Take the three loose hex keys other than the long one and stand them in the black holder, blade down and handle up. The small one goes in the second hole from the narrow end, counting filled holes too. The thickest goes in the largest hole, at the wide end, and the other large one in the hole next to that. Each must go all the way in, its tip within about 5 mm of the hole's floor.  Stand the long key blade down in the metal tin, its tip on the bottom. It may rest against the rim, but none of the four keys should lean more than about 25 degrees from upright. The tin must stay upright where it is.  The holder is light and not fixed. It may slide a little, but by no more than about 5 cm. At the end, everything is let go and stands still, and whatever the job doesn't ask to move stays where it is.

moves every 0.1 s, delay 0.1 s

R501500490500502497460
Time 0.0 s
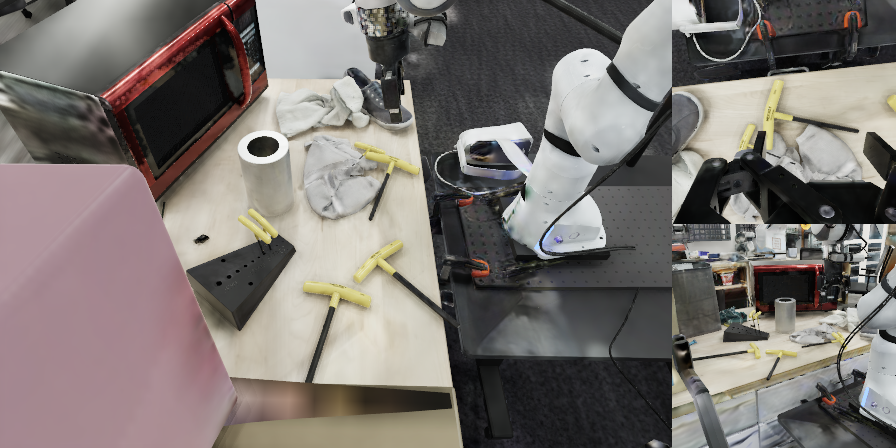C550 R533644448523597493486496401083e631544430

R501500480499505495460
R502504466498508492460
R503507455497511489460
R502507458497510489462
R501510458497511488472
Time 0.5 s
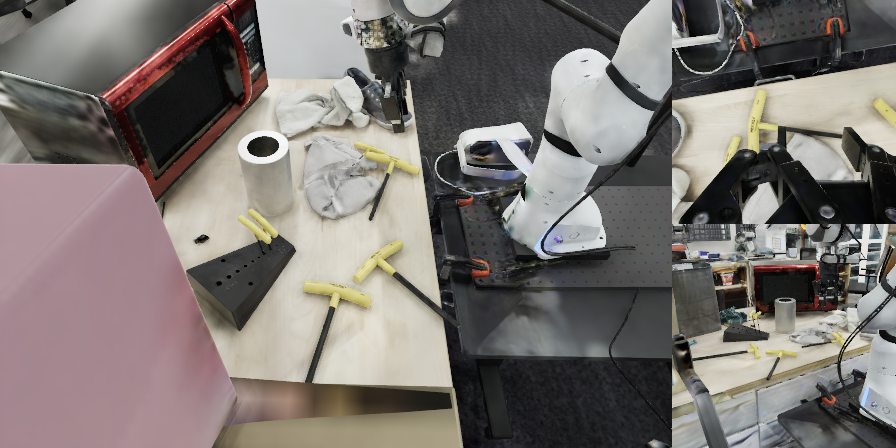C550 R535646437529595489478495403041e628543430

R500511458496512488482
R501513455495512487492
R500509465496509490500
R500509464496509490500
R500509461496511489500
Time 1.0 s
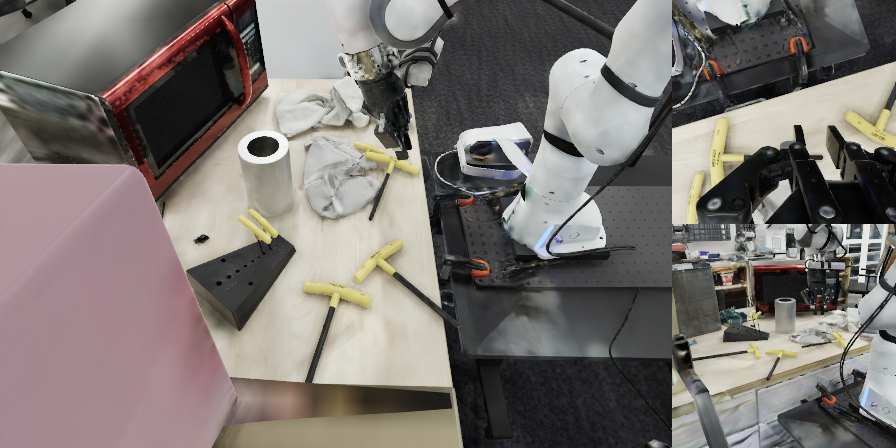C550 R536652423538590480466494406023e619542430

R501511455495512488500
R500508464497509490500
R500509463497509489500
R499510460496510489500
R499511454495512488500
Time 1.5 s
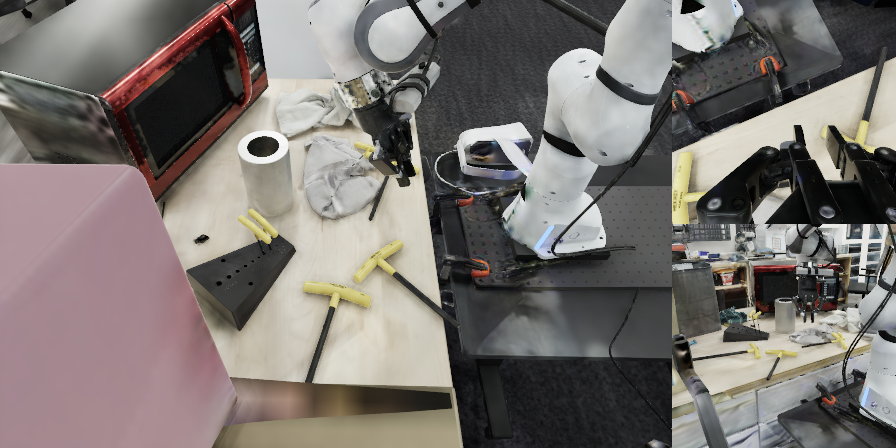C550 R536656411544585472456494410023e612542429

R498509464496509490500
R497510463496510490500
R496511461496511489500
R496513455496512489500
R496511464497509491500
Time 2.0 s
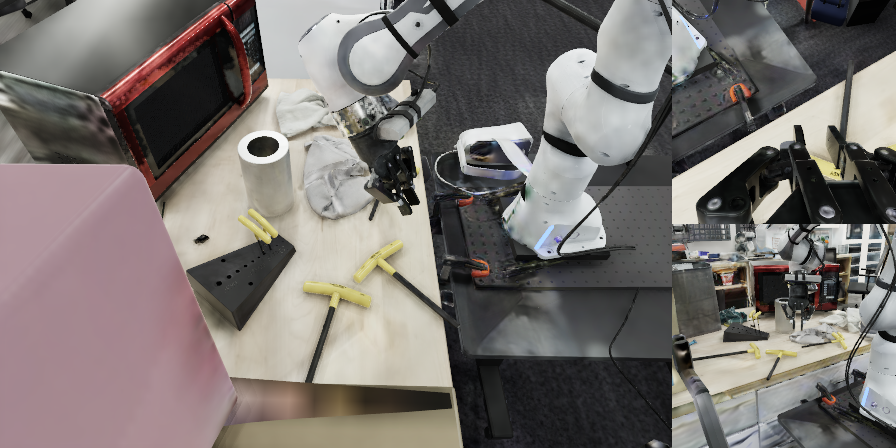C550 R537661395551576460443495418023e603543428

R495514462497509491500
R494515460497510491500
R494517456496511490500
R495515465497509492500
R496518472498508493500
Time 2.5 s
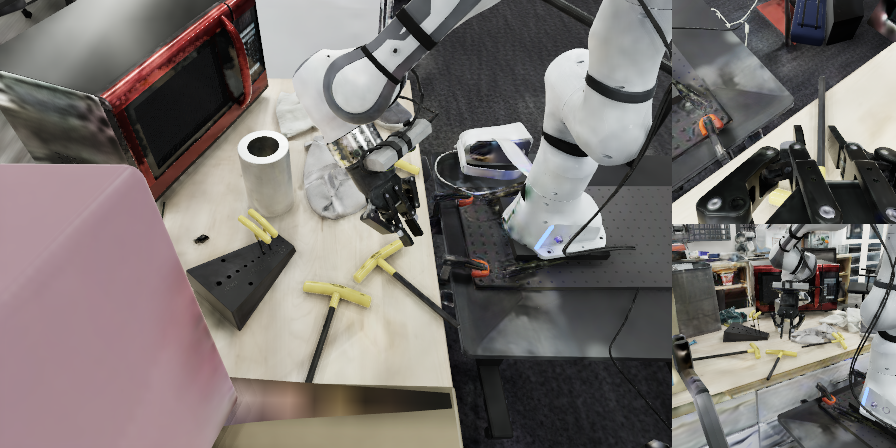C550 R538667382555568451435497424023e594545426

R496519478498507495500
R497519480499506495500
R497518482499505496500
R498514485499504497500
R497512488499504498500
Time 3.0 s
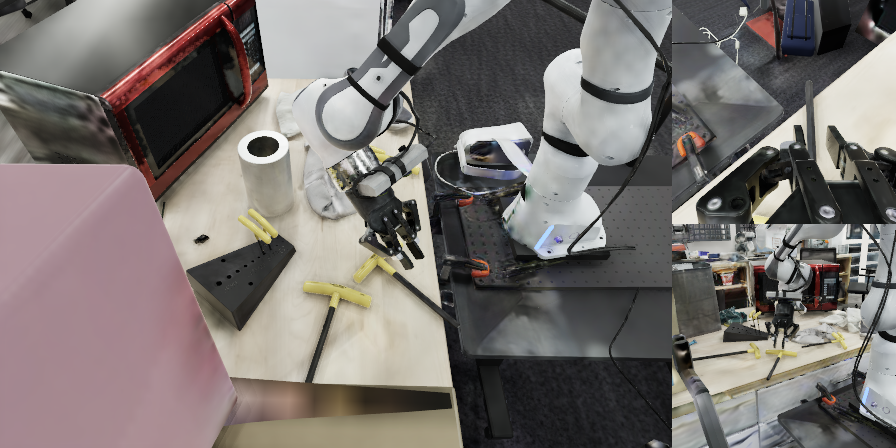C550 R538674376556564446431500428023e587547424

R497510491499503499500
R497509492
R498509493
R499510493
R499510493
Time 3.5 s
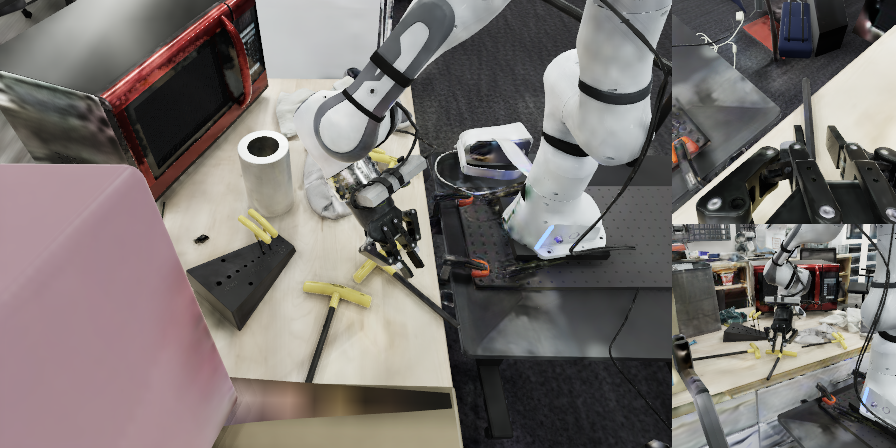C550 R539677374555563445429501429023e584549424

R499507494
R499504495
R498502495
R498501495
R498501495
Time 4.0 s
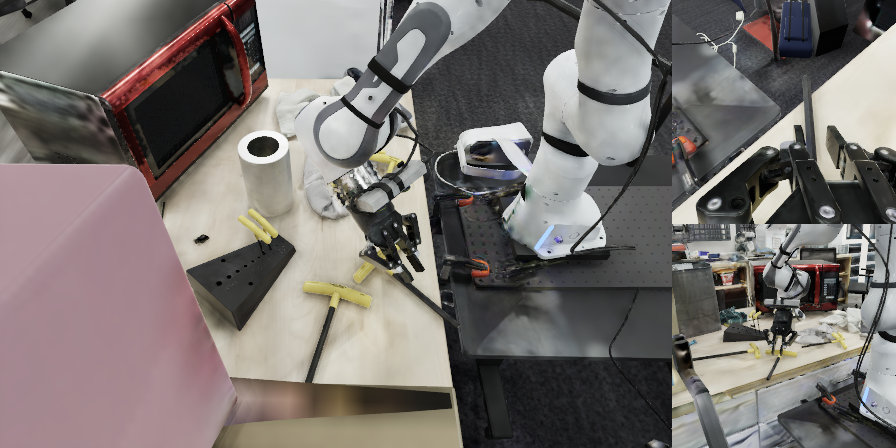C550 R539679374556563445429501429023e583549424

R499501496
R499501498
hold
hold
hold
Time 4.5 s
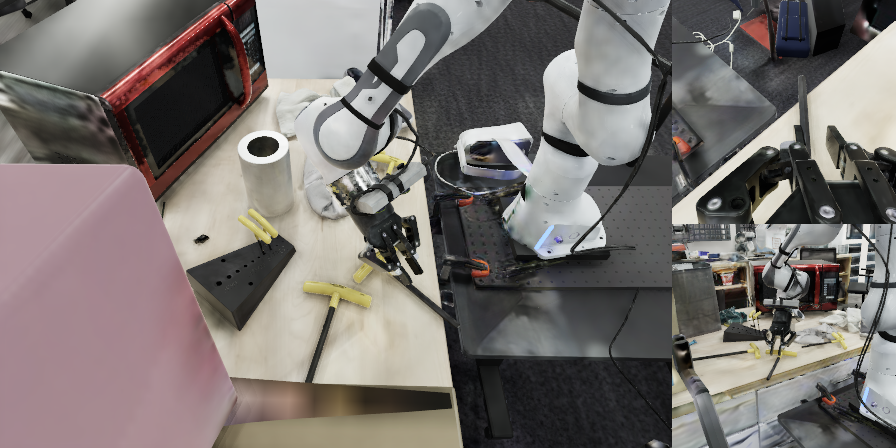C550 R538679373555563444429500430023e582550423

hold
R502504499
R504508497
R506512496
R507515496
R506513497
R504511498
R502510499
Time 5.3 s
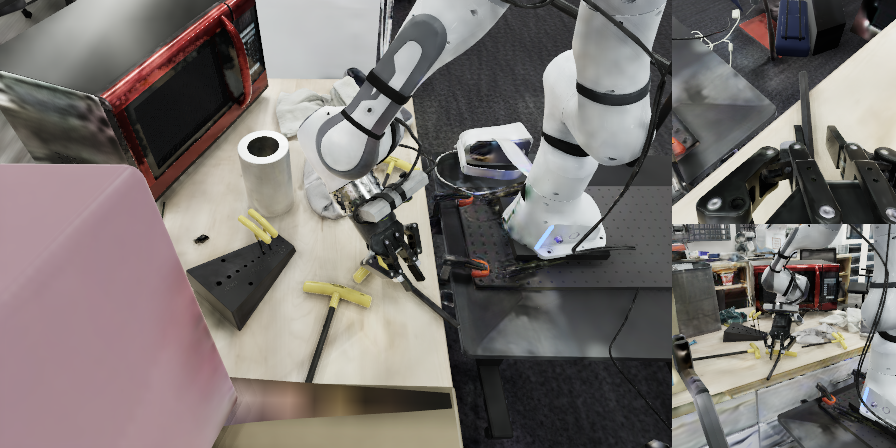C550 R540684371555563444429500430023e580551423

R502510499
R502508499
R502507499
R501507500
R501505500
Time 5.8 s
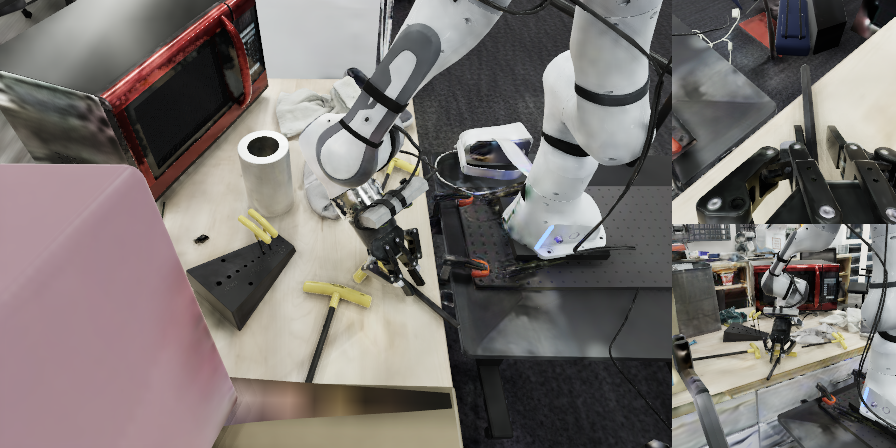C550 R540687371555563444429500430023e578552422

R501503500
hold
hold
hold
hold
R500500499500501500477
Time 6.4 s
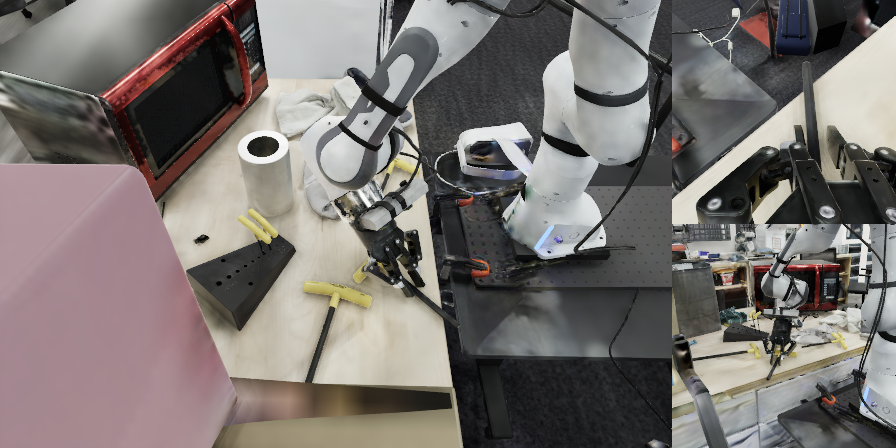C550 R540688371555563444429500430023e578552422

R500500499500501500477
R500500500500500500480
R501500500500500500489
R501500500500500500489
R501500500500500500489
R501489500
R501479500
R493466501501496505490
R486454501502492509490
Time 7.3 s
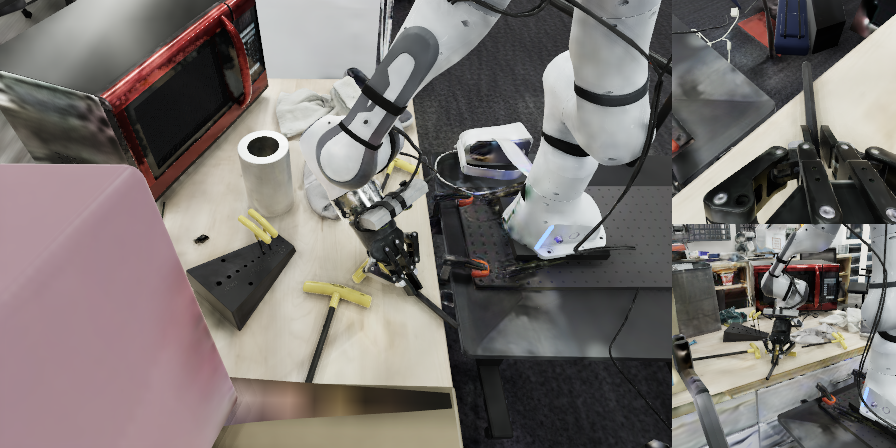C550 R539686371554563444429498430011e580551422

R478451502502488514490
R472452503503484518490
R469458504502483520490
R467465505502482520490
R464470506502482521490
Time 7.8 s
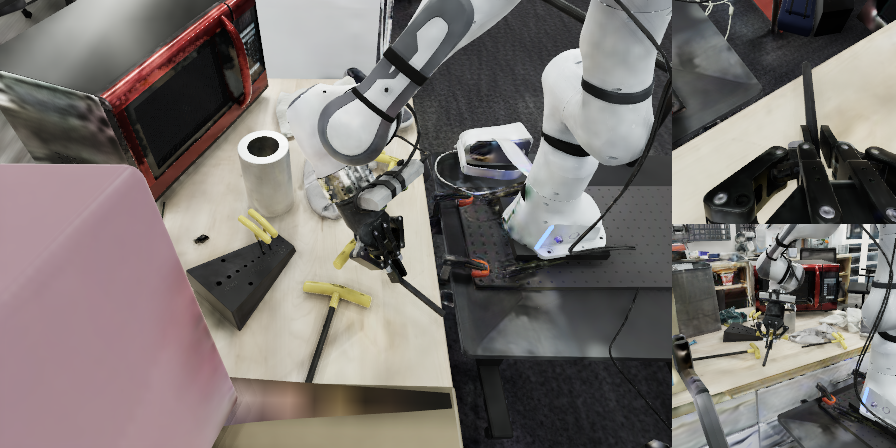C550 R529673370546575453443484419011e588547422

R462474506502481522490
R460475504502481522490
R459475503502481522490
R457475503502481522490
R456475502501481523490
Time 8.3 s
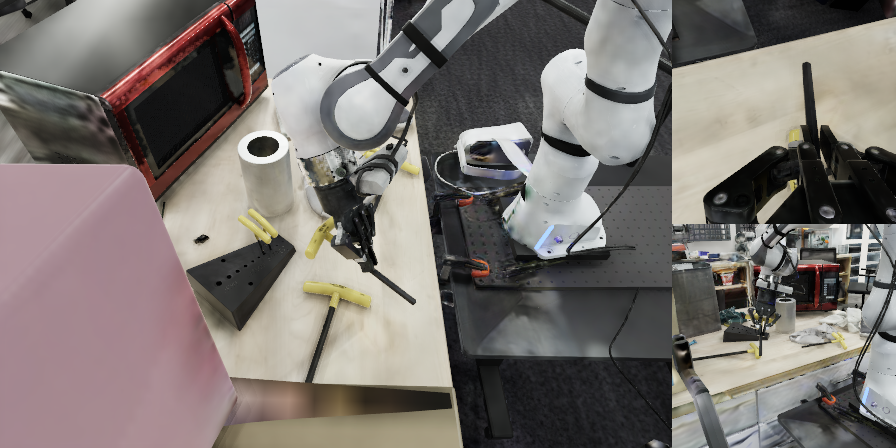C550 R516666370534585461465473410011e592546422

R456475502501481523490
R455476502501481523490
R455476502502482522490
R454476502502482522490
R454477502502482523490
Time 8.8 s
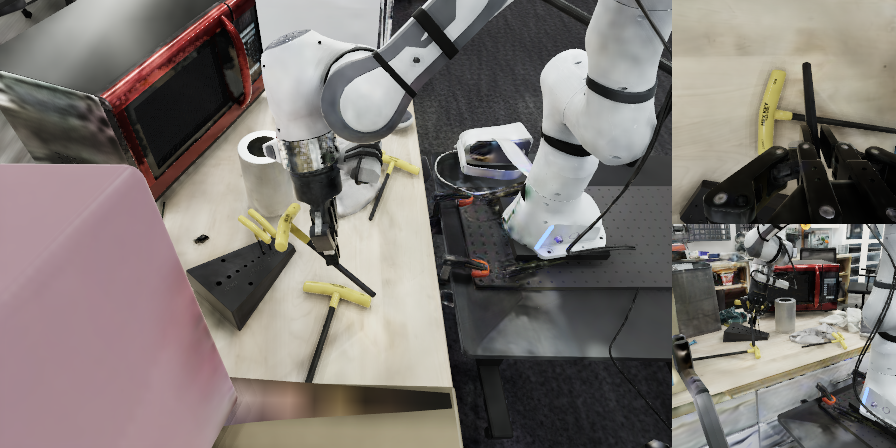C550 R498658368514593466497466406011e593546421

R453477501502481523490
R453479502503481523490
R453479501503481522490
R452480502503481522490
R451481503503481522490
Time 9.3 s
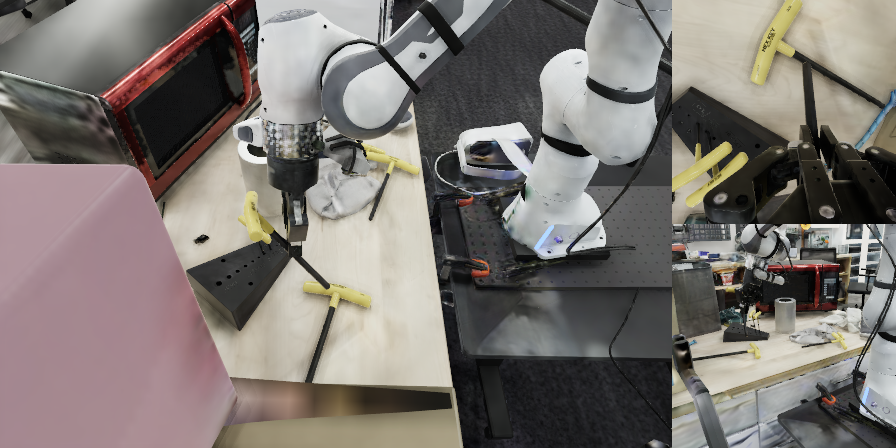C550 R483651367494594467527470409011e593546421

R451482505503481522490
R451482507503481522490
R452482510503481522490
R452481512503481522490
R453481512501481521490
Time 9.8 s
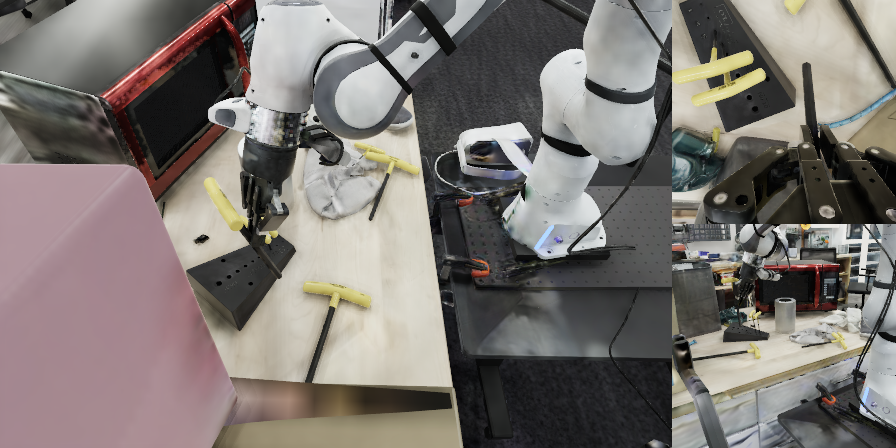C550 R468645368475591466554484418011e591546421

R456482511501483520490
R464486509500487515490
R468491505500488513490
R471495502499488512490
R473496501498489511490
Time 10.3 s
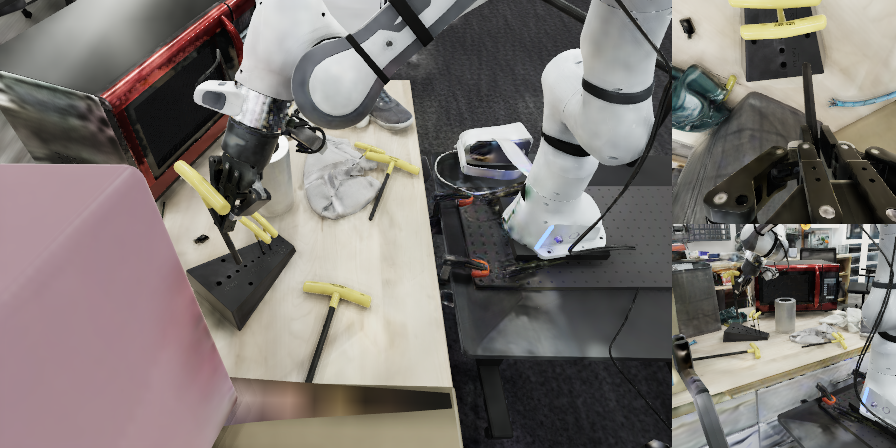C550 R458641371465585461568495427011e588547421

R477500500498492508490
R481502499499494506490
R483502497499496504490
R485502496498496504490
R486502496498496503490
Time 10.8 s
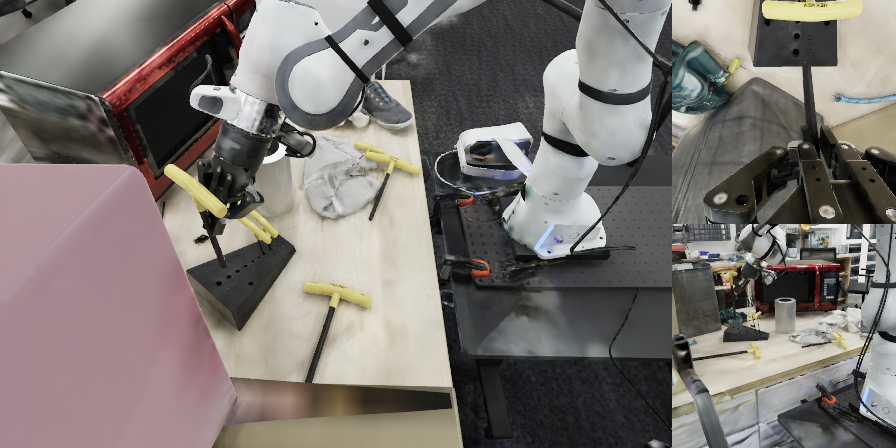C550 R453644370462582457574499433011e584549421

R486502497498497503490
R487500499499498503490
R488497500499498502490
R489495500
R490494501
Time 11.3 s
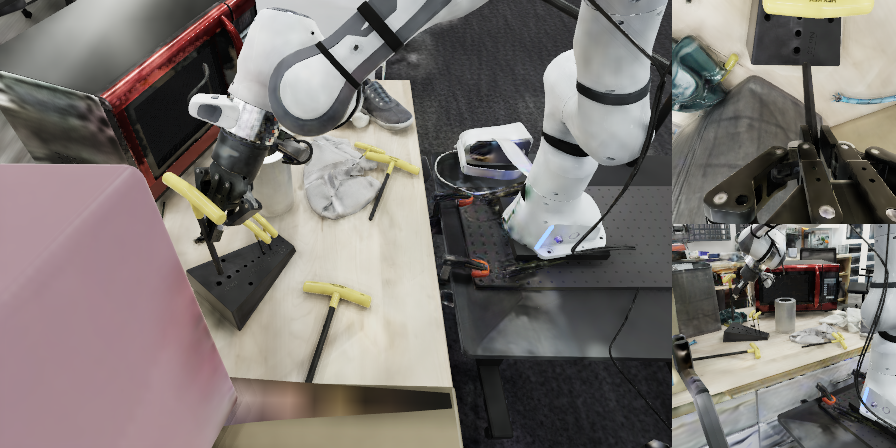C550 R452646369462581455576500435011e582550421

R490494501
R491494501
R492495501
R495497500
hold
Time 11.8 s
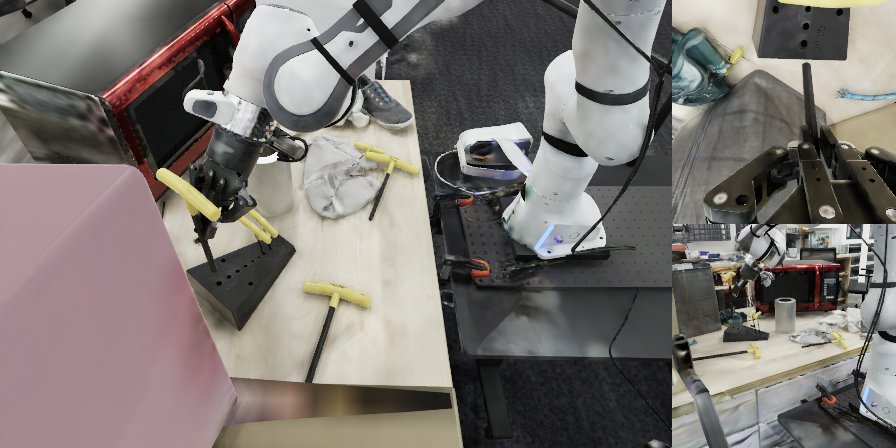C550 R450644370460580455576501435011e581550421

R501501498
R502501499
R503500499
R502500500
hold
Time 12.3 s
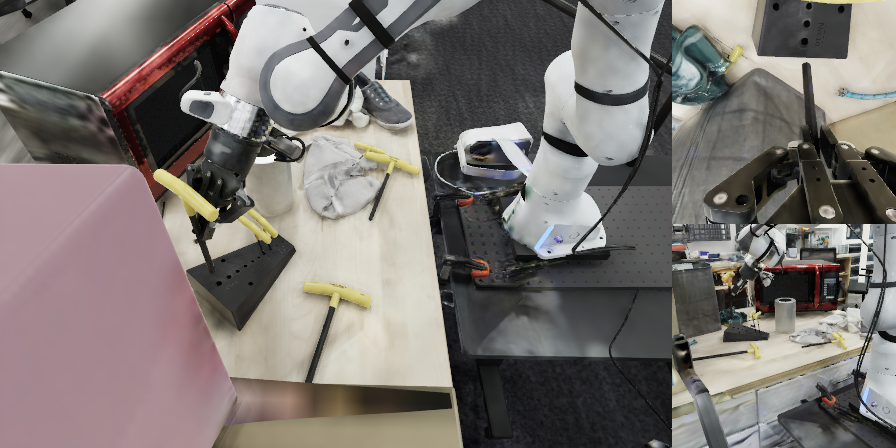C550 R450644369461580454577500436011e580551421

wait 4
R501503501
R502507501
R502513502
R502520502
R502523503501501501490
R501523503
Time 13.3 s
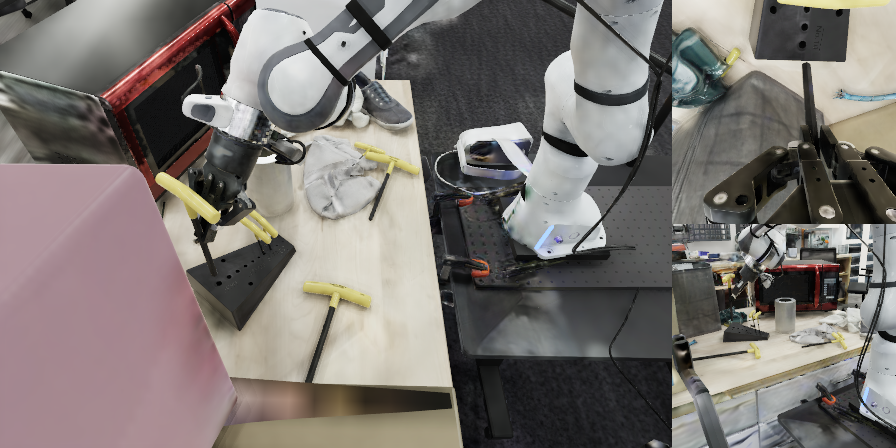C550 R450648369463580453577498436011e579551421

R500517503502502502490
R500513503502502502490
R499510503502502502490
R499508503502502502490
R499507503
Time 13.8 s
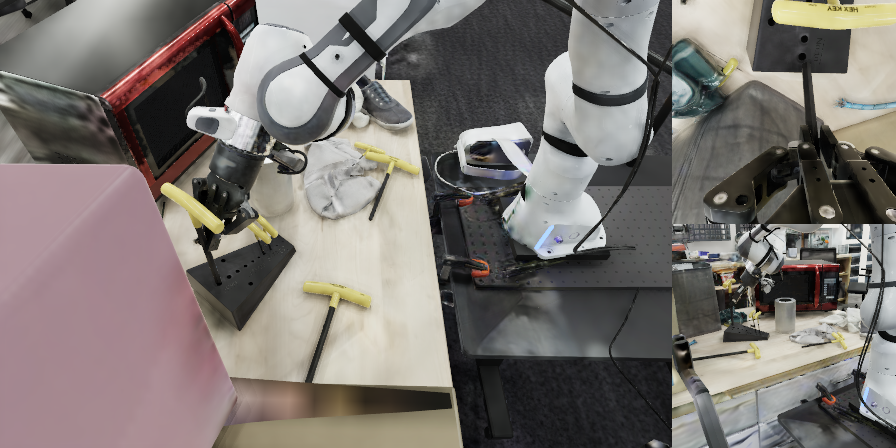C550 R450652369462580453577499436011e578552421

R500506503
R500506503
R500506503
R500505502
R500504501
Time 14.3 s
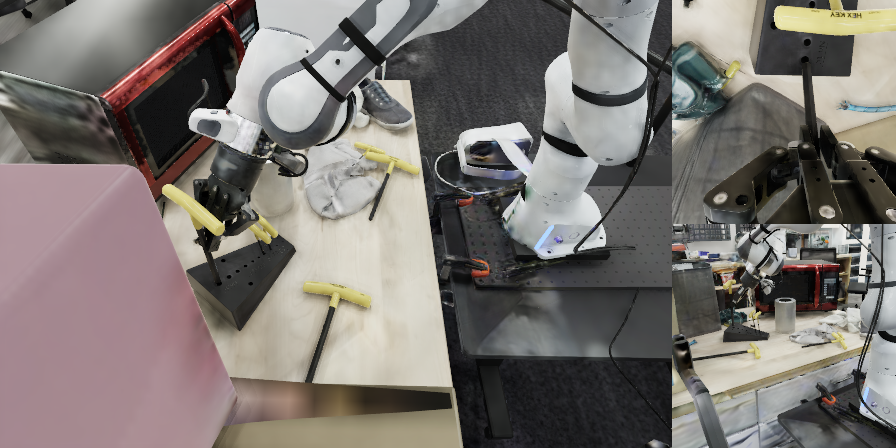C550 R450653370461580454576500435011e577552421

R500503501
R500502501
R500502501
hold
R500502500
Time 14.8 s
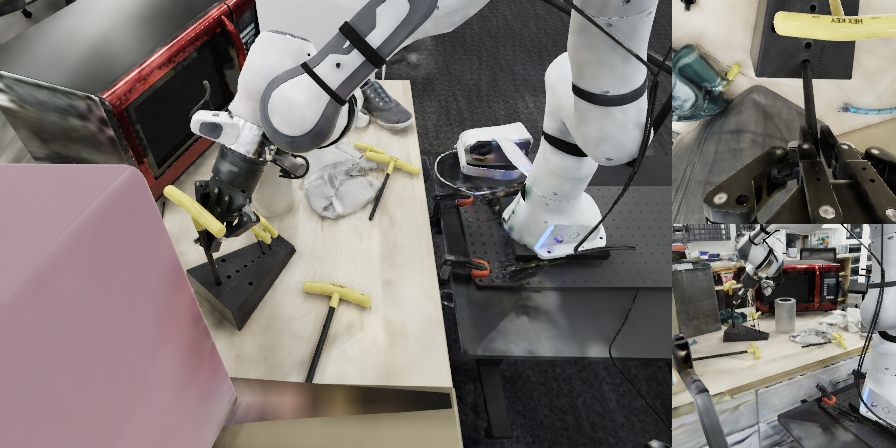C550 R450654370461580455576501435011e577552421

R500502500
R500502499
R499502499
hold
hold
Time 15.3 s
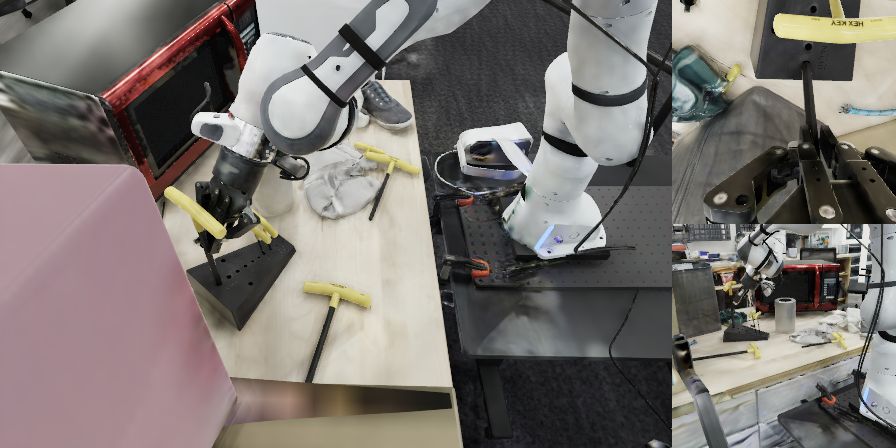C550 R450654370460580455576501435011e577553421

R499501499
hold
R499501499
R499501499
R499502499
R499502500
R499502500
R499502500
hold
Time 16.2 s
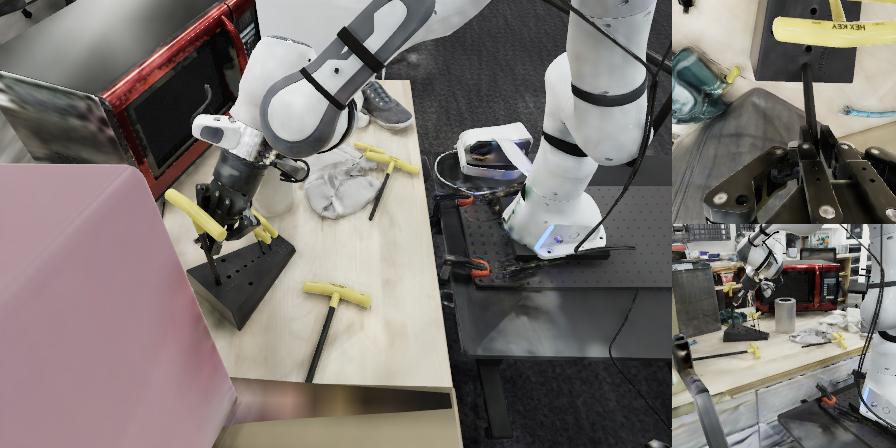C550 R450656370460580455576501435011e576553421

R499502500
R499502500
hold
hold
hold
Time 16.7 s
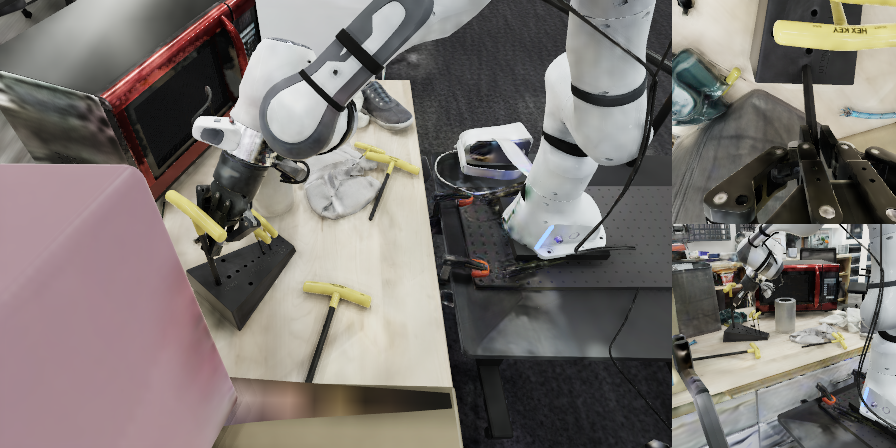C550 R450656370460580455576501435011e576553420

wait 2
R500502500
R500504500
R500507500
R500510500
R500512500
R500513500
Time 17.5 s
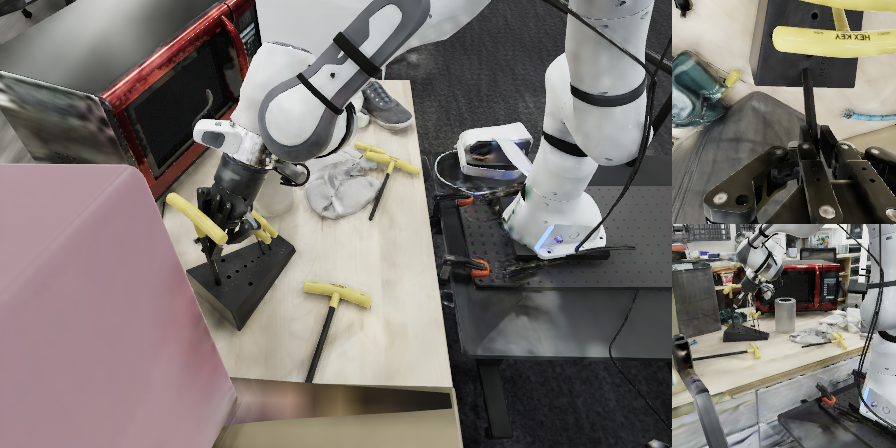C550 R450659370460580455576501435011e575554420

R500513500
R500512501
R500509501
R500508501
R500508500
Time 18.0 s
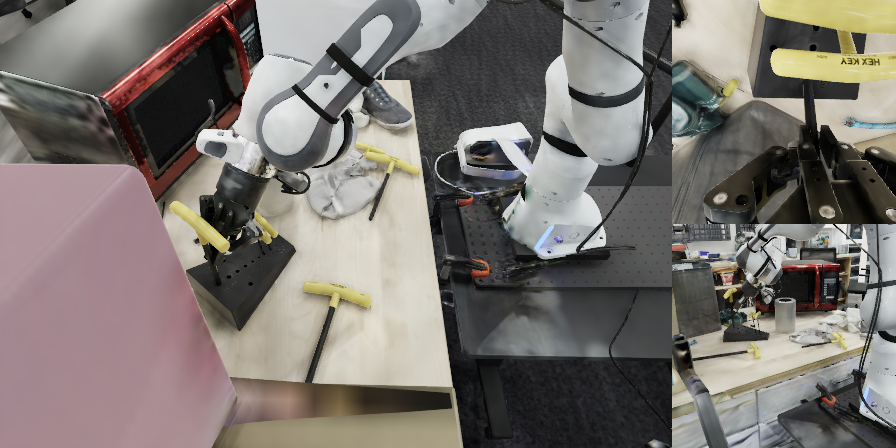C550 R450663370460580455576501435011e573555420

R500506500
R500505500
R499504500
R499502500
R499501500
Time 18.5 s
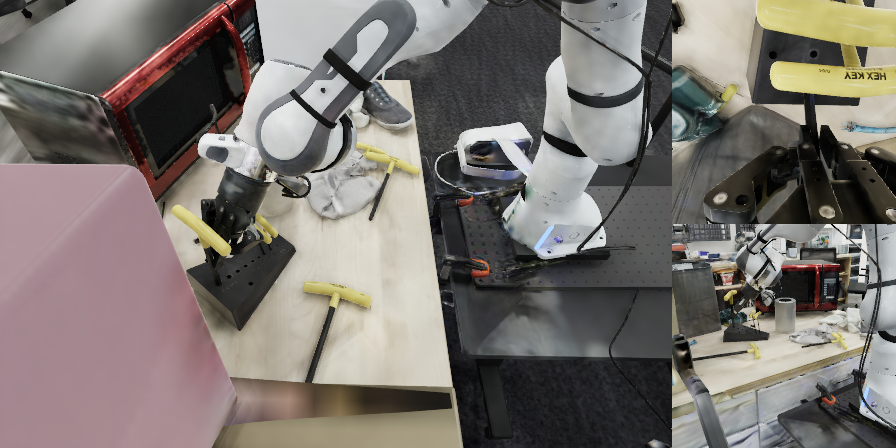C550 R450665370460580455576501435011e572556420

R499500500499500500514
R499500500499500500512
R499500500500500500512
hold
hold
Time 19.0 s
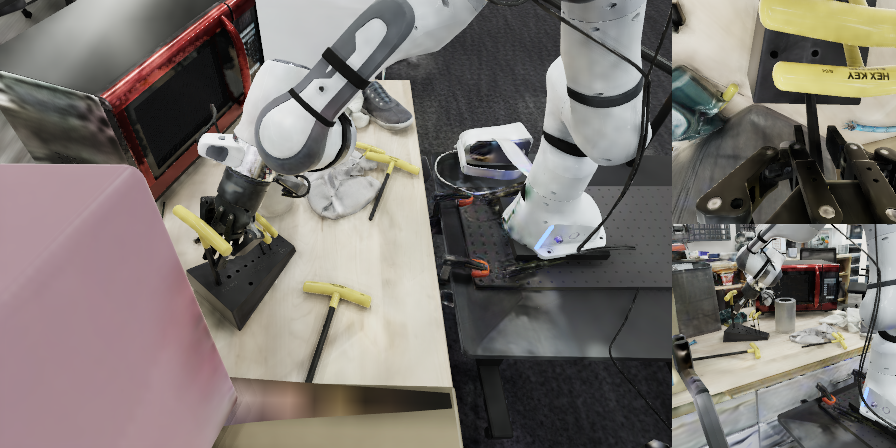C550 R450664370460580455576501434023e572555421

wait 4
R505493504
R509485509
R517471518500501498500
R526459527500502497500
R537458535498508492500
R545461539497514487500
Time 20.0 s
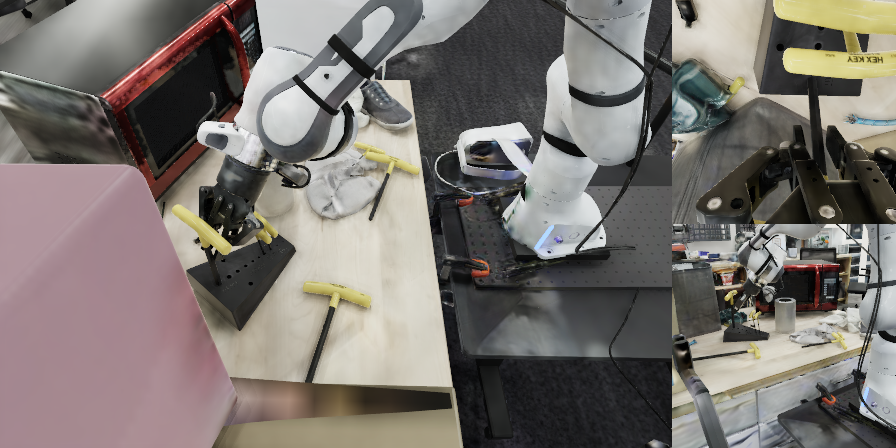C550 R451659373459579455575501433023e575553421

R542473531498513488500
R542482529497515486500
R542488527496517484500
R542492529494519482500
R541492531493521482500
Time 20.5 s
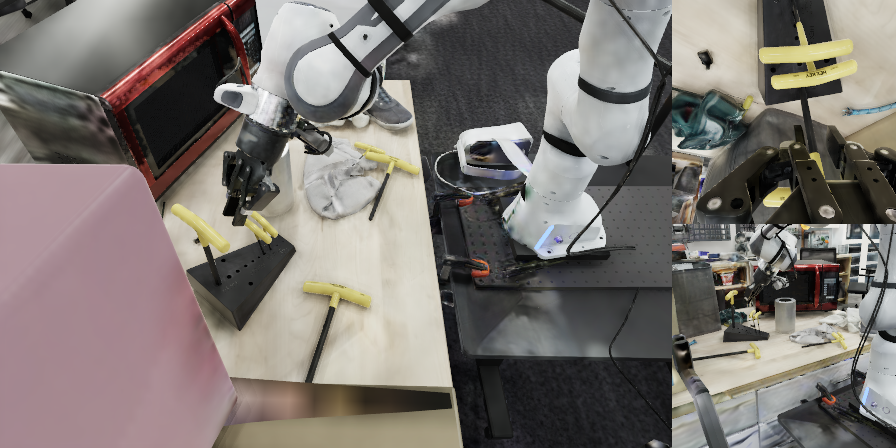C550 R461649384463583459559486420023e589547424

R541492532493521482500
R541493531493522482500
R542495530493522482500
R542497530493522482500
R543499530493523482500
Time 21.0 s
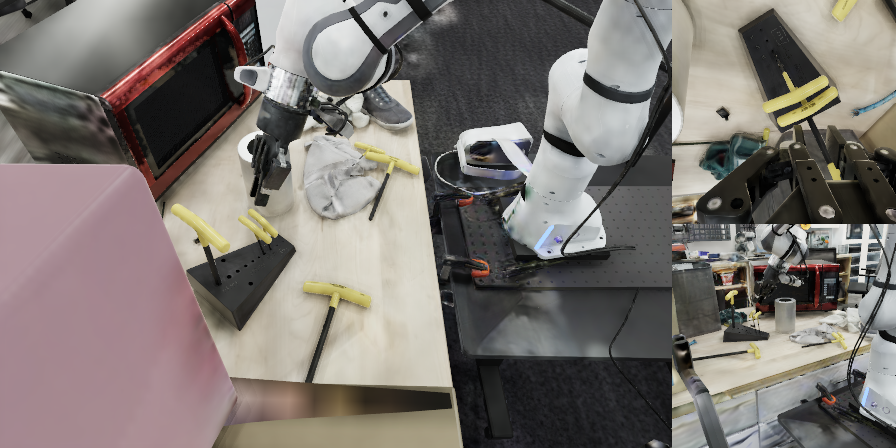C550 R471648394469586460532469410023e597544426

R543500530492523482500
R543502529492523482500
R543503529492522482500
R542504528492522482500
R542505528492522483500
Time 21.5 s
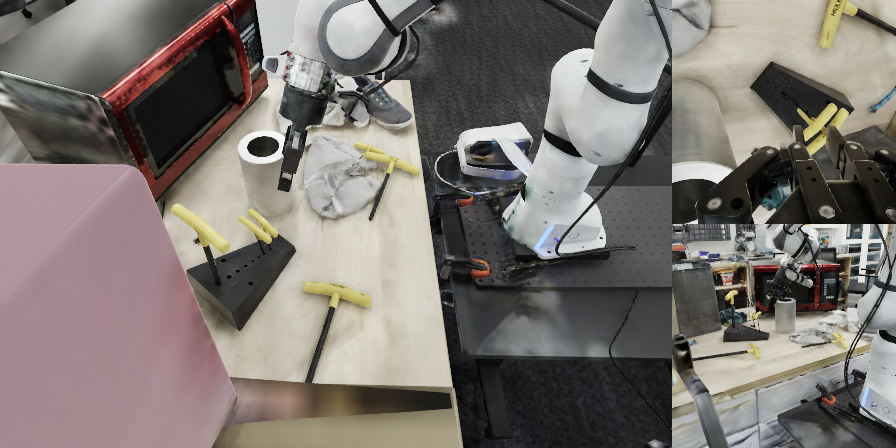C550 R481650403476588459499457410023e604543427

R542506528491523483500
R543506527491523483500
R543506526490523483500
R542505525490523483500
R541504524490523484500
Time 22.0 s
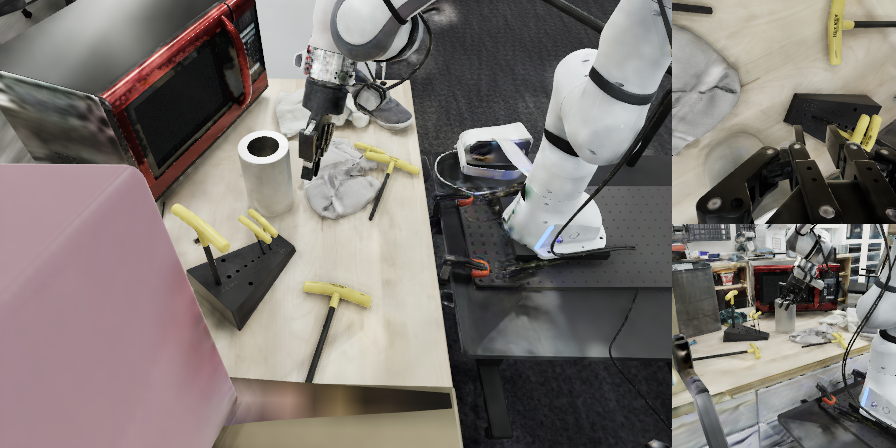C550 R491654413481588457470453417023e608543428

R540504523489523484500
R540503522489524484500
R539503521489524484500
R538503520488524484500
R537502518488524484500
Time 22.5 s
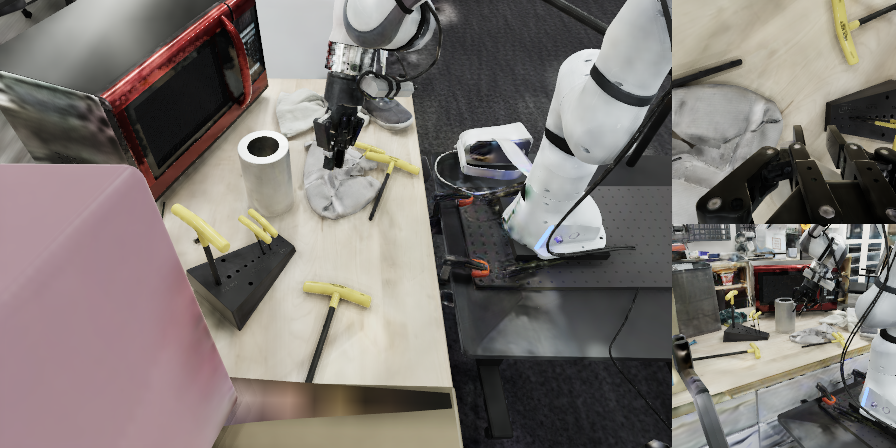C550 R502658424485587453440454434023e612542429

R536502518487524485500
R535502517487524485500
R535502517486524485500
R534502517486524485500
R533502516486524486500
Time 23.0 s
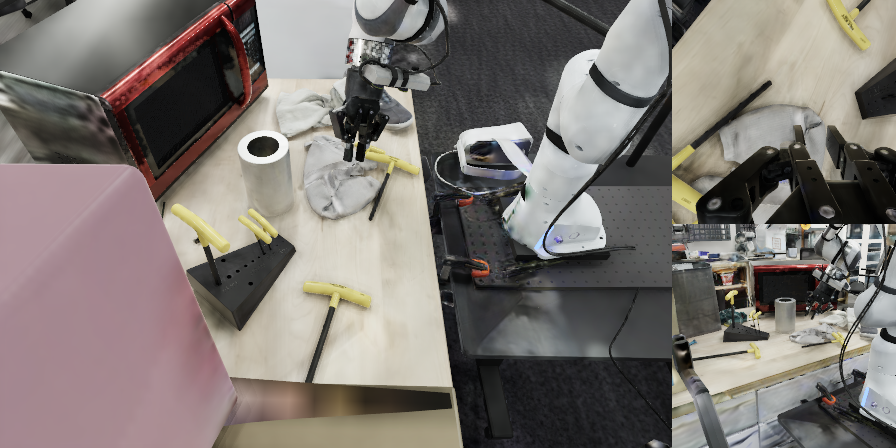C550 R512662433487584447417461459023e614542430

R532502516486524486500
R531502515486524486500
R530501514486524486500
R528502514485524486500
R526503513484523486500
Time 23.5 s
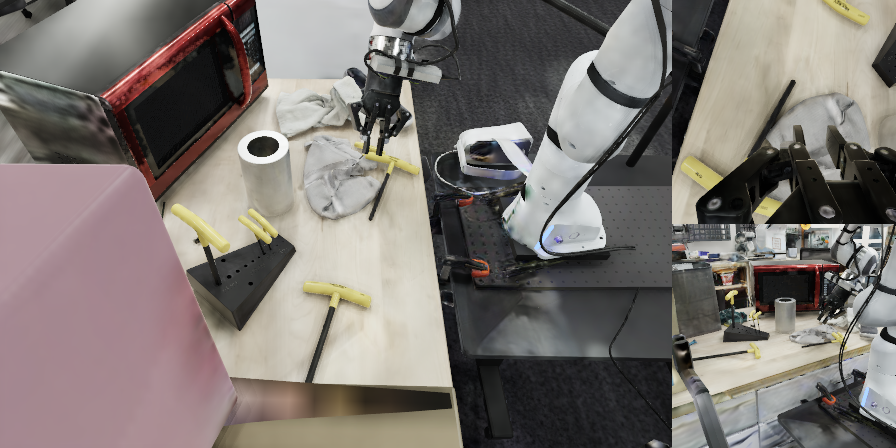C550 R523666443485578440404475491023e615542433

R524506512483524487500
R523509511483524488500
R516507506486518491500
R512509501488515494500
R507510497489513496500
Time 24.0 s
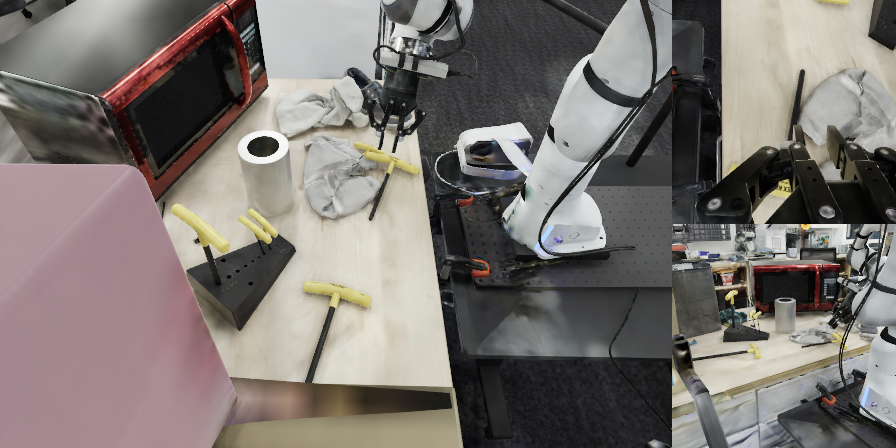C550 R530670449479572434402487517023e613543435

R505511495490512496500
R505508495491510497500
R503507496493508498500
R501506495495506500500
R500506495496505500500
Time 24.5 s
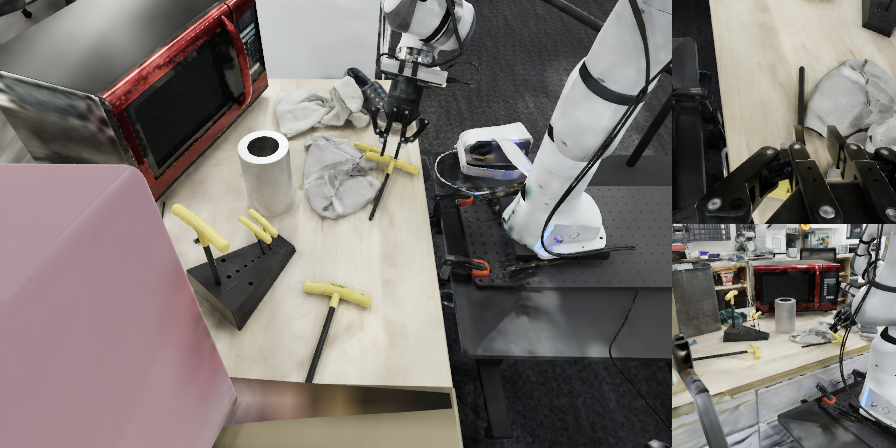C550 R531675448475567431404492527023e609543438

R500507495496505501500
R500508495497505501500
R500508496497505501500
R501506496498504501500
R501503497498503501500
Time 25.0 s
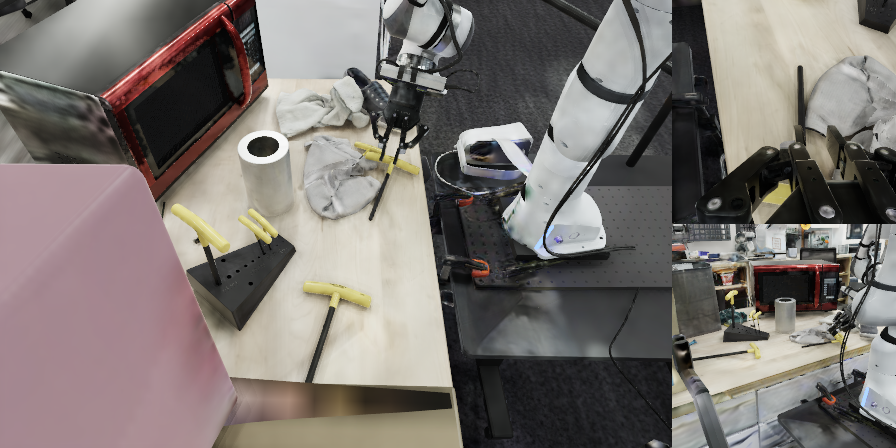C550 R531677447473566430405493530023e606543439

R501500497498502501500
R500499498499502501500
R500498498499502501500
R500498498499502501500
R500498498
R501498498
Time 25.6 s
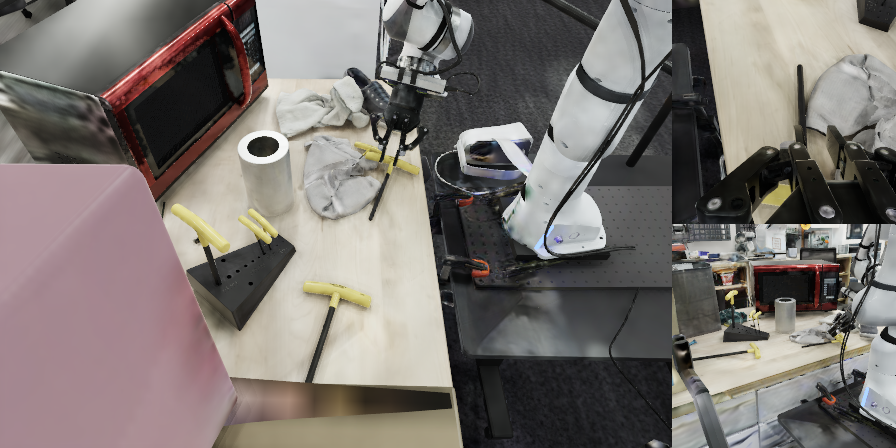C550 R530678447472565430405493531023e606544440

R501498498
R500498498
R500498498
R500498499
R500498499
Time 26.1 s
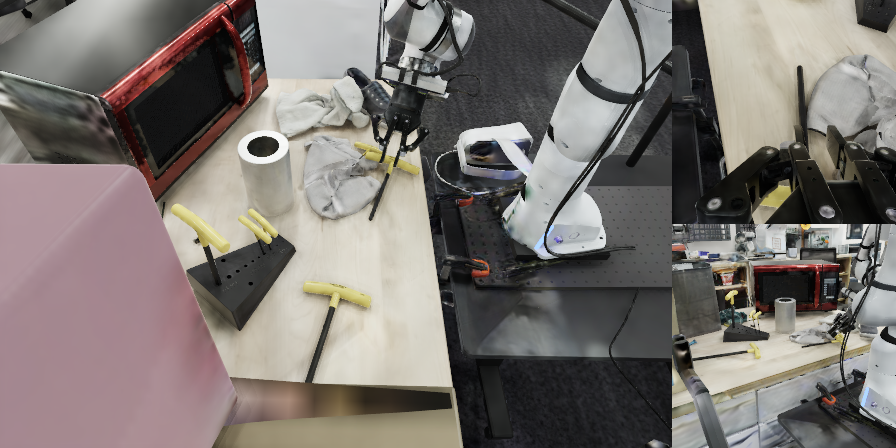C550 R531678446471565429405493532023e606544440

hold
hold
hold
hold
hold
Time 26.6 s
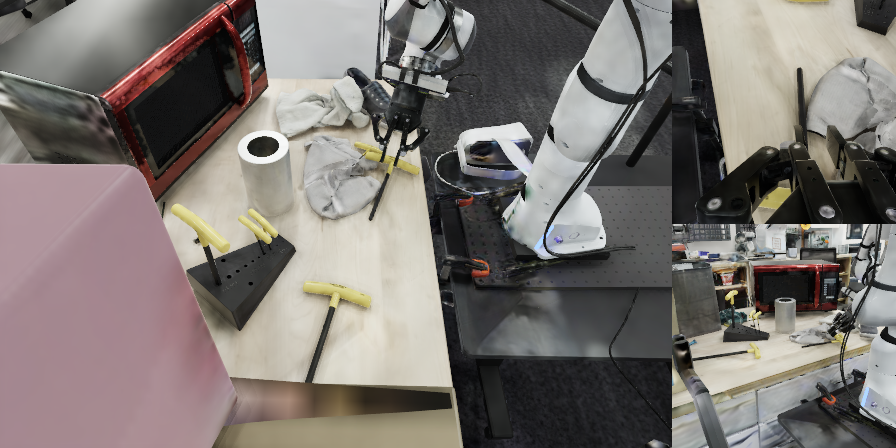C550 R531677446471565430406492532023e607543439

hold
R499504499
R499507498
R498512496
R498516495
R498515496
R499516497
R499516499
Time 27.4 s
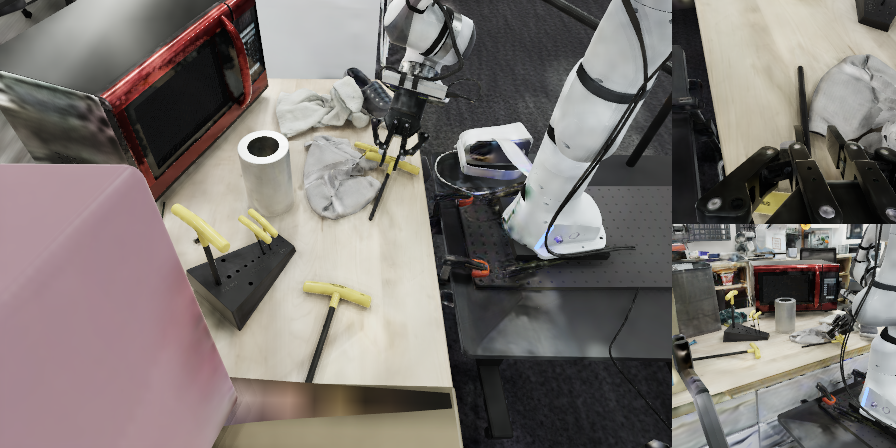C550 R531680445470565430406492533023e605544440

R498514499
R498514500
R498515500
R498514500
R497513501
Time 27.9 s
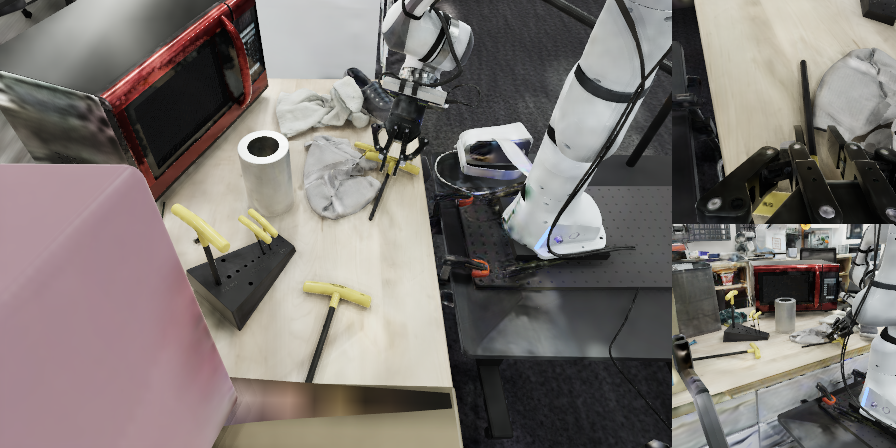C550 R531683444470565430406492533023e602544441

R497512501
R496510501
R496508501
R495507501
R495506502
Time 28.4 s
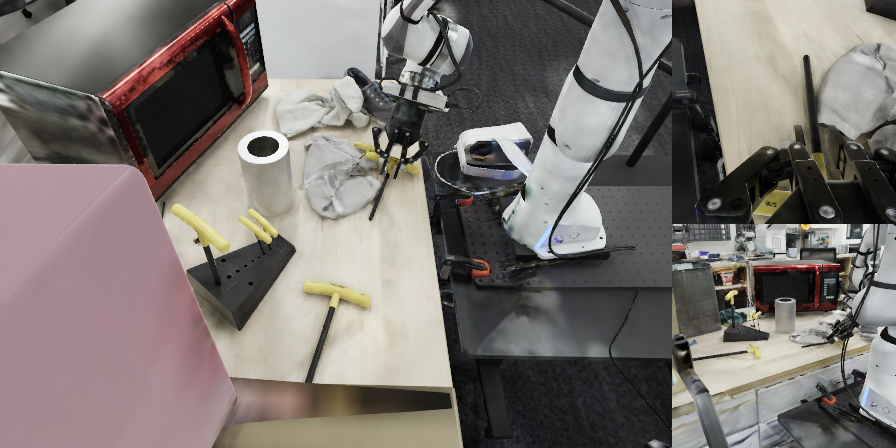C550 R531685444470565430406492533023e600545442

R495505502
R495505502
R496505501
R497504500
R498503500
hold
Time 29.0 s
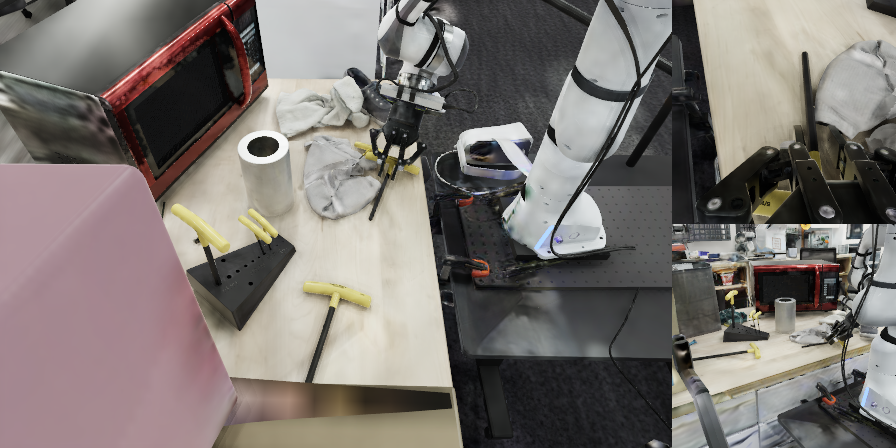C550 R530687444471565430405492532023e598545442

hold
R501498500
R501497500
R501497500
R501497500
R501497500
R501497499
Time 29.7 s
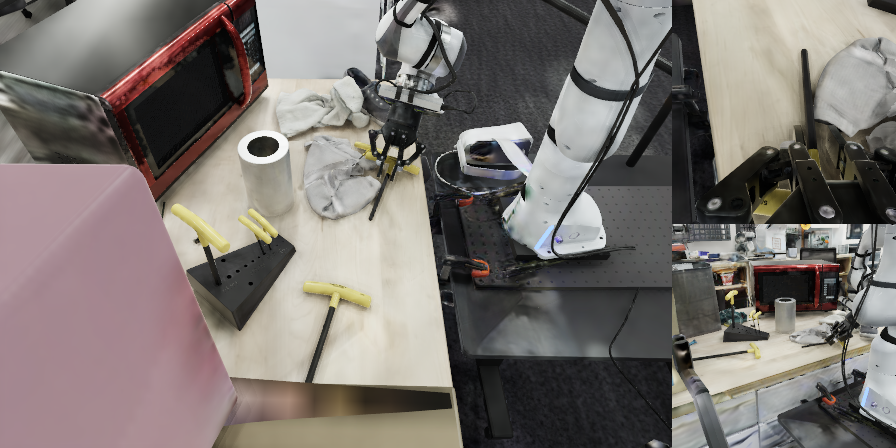C550 R530687445471565430405493532023e597546443

R501497498
R501497498
R501497498
R501498498
R502498498
R502499498
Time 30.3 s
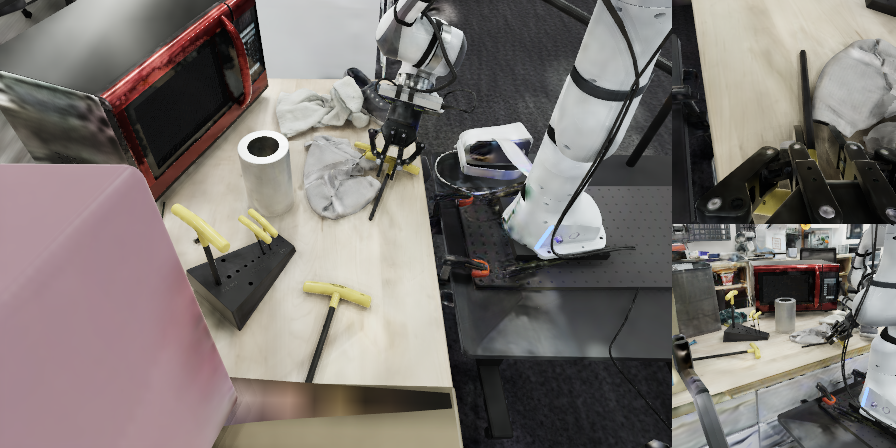C550 R530687445471565430406492532023e597546443

R502500499
hold
hold
hold
hold
R500500500500500500477
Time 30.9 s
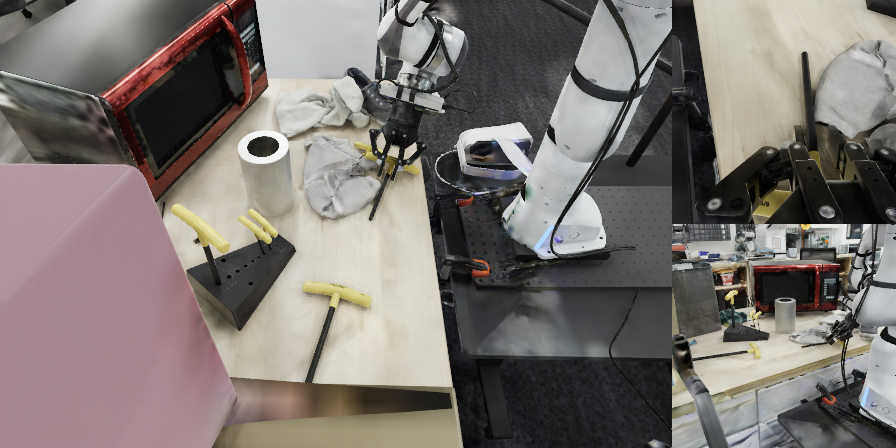C550 R530687444471565430406492532023e598545443

R500500500500500500477
R500500500500500500480
R500501500500500500490
R500500500500500500491
R500500500500500500491
R500490500
R500479500
R496467495503496502491
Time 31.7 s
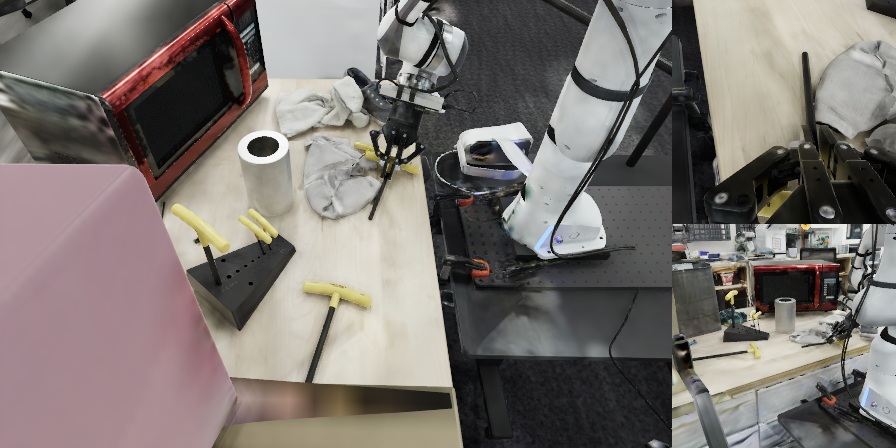C550 R530686444471565430406492532009e600545441

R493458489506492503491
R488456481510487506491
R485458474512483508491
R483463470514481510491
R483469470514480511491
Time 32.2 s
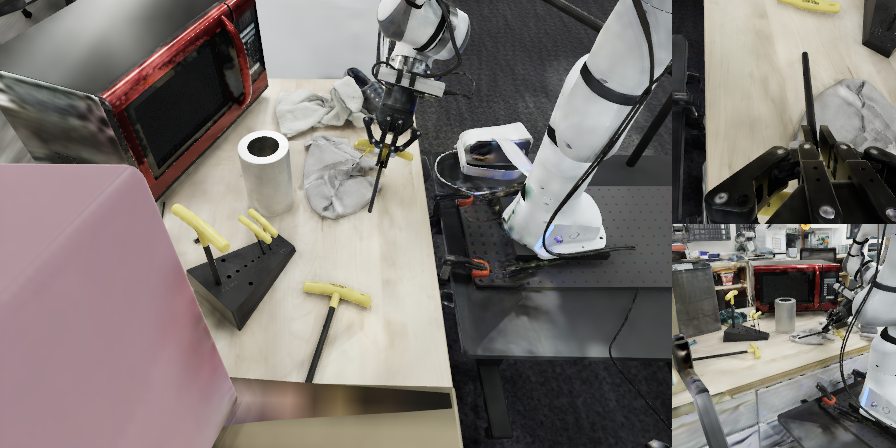C550 R525672439476568431403480515009e611543435

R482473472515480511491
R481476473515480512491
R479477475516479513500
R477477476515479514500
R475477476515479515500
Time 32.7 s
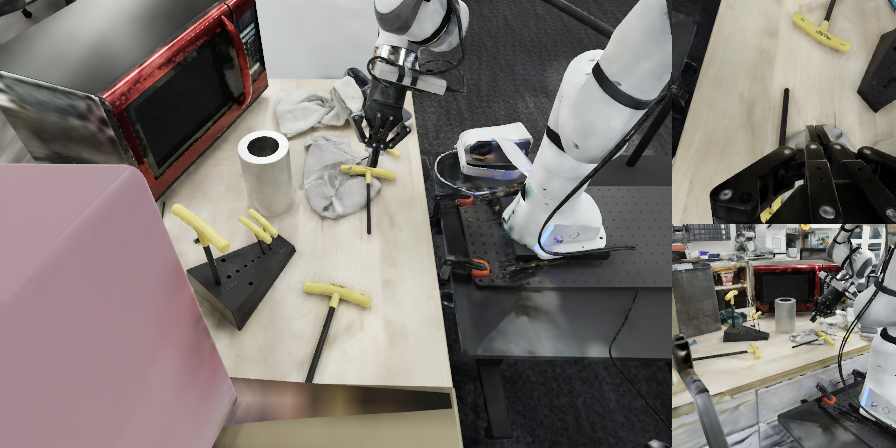C550 R519661427481575437407466487000e620542429

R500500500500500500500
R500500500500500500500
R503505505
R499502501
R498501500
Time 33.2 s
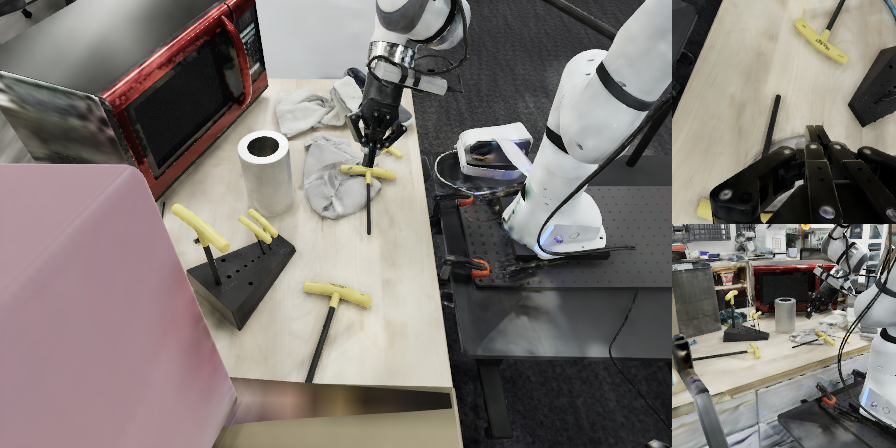C550 R518659425481577439409463482000e623543428

R498501500
R498501501498500498523
R499500503497500496523
R500501506494502493520
R500501509493503491510
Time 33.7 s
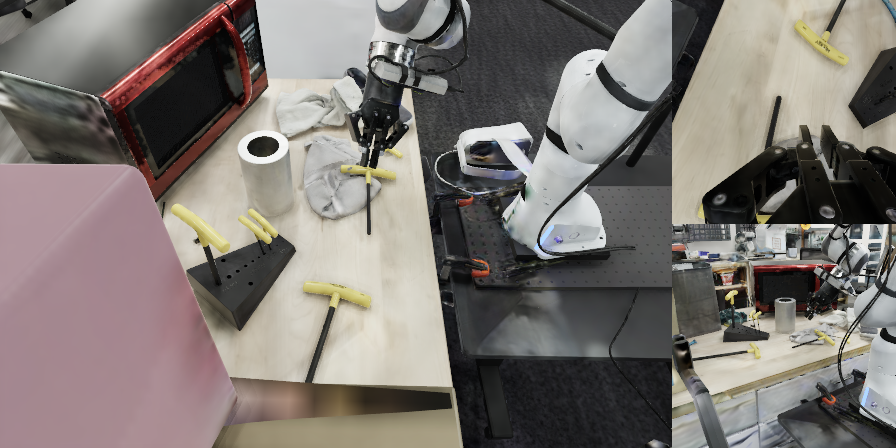C550 R518659425482576437409463482017e622542429

R500509513490505487500
R500517515489506485500
R500528516488506485500
R499534515489506486500
R497534512490505488500
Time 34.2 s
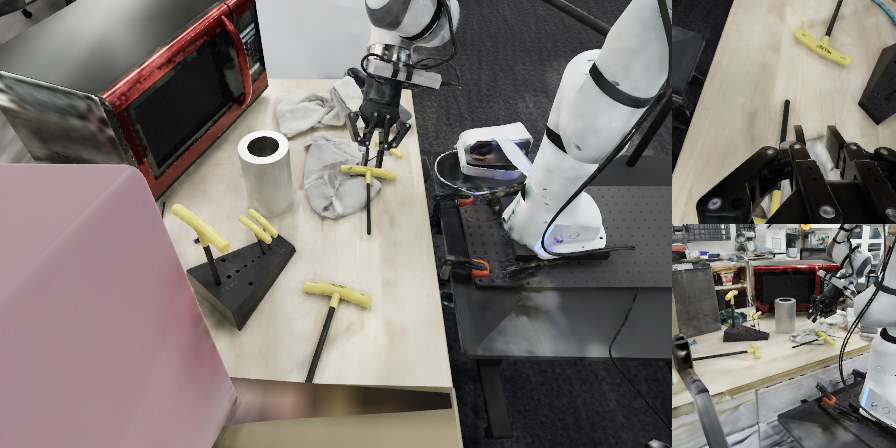C550 R520664428487569429404474492022e613543433

R494524508493504492500
R492519506494503495500
R492515505495503496500
R494513505495502497500
R495512505495502498500
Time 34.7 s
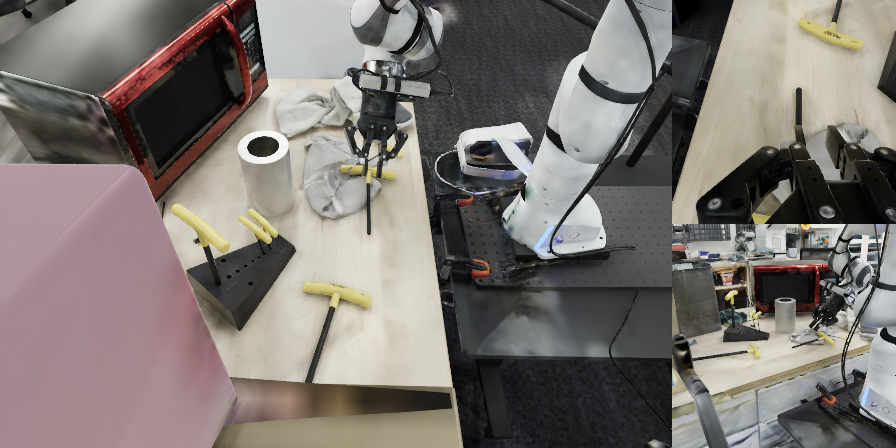C550 R521672430491566425402483497022e601544437

R495511505495502498500
R494511505495503498500
R494511505496503498500
R495511504496502498500
R495508504496502499500
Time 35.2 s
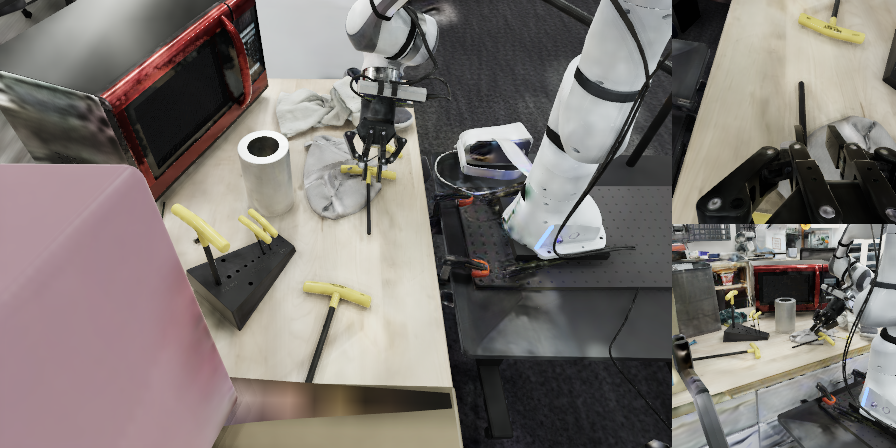C550 R521676431491564424401485499022e597545439

R495505503497501500500
R494503503
R494501502
R495500502
R495500502
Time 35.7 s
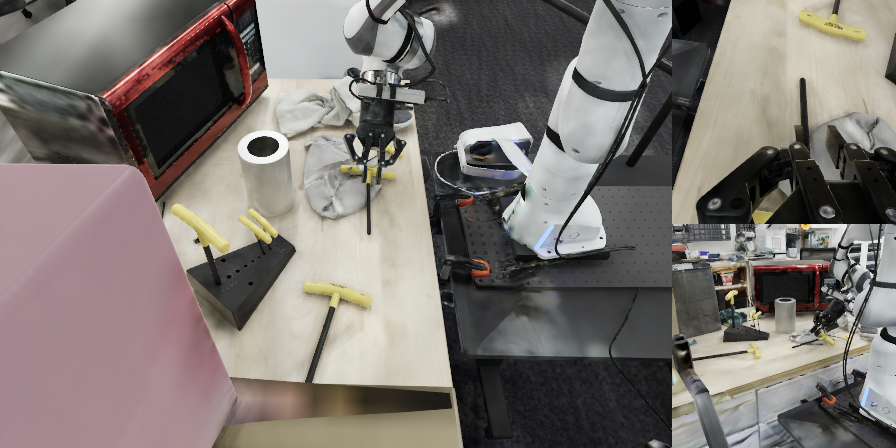C550 R520677431491563423401485500022e594546440

R496501502
R497501502
R499501501
hold
hold
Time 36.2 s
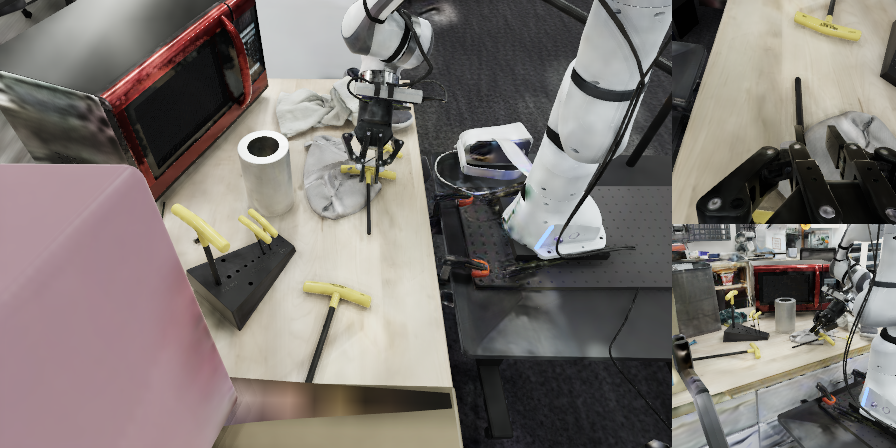C550 R519677432490562422401485501022e593546440

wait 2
R500503497
R500507494
R501512492500500501500
R501516491
R502516491
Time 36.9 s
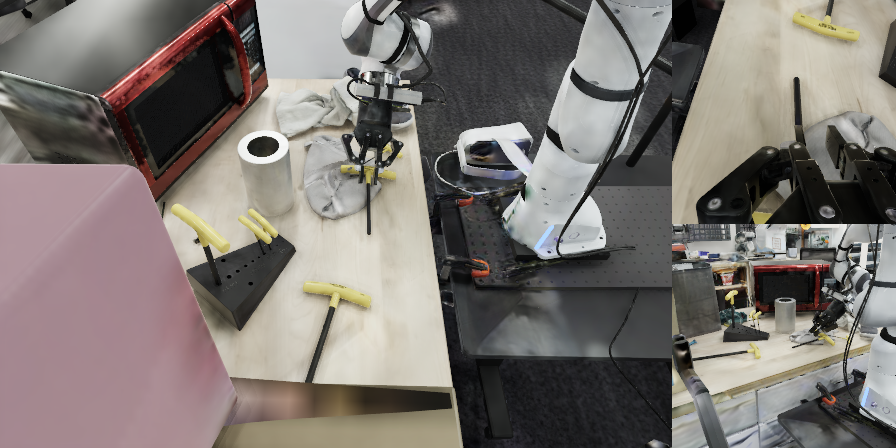C550 R519678431489560421401484501022e591547441

R502517492
R502516493
R501516495503500500500
R501514496503500500500
R501514497504500500500
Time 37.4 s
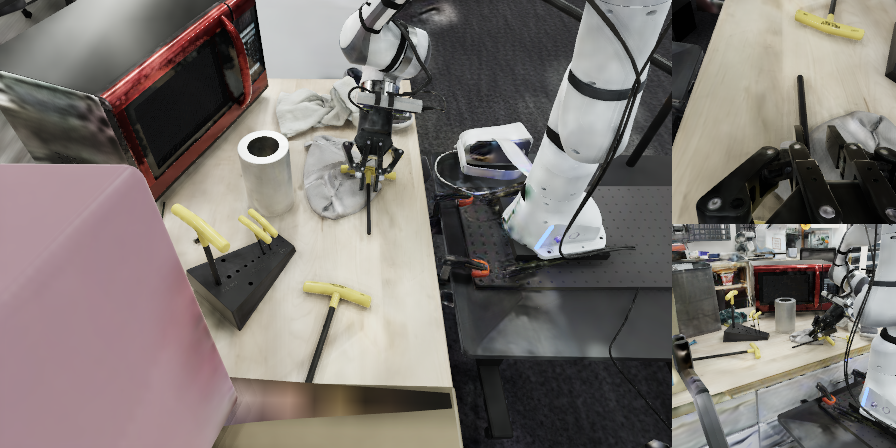C550 R519682430489559420401484501022e588548442

R501514497504500500500
R500512497504500500500
R501510497503500500500
R501509497503500500500
R501507497503500500500
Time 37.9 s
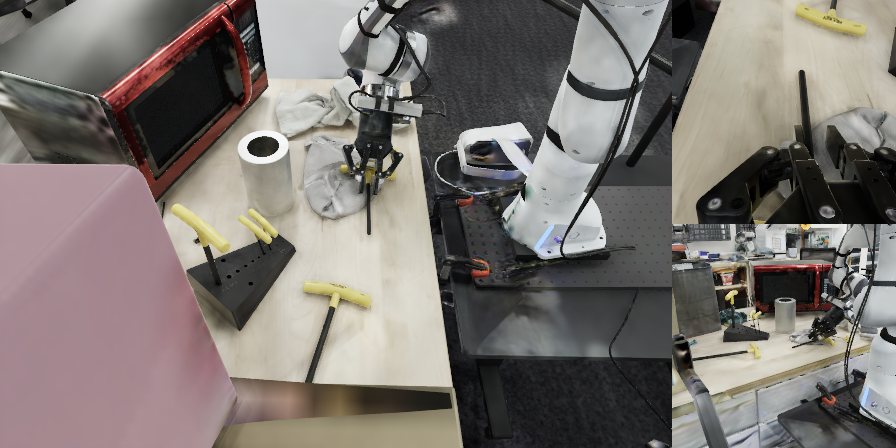C550 R519684430489559420401484502022e587549442

R501507498503500500500
R501506498504500499500
R501506497503500499500
R501504497
R501501498
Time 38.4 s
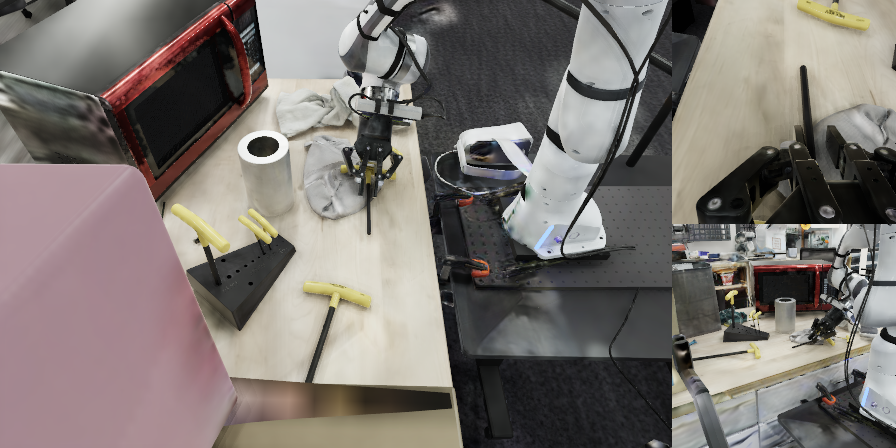C550 R519685429489561421401483501022e587549442

hold
hold
hold
hold
hold
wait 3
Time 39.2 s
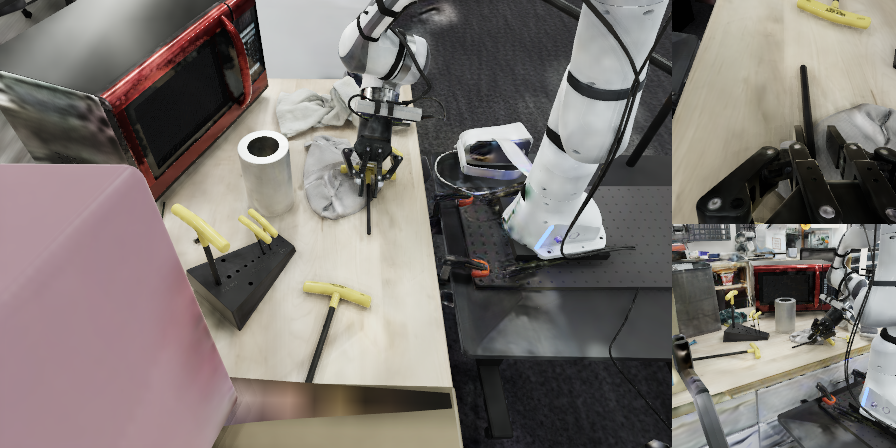C550 R519686429489561422401484501022e587549442

hold
R501500499500499500477
R501500500500499500477
R501501500500499500481
R501502501500499500491
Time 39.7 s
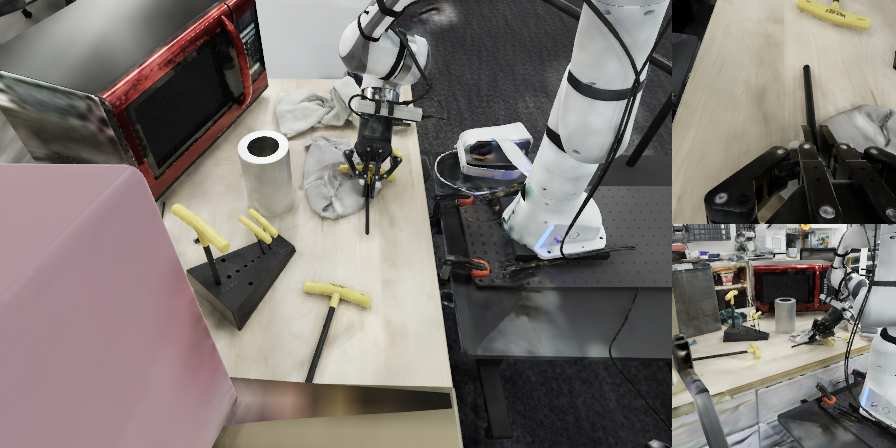C550 R519685429489561422401484501009e587548441

R500501501500499500491
R500501501500499500491
R500490501
R500480501
R496467495503495503491
R491456490506491506491
R486451481508487511491
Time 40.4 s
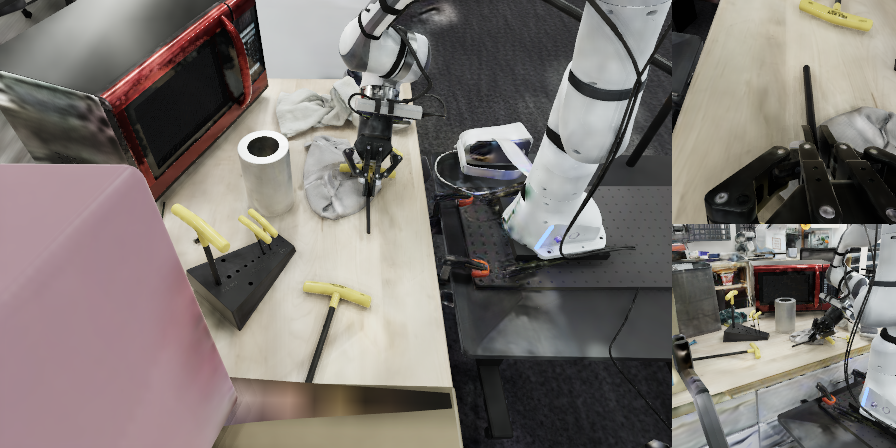C550 R519682428491563423401483497009e591547440

R483452476510484514491
R481457474511482516491
R481463474512481516491
R481467475511481517491
R480469476511480518491
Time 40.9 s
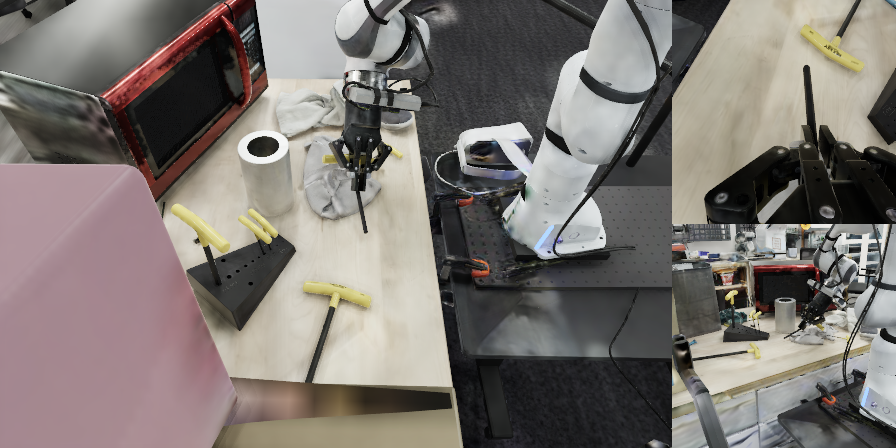C550 R512669417495572431409469474009e601544433

R478469477510479519491
R476469478510479519491
R474468477510479519491
R473468477509478519491
R473468476509478519491
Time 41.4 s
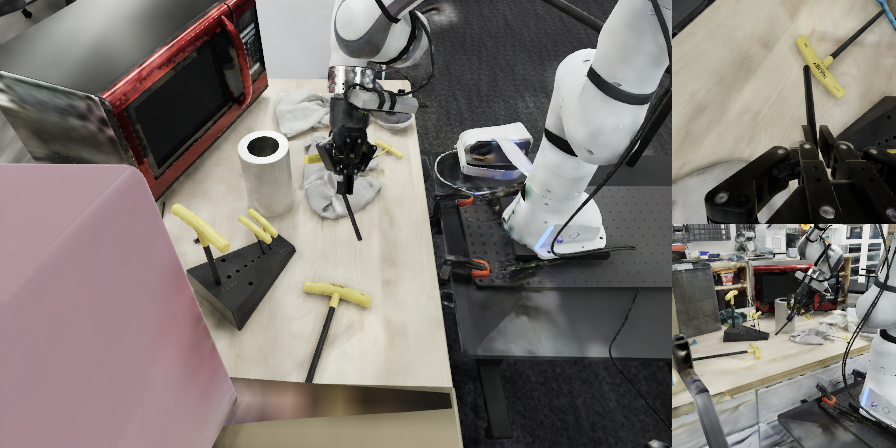C550 R505660407495579439427456449009e607543430

R473468476509478519491
R472469476509478520491
R472469476508478520491
R471468475508478519491
R471468475508478519491
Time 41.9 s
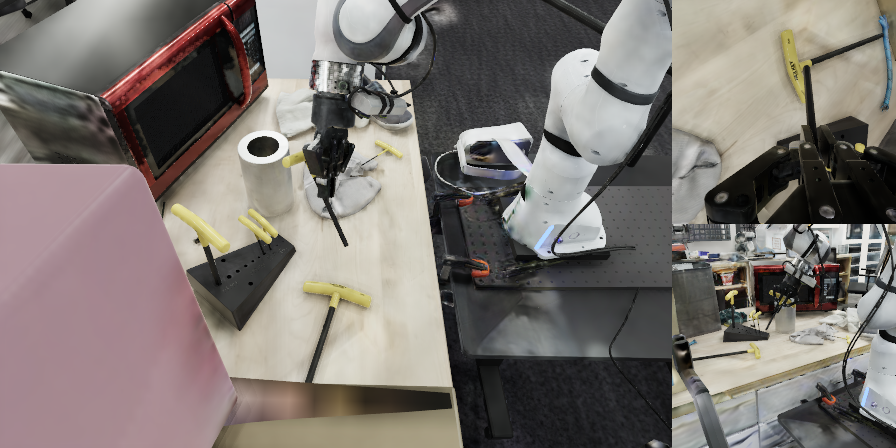C550 R496651396490584447453449428009e609542427

R470468475508478519491
R469468475509477518491
R469469475509477518491
R468470476509477518491
R467473477508478518491
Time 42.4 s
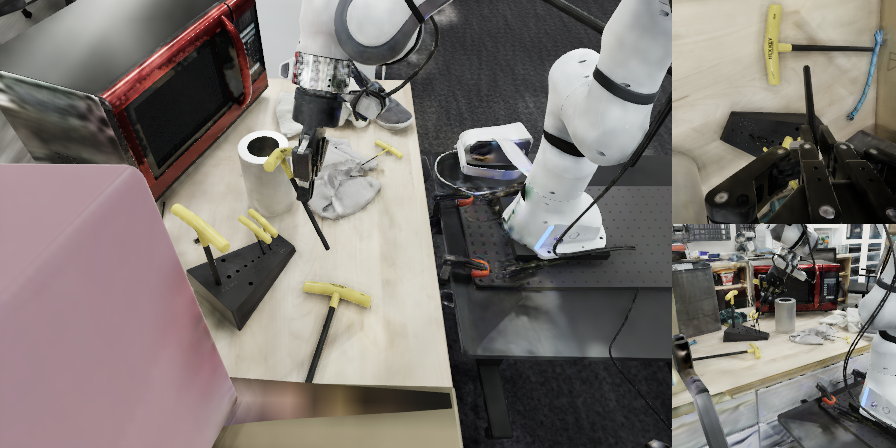C550 R488642387484587452482450415009e610542426

R467476478508478518491
R467479480509477517491
R467481482509477517491
R467483484509477517491
R467485487510477517491
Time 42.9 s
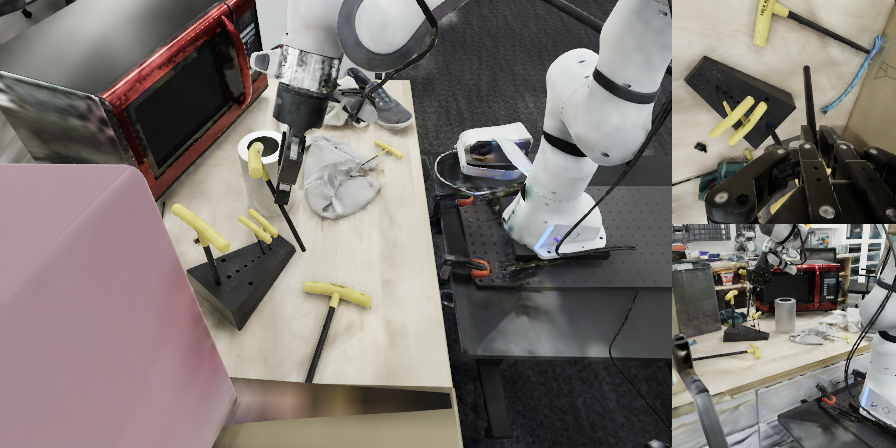C550 R479633377476587457518460410009e607543424

R468488490510477517491
R469490492511477516491
R470493495511477516491
R471495497511477516491
R471497497511477517491
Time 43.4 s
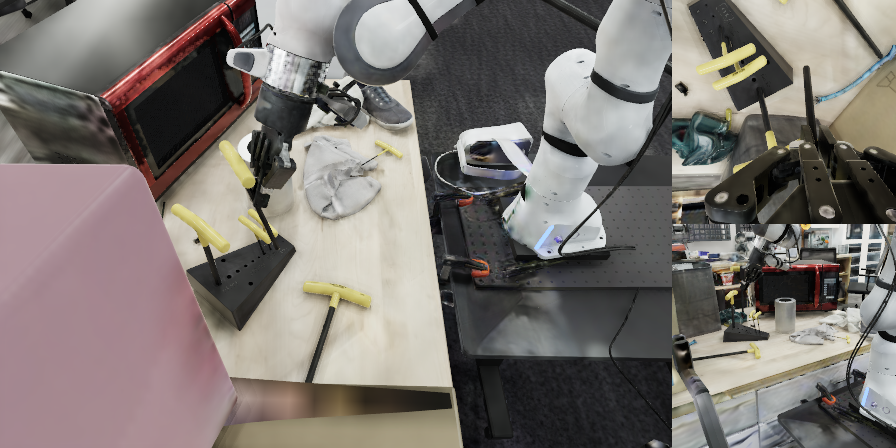C550 R472630374469587461547478414009e603543423

R471499497510477517491
R472502496508478516491
R474505495506480514491
R478504496503485510491
R482504495501489507491
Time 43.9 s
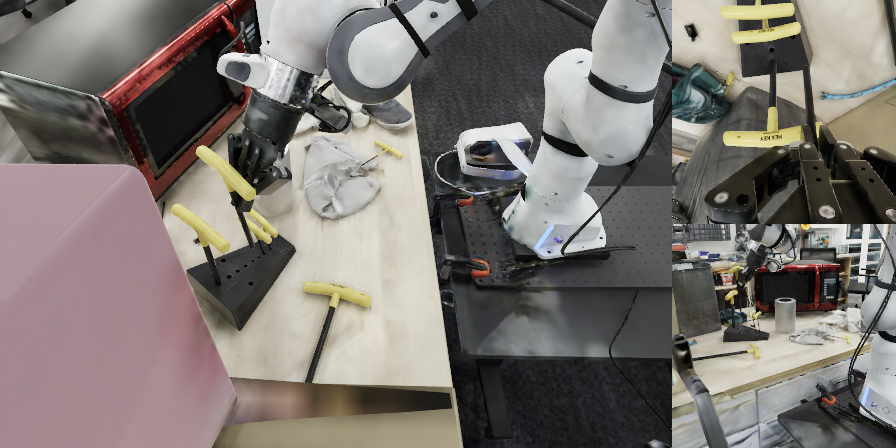C550 R465632372462584462568497427009e600544423

R484503495499492505491
R486503494498494504491
R486503494498494503491
R486504494498494503491
R486503495498495503491
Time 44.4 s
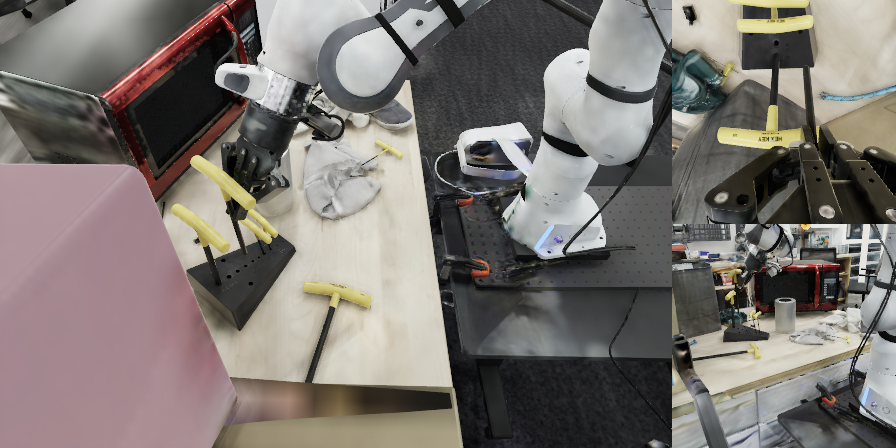C550 R464635371462583459572499431009e597545422

R487501496498496503491
R488499497499497502491
R489496498499497502491
R489495498499497502491
R489495498499497502491
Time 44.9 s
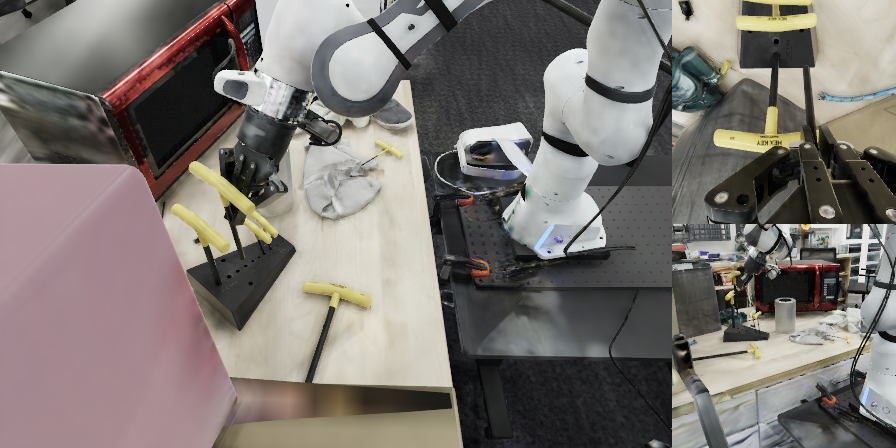C550 R463636370461582458573500432009e595545422

R490496498499497502491
R491497499
R494499500
R496500501
R499500502
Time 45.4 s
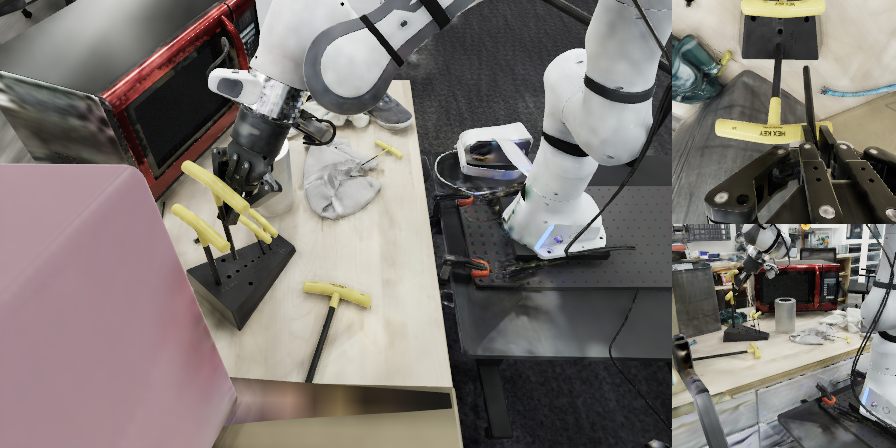C550 R460635369461581457575501434009e594546422

R501500503
R502499502
R503499501
R503499501
R503499500
R503499500
R503499501
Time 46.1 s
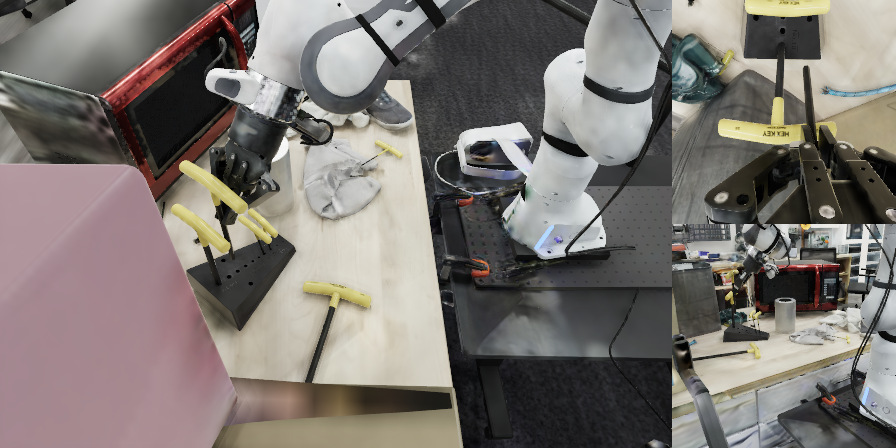C550 R460636370461581457575501434009e593546422

R502499501
R502498501
R502498501
R501499500
R501499500
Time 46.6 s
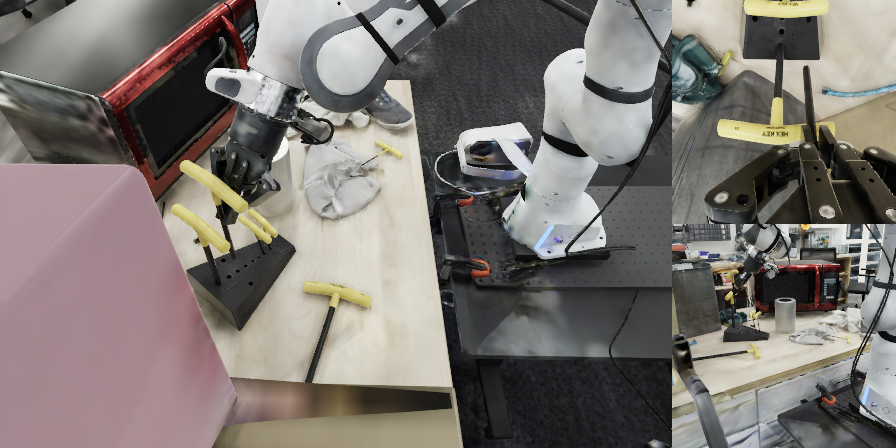C550 R460635370461581456575500434009e593546422

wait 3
R498504503
R495507505
R491513509
R486518512
R483527512500500501491
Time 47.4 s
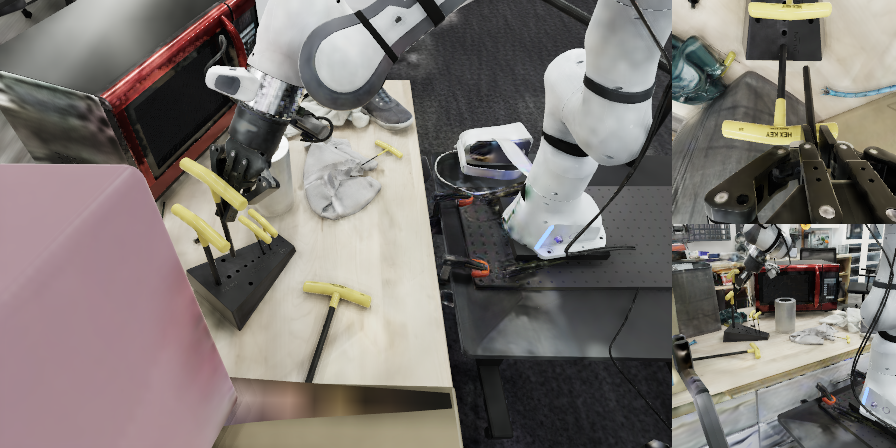C550 R460636371461581457575500434009e593546422

R481534511
R482538506
R483537502
R485529499
R487524497
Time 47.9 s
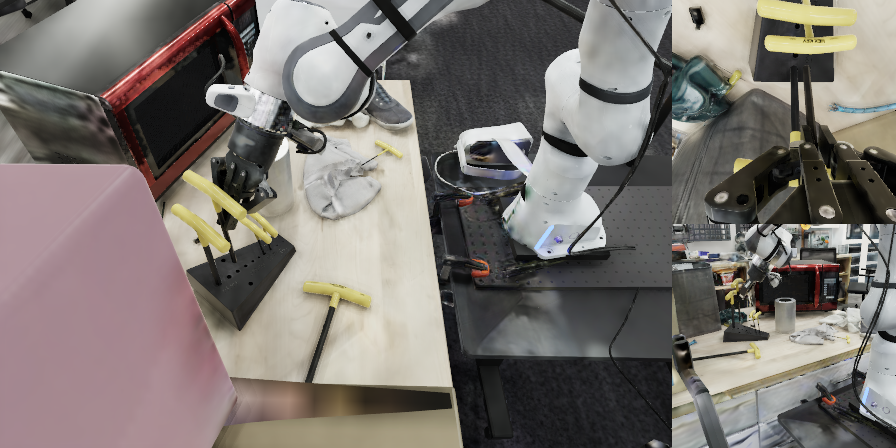C550 R458648376463582456575499434009e586548422

R488520496500501503491
R489515495500501503491
R490513495
R490512496
R491510496
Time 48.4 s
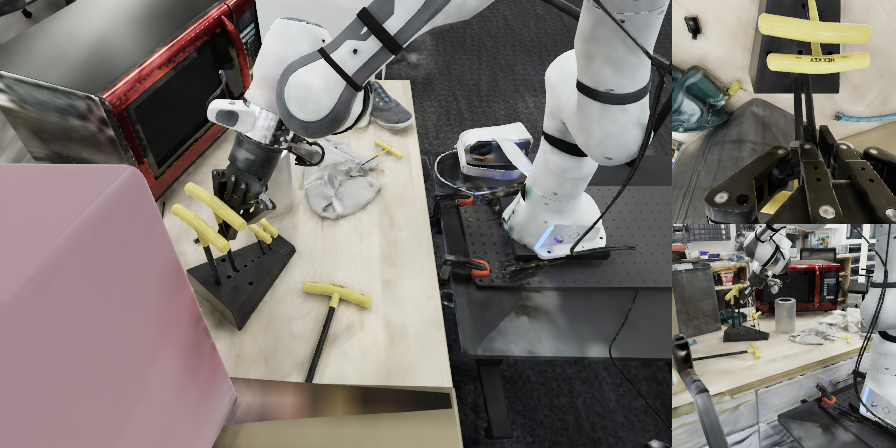C550 R457653375462582456575499434009e583549422

R491508497
R491506497
R491505497
R491505497
R491506497
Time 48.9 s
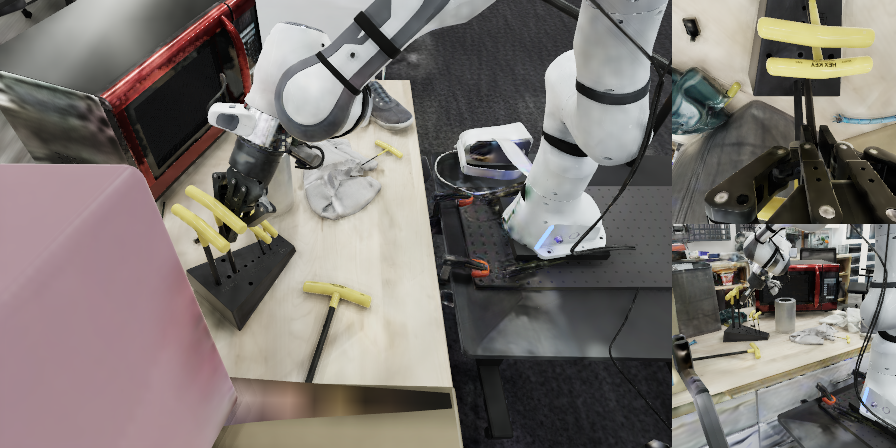C550 R456654375462581456575500434009e582550422

R492506497
R494505498
R495503500
R496502500
R497502500
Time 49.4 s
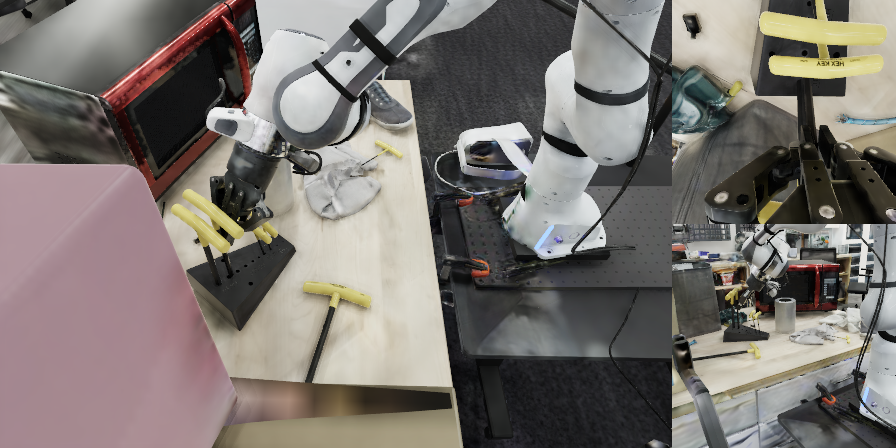C550 R455656375460581457575501433009e580551421

R499502500
R500502499
R500501499
R500501499
R500501499
R499502499
R499502499
R499502499
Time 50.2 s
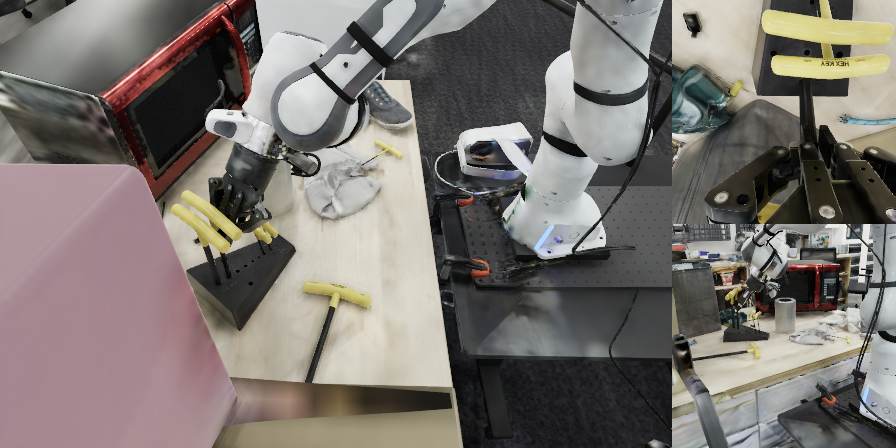C550 R454656374460581457575501433009e580551421

R499502499
hold
R500502500
hold
R500502500
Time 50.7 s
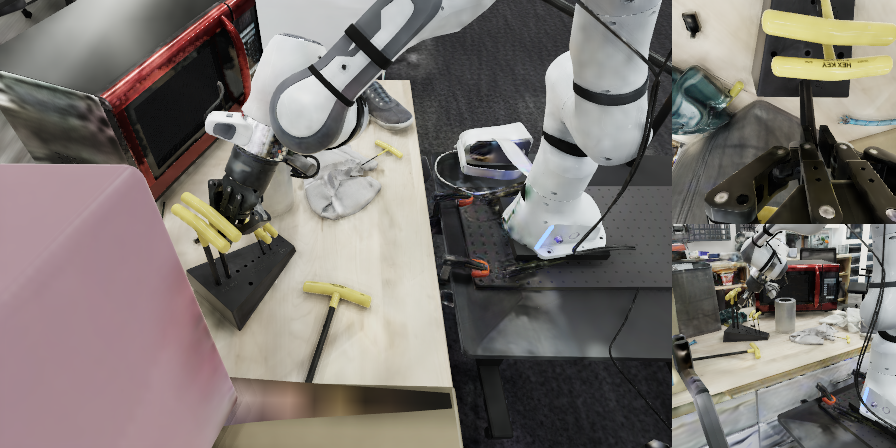C550 R454657374460581457574501433009e579551421

hold
R500502500
R501502500
R501502500
hold
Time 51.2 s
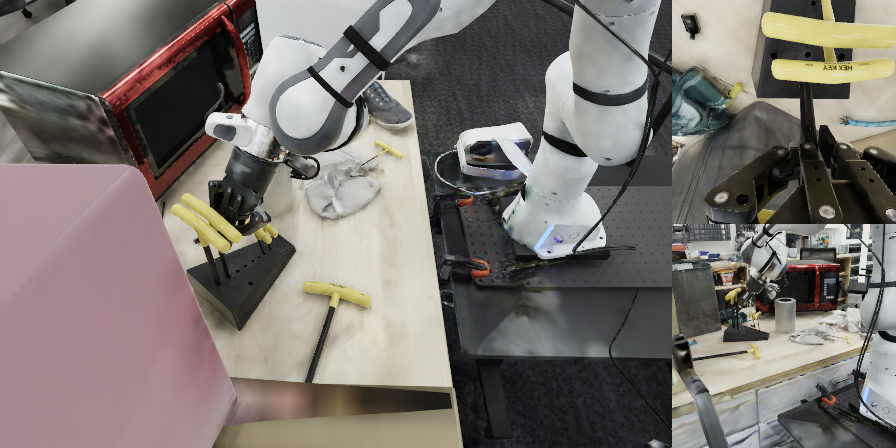C550 R454658374460581457574501433009e579551421

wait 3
R501502501
R501504500
R501507500
R501510500
R501512500
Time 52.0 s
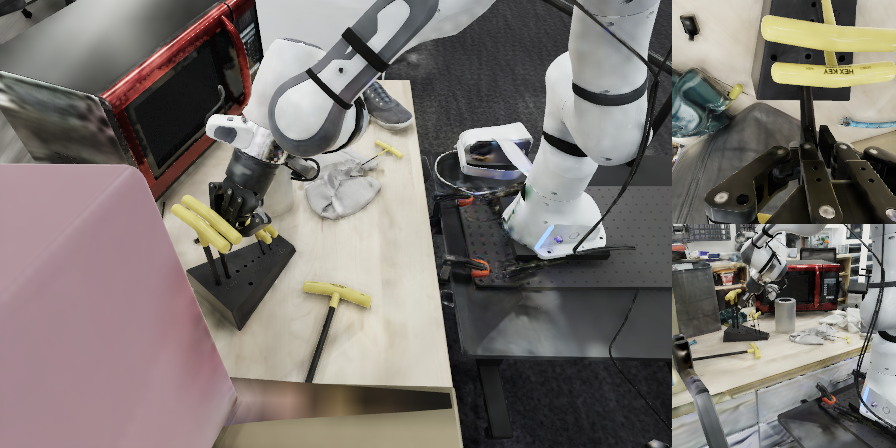C550 R454659374460581456574501433009e578552421

R501513500
R501512500
R500511501
R500508501
R500507500
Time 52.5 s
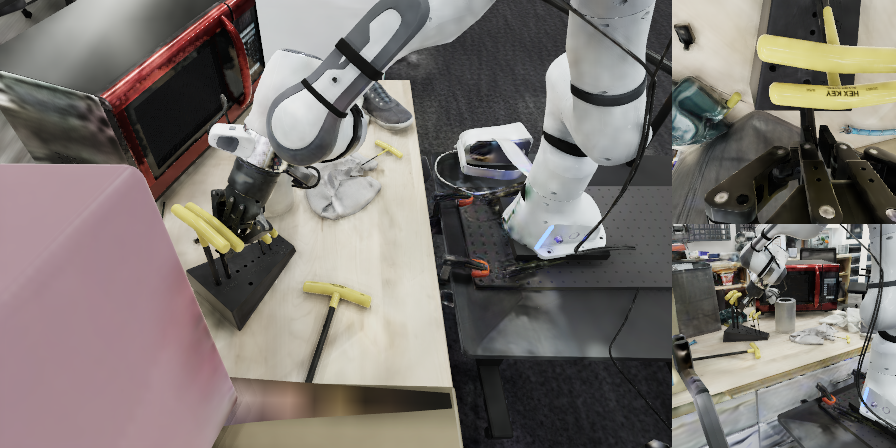C550 R454664374460581457574501433009e576553421

R500507500
R500506500
R500506500
R500504500
hold
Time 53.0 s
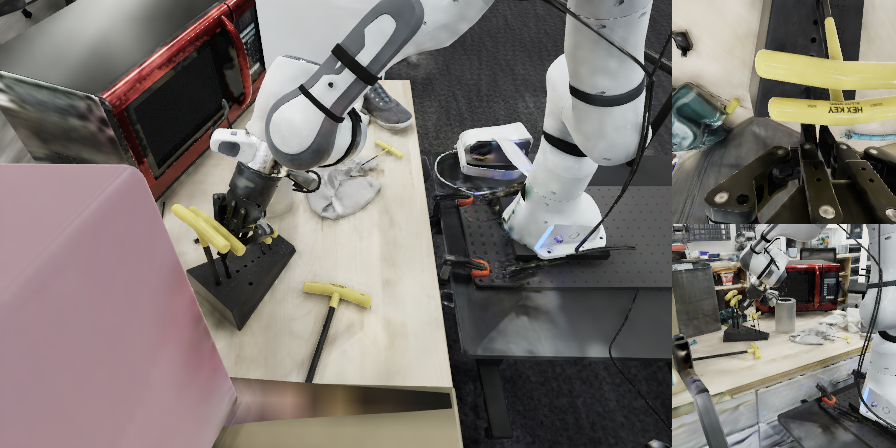C550 R454665374460581457574501433009e575554421

R500501500500500500514
R500501500500500500514
R500501500500500500514
R500501500500500500505
hold
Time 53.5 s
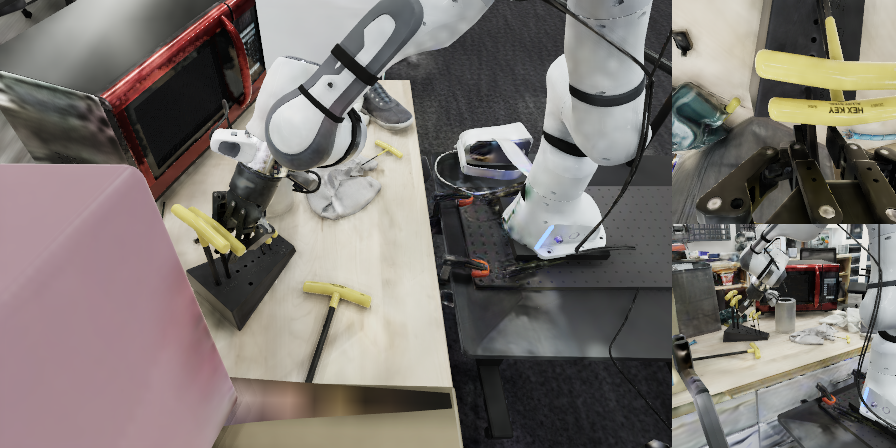C550 R454666374460581457574501433023e575554421

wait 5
R504491504
R508482509
R517468518500502498500
R527456526499504496500
R537455532498510491500
R544459536497516486500
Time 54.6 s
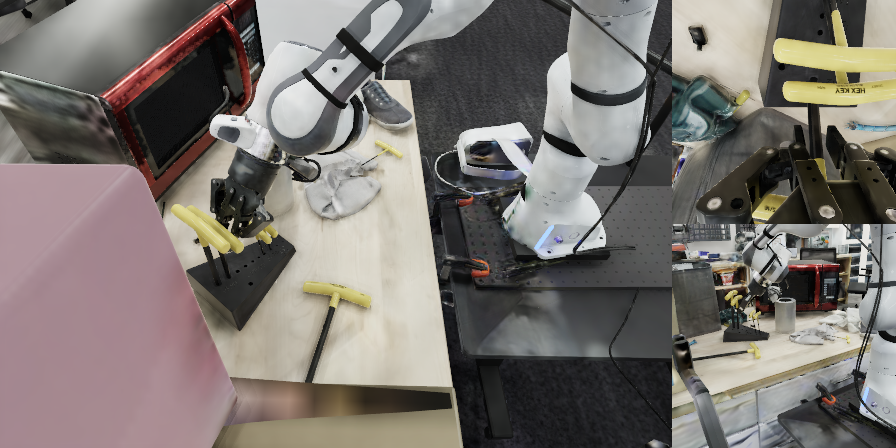C550 R455657379458580457572500430023e580551422

R546469536496520483500
R545478534495522482500
R543486532493522482500
R540490530493523482500
R539493530492523482500
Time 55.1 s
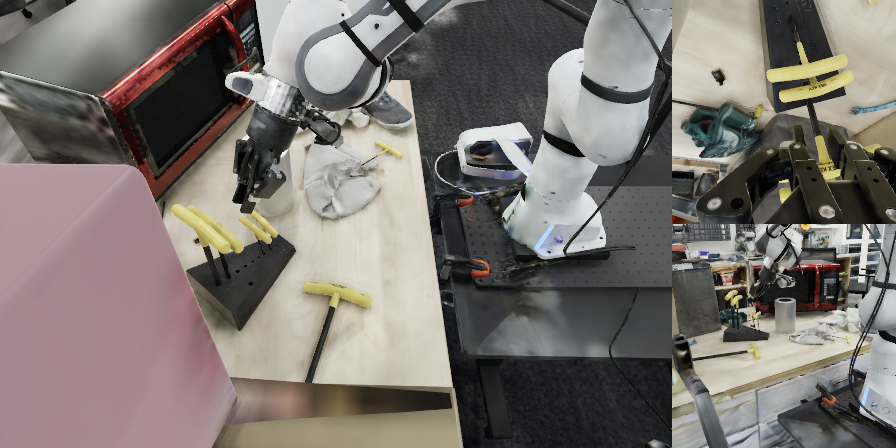C550 R464648390461583460550483415023e594545425

R538494530493524482500
R538495531493524482500
R539496531493524482500
R539498531492524483500
R540499531492524483500
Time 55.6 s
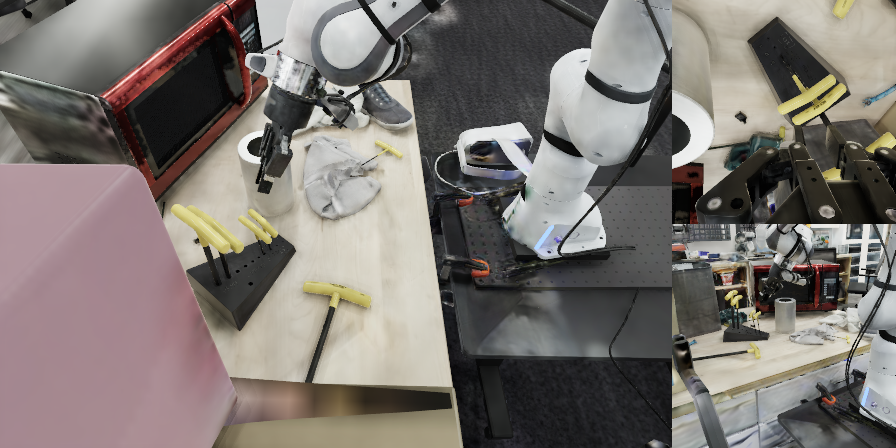C550 R472646399466586462519466408023e601544426

R541502532492524483500
R541503532492524483500
R542505532492524483500
R542506531492524483500
R542507531492524483500
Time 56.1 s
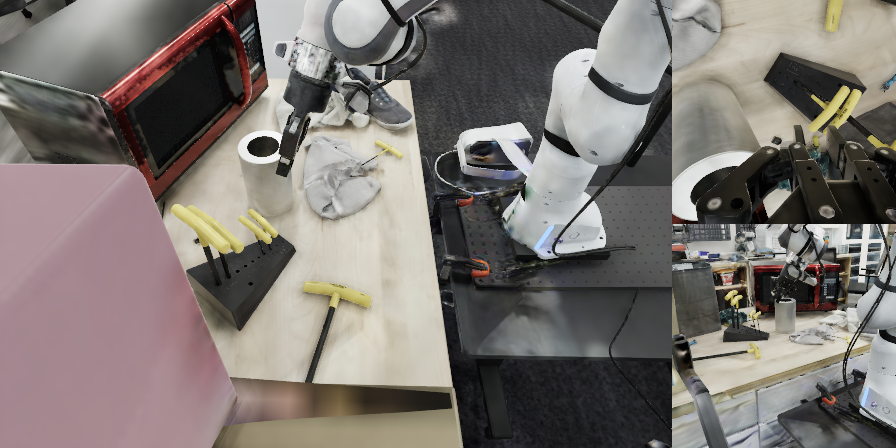C550 R480648411469587462486456411023e607543427

R542507530491524483500
R543508531491525483500
R543508530490525483500
R543508530490525484500
R542507529490525484500
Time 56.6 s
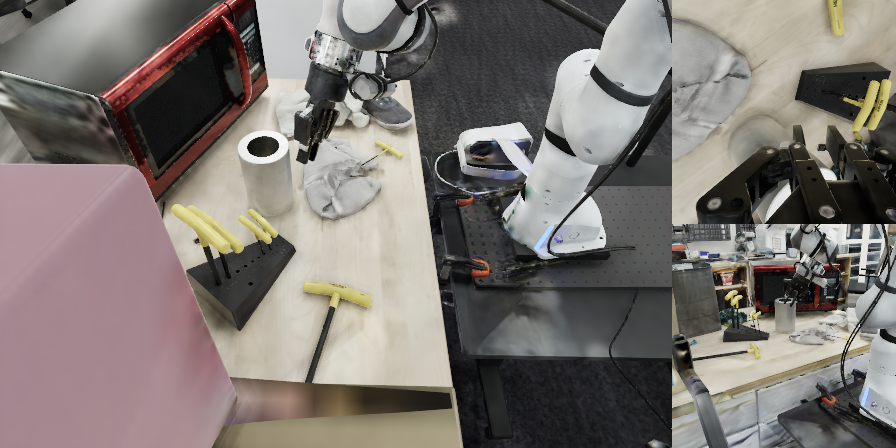C550 R490652422472588461453452426023e612542428

R541507527490525484500
R541507526489525484500
R541507525489525484500
R540507525489525484500
R539507524488525485500
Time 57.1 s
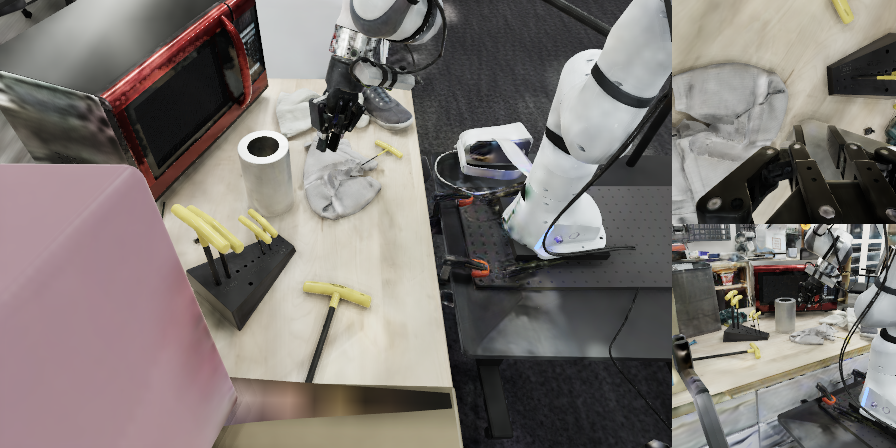C550 R499656434474587459427455450023e615542428

R539506523488525485500
R538506522487525485500
R537506521487525485500
R536506520486525485500
R535506519486525486500
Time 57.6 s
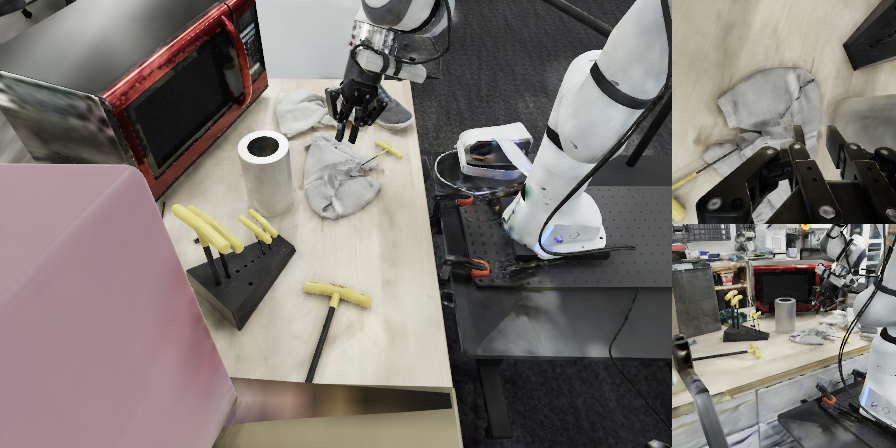C550 R508659444475586456411462476023e617542429

R534506519485525486500
R533506518485525486500
R532506518485525486500
R531507518484525486500
R530508518484525486500
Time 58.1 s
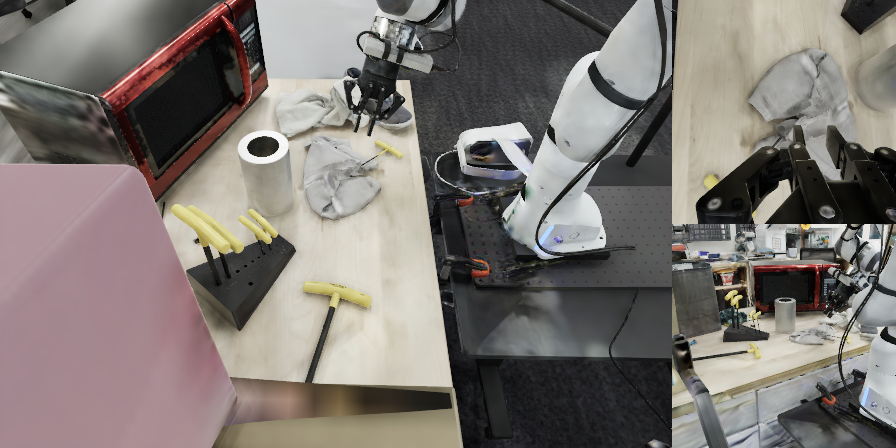C550 R517662455473583452404474509023e618542431

R529509518483525486500
R528510517483525487500
R527510516483525487500
R525512514482524488500
R524513513482524489500
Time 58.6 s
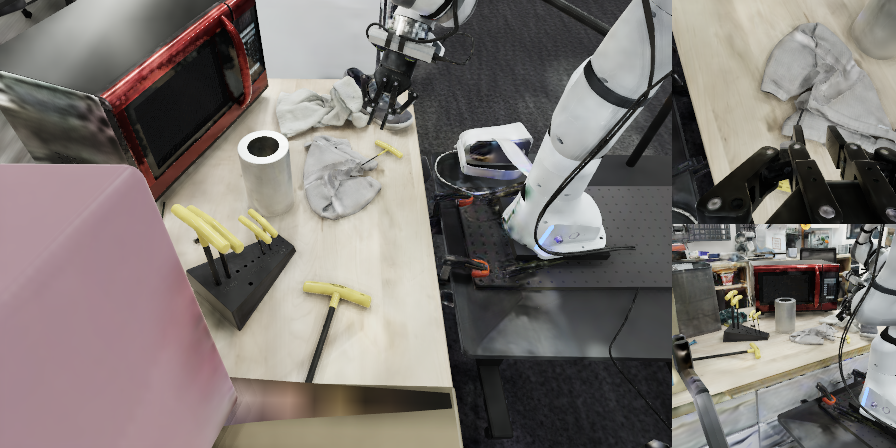C550 R525666465468579448409489540023e616542433

R518510506485518492500
R514513501487515494500
R510514496488514496500
R509515495488513496500
R509511495491510496500
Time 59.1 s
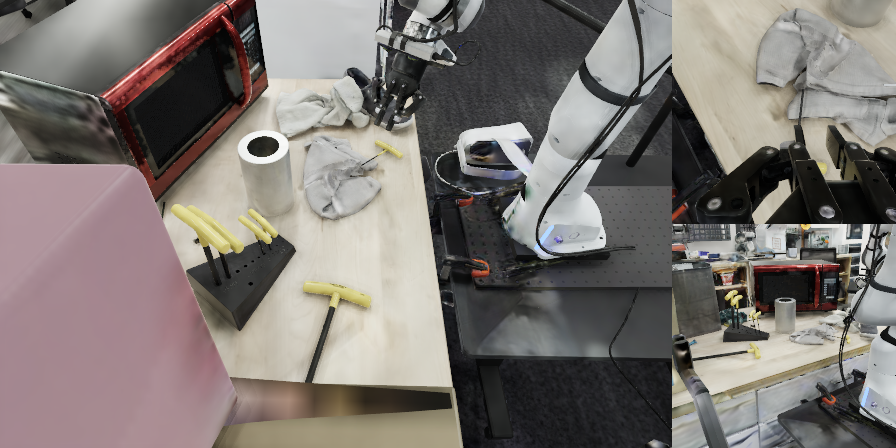C550 R528672469460573445420501560023e612543438

R507510495493507497500
R505508493495506498500
R504509492495505499500
R504510492496505499500
R505511493497504499500
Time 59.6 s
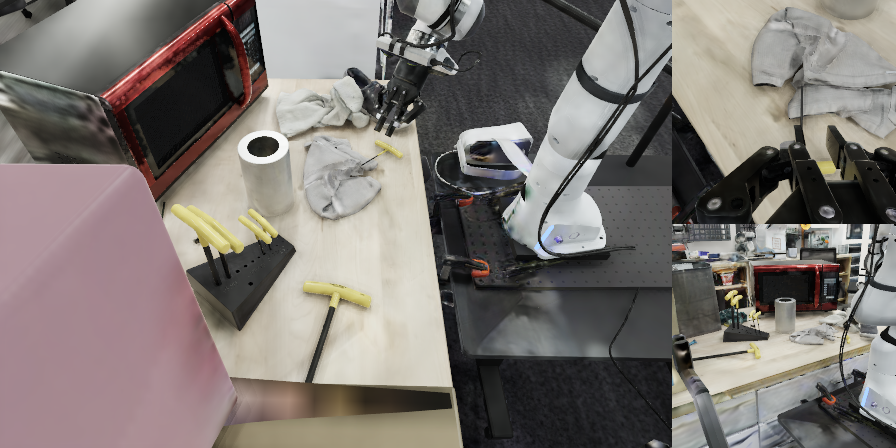C550 R529675469457571444424505565023e609543440

R505511493497504499500
R505508493497503499500
R504505493498502499500
R505503493
R504501494
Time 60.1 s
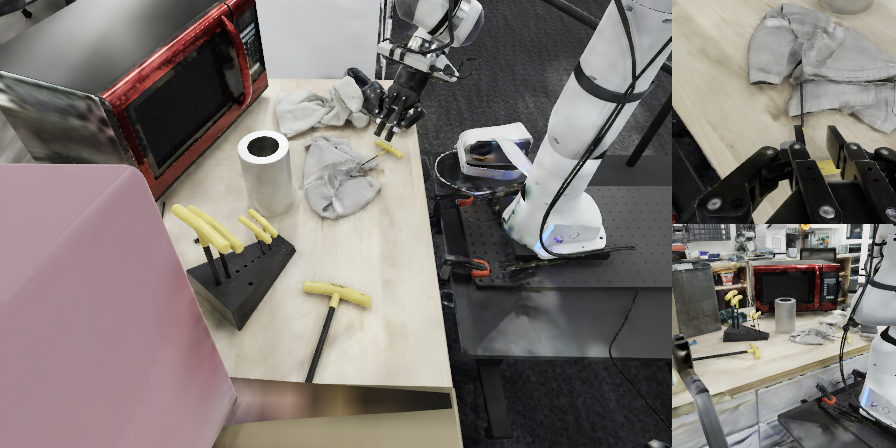C550 R529678469455570445426505567023e607544441

R504500493
R504500493
R504500494
R503499495
R502498497
R501497499
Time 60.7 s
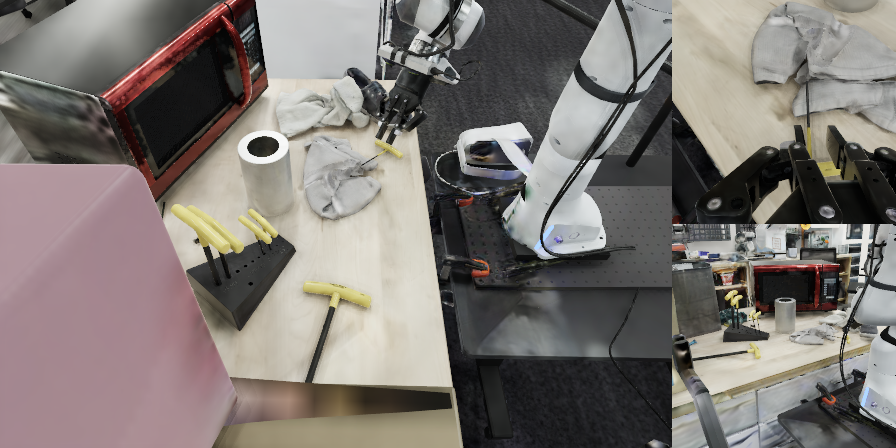C550 R530679467456570444426507567023e607544441

R500496500
R500497500
R500498500
hold
hold
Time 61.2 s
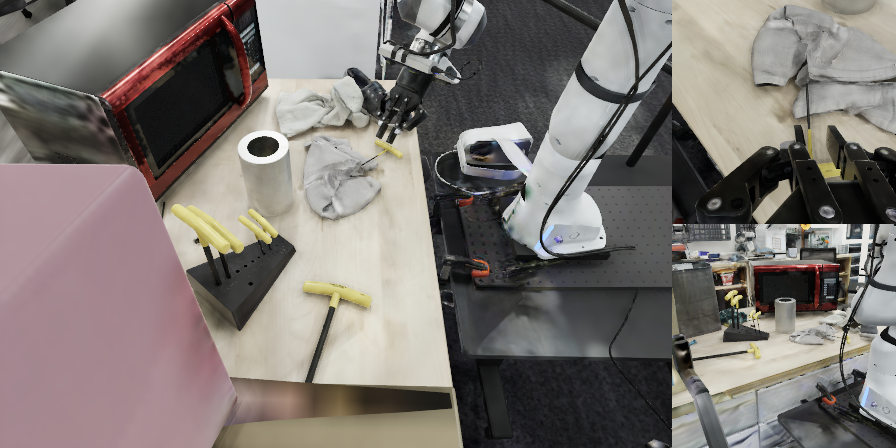C550 R530678467455570444427507568023e608543441

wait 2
R499504500
R498508499
R497513498501499500500
R496517497
R496516498
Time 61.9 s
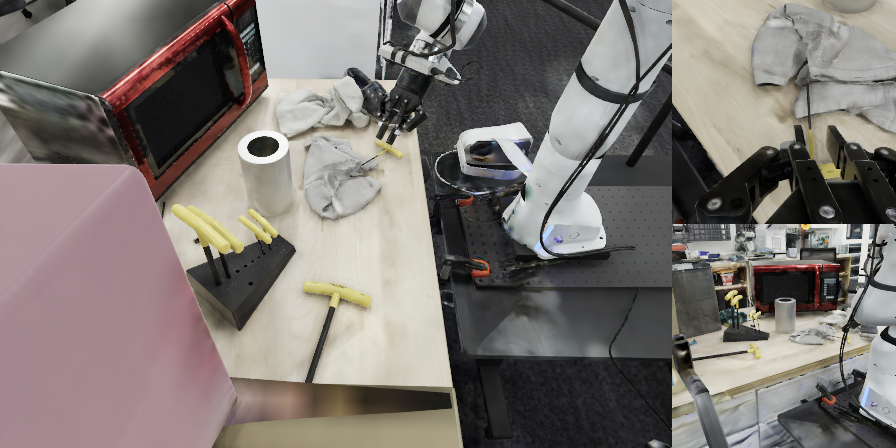C550 R529679467455570445427507568023e608544441

R497517499
R497517500
R497515501
R497515501
R496515502
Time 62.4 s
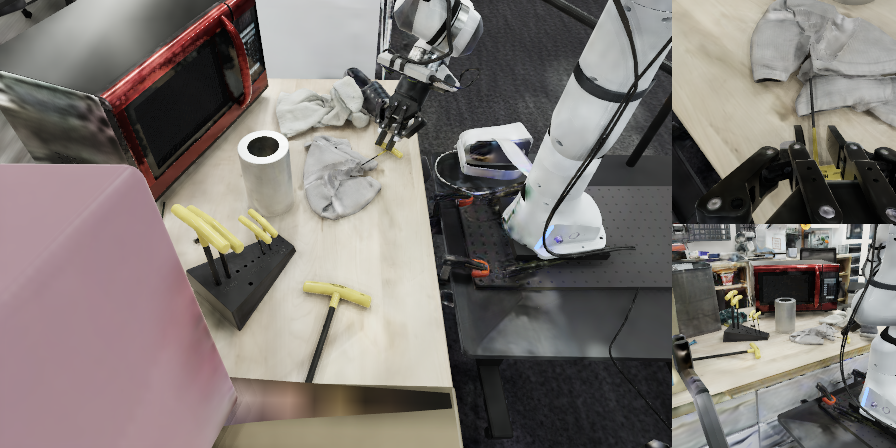C550 R529683466456571445427507568023e605544442

R496514502
R496514502
R495513503
R495511503501498502500
R495509503501498502500
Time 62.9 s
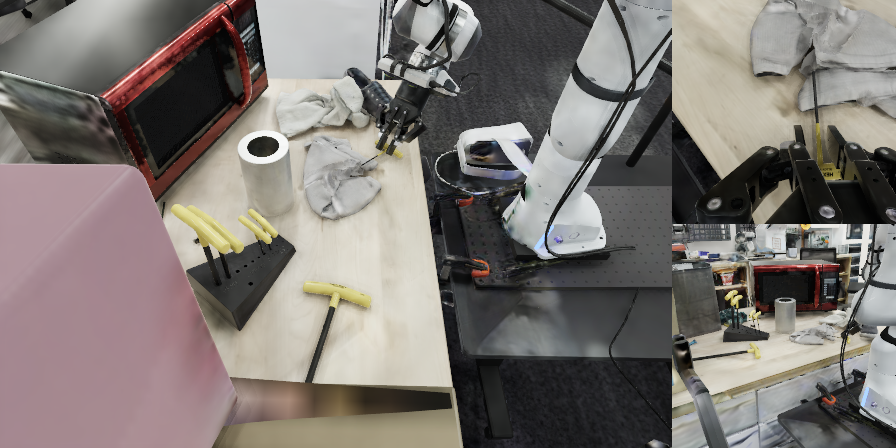C550 R530686466455571445427507568023e603545443

R494507504
R494506504
R494505504
R494505503
R495505503
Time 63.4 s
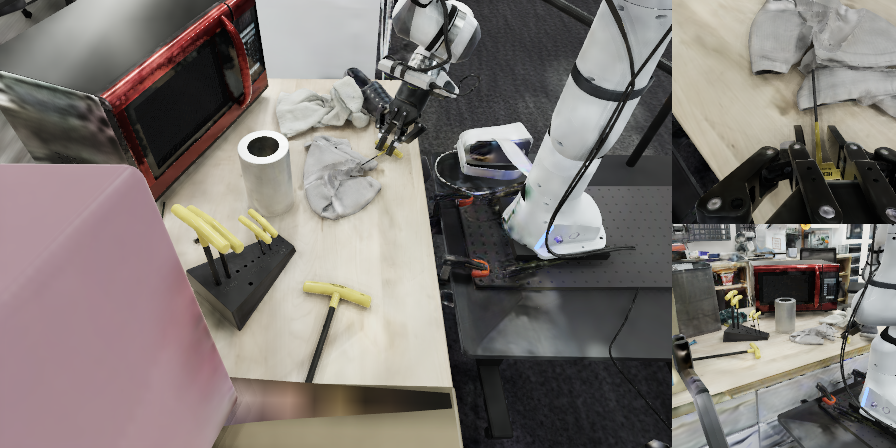C550 R529686466455570445427506568023e601545444

R497505501
R498503501
hold
hold
R501497500
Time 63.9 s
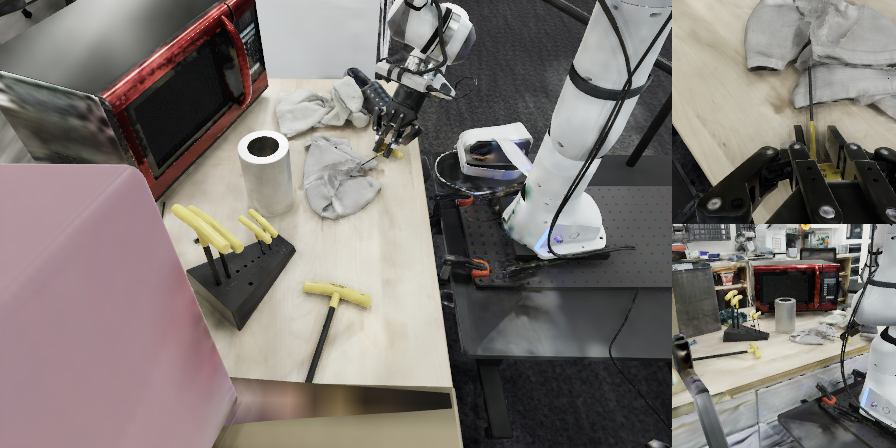C550 R528688466456571445426506567023e599546445

R501497500
R501497500
R501497499
R501497498
R501497498
R501497498
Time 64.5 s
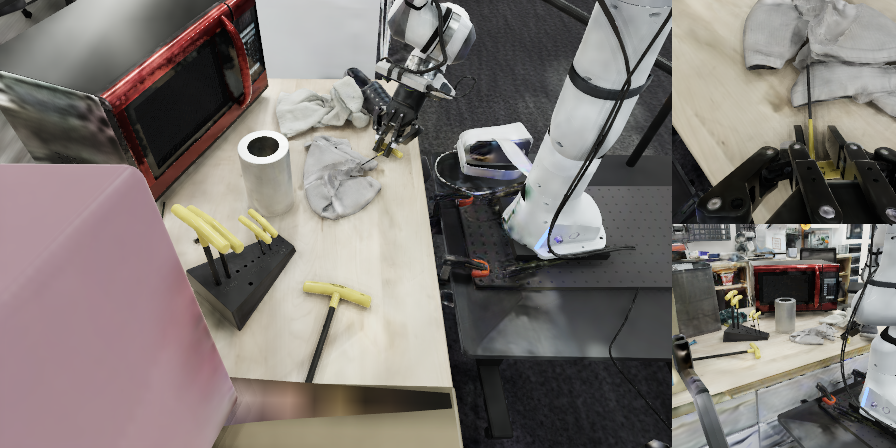C550 R528688467455571445426506567023e599546445

R501497498499499500477
R501498498499499500477
R501499498500500500480
R502500499500500500490
R502500499500500499494
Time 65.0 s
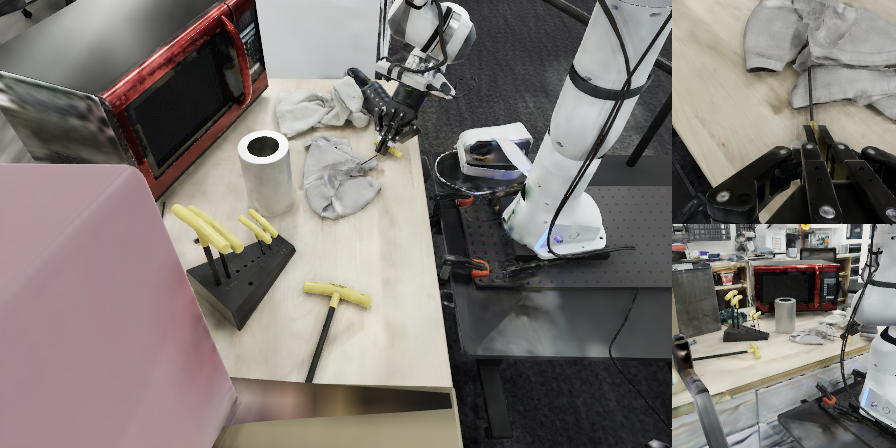C550 R528687467455570445426505567005e600546445

R502500499500500499494
R502489499500500499494
R501479499
R499471495503495501494
R497467491507491503494
R495471485511487505494
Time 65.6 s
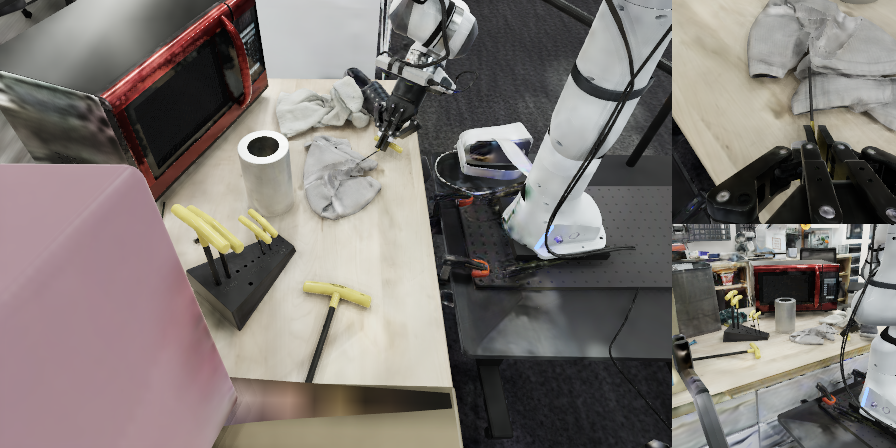C550 R528683467456571445424503565005e603545443

R494476480513484506494
R493484478515482508494
R493490479517480509494
R493494480517480510494
R493496481517479511494
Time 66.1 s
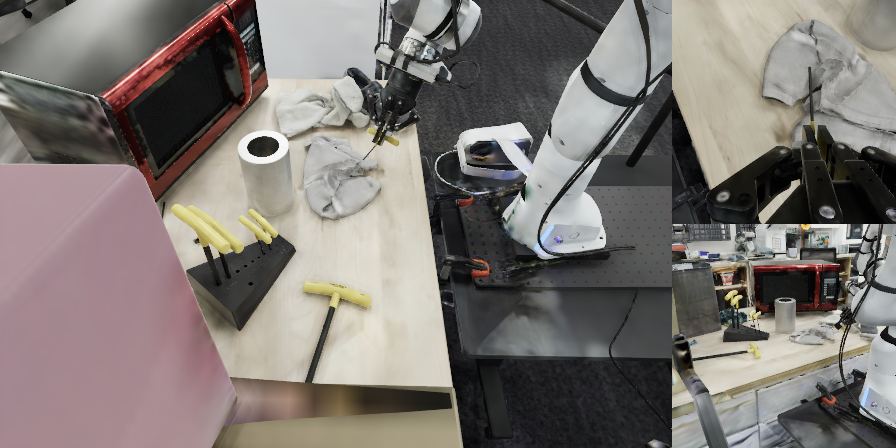C550 R525674459460574446413487547005e613543435

R492496482517479511494
R491496482517479511494
R491496482516479511494
R490495481516479512494
R490495482516479512494
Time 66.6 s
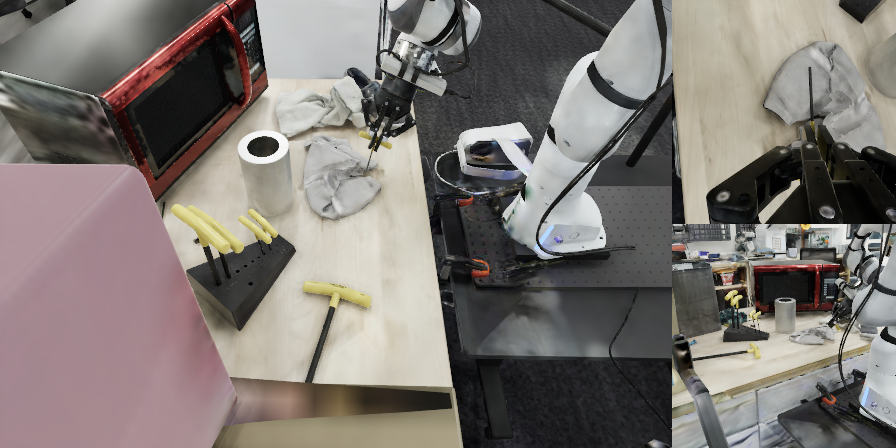C550 R522672452462578450407467518005e618542431

R489495481516479513494
R489494481516480513494
R488494480515480514494
R487494479514480514494
R486493479514480515494
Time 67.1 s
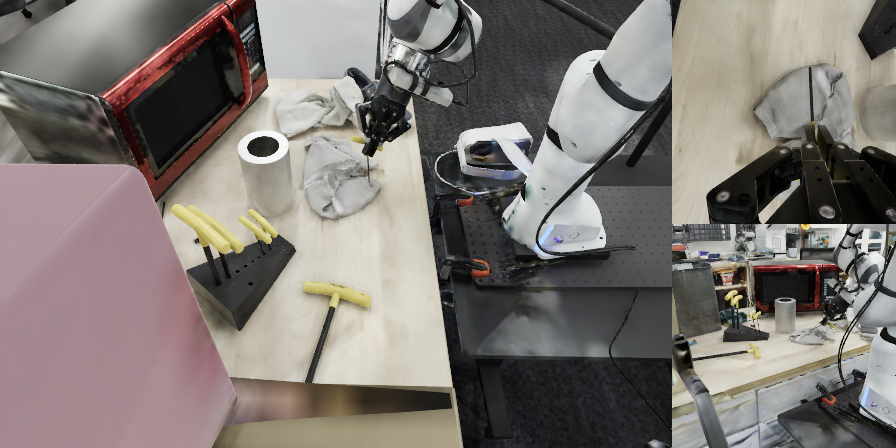C550 R518669444463581454414451483005e622542429

R485493478513481515494
R485493478513481516494
R485493477513480516494
R485493476513480516494
R484492476512480515494
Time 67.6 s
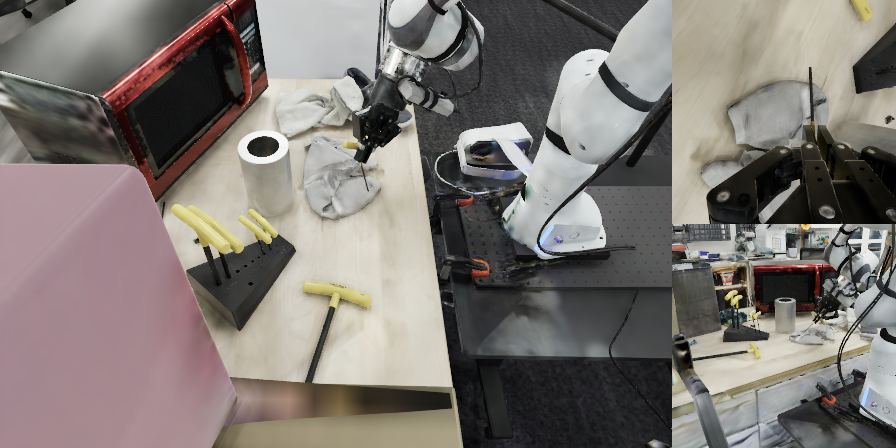C550 R514666436460580456433442455005e625543428

R484492475512480515494
R483492475512480515494
R483492475512480515494
R482492475513480516494
R482491475513480516494
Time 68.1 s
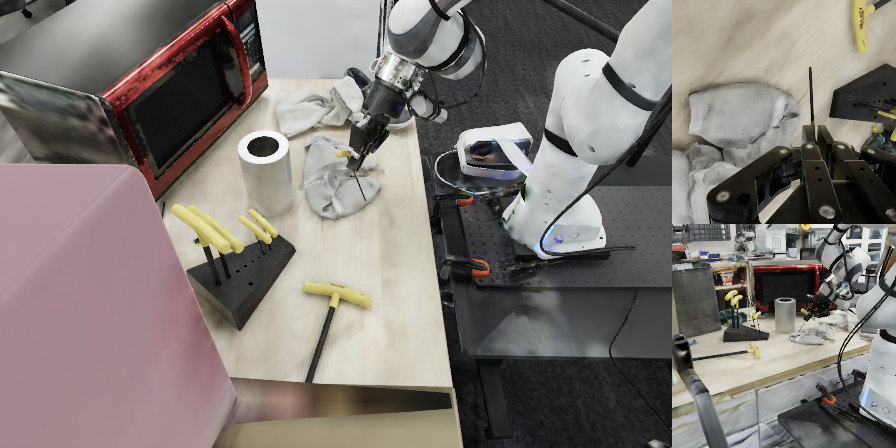C550 R510663426457579456459439432005e627543428

R481491475513480516494
R480491474513480516494
R480491474513481517494
R479491474513481517494
R480492473514482517494
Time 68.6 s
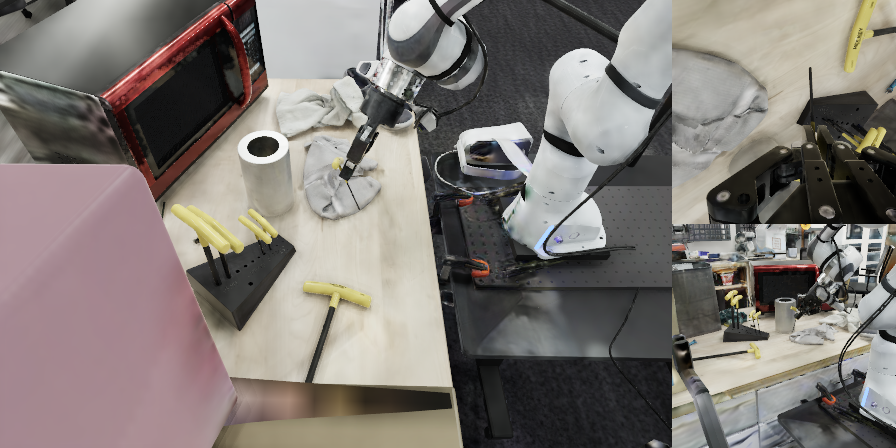C550 R505660417453576456490446417005e627543429

R480493473514482517494
R480494473515483517494
R480496473516484516494
R480497473517485516494
R480499473518485516494
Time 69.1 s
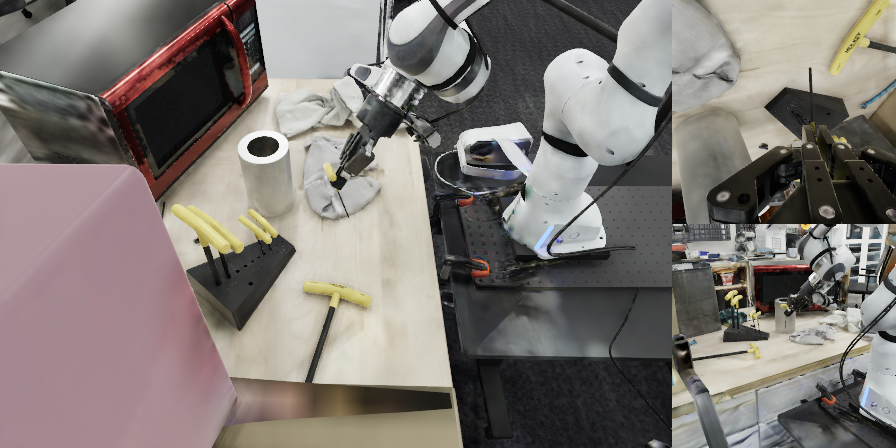C550 R501656407446573457519461410005e626543429

R481500473518485517494
R481502473518486517494
R481504473517486517494
R480505474516486516494
R483507481513489511494
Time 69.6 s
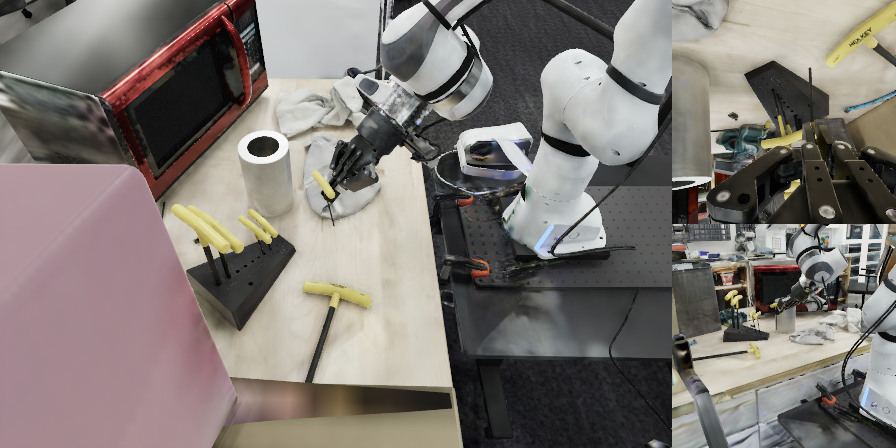C550 R497654397437566459543485411005e623543427

R483510486510491509494
R484511489508492508494
R485512488506492508494
R487510490504494505494
R488511492502495503494
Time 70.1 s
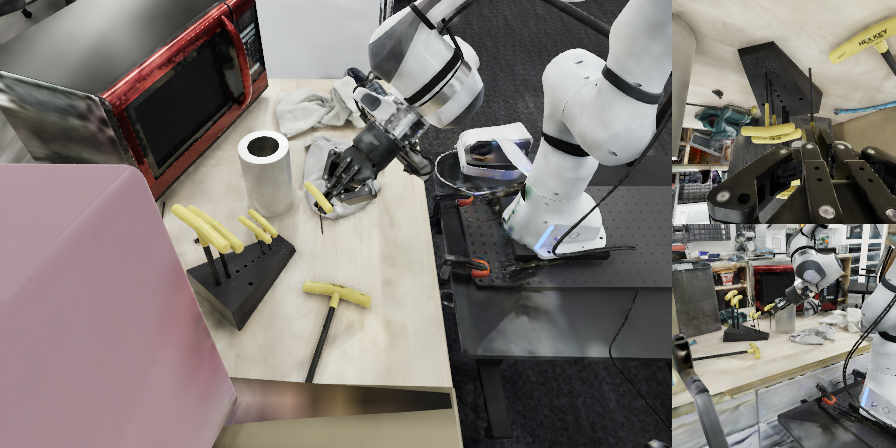C550 R495655393435563458552498415005e618542425

R488512492501496502494
R489513492500496502494
R489514492500497502494
R489515492499497502494
R490512493
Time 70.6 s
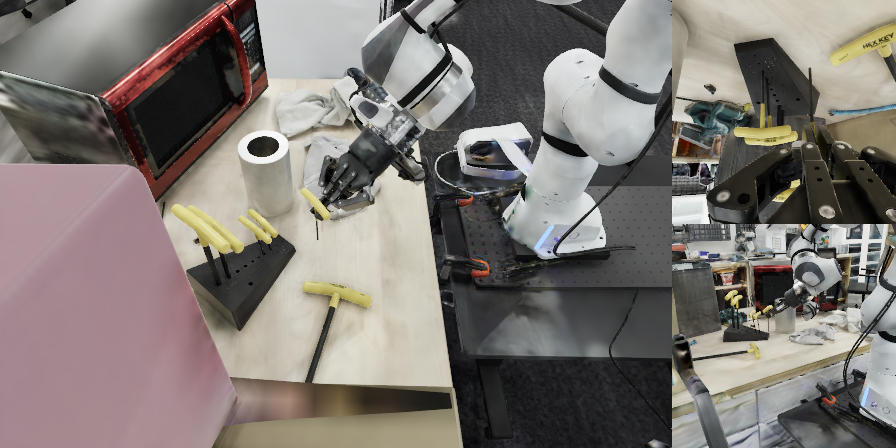C550 R493658391435560455557500418005e615542425

R491510494
R492508496
R492506496
R493505496
R493505496
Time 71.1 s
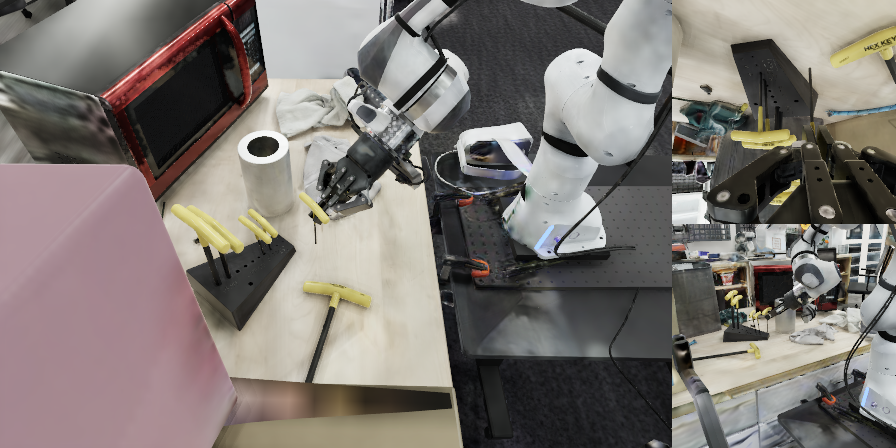C550 R492659390435560454558500418005e612542424

R494505496
R496505497
R498503498
hold
hold
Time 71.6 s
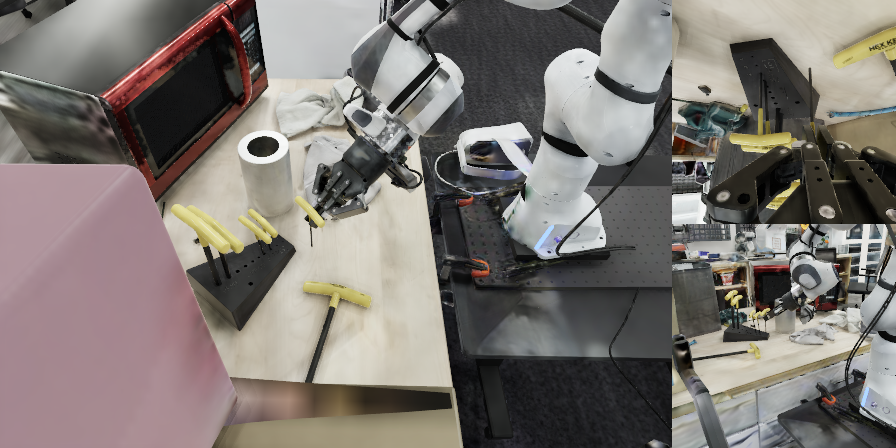C550 R491661389435560454558500419005e609543424

hold
R501498500
R501498501
R501498501
R502498501
R502498501
R502498501
R502499501
R502499501
R502500501
R502500501
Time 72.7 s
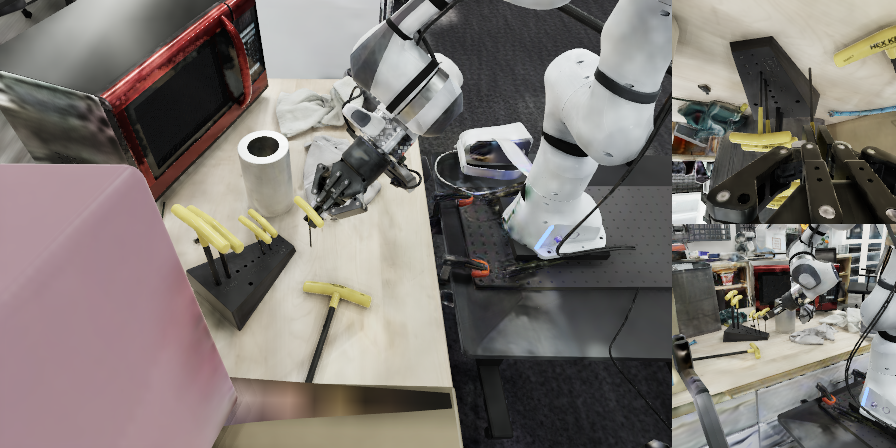C550 R490660389435560453558500419005e609543424

R502501501
R502501501
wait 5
R495500501
R491501503
R483501506
R475501509500501499494
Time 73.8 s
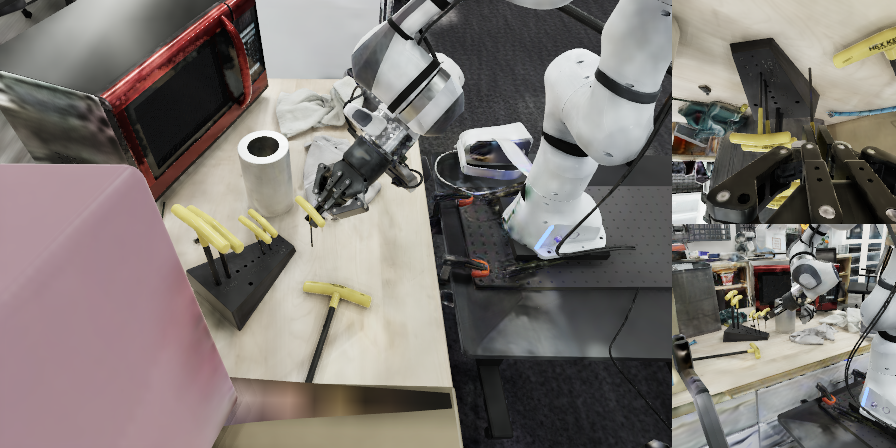C550 R491660390435560454558500419005e609543424

R466503512500502499494
R459506514499502498494
R457511515499503497494
R458514514499502497494
R466515510499502497494
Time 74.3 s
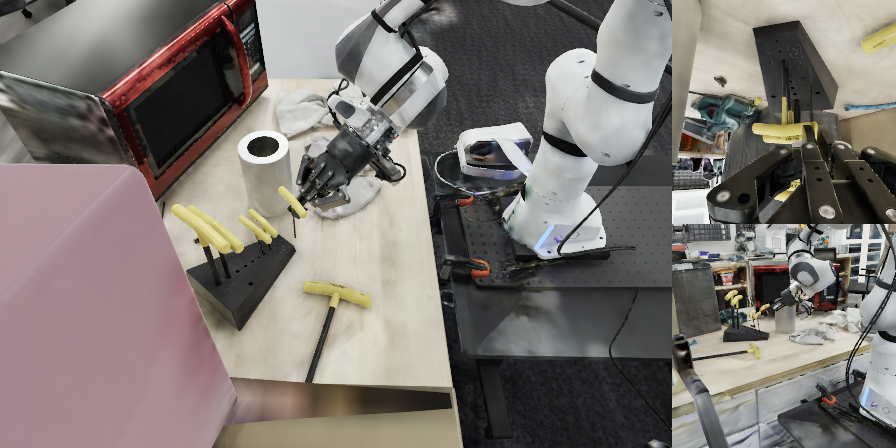C550 R482659394433559455556500417005e604543424

R473519506
R479521503
R483519502
R486517502
R488516502
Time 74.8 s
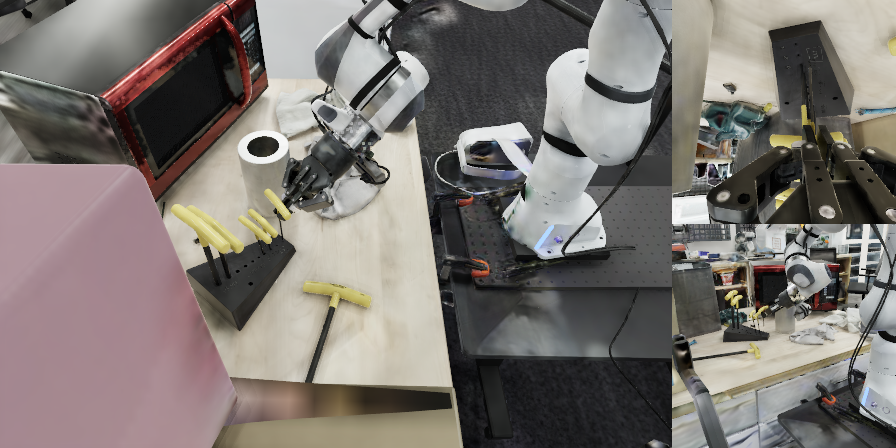C550 R476663395433560456554498416005e596545424

R489513502
R490510502
R490508501
R490507501
R490507501
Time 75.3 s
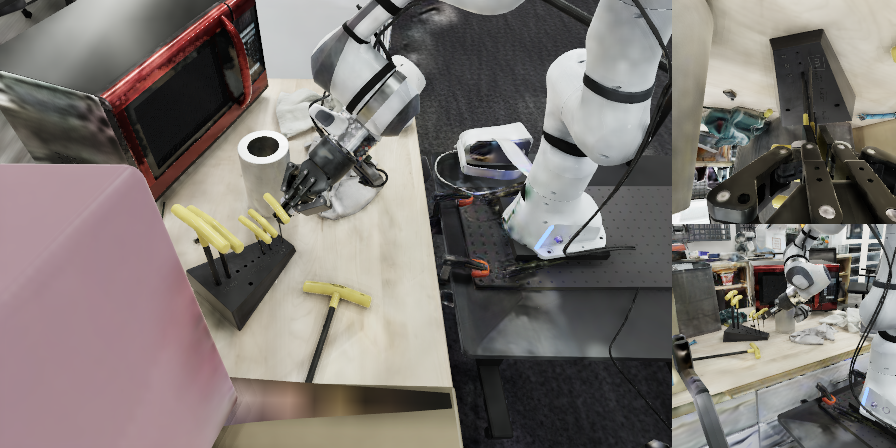C550 R476665395434561456555498416005e594545424

R490507501
R491507501
R493507501
R493506501
R495505501
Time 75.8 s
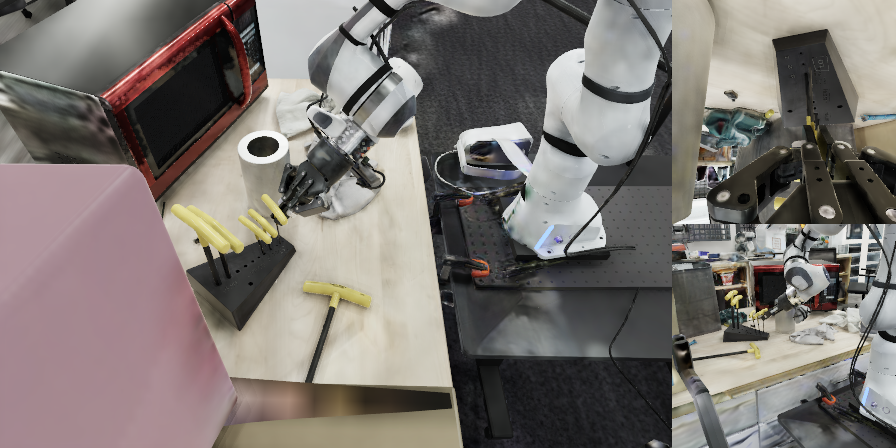C550 R474666396434561456555498416005e592546424

R496504500
R496503500
R496503500
R497503500
R497503500
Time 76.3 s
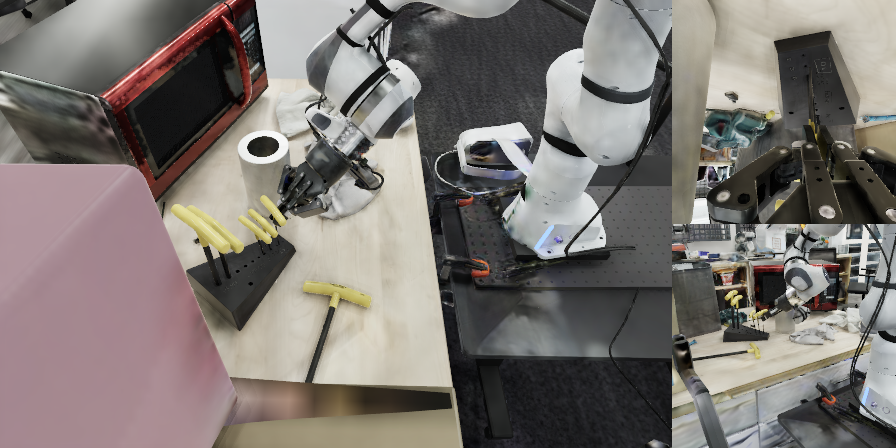C550 R474667396434560456555498416005e591546425

R498503500
R498503500
R498503500
R498503500
R499502500
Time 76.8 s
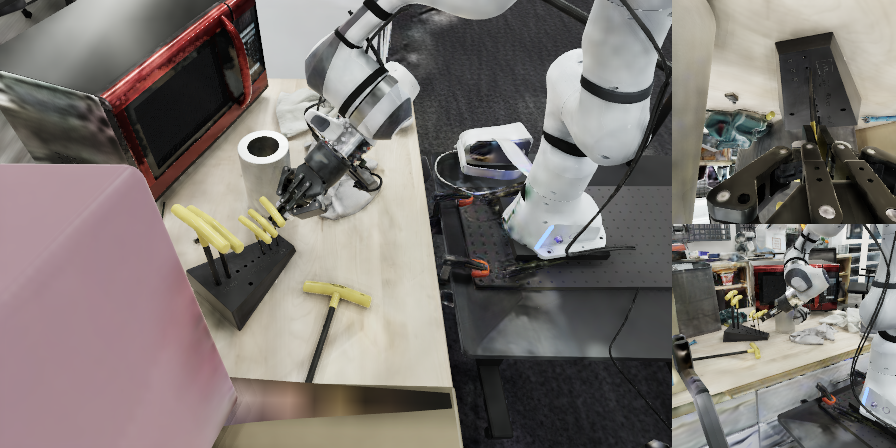C550 R473668396434560455555498416005e590546425

R499502499
R500502499
R500502499
R501502499
R501502499
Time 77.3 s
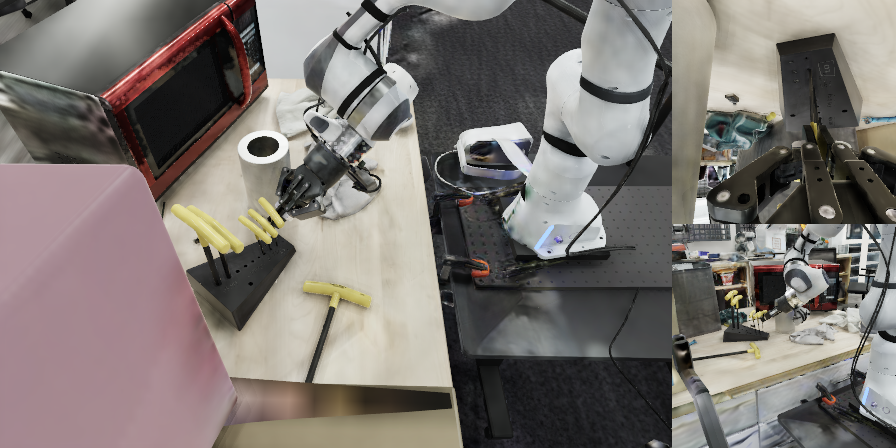C550 R473669396434560456555498416005e589547425

R501503499
R501503500
R501503500
R501502500
hold
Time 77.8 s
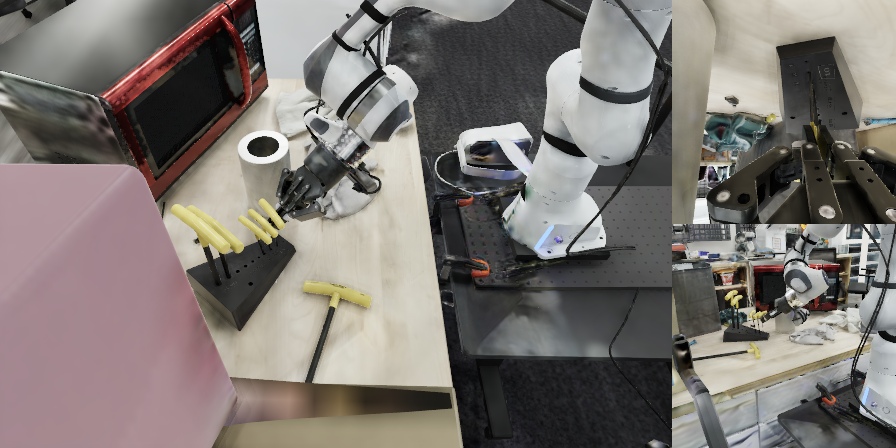C550 R473669396434560455555498416005e589547425

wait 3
R500502499
R500504499
R500506499
R500508500
R500507500
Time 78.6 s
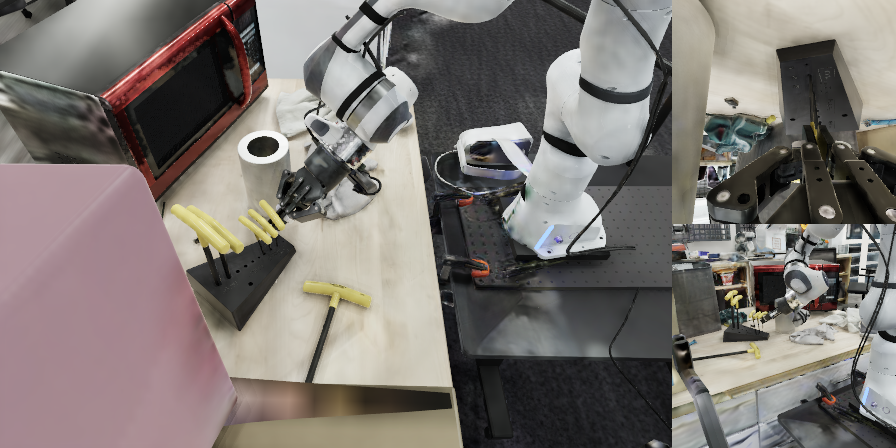C550 R473671396434560455555498416005e588547425

R500506500
R500504500
R500503500
R500501500500500500517
R500501500500500500517
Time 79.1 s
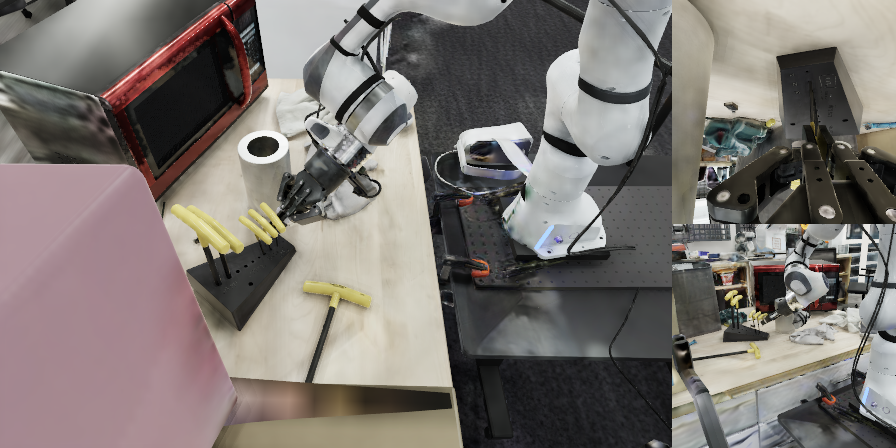C550 R473672396434560455555498416006e587548425

R500500500500500500516
R500500500500500500507
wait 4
R507494504
R513488508
R526478515501499499500
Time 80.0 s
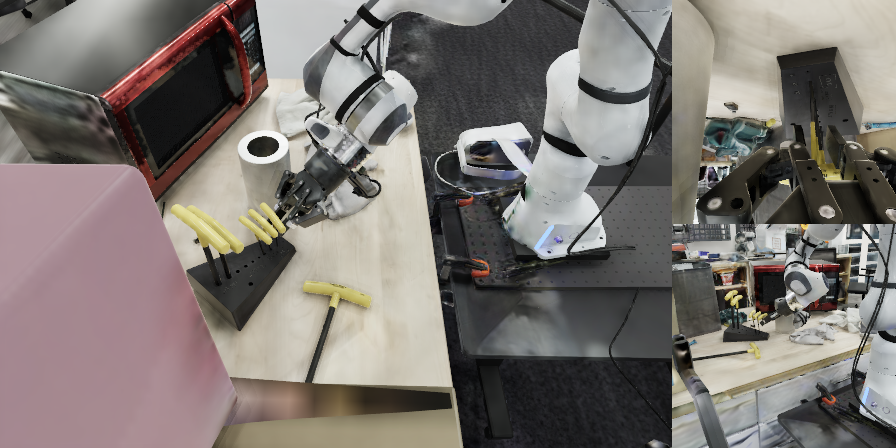C550 R473672396433560456554498416022e589547425

R539468519
R550467509501491495500
R557470497502485492500
R554480482503481489500
R549489472504480488500
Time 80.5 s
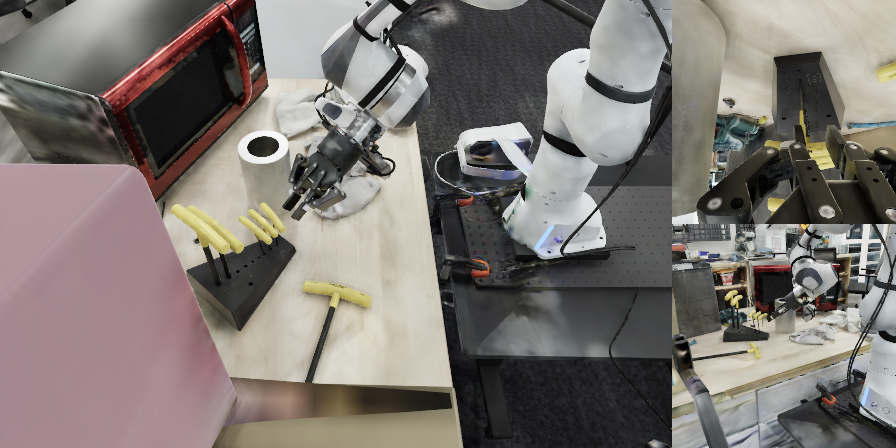C550 R484664399443565450564498424022e599544426

R542497463507480486500
R537501457510480486500
R530502453513481487500
R524501451515483488500
R516498463511488492500
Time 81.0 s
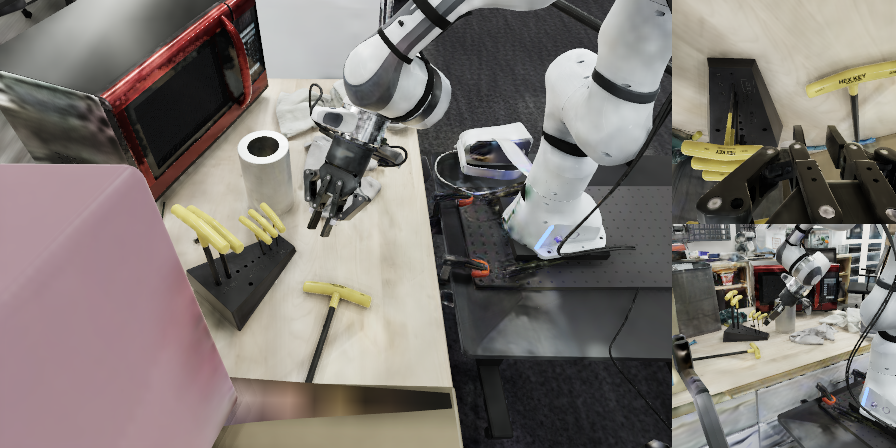C550 R496665384468578446582494443022e606543424

R508497463512490494500
R503499462513490494500
R501501465512491495500
R497502459513491495500
R495504456514491495500
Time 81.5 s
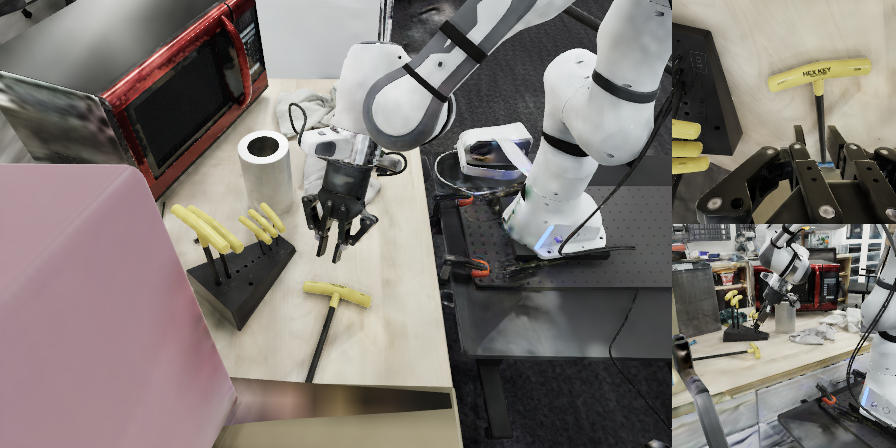C550 R499665372481587454589496455022e605543422

R494505457513492495500
R493506453513491496500
R493508451513491496500
R492508452513491496500
R492514459511493497500
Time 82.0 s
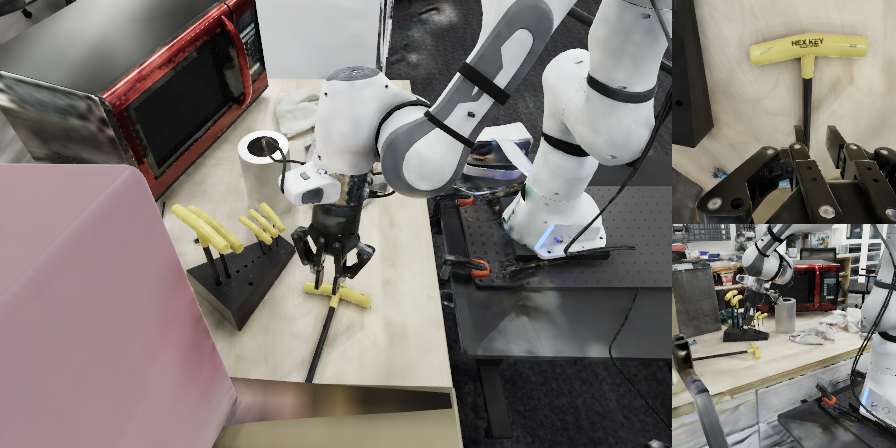C550 R499668356491595469595498468022e595546418

R492518468508496498500
R493520477506497499500
R495518483505498499500
R495512486504499500500
R495508488503500501500
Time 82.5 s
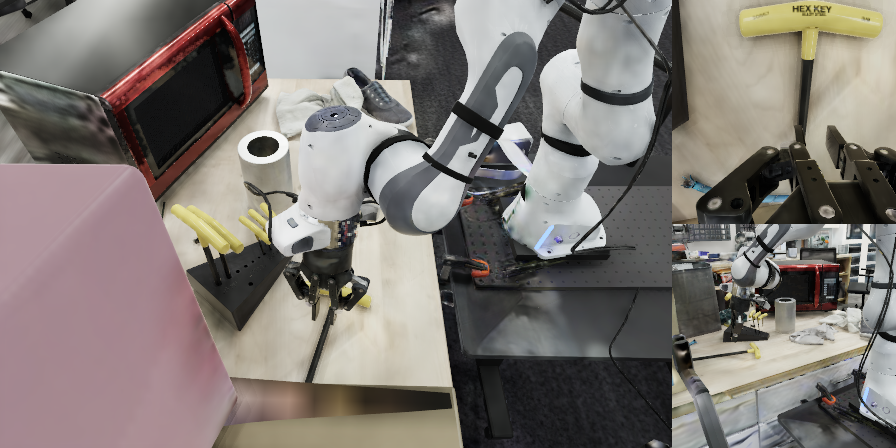C550 R498674349496597475596498474022e586549416

R496506490
R496506492
R496506493502501502500
R496507493502501502500
R495506493502501503500
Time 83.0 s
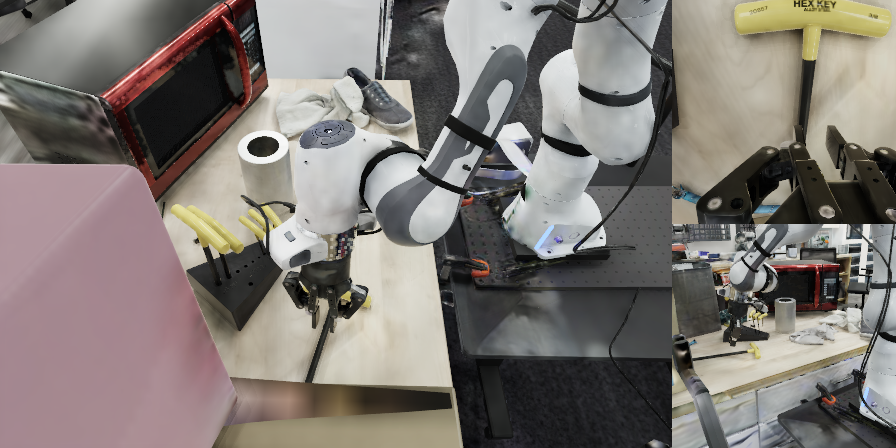C550 R498678348498597477597496475022e583550415

R495503493501501503500
R495500493501501503500
R495498494501501503500
R495497494501501503500
R495497494501501503500
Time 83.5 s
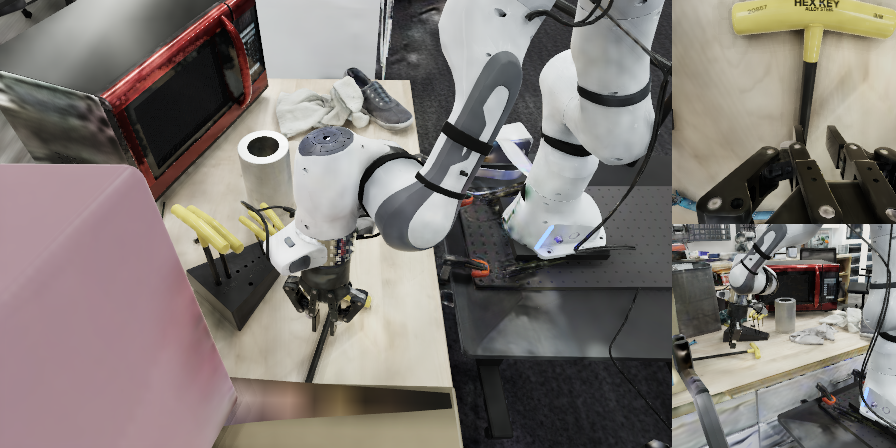C550 R498680347498597478597497475022e581551414

R496498495501501503500
R498499496
hold
hold
hold
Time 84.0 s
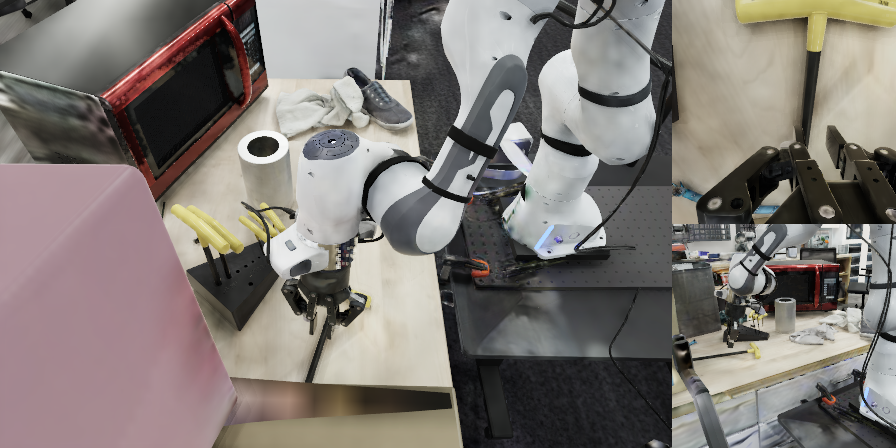C550 R497679345495598478597499474022e581551413

hold
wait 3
R500503500
R500507499500500499500
R500512499
R500516498499499498500
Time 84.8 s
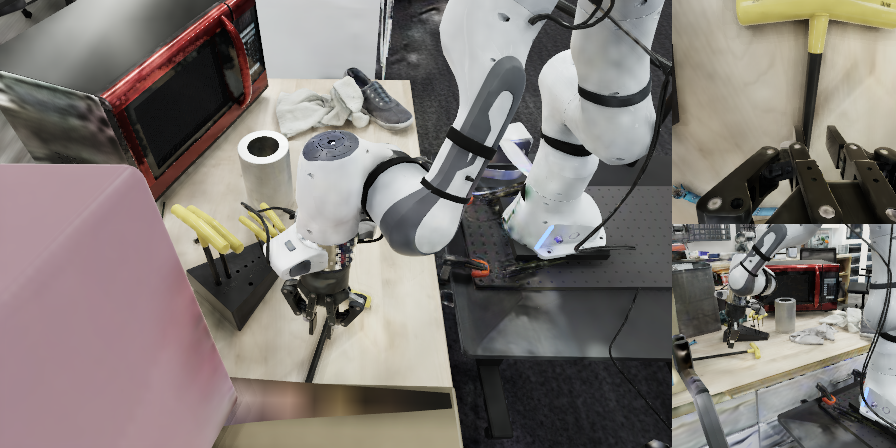C550 R497680346495598479597499474022e581552413

R499513498
R499512498
R498510497
R498507498
R498507498
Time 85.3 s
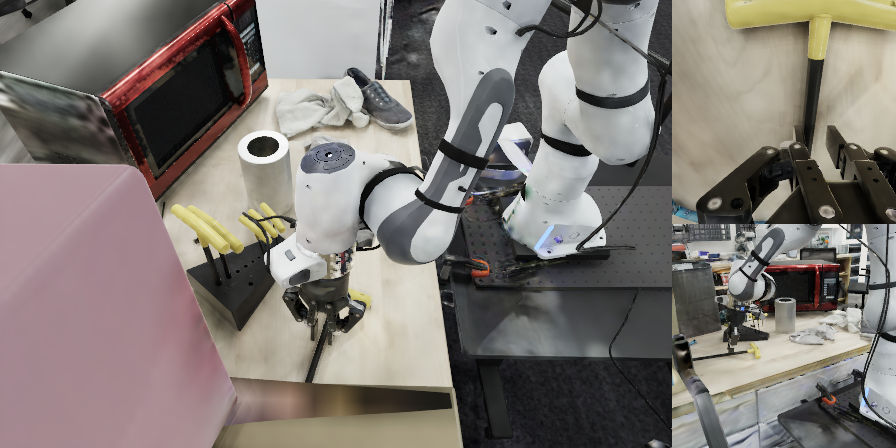C550 R497685345496598478596498474022e578553413

R498508499
R498508499
R498507499
R498507499
R498504499
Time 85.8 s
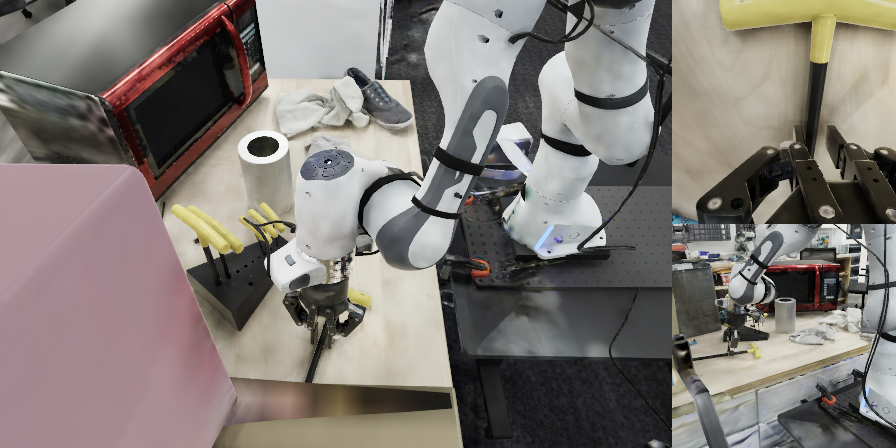C550 R497688345497598478596497473022e576554412

R498502499
hold
hold
hold
hold
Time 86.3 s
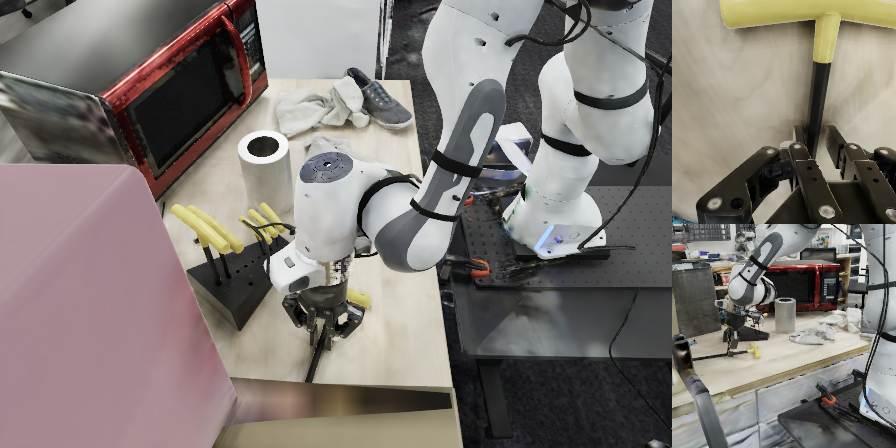C550 R497689345496597478597498474022e575555412

hold
hold
hold
hold
R501500500500501499477
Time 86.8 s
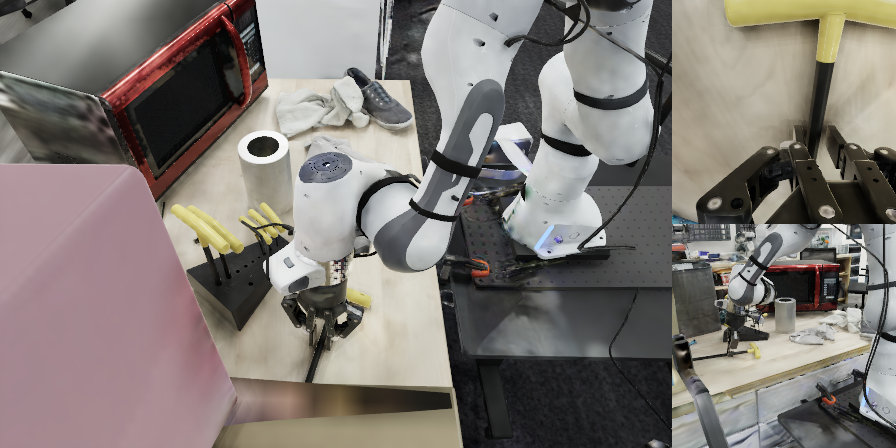C550 R496689345497597478597498475022e575555412

R501500500500501499477
R501500500500501499481
R501500500500500499487
R501500500500500499487
R501500500500500499487
R501489500
R501479500
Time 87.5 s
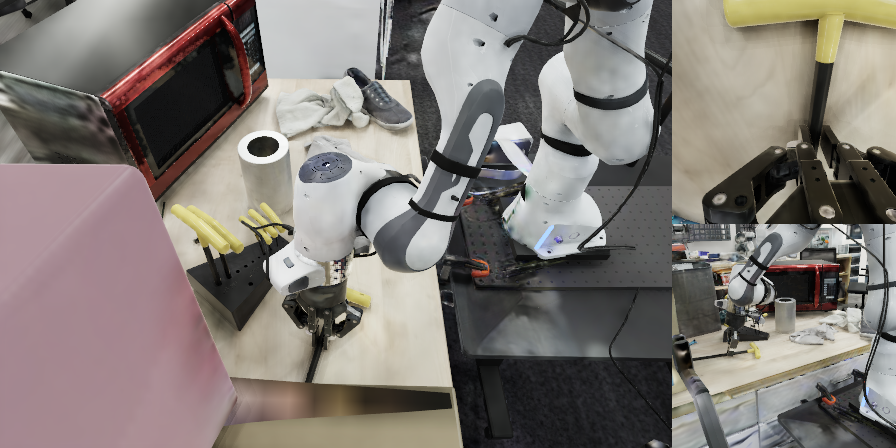C550 R496689345497597478597498475012e576554412

R505464510504500499490
R510451520507499500490
R517441537514498500490
R524437551519497501490
R525437561523496501490
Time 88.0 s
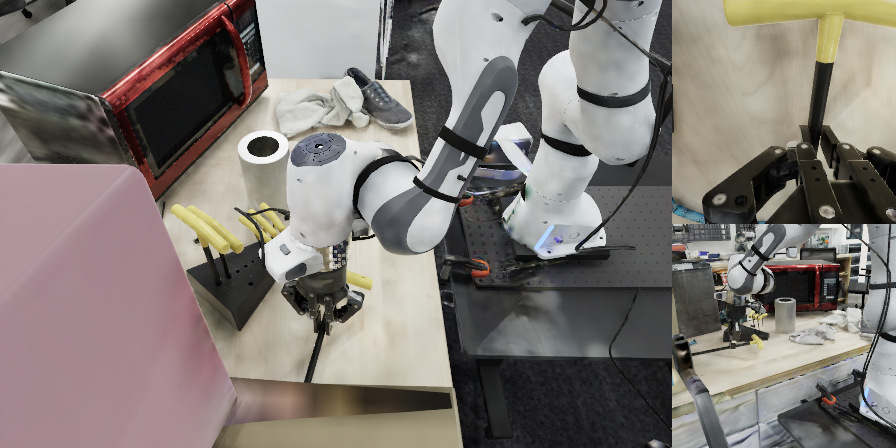C550 R498677351501599487598496479012e583551414

R525439566525495502490
R518441568525494502490
R510442568525493503490
R498441564524492503490
R487440561524490503490
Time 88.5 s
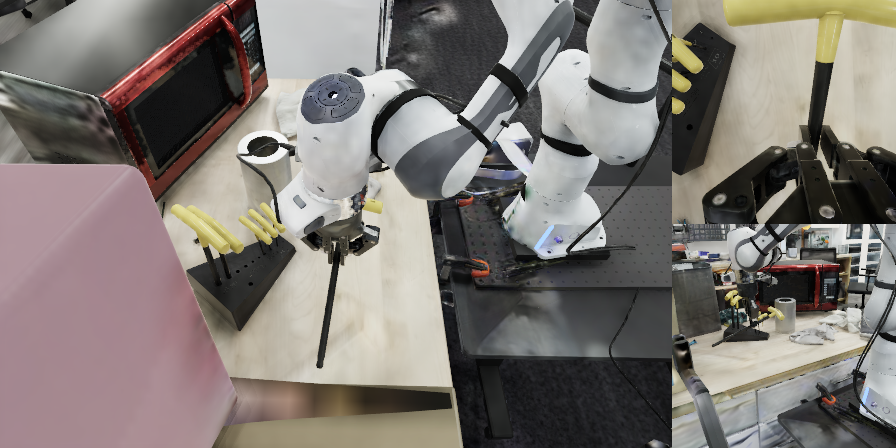C550 R503657375501598518599502488012e597545418

R479439557523489503490
R473440555523488503490
R470441554522487503490
R468441554522487502490
R467440553522487502490
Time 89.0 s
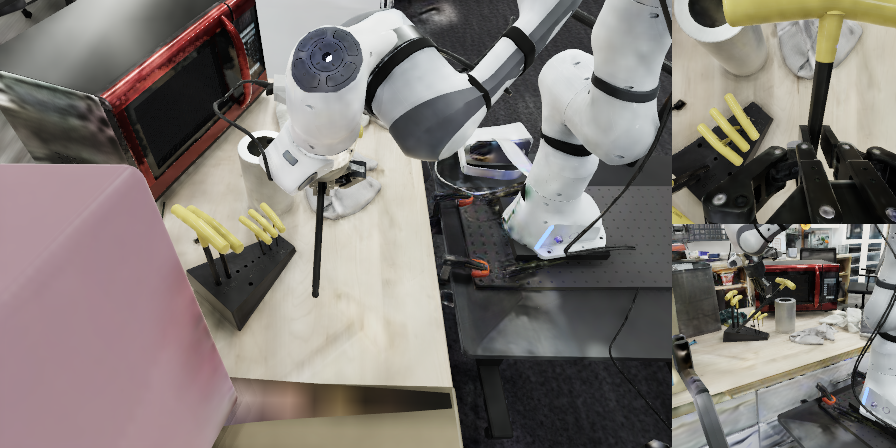C550 R494637395493589544600506503012e600544420

R466440553522487502490
R464441551522487502490
R463443551522487502490
R461445550523487502490
R460446550523487502490
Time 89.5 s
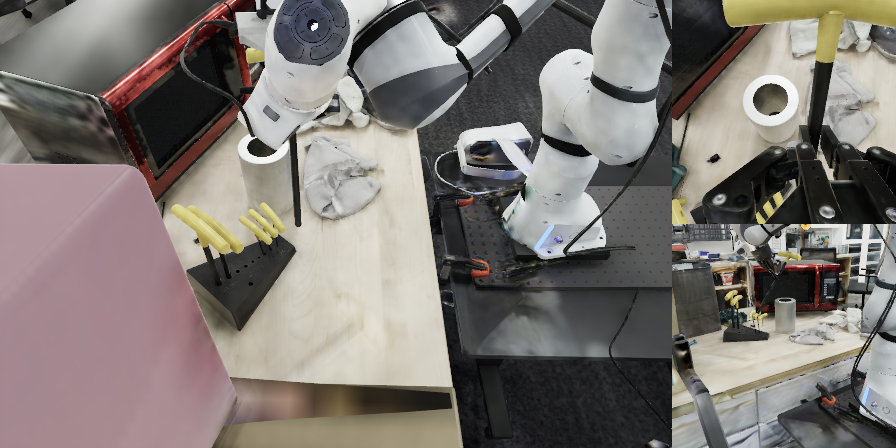C550 R481616414482574565598505521012e600544420

R458448549524487502490
R457450549524487503490
R463461542520489503490
R470473532515490502490
R475483522511491502490
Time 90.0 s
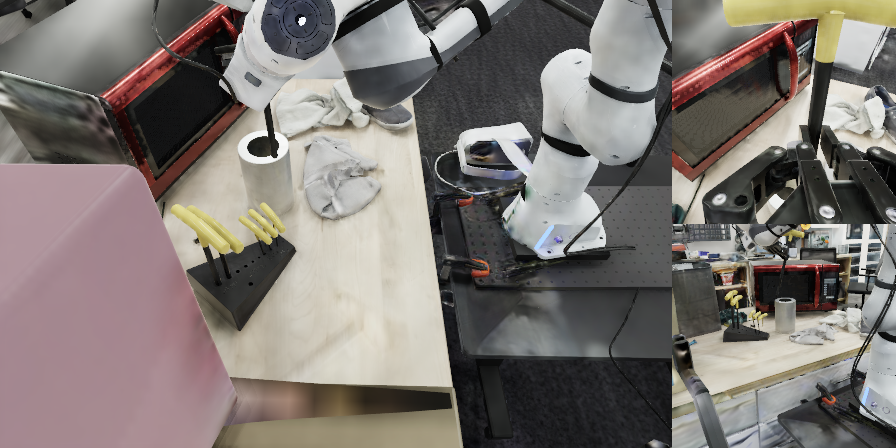C550 R470601431473555579595501533012e598544421

R479487515509492502490
R483490510507493502490
R487496507505494502490
R490500505504495502490
R492503505503495502490
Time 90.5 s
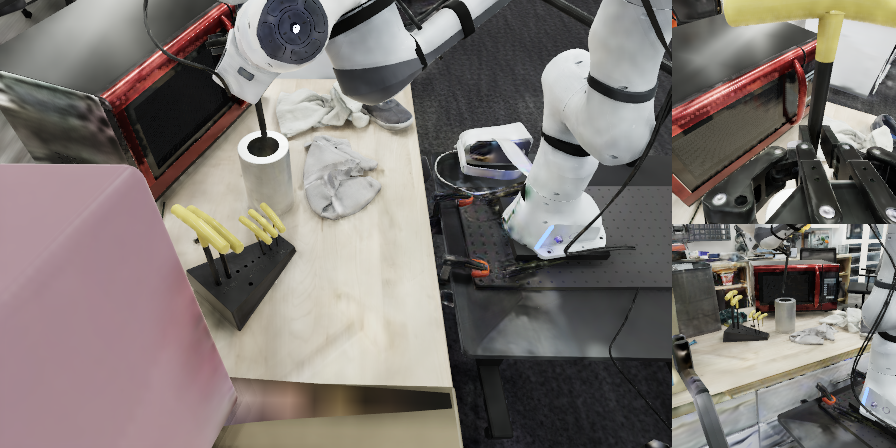C550 R464599437468547582593498537012e596545422

R493505505503495502490
R493506505503495503490
R494505505503496503490
R494503503502496504490
R495501501501496504490
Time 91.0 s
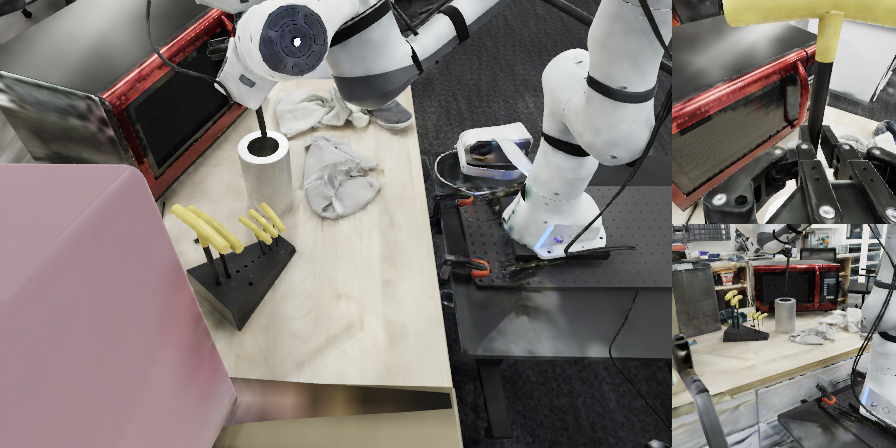C550 R463601439467545583592496538012e596545422

R495499500501497504490
R496497500501497504490
R496497499501497503490
R497497499501497503490
R498498500500497503490
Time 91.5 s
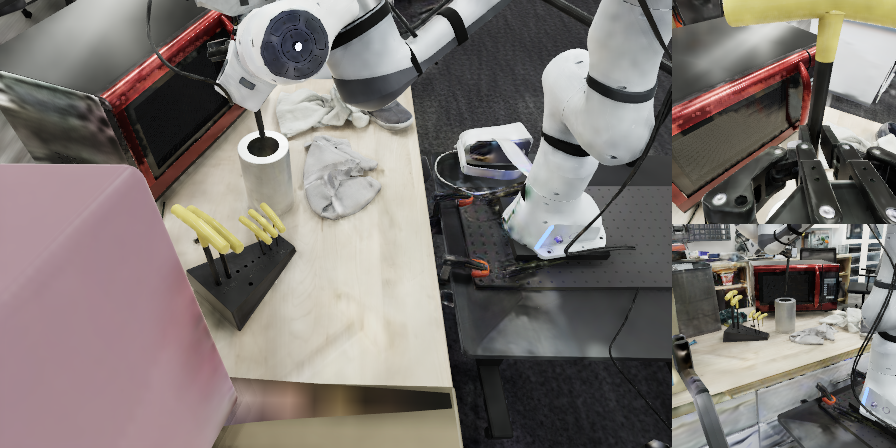C550 R462601439465544583592497540012e596545422

hold
R502498500
R503497499
R503497499
R502498499
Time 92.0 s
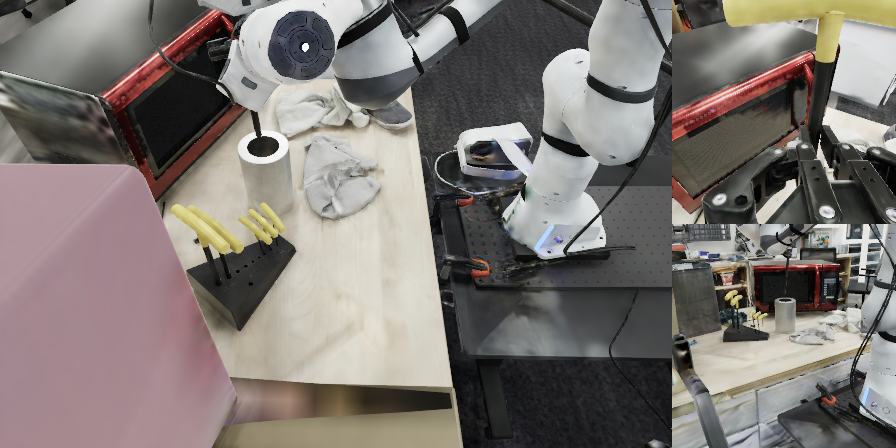C550 R462601439463544582591499541012e597545422

hold
hold
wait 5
R499507500501500500490
R498514501
R498525501502500501490
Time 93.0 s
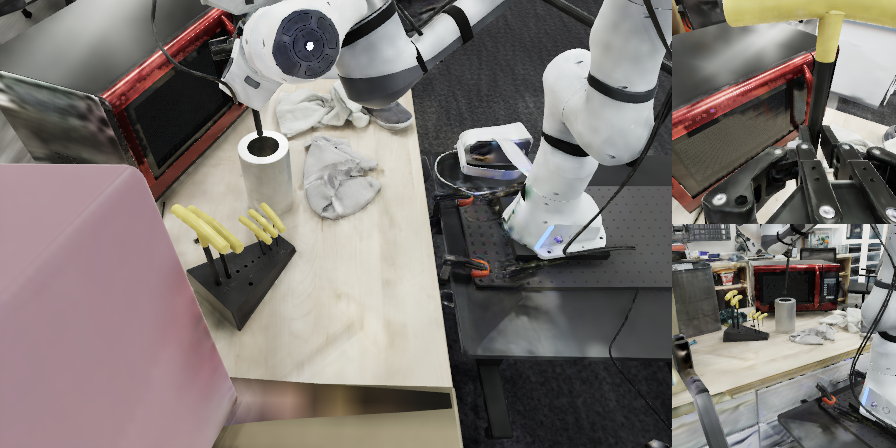C550 R462602439463543582591499542012e597545422

R498534501
R498543500
R498548499
R498537499
R498538499
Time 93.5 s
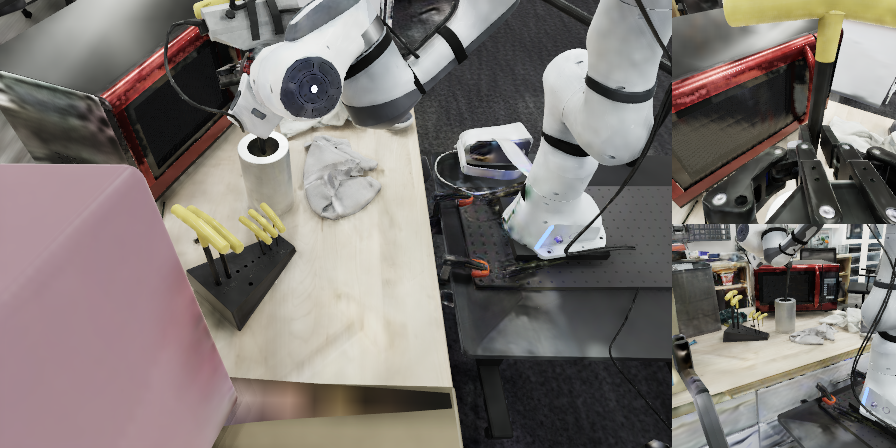C550 R463616439462542582591499542012e594546422

R498538498
R499532498
R499537498
R499538498
R498532498
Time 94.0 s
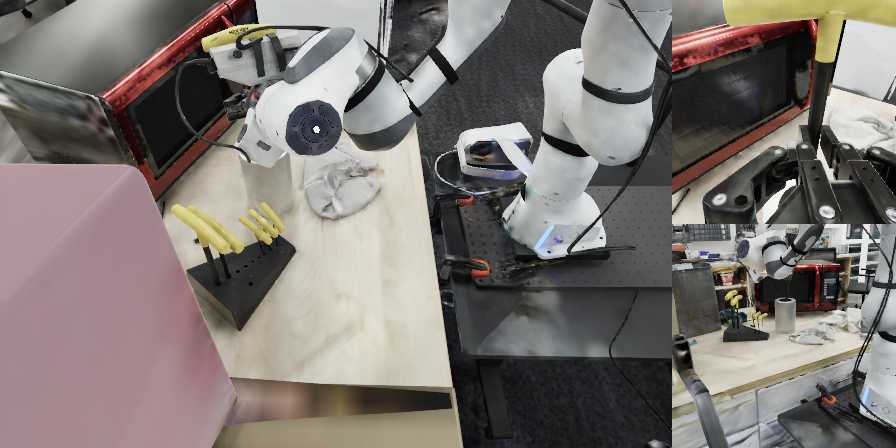C550 R463629439462543582591499542012e588547421

R498531498
R498527498
R498523498
R498520498
R498517498
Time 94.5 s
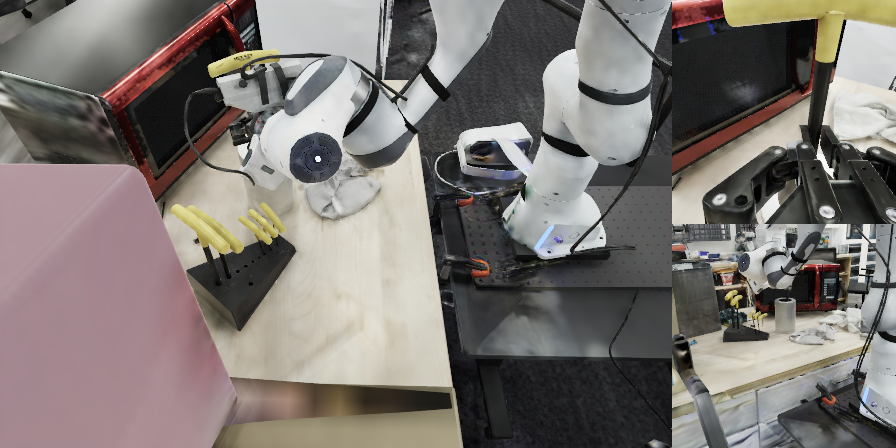C550 R463640438462543582591499542012e584549421

R498513498
R499511498
R499510498
R499508499
R499508499
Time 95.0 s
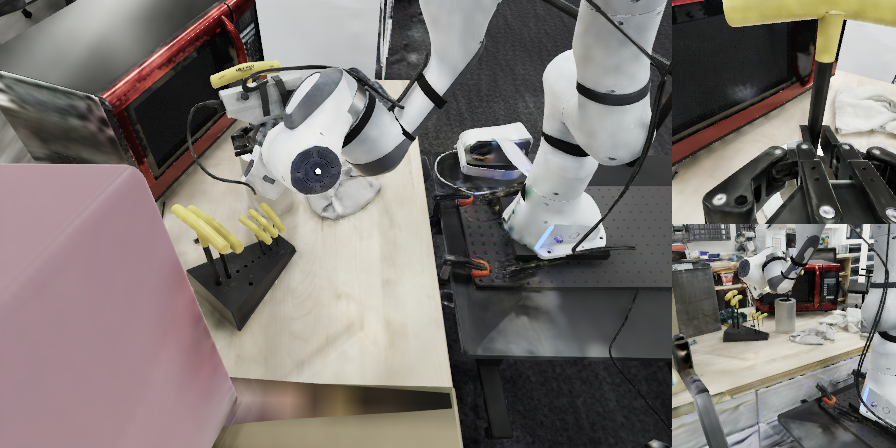C550 R463645438463543582591499542012e581550420

R498508499
R498507499
R498505499
R499503499
R499503499
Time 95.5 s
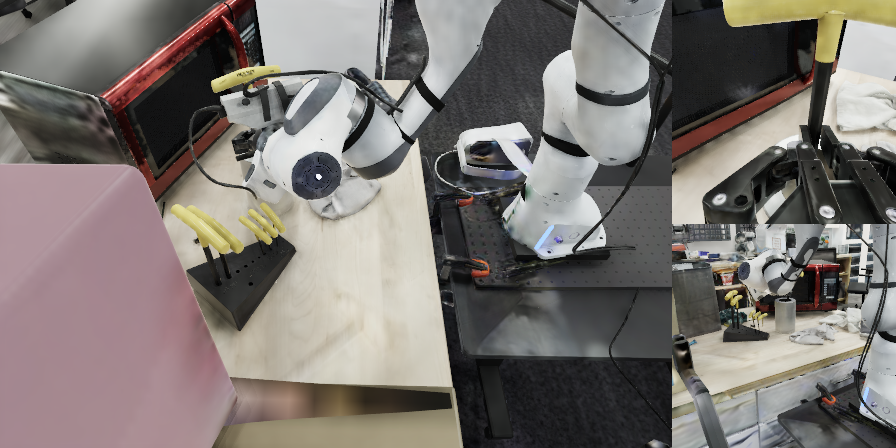C550 R463646438462543582591500542012e580551420

R499503499
R499503499
R499503499
R499503500
R499503500
R500503500
R500503500
R500503500
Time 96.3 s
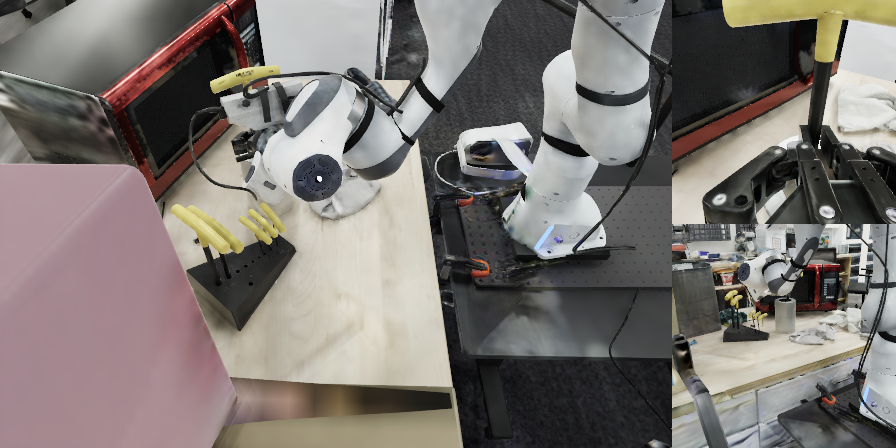C550 R463646438462542582591500542012e580551420

R500503500
R499503500
R499503500
R499503500500500499522
R500502500500500499522
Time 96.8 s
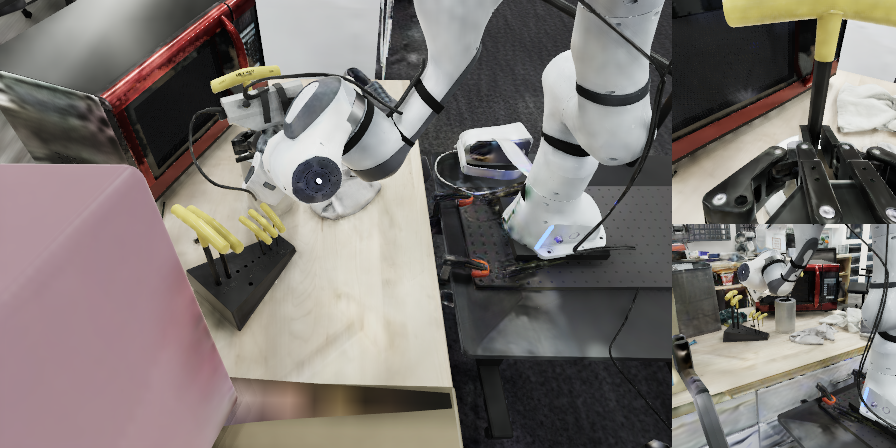C550 R463646438462541583591500542012e580551420

R500502500500500499522
R499498500500500500513
R501490495
R504485490
R509479482
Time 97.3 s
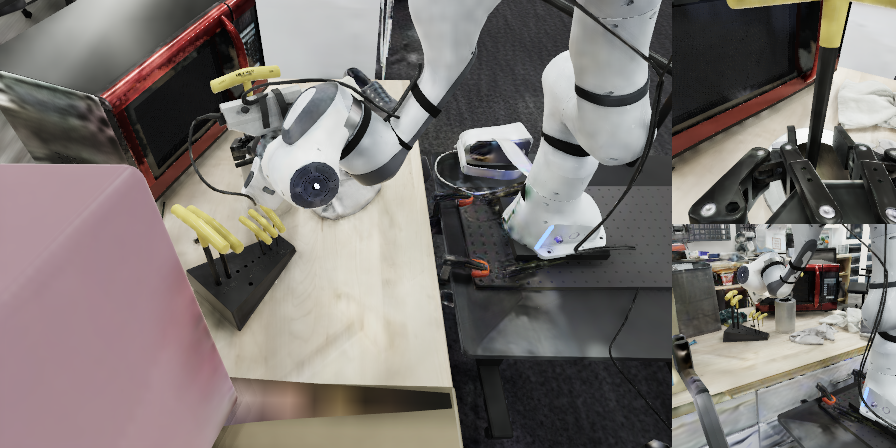C550 R462648437462542583591500542035e579552419

R515474476
R519464474500501499515
R521456474500501499515
R520450479501500498512
R519447483
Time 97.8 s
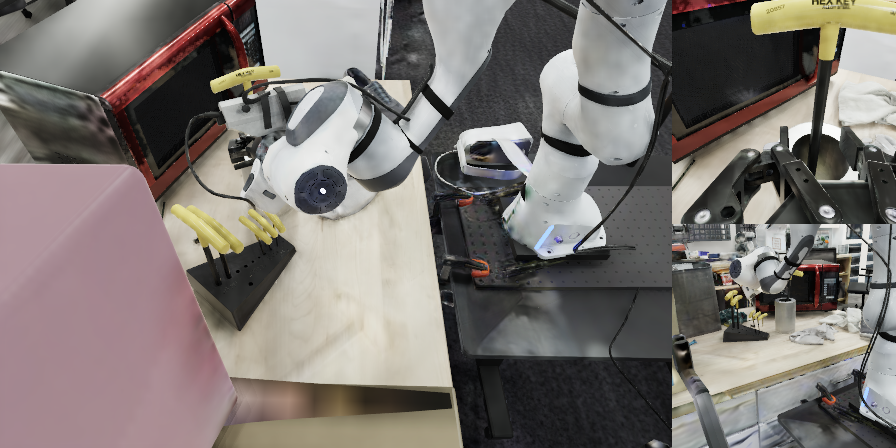C550 R465639427461541582591502542050e583550418

R518452488
R517458490
R515472495
R512483498500501497500
R511491501500501497500
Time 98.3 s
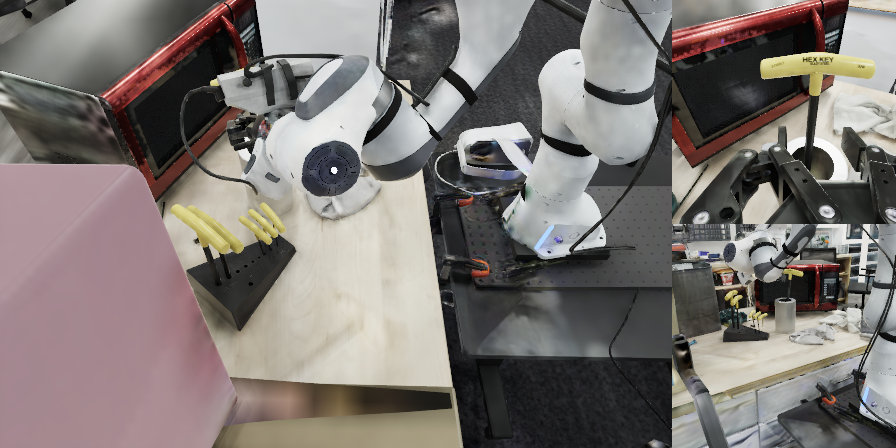C550 R467626423460541582590502543050e589547418

R510494502500501497500
R510494502501501497500
R510494502501501497500
R508494501
R506495500
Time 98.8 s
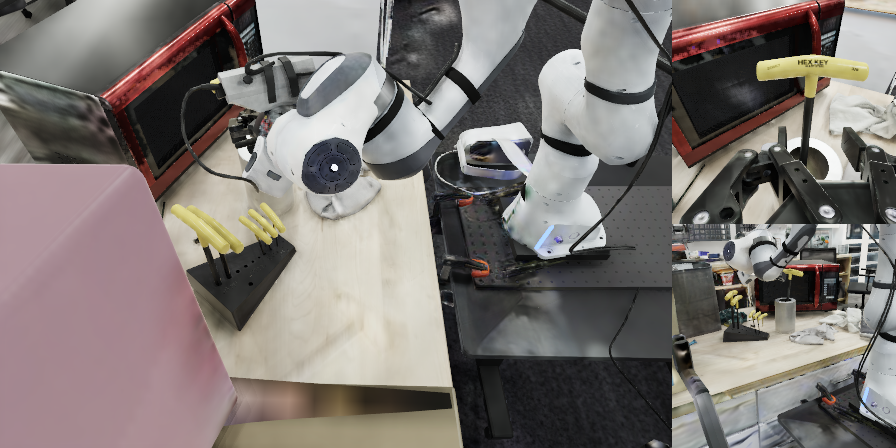C550 R468625423462541583591500542050e590547418

R504497501
R502499502
R501502503
R501503502
R501503501
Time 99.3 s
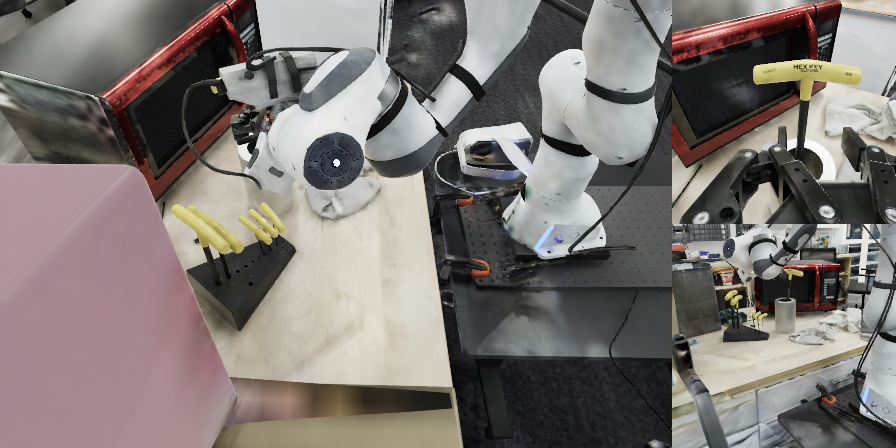C550 R469624423463541583591499541050e591547418

hold
hold
hold
hold
hold
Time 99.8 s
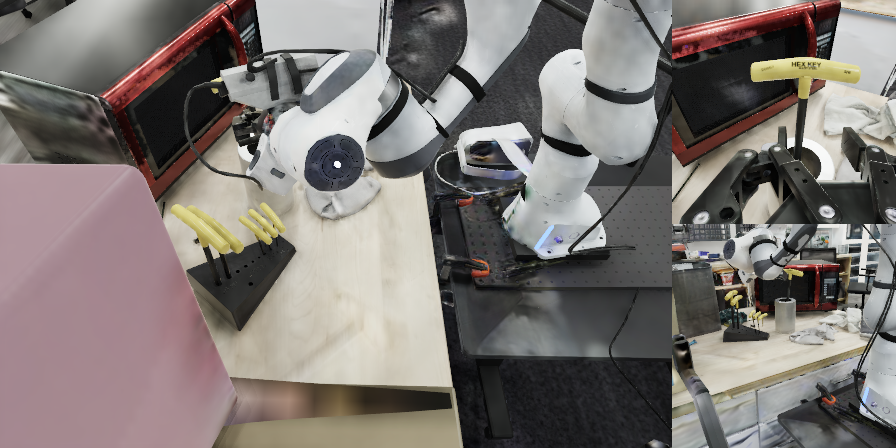C550 R470625424463541583591499541050e591547418

hold
hold
hold
hold
hold
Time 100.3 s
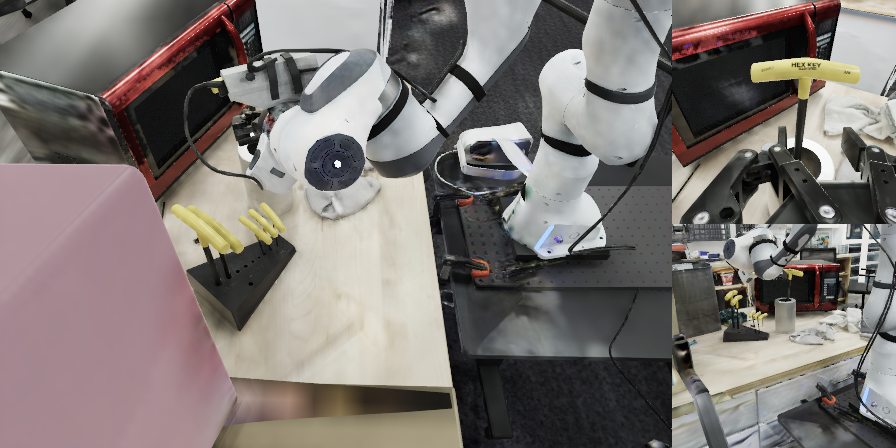C550 R470625424463541583591499541050e591547418

hold
hold
hold
hold
hold
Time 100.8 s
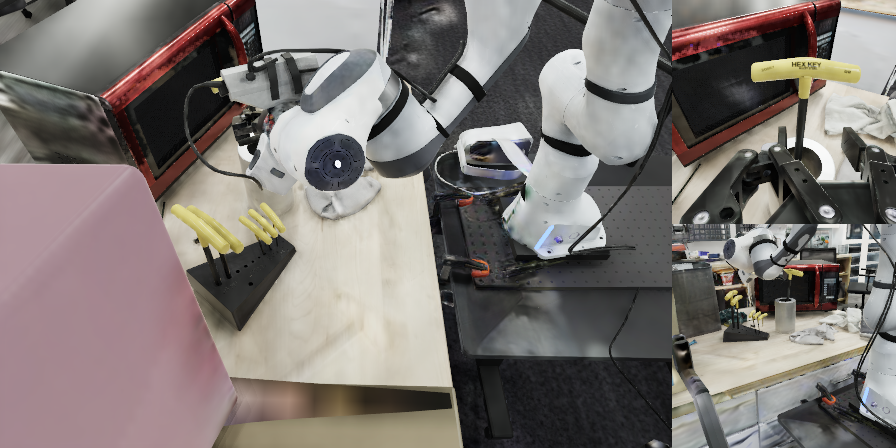C550 R470625423463541583591499541050e591547418

done
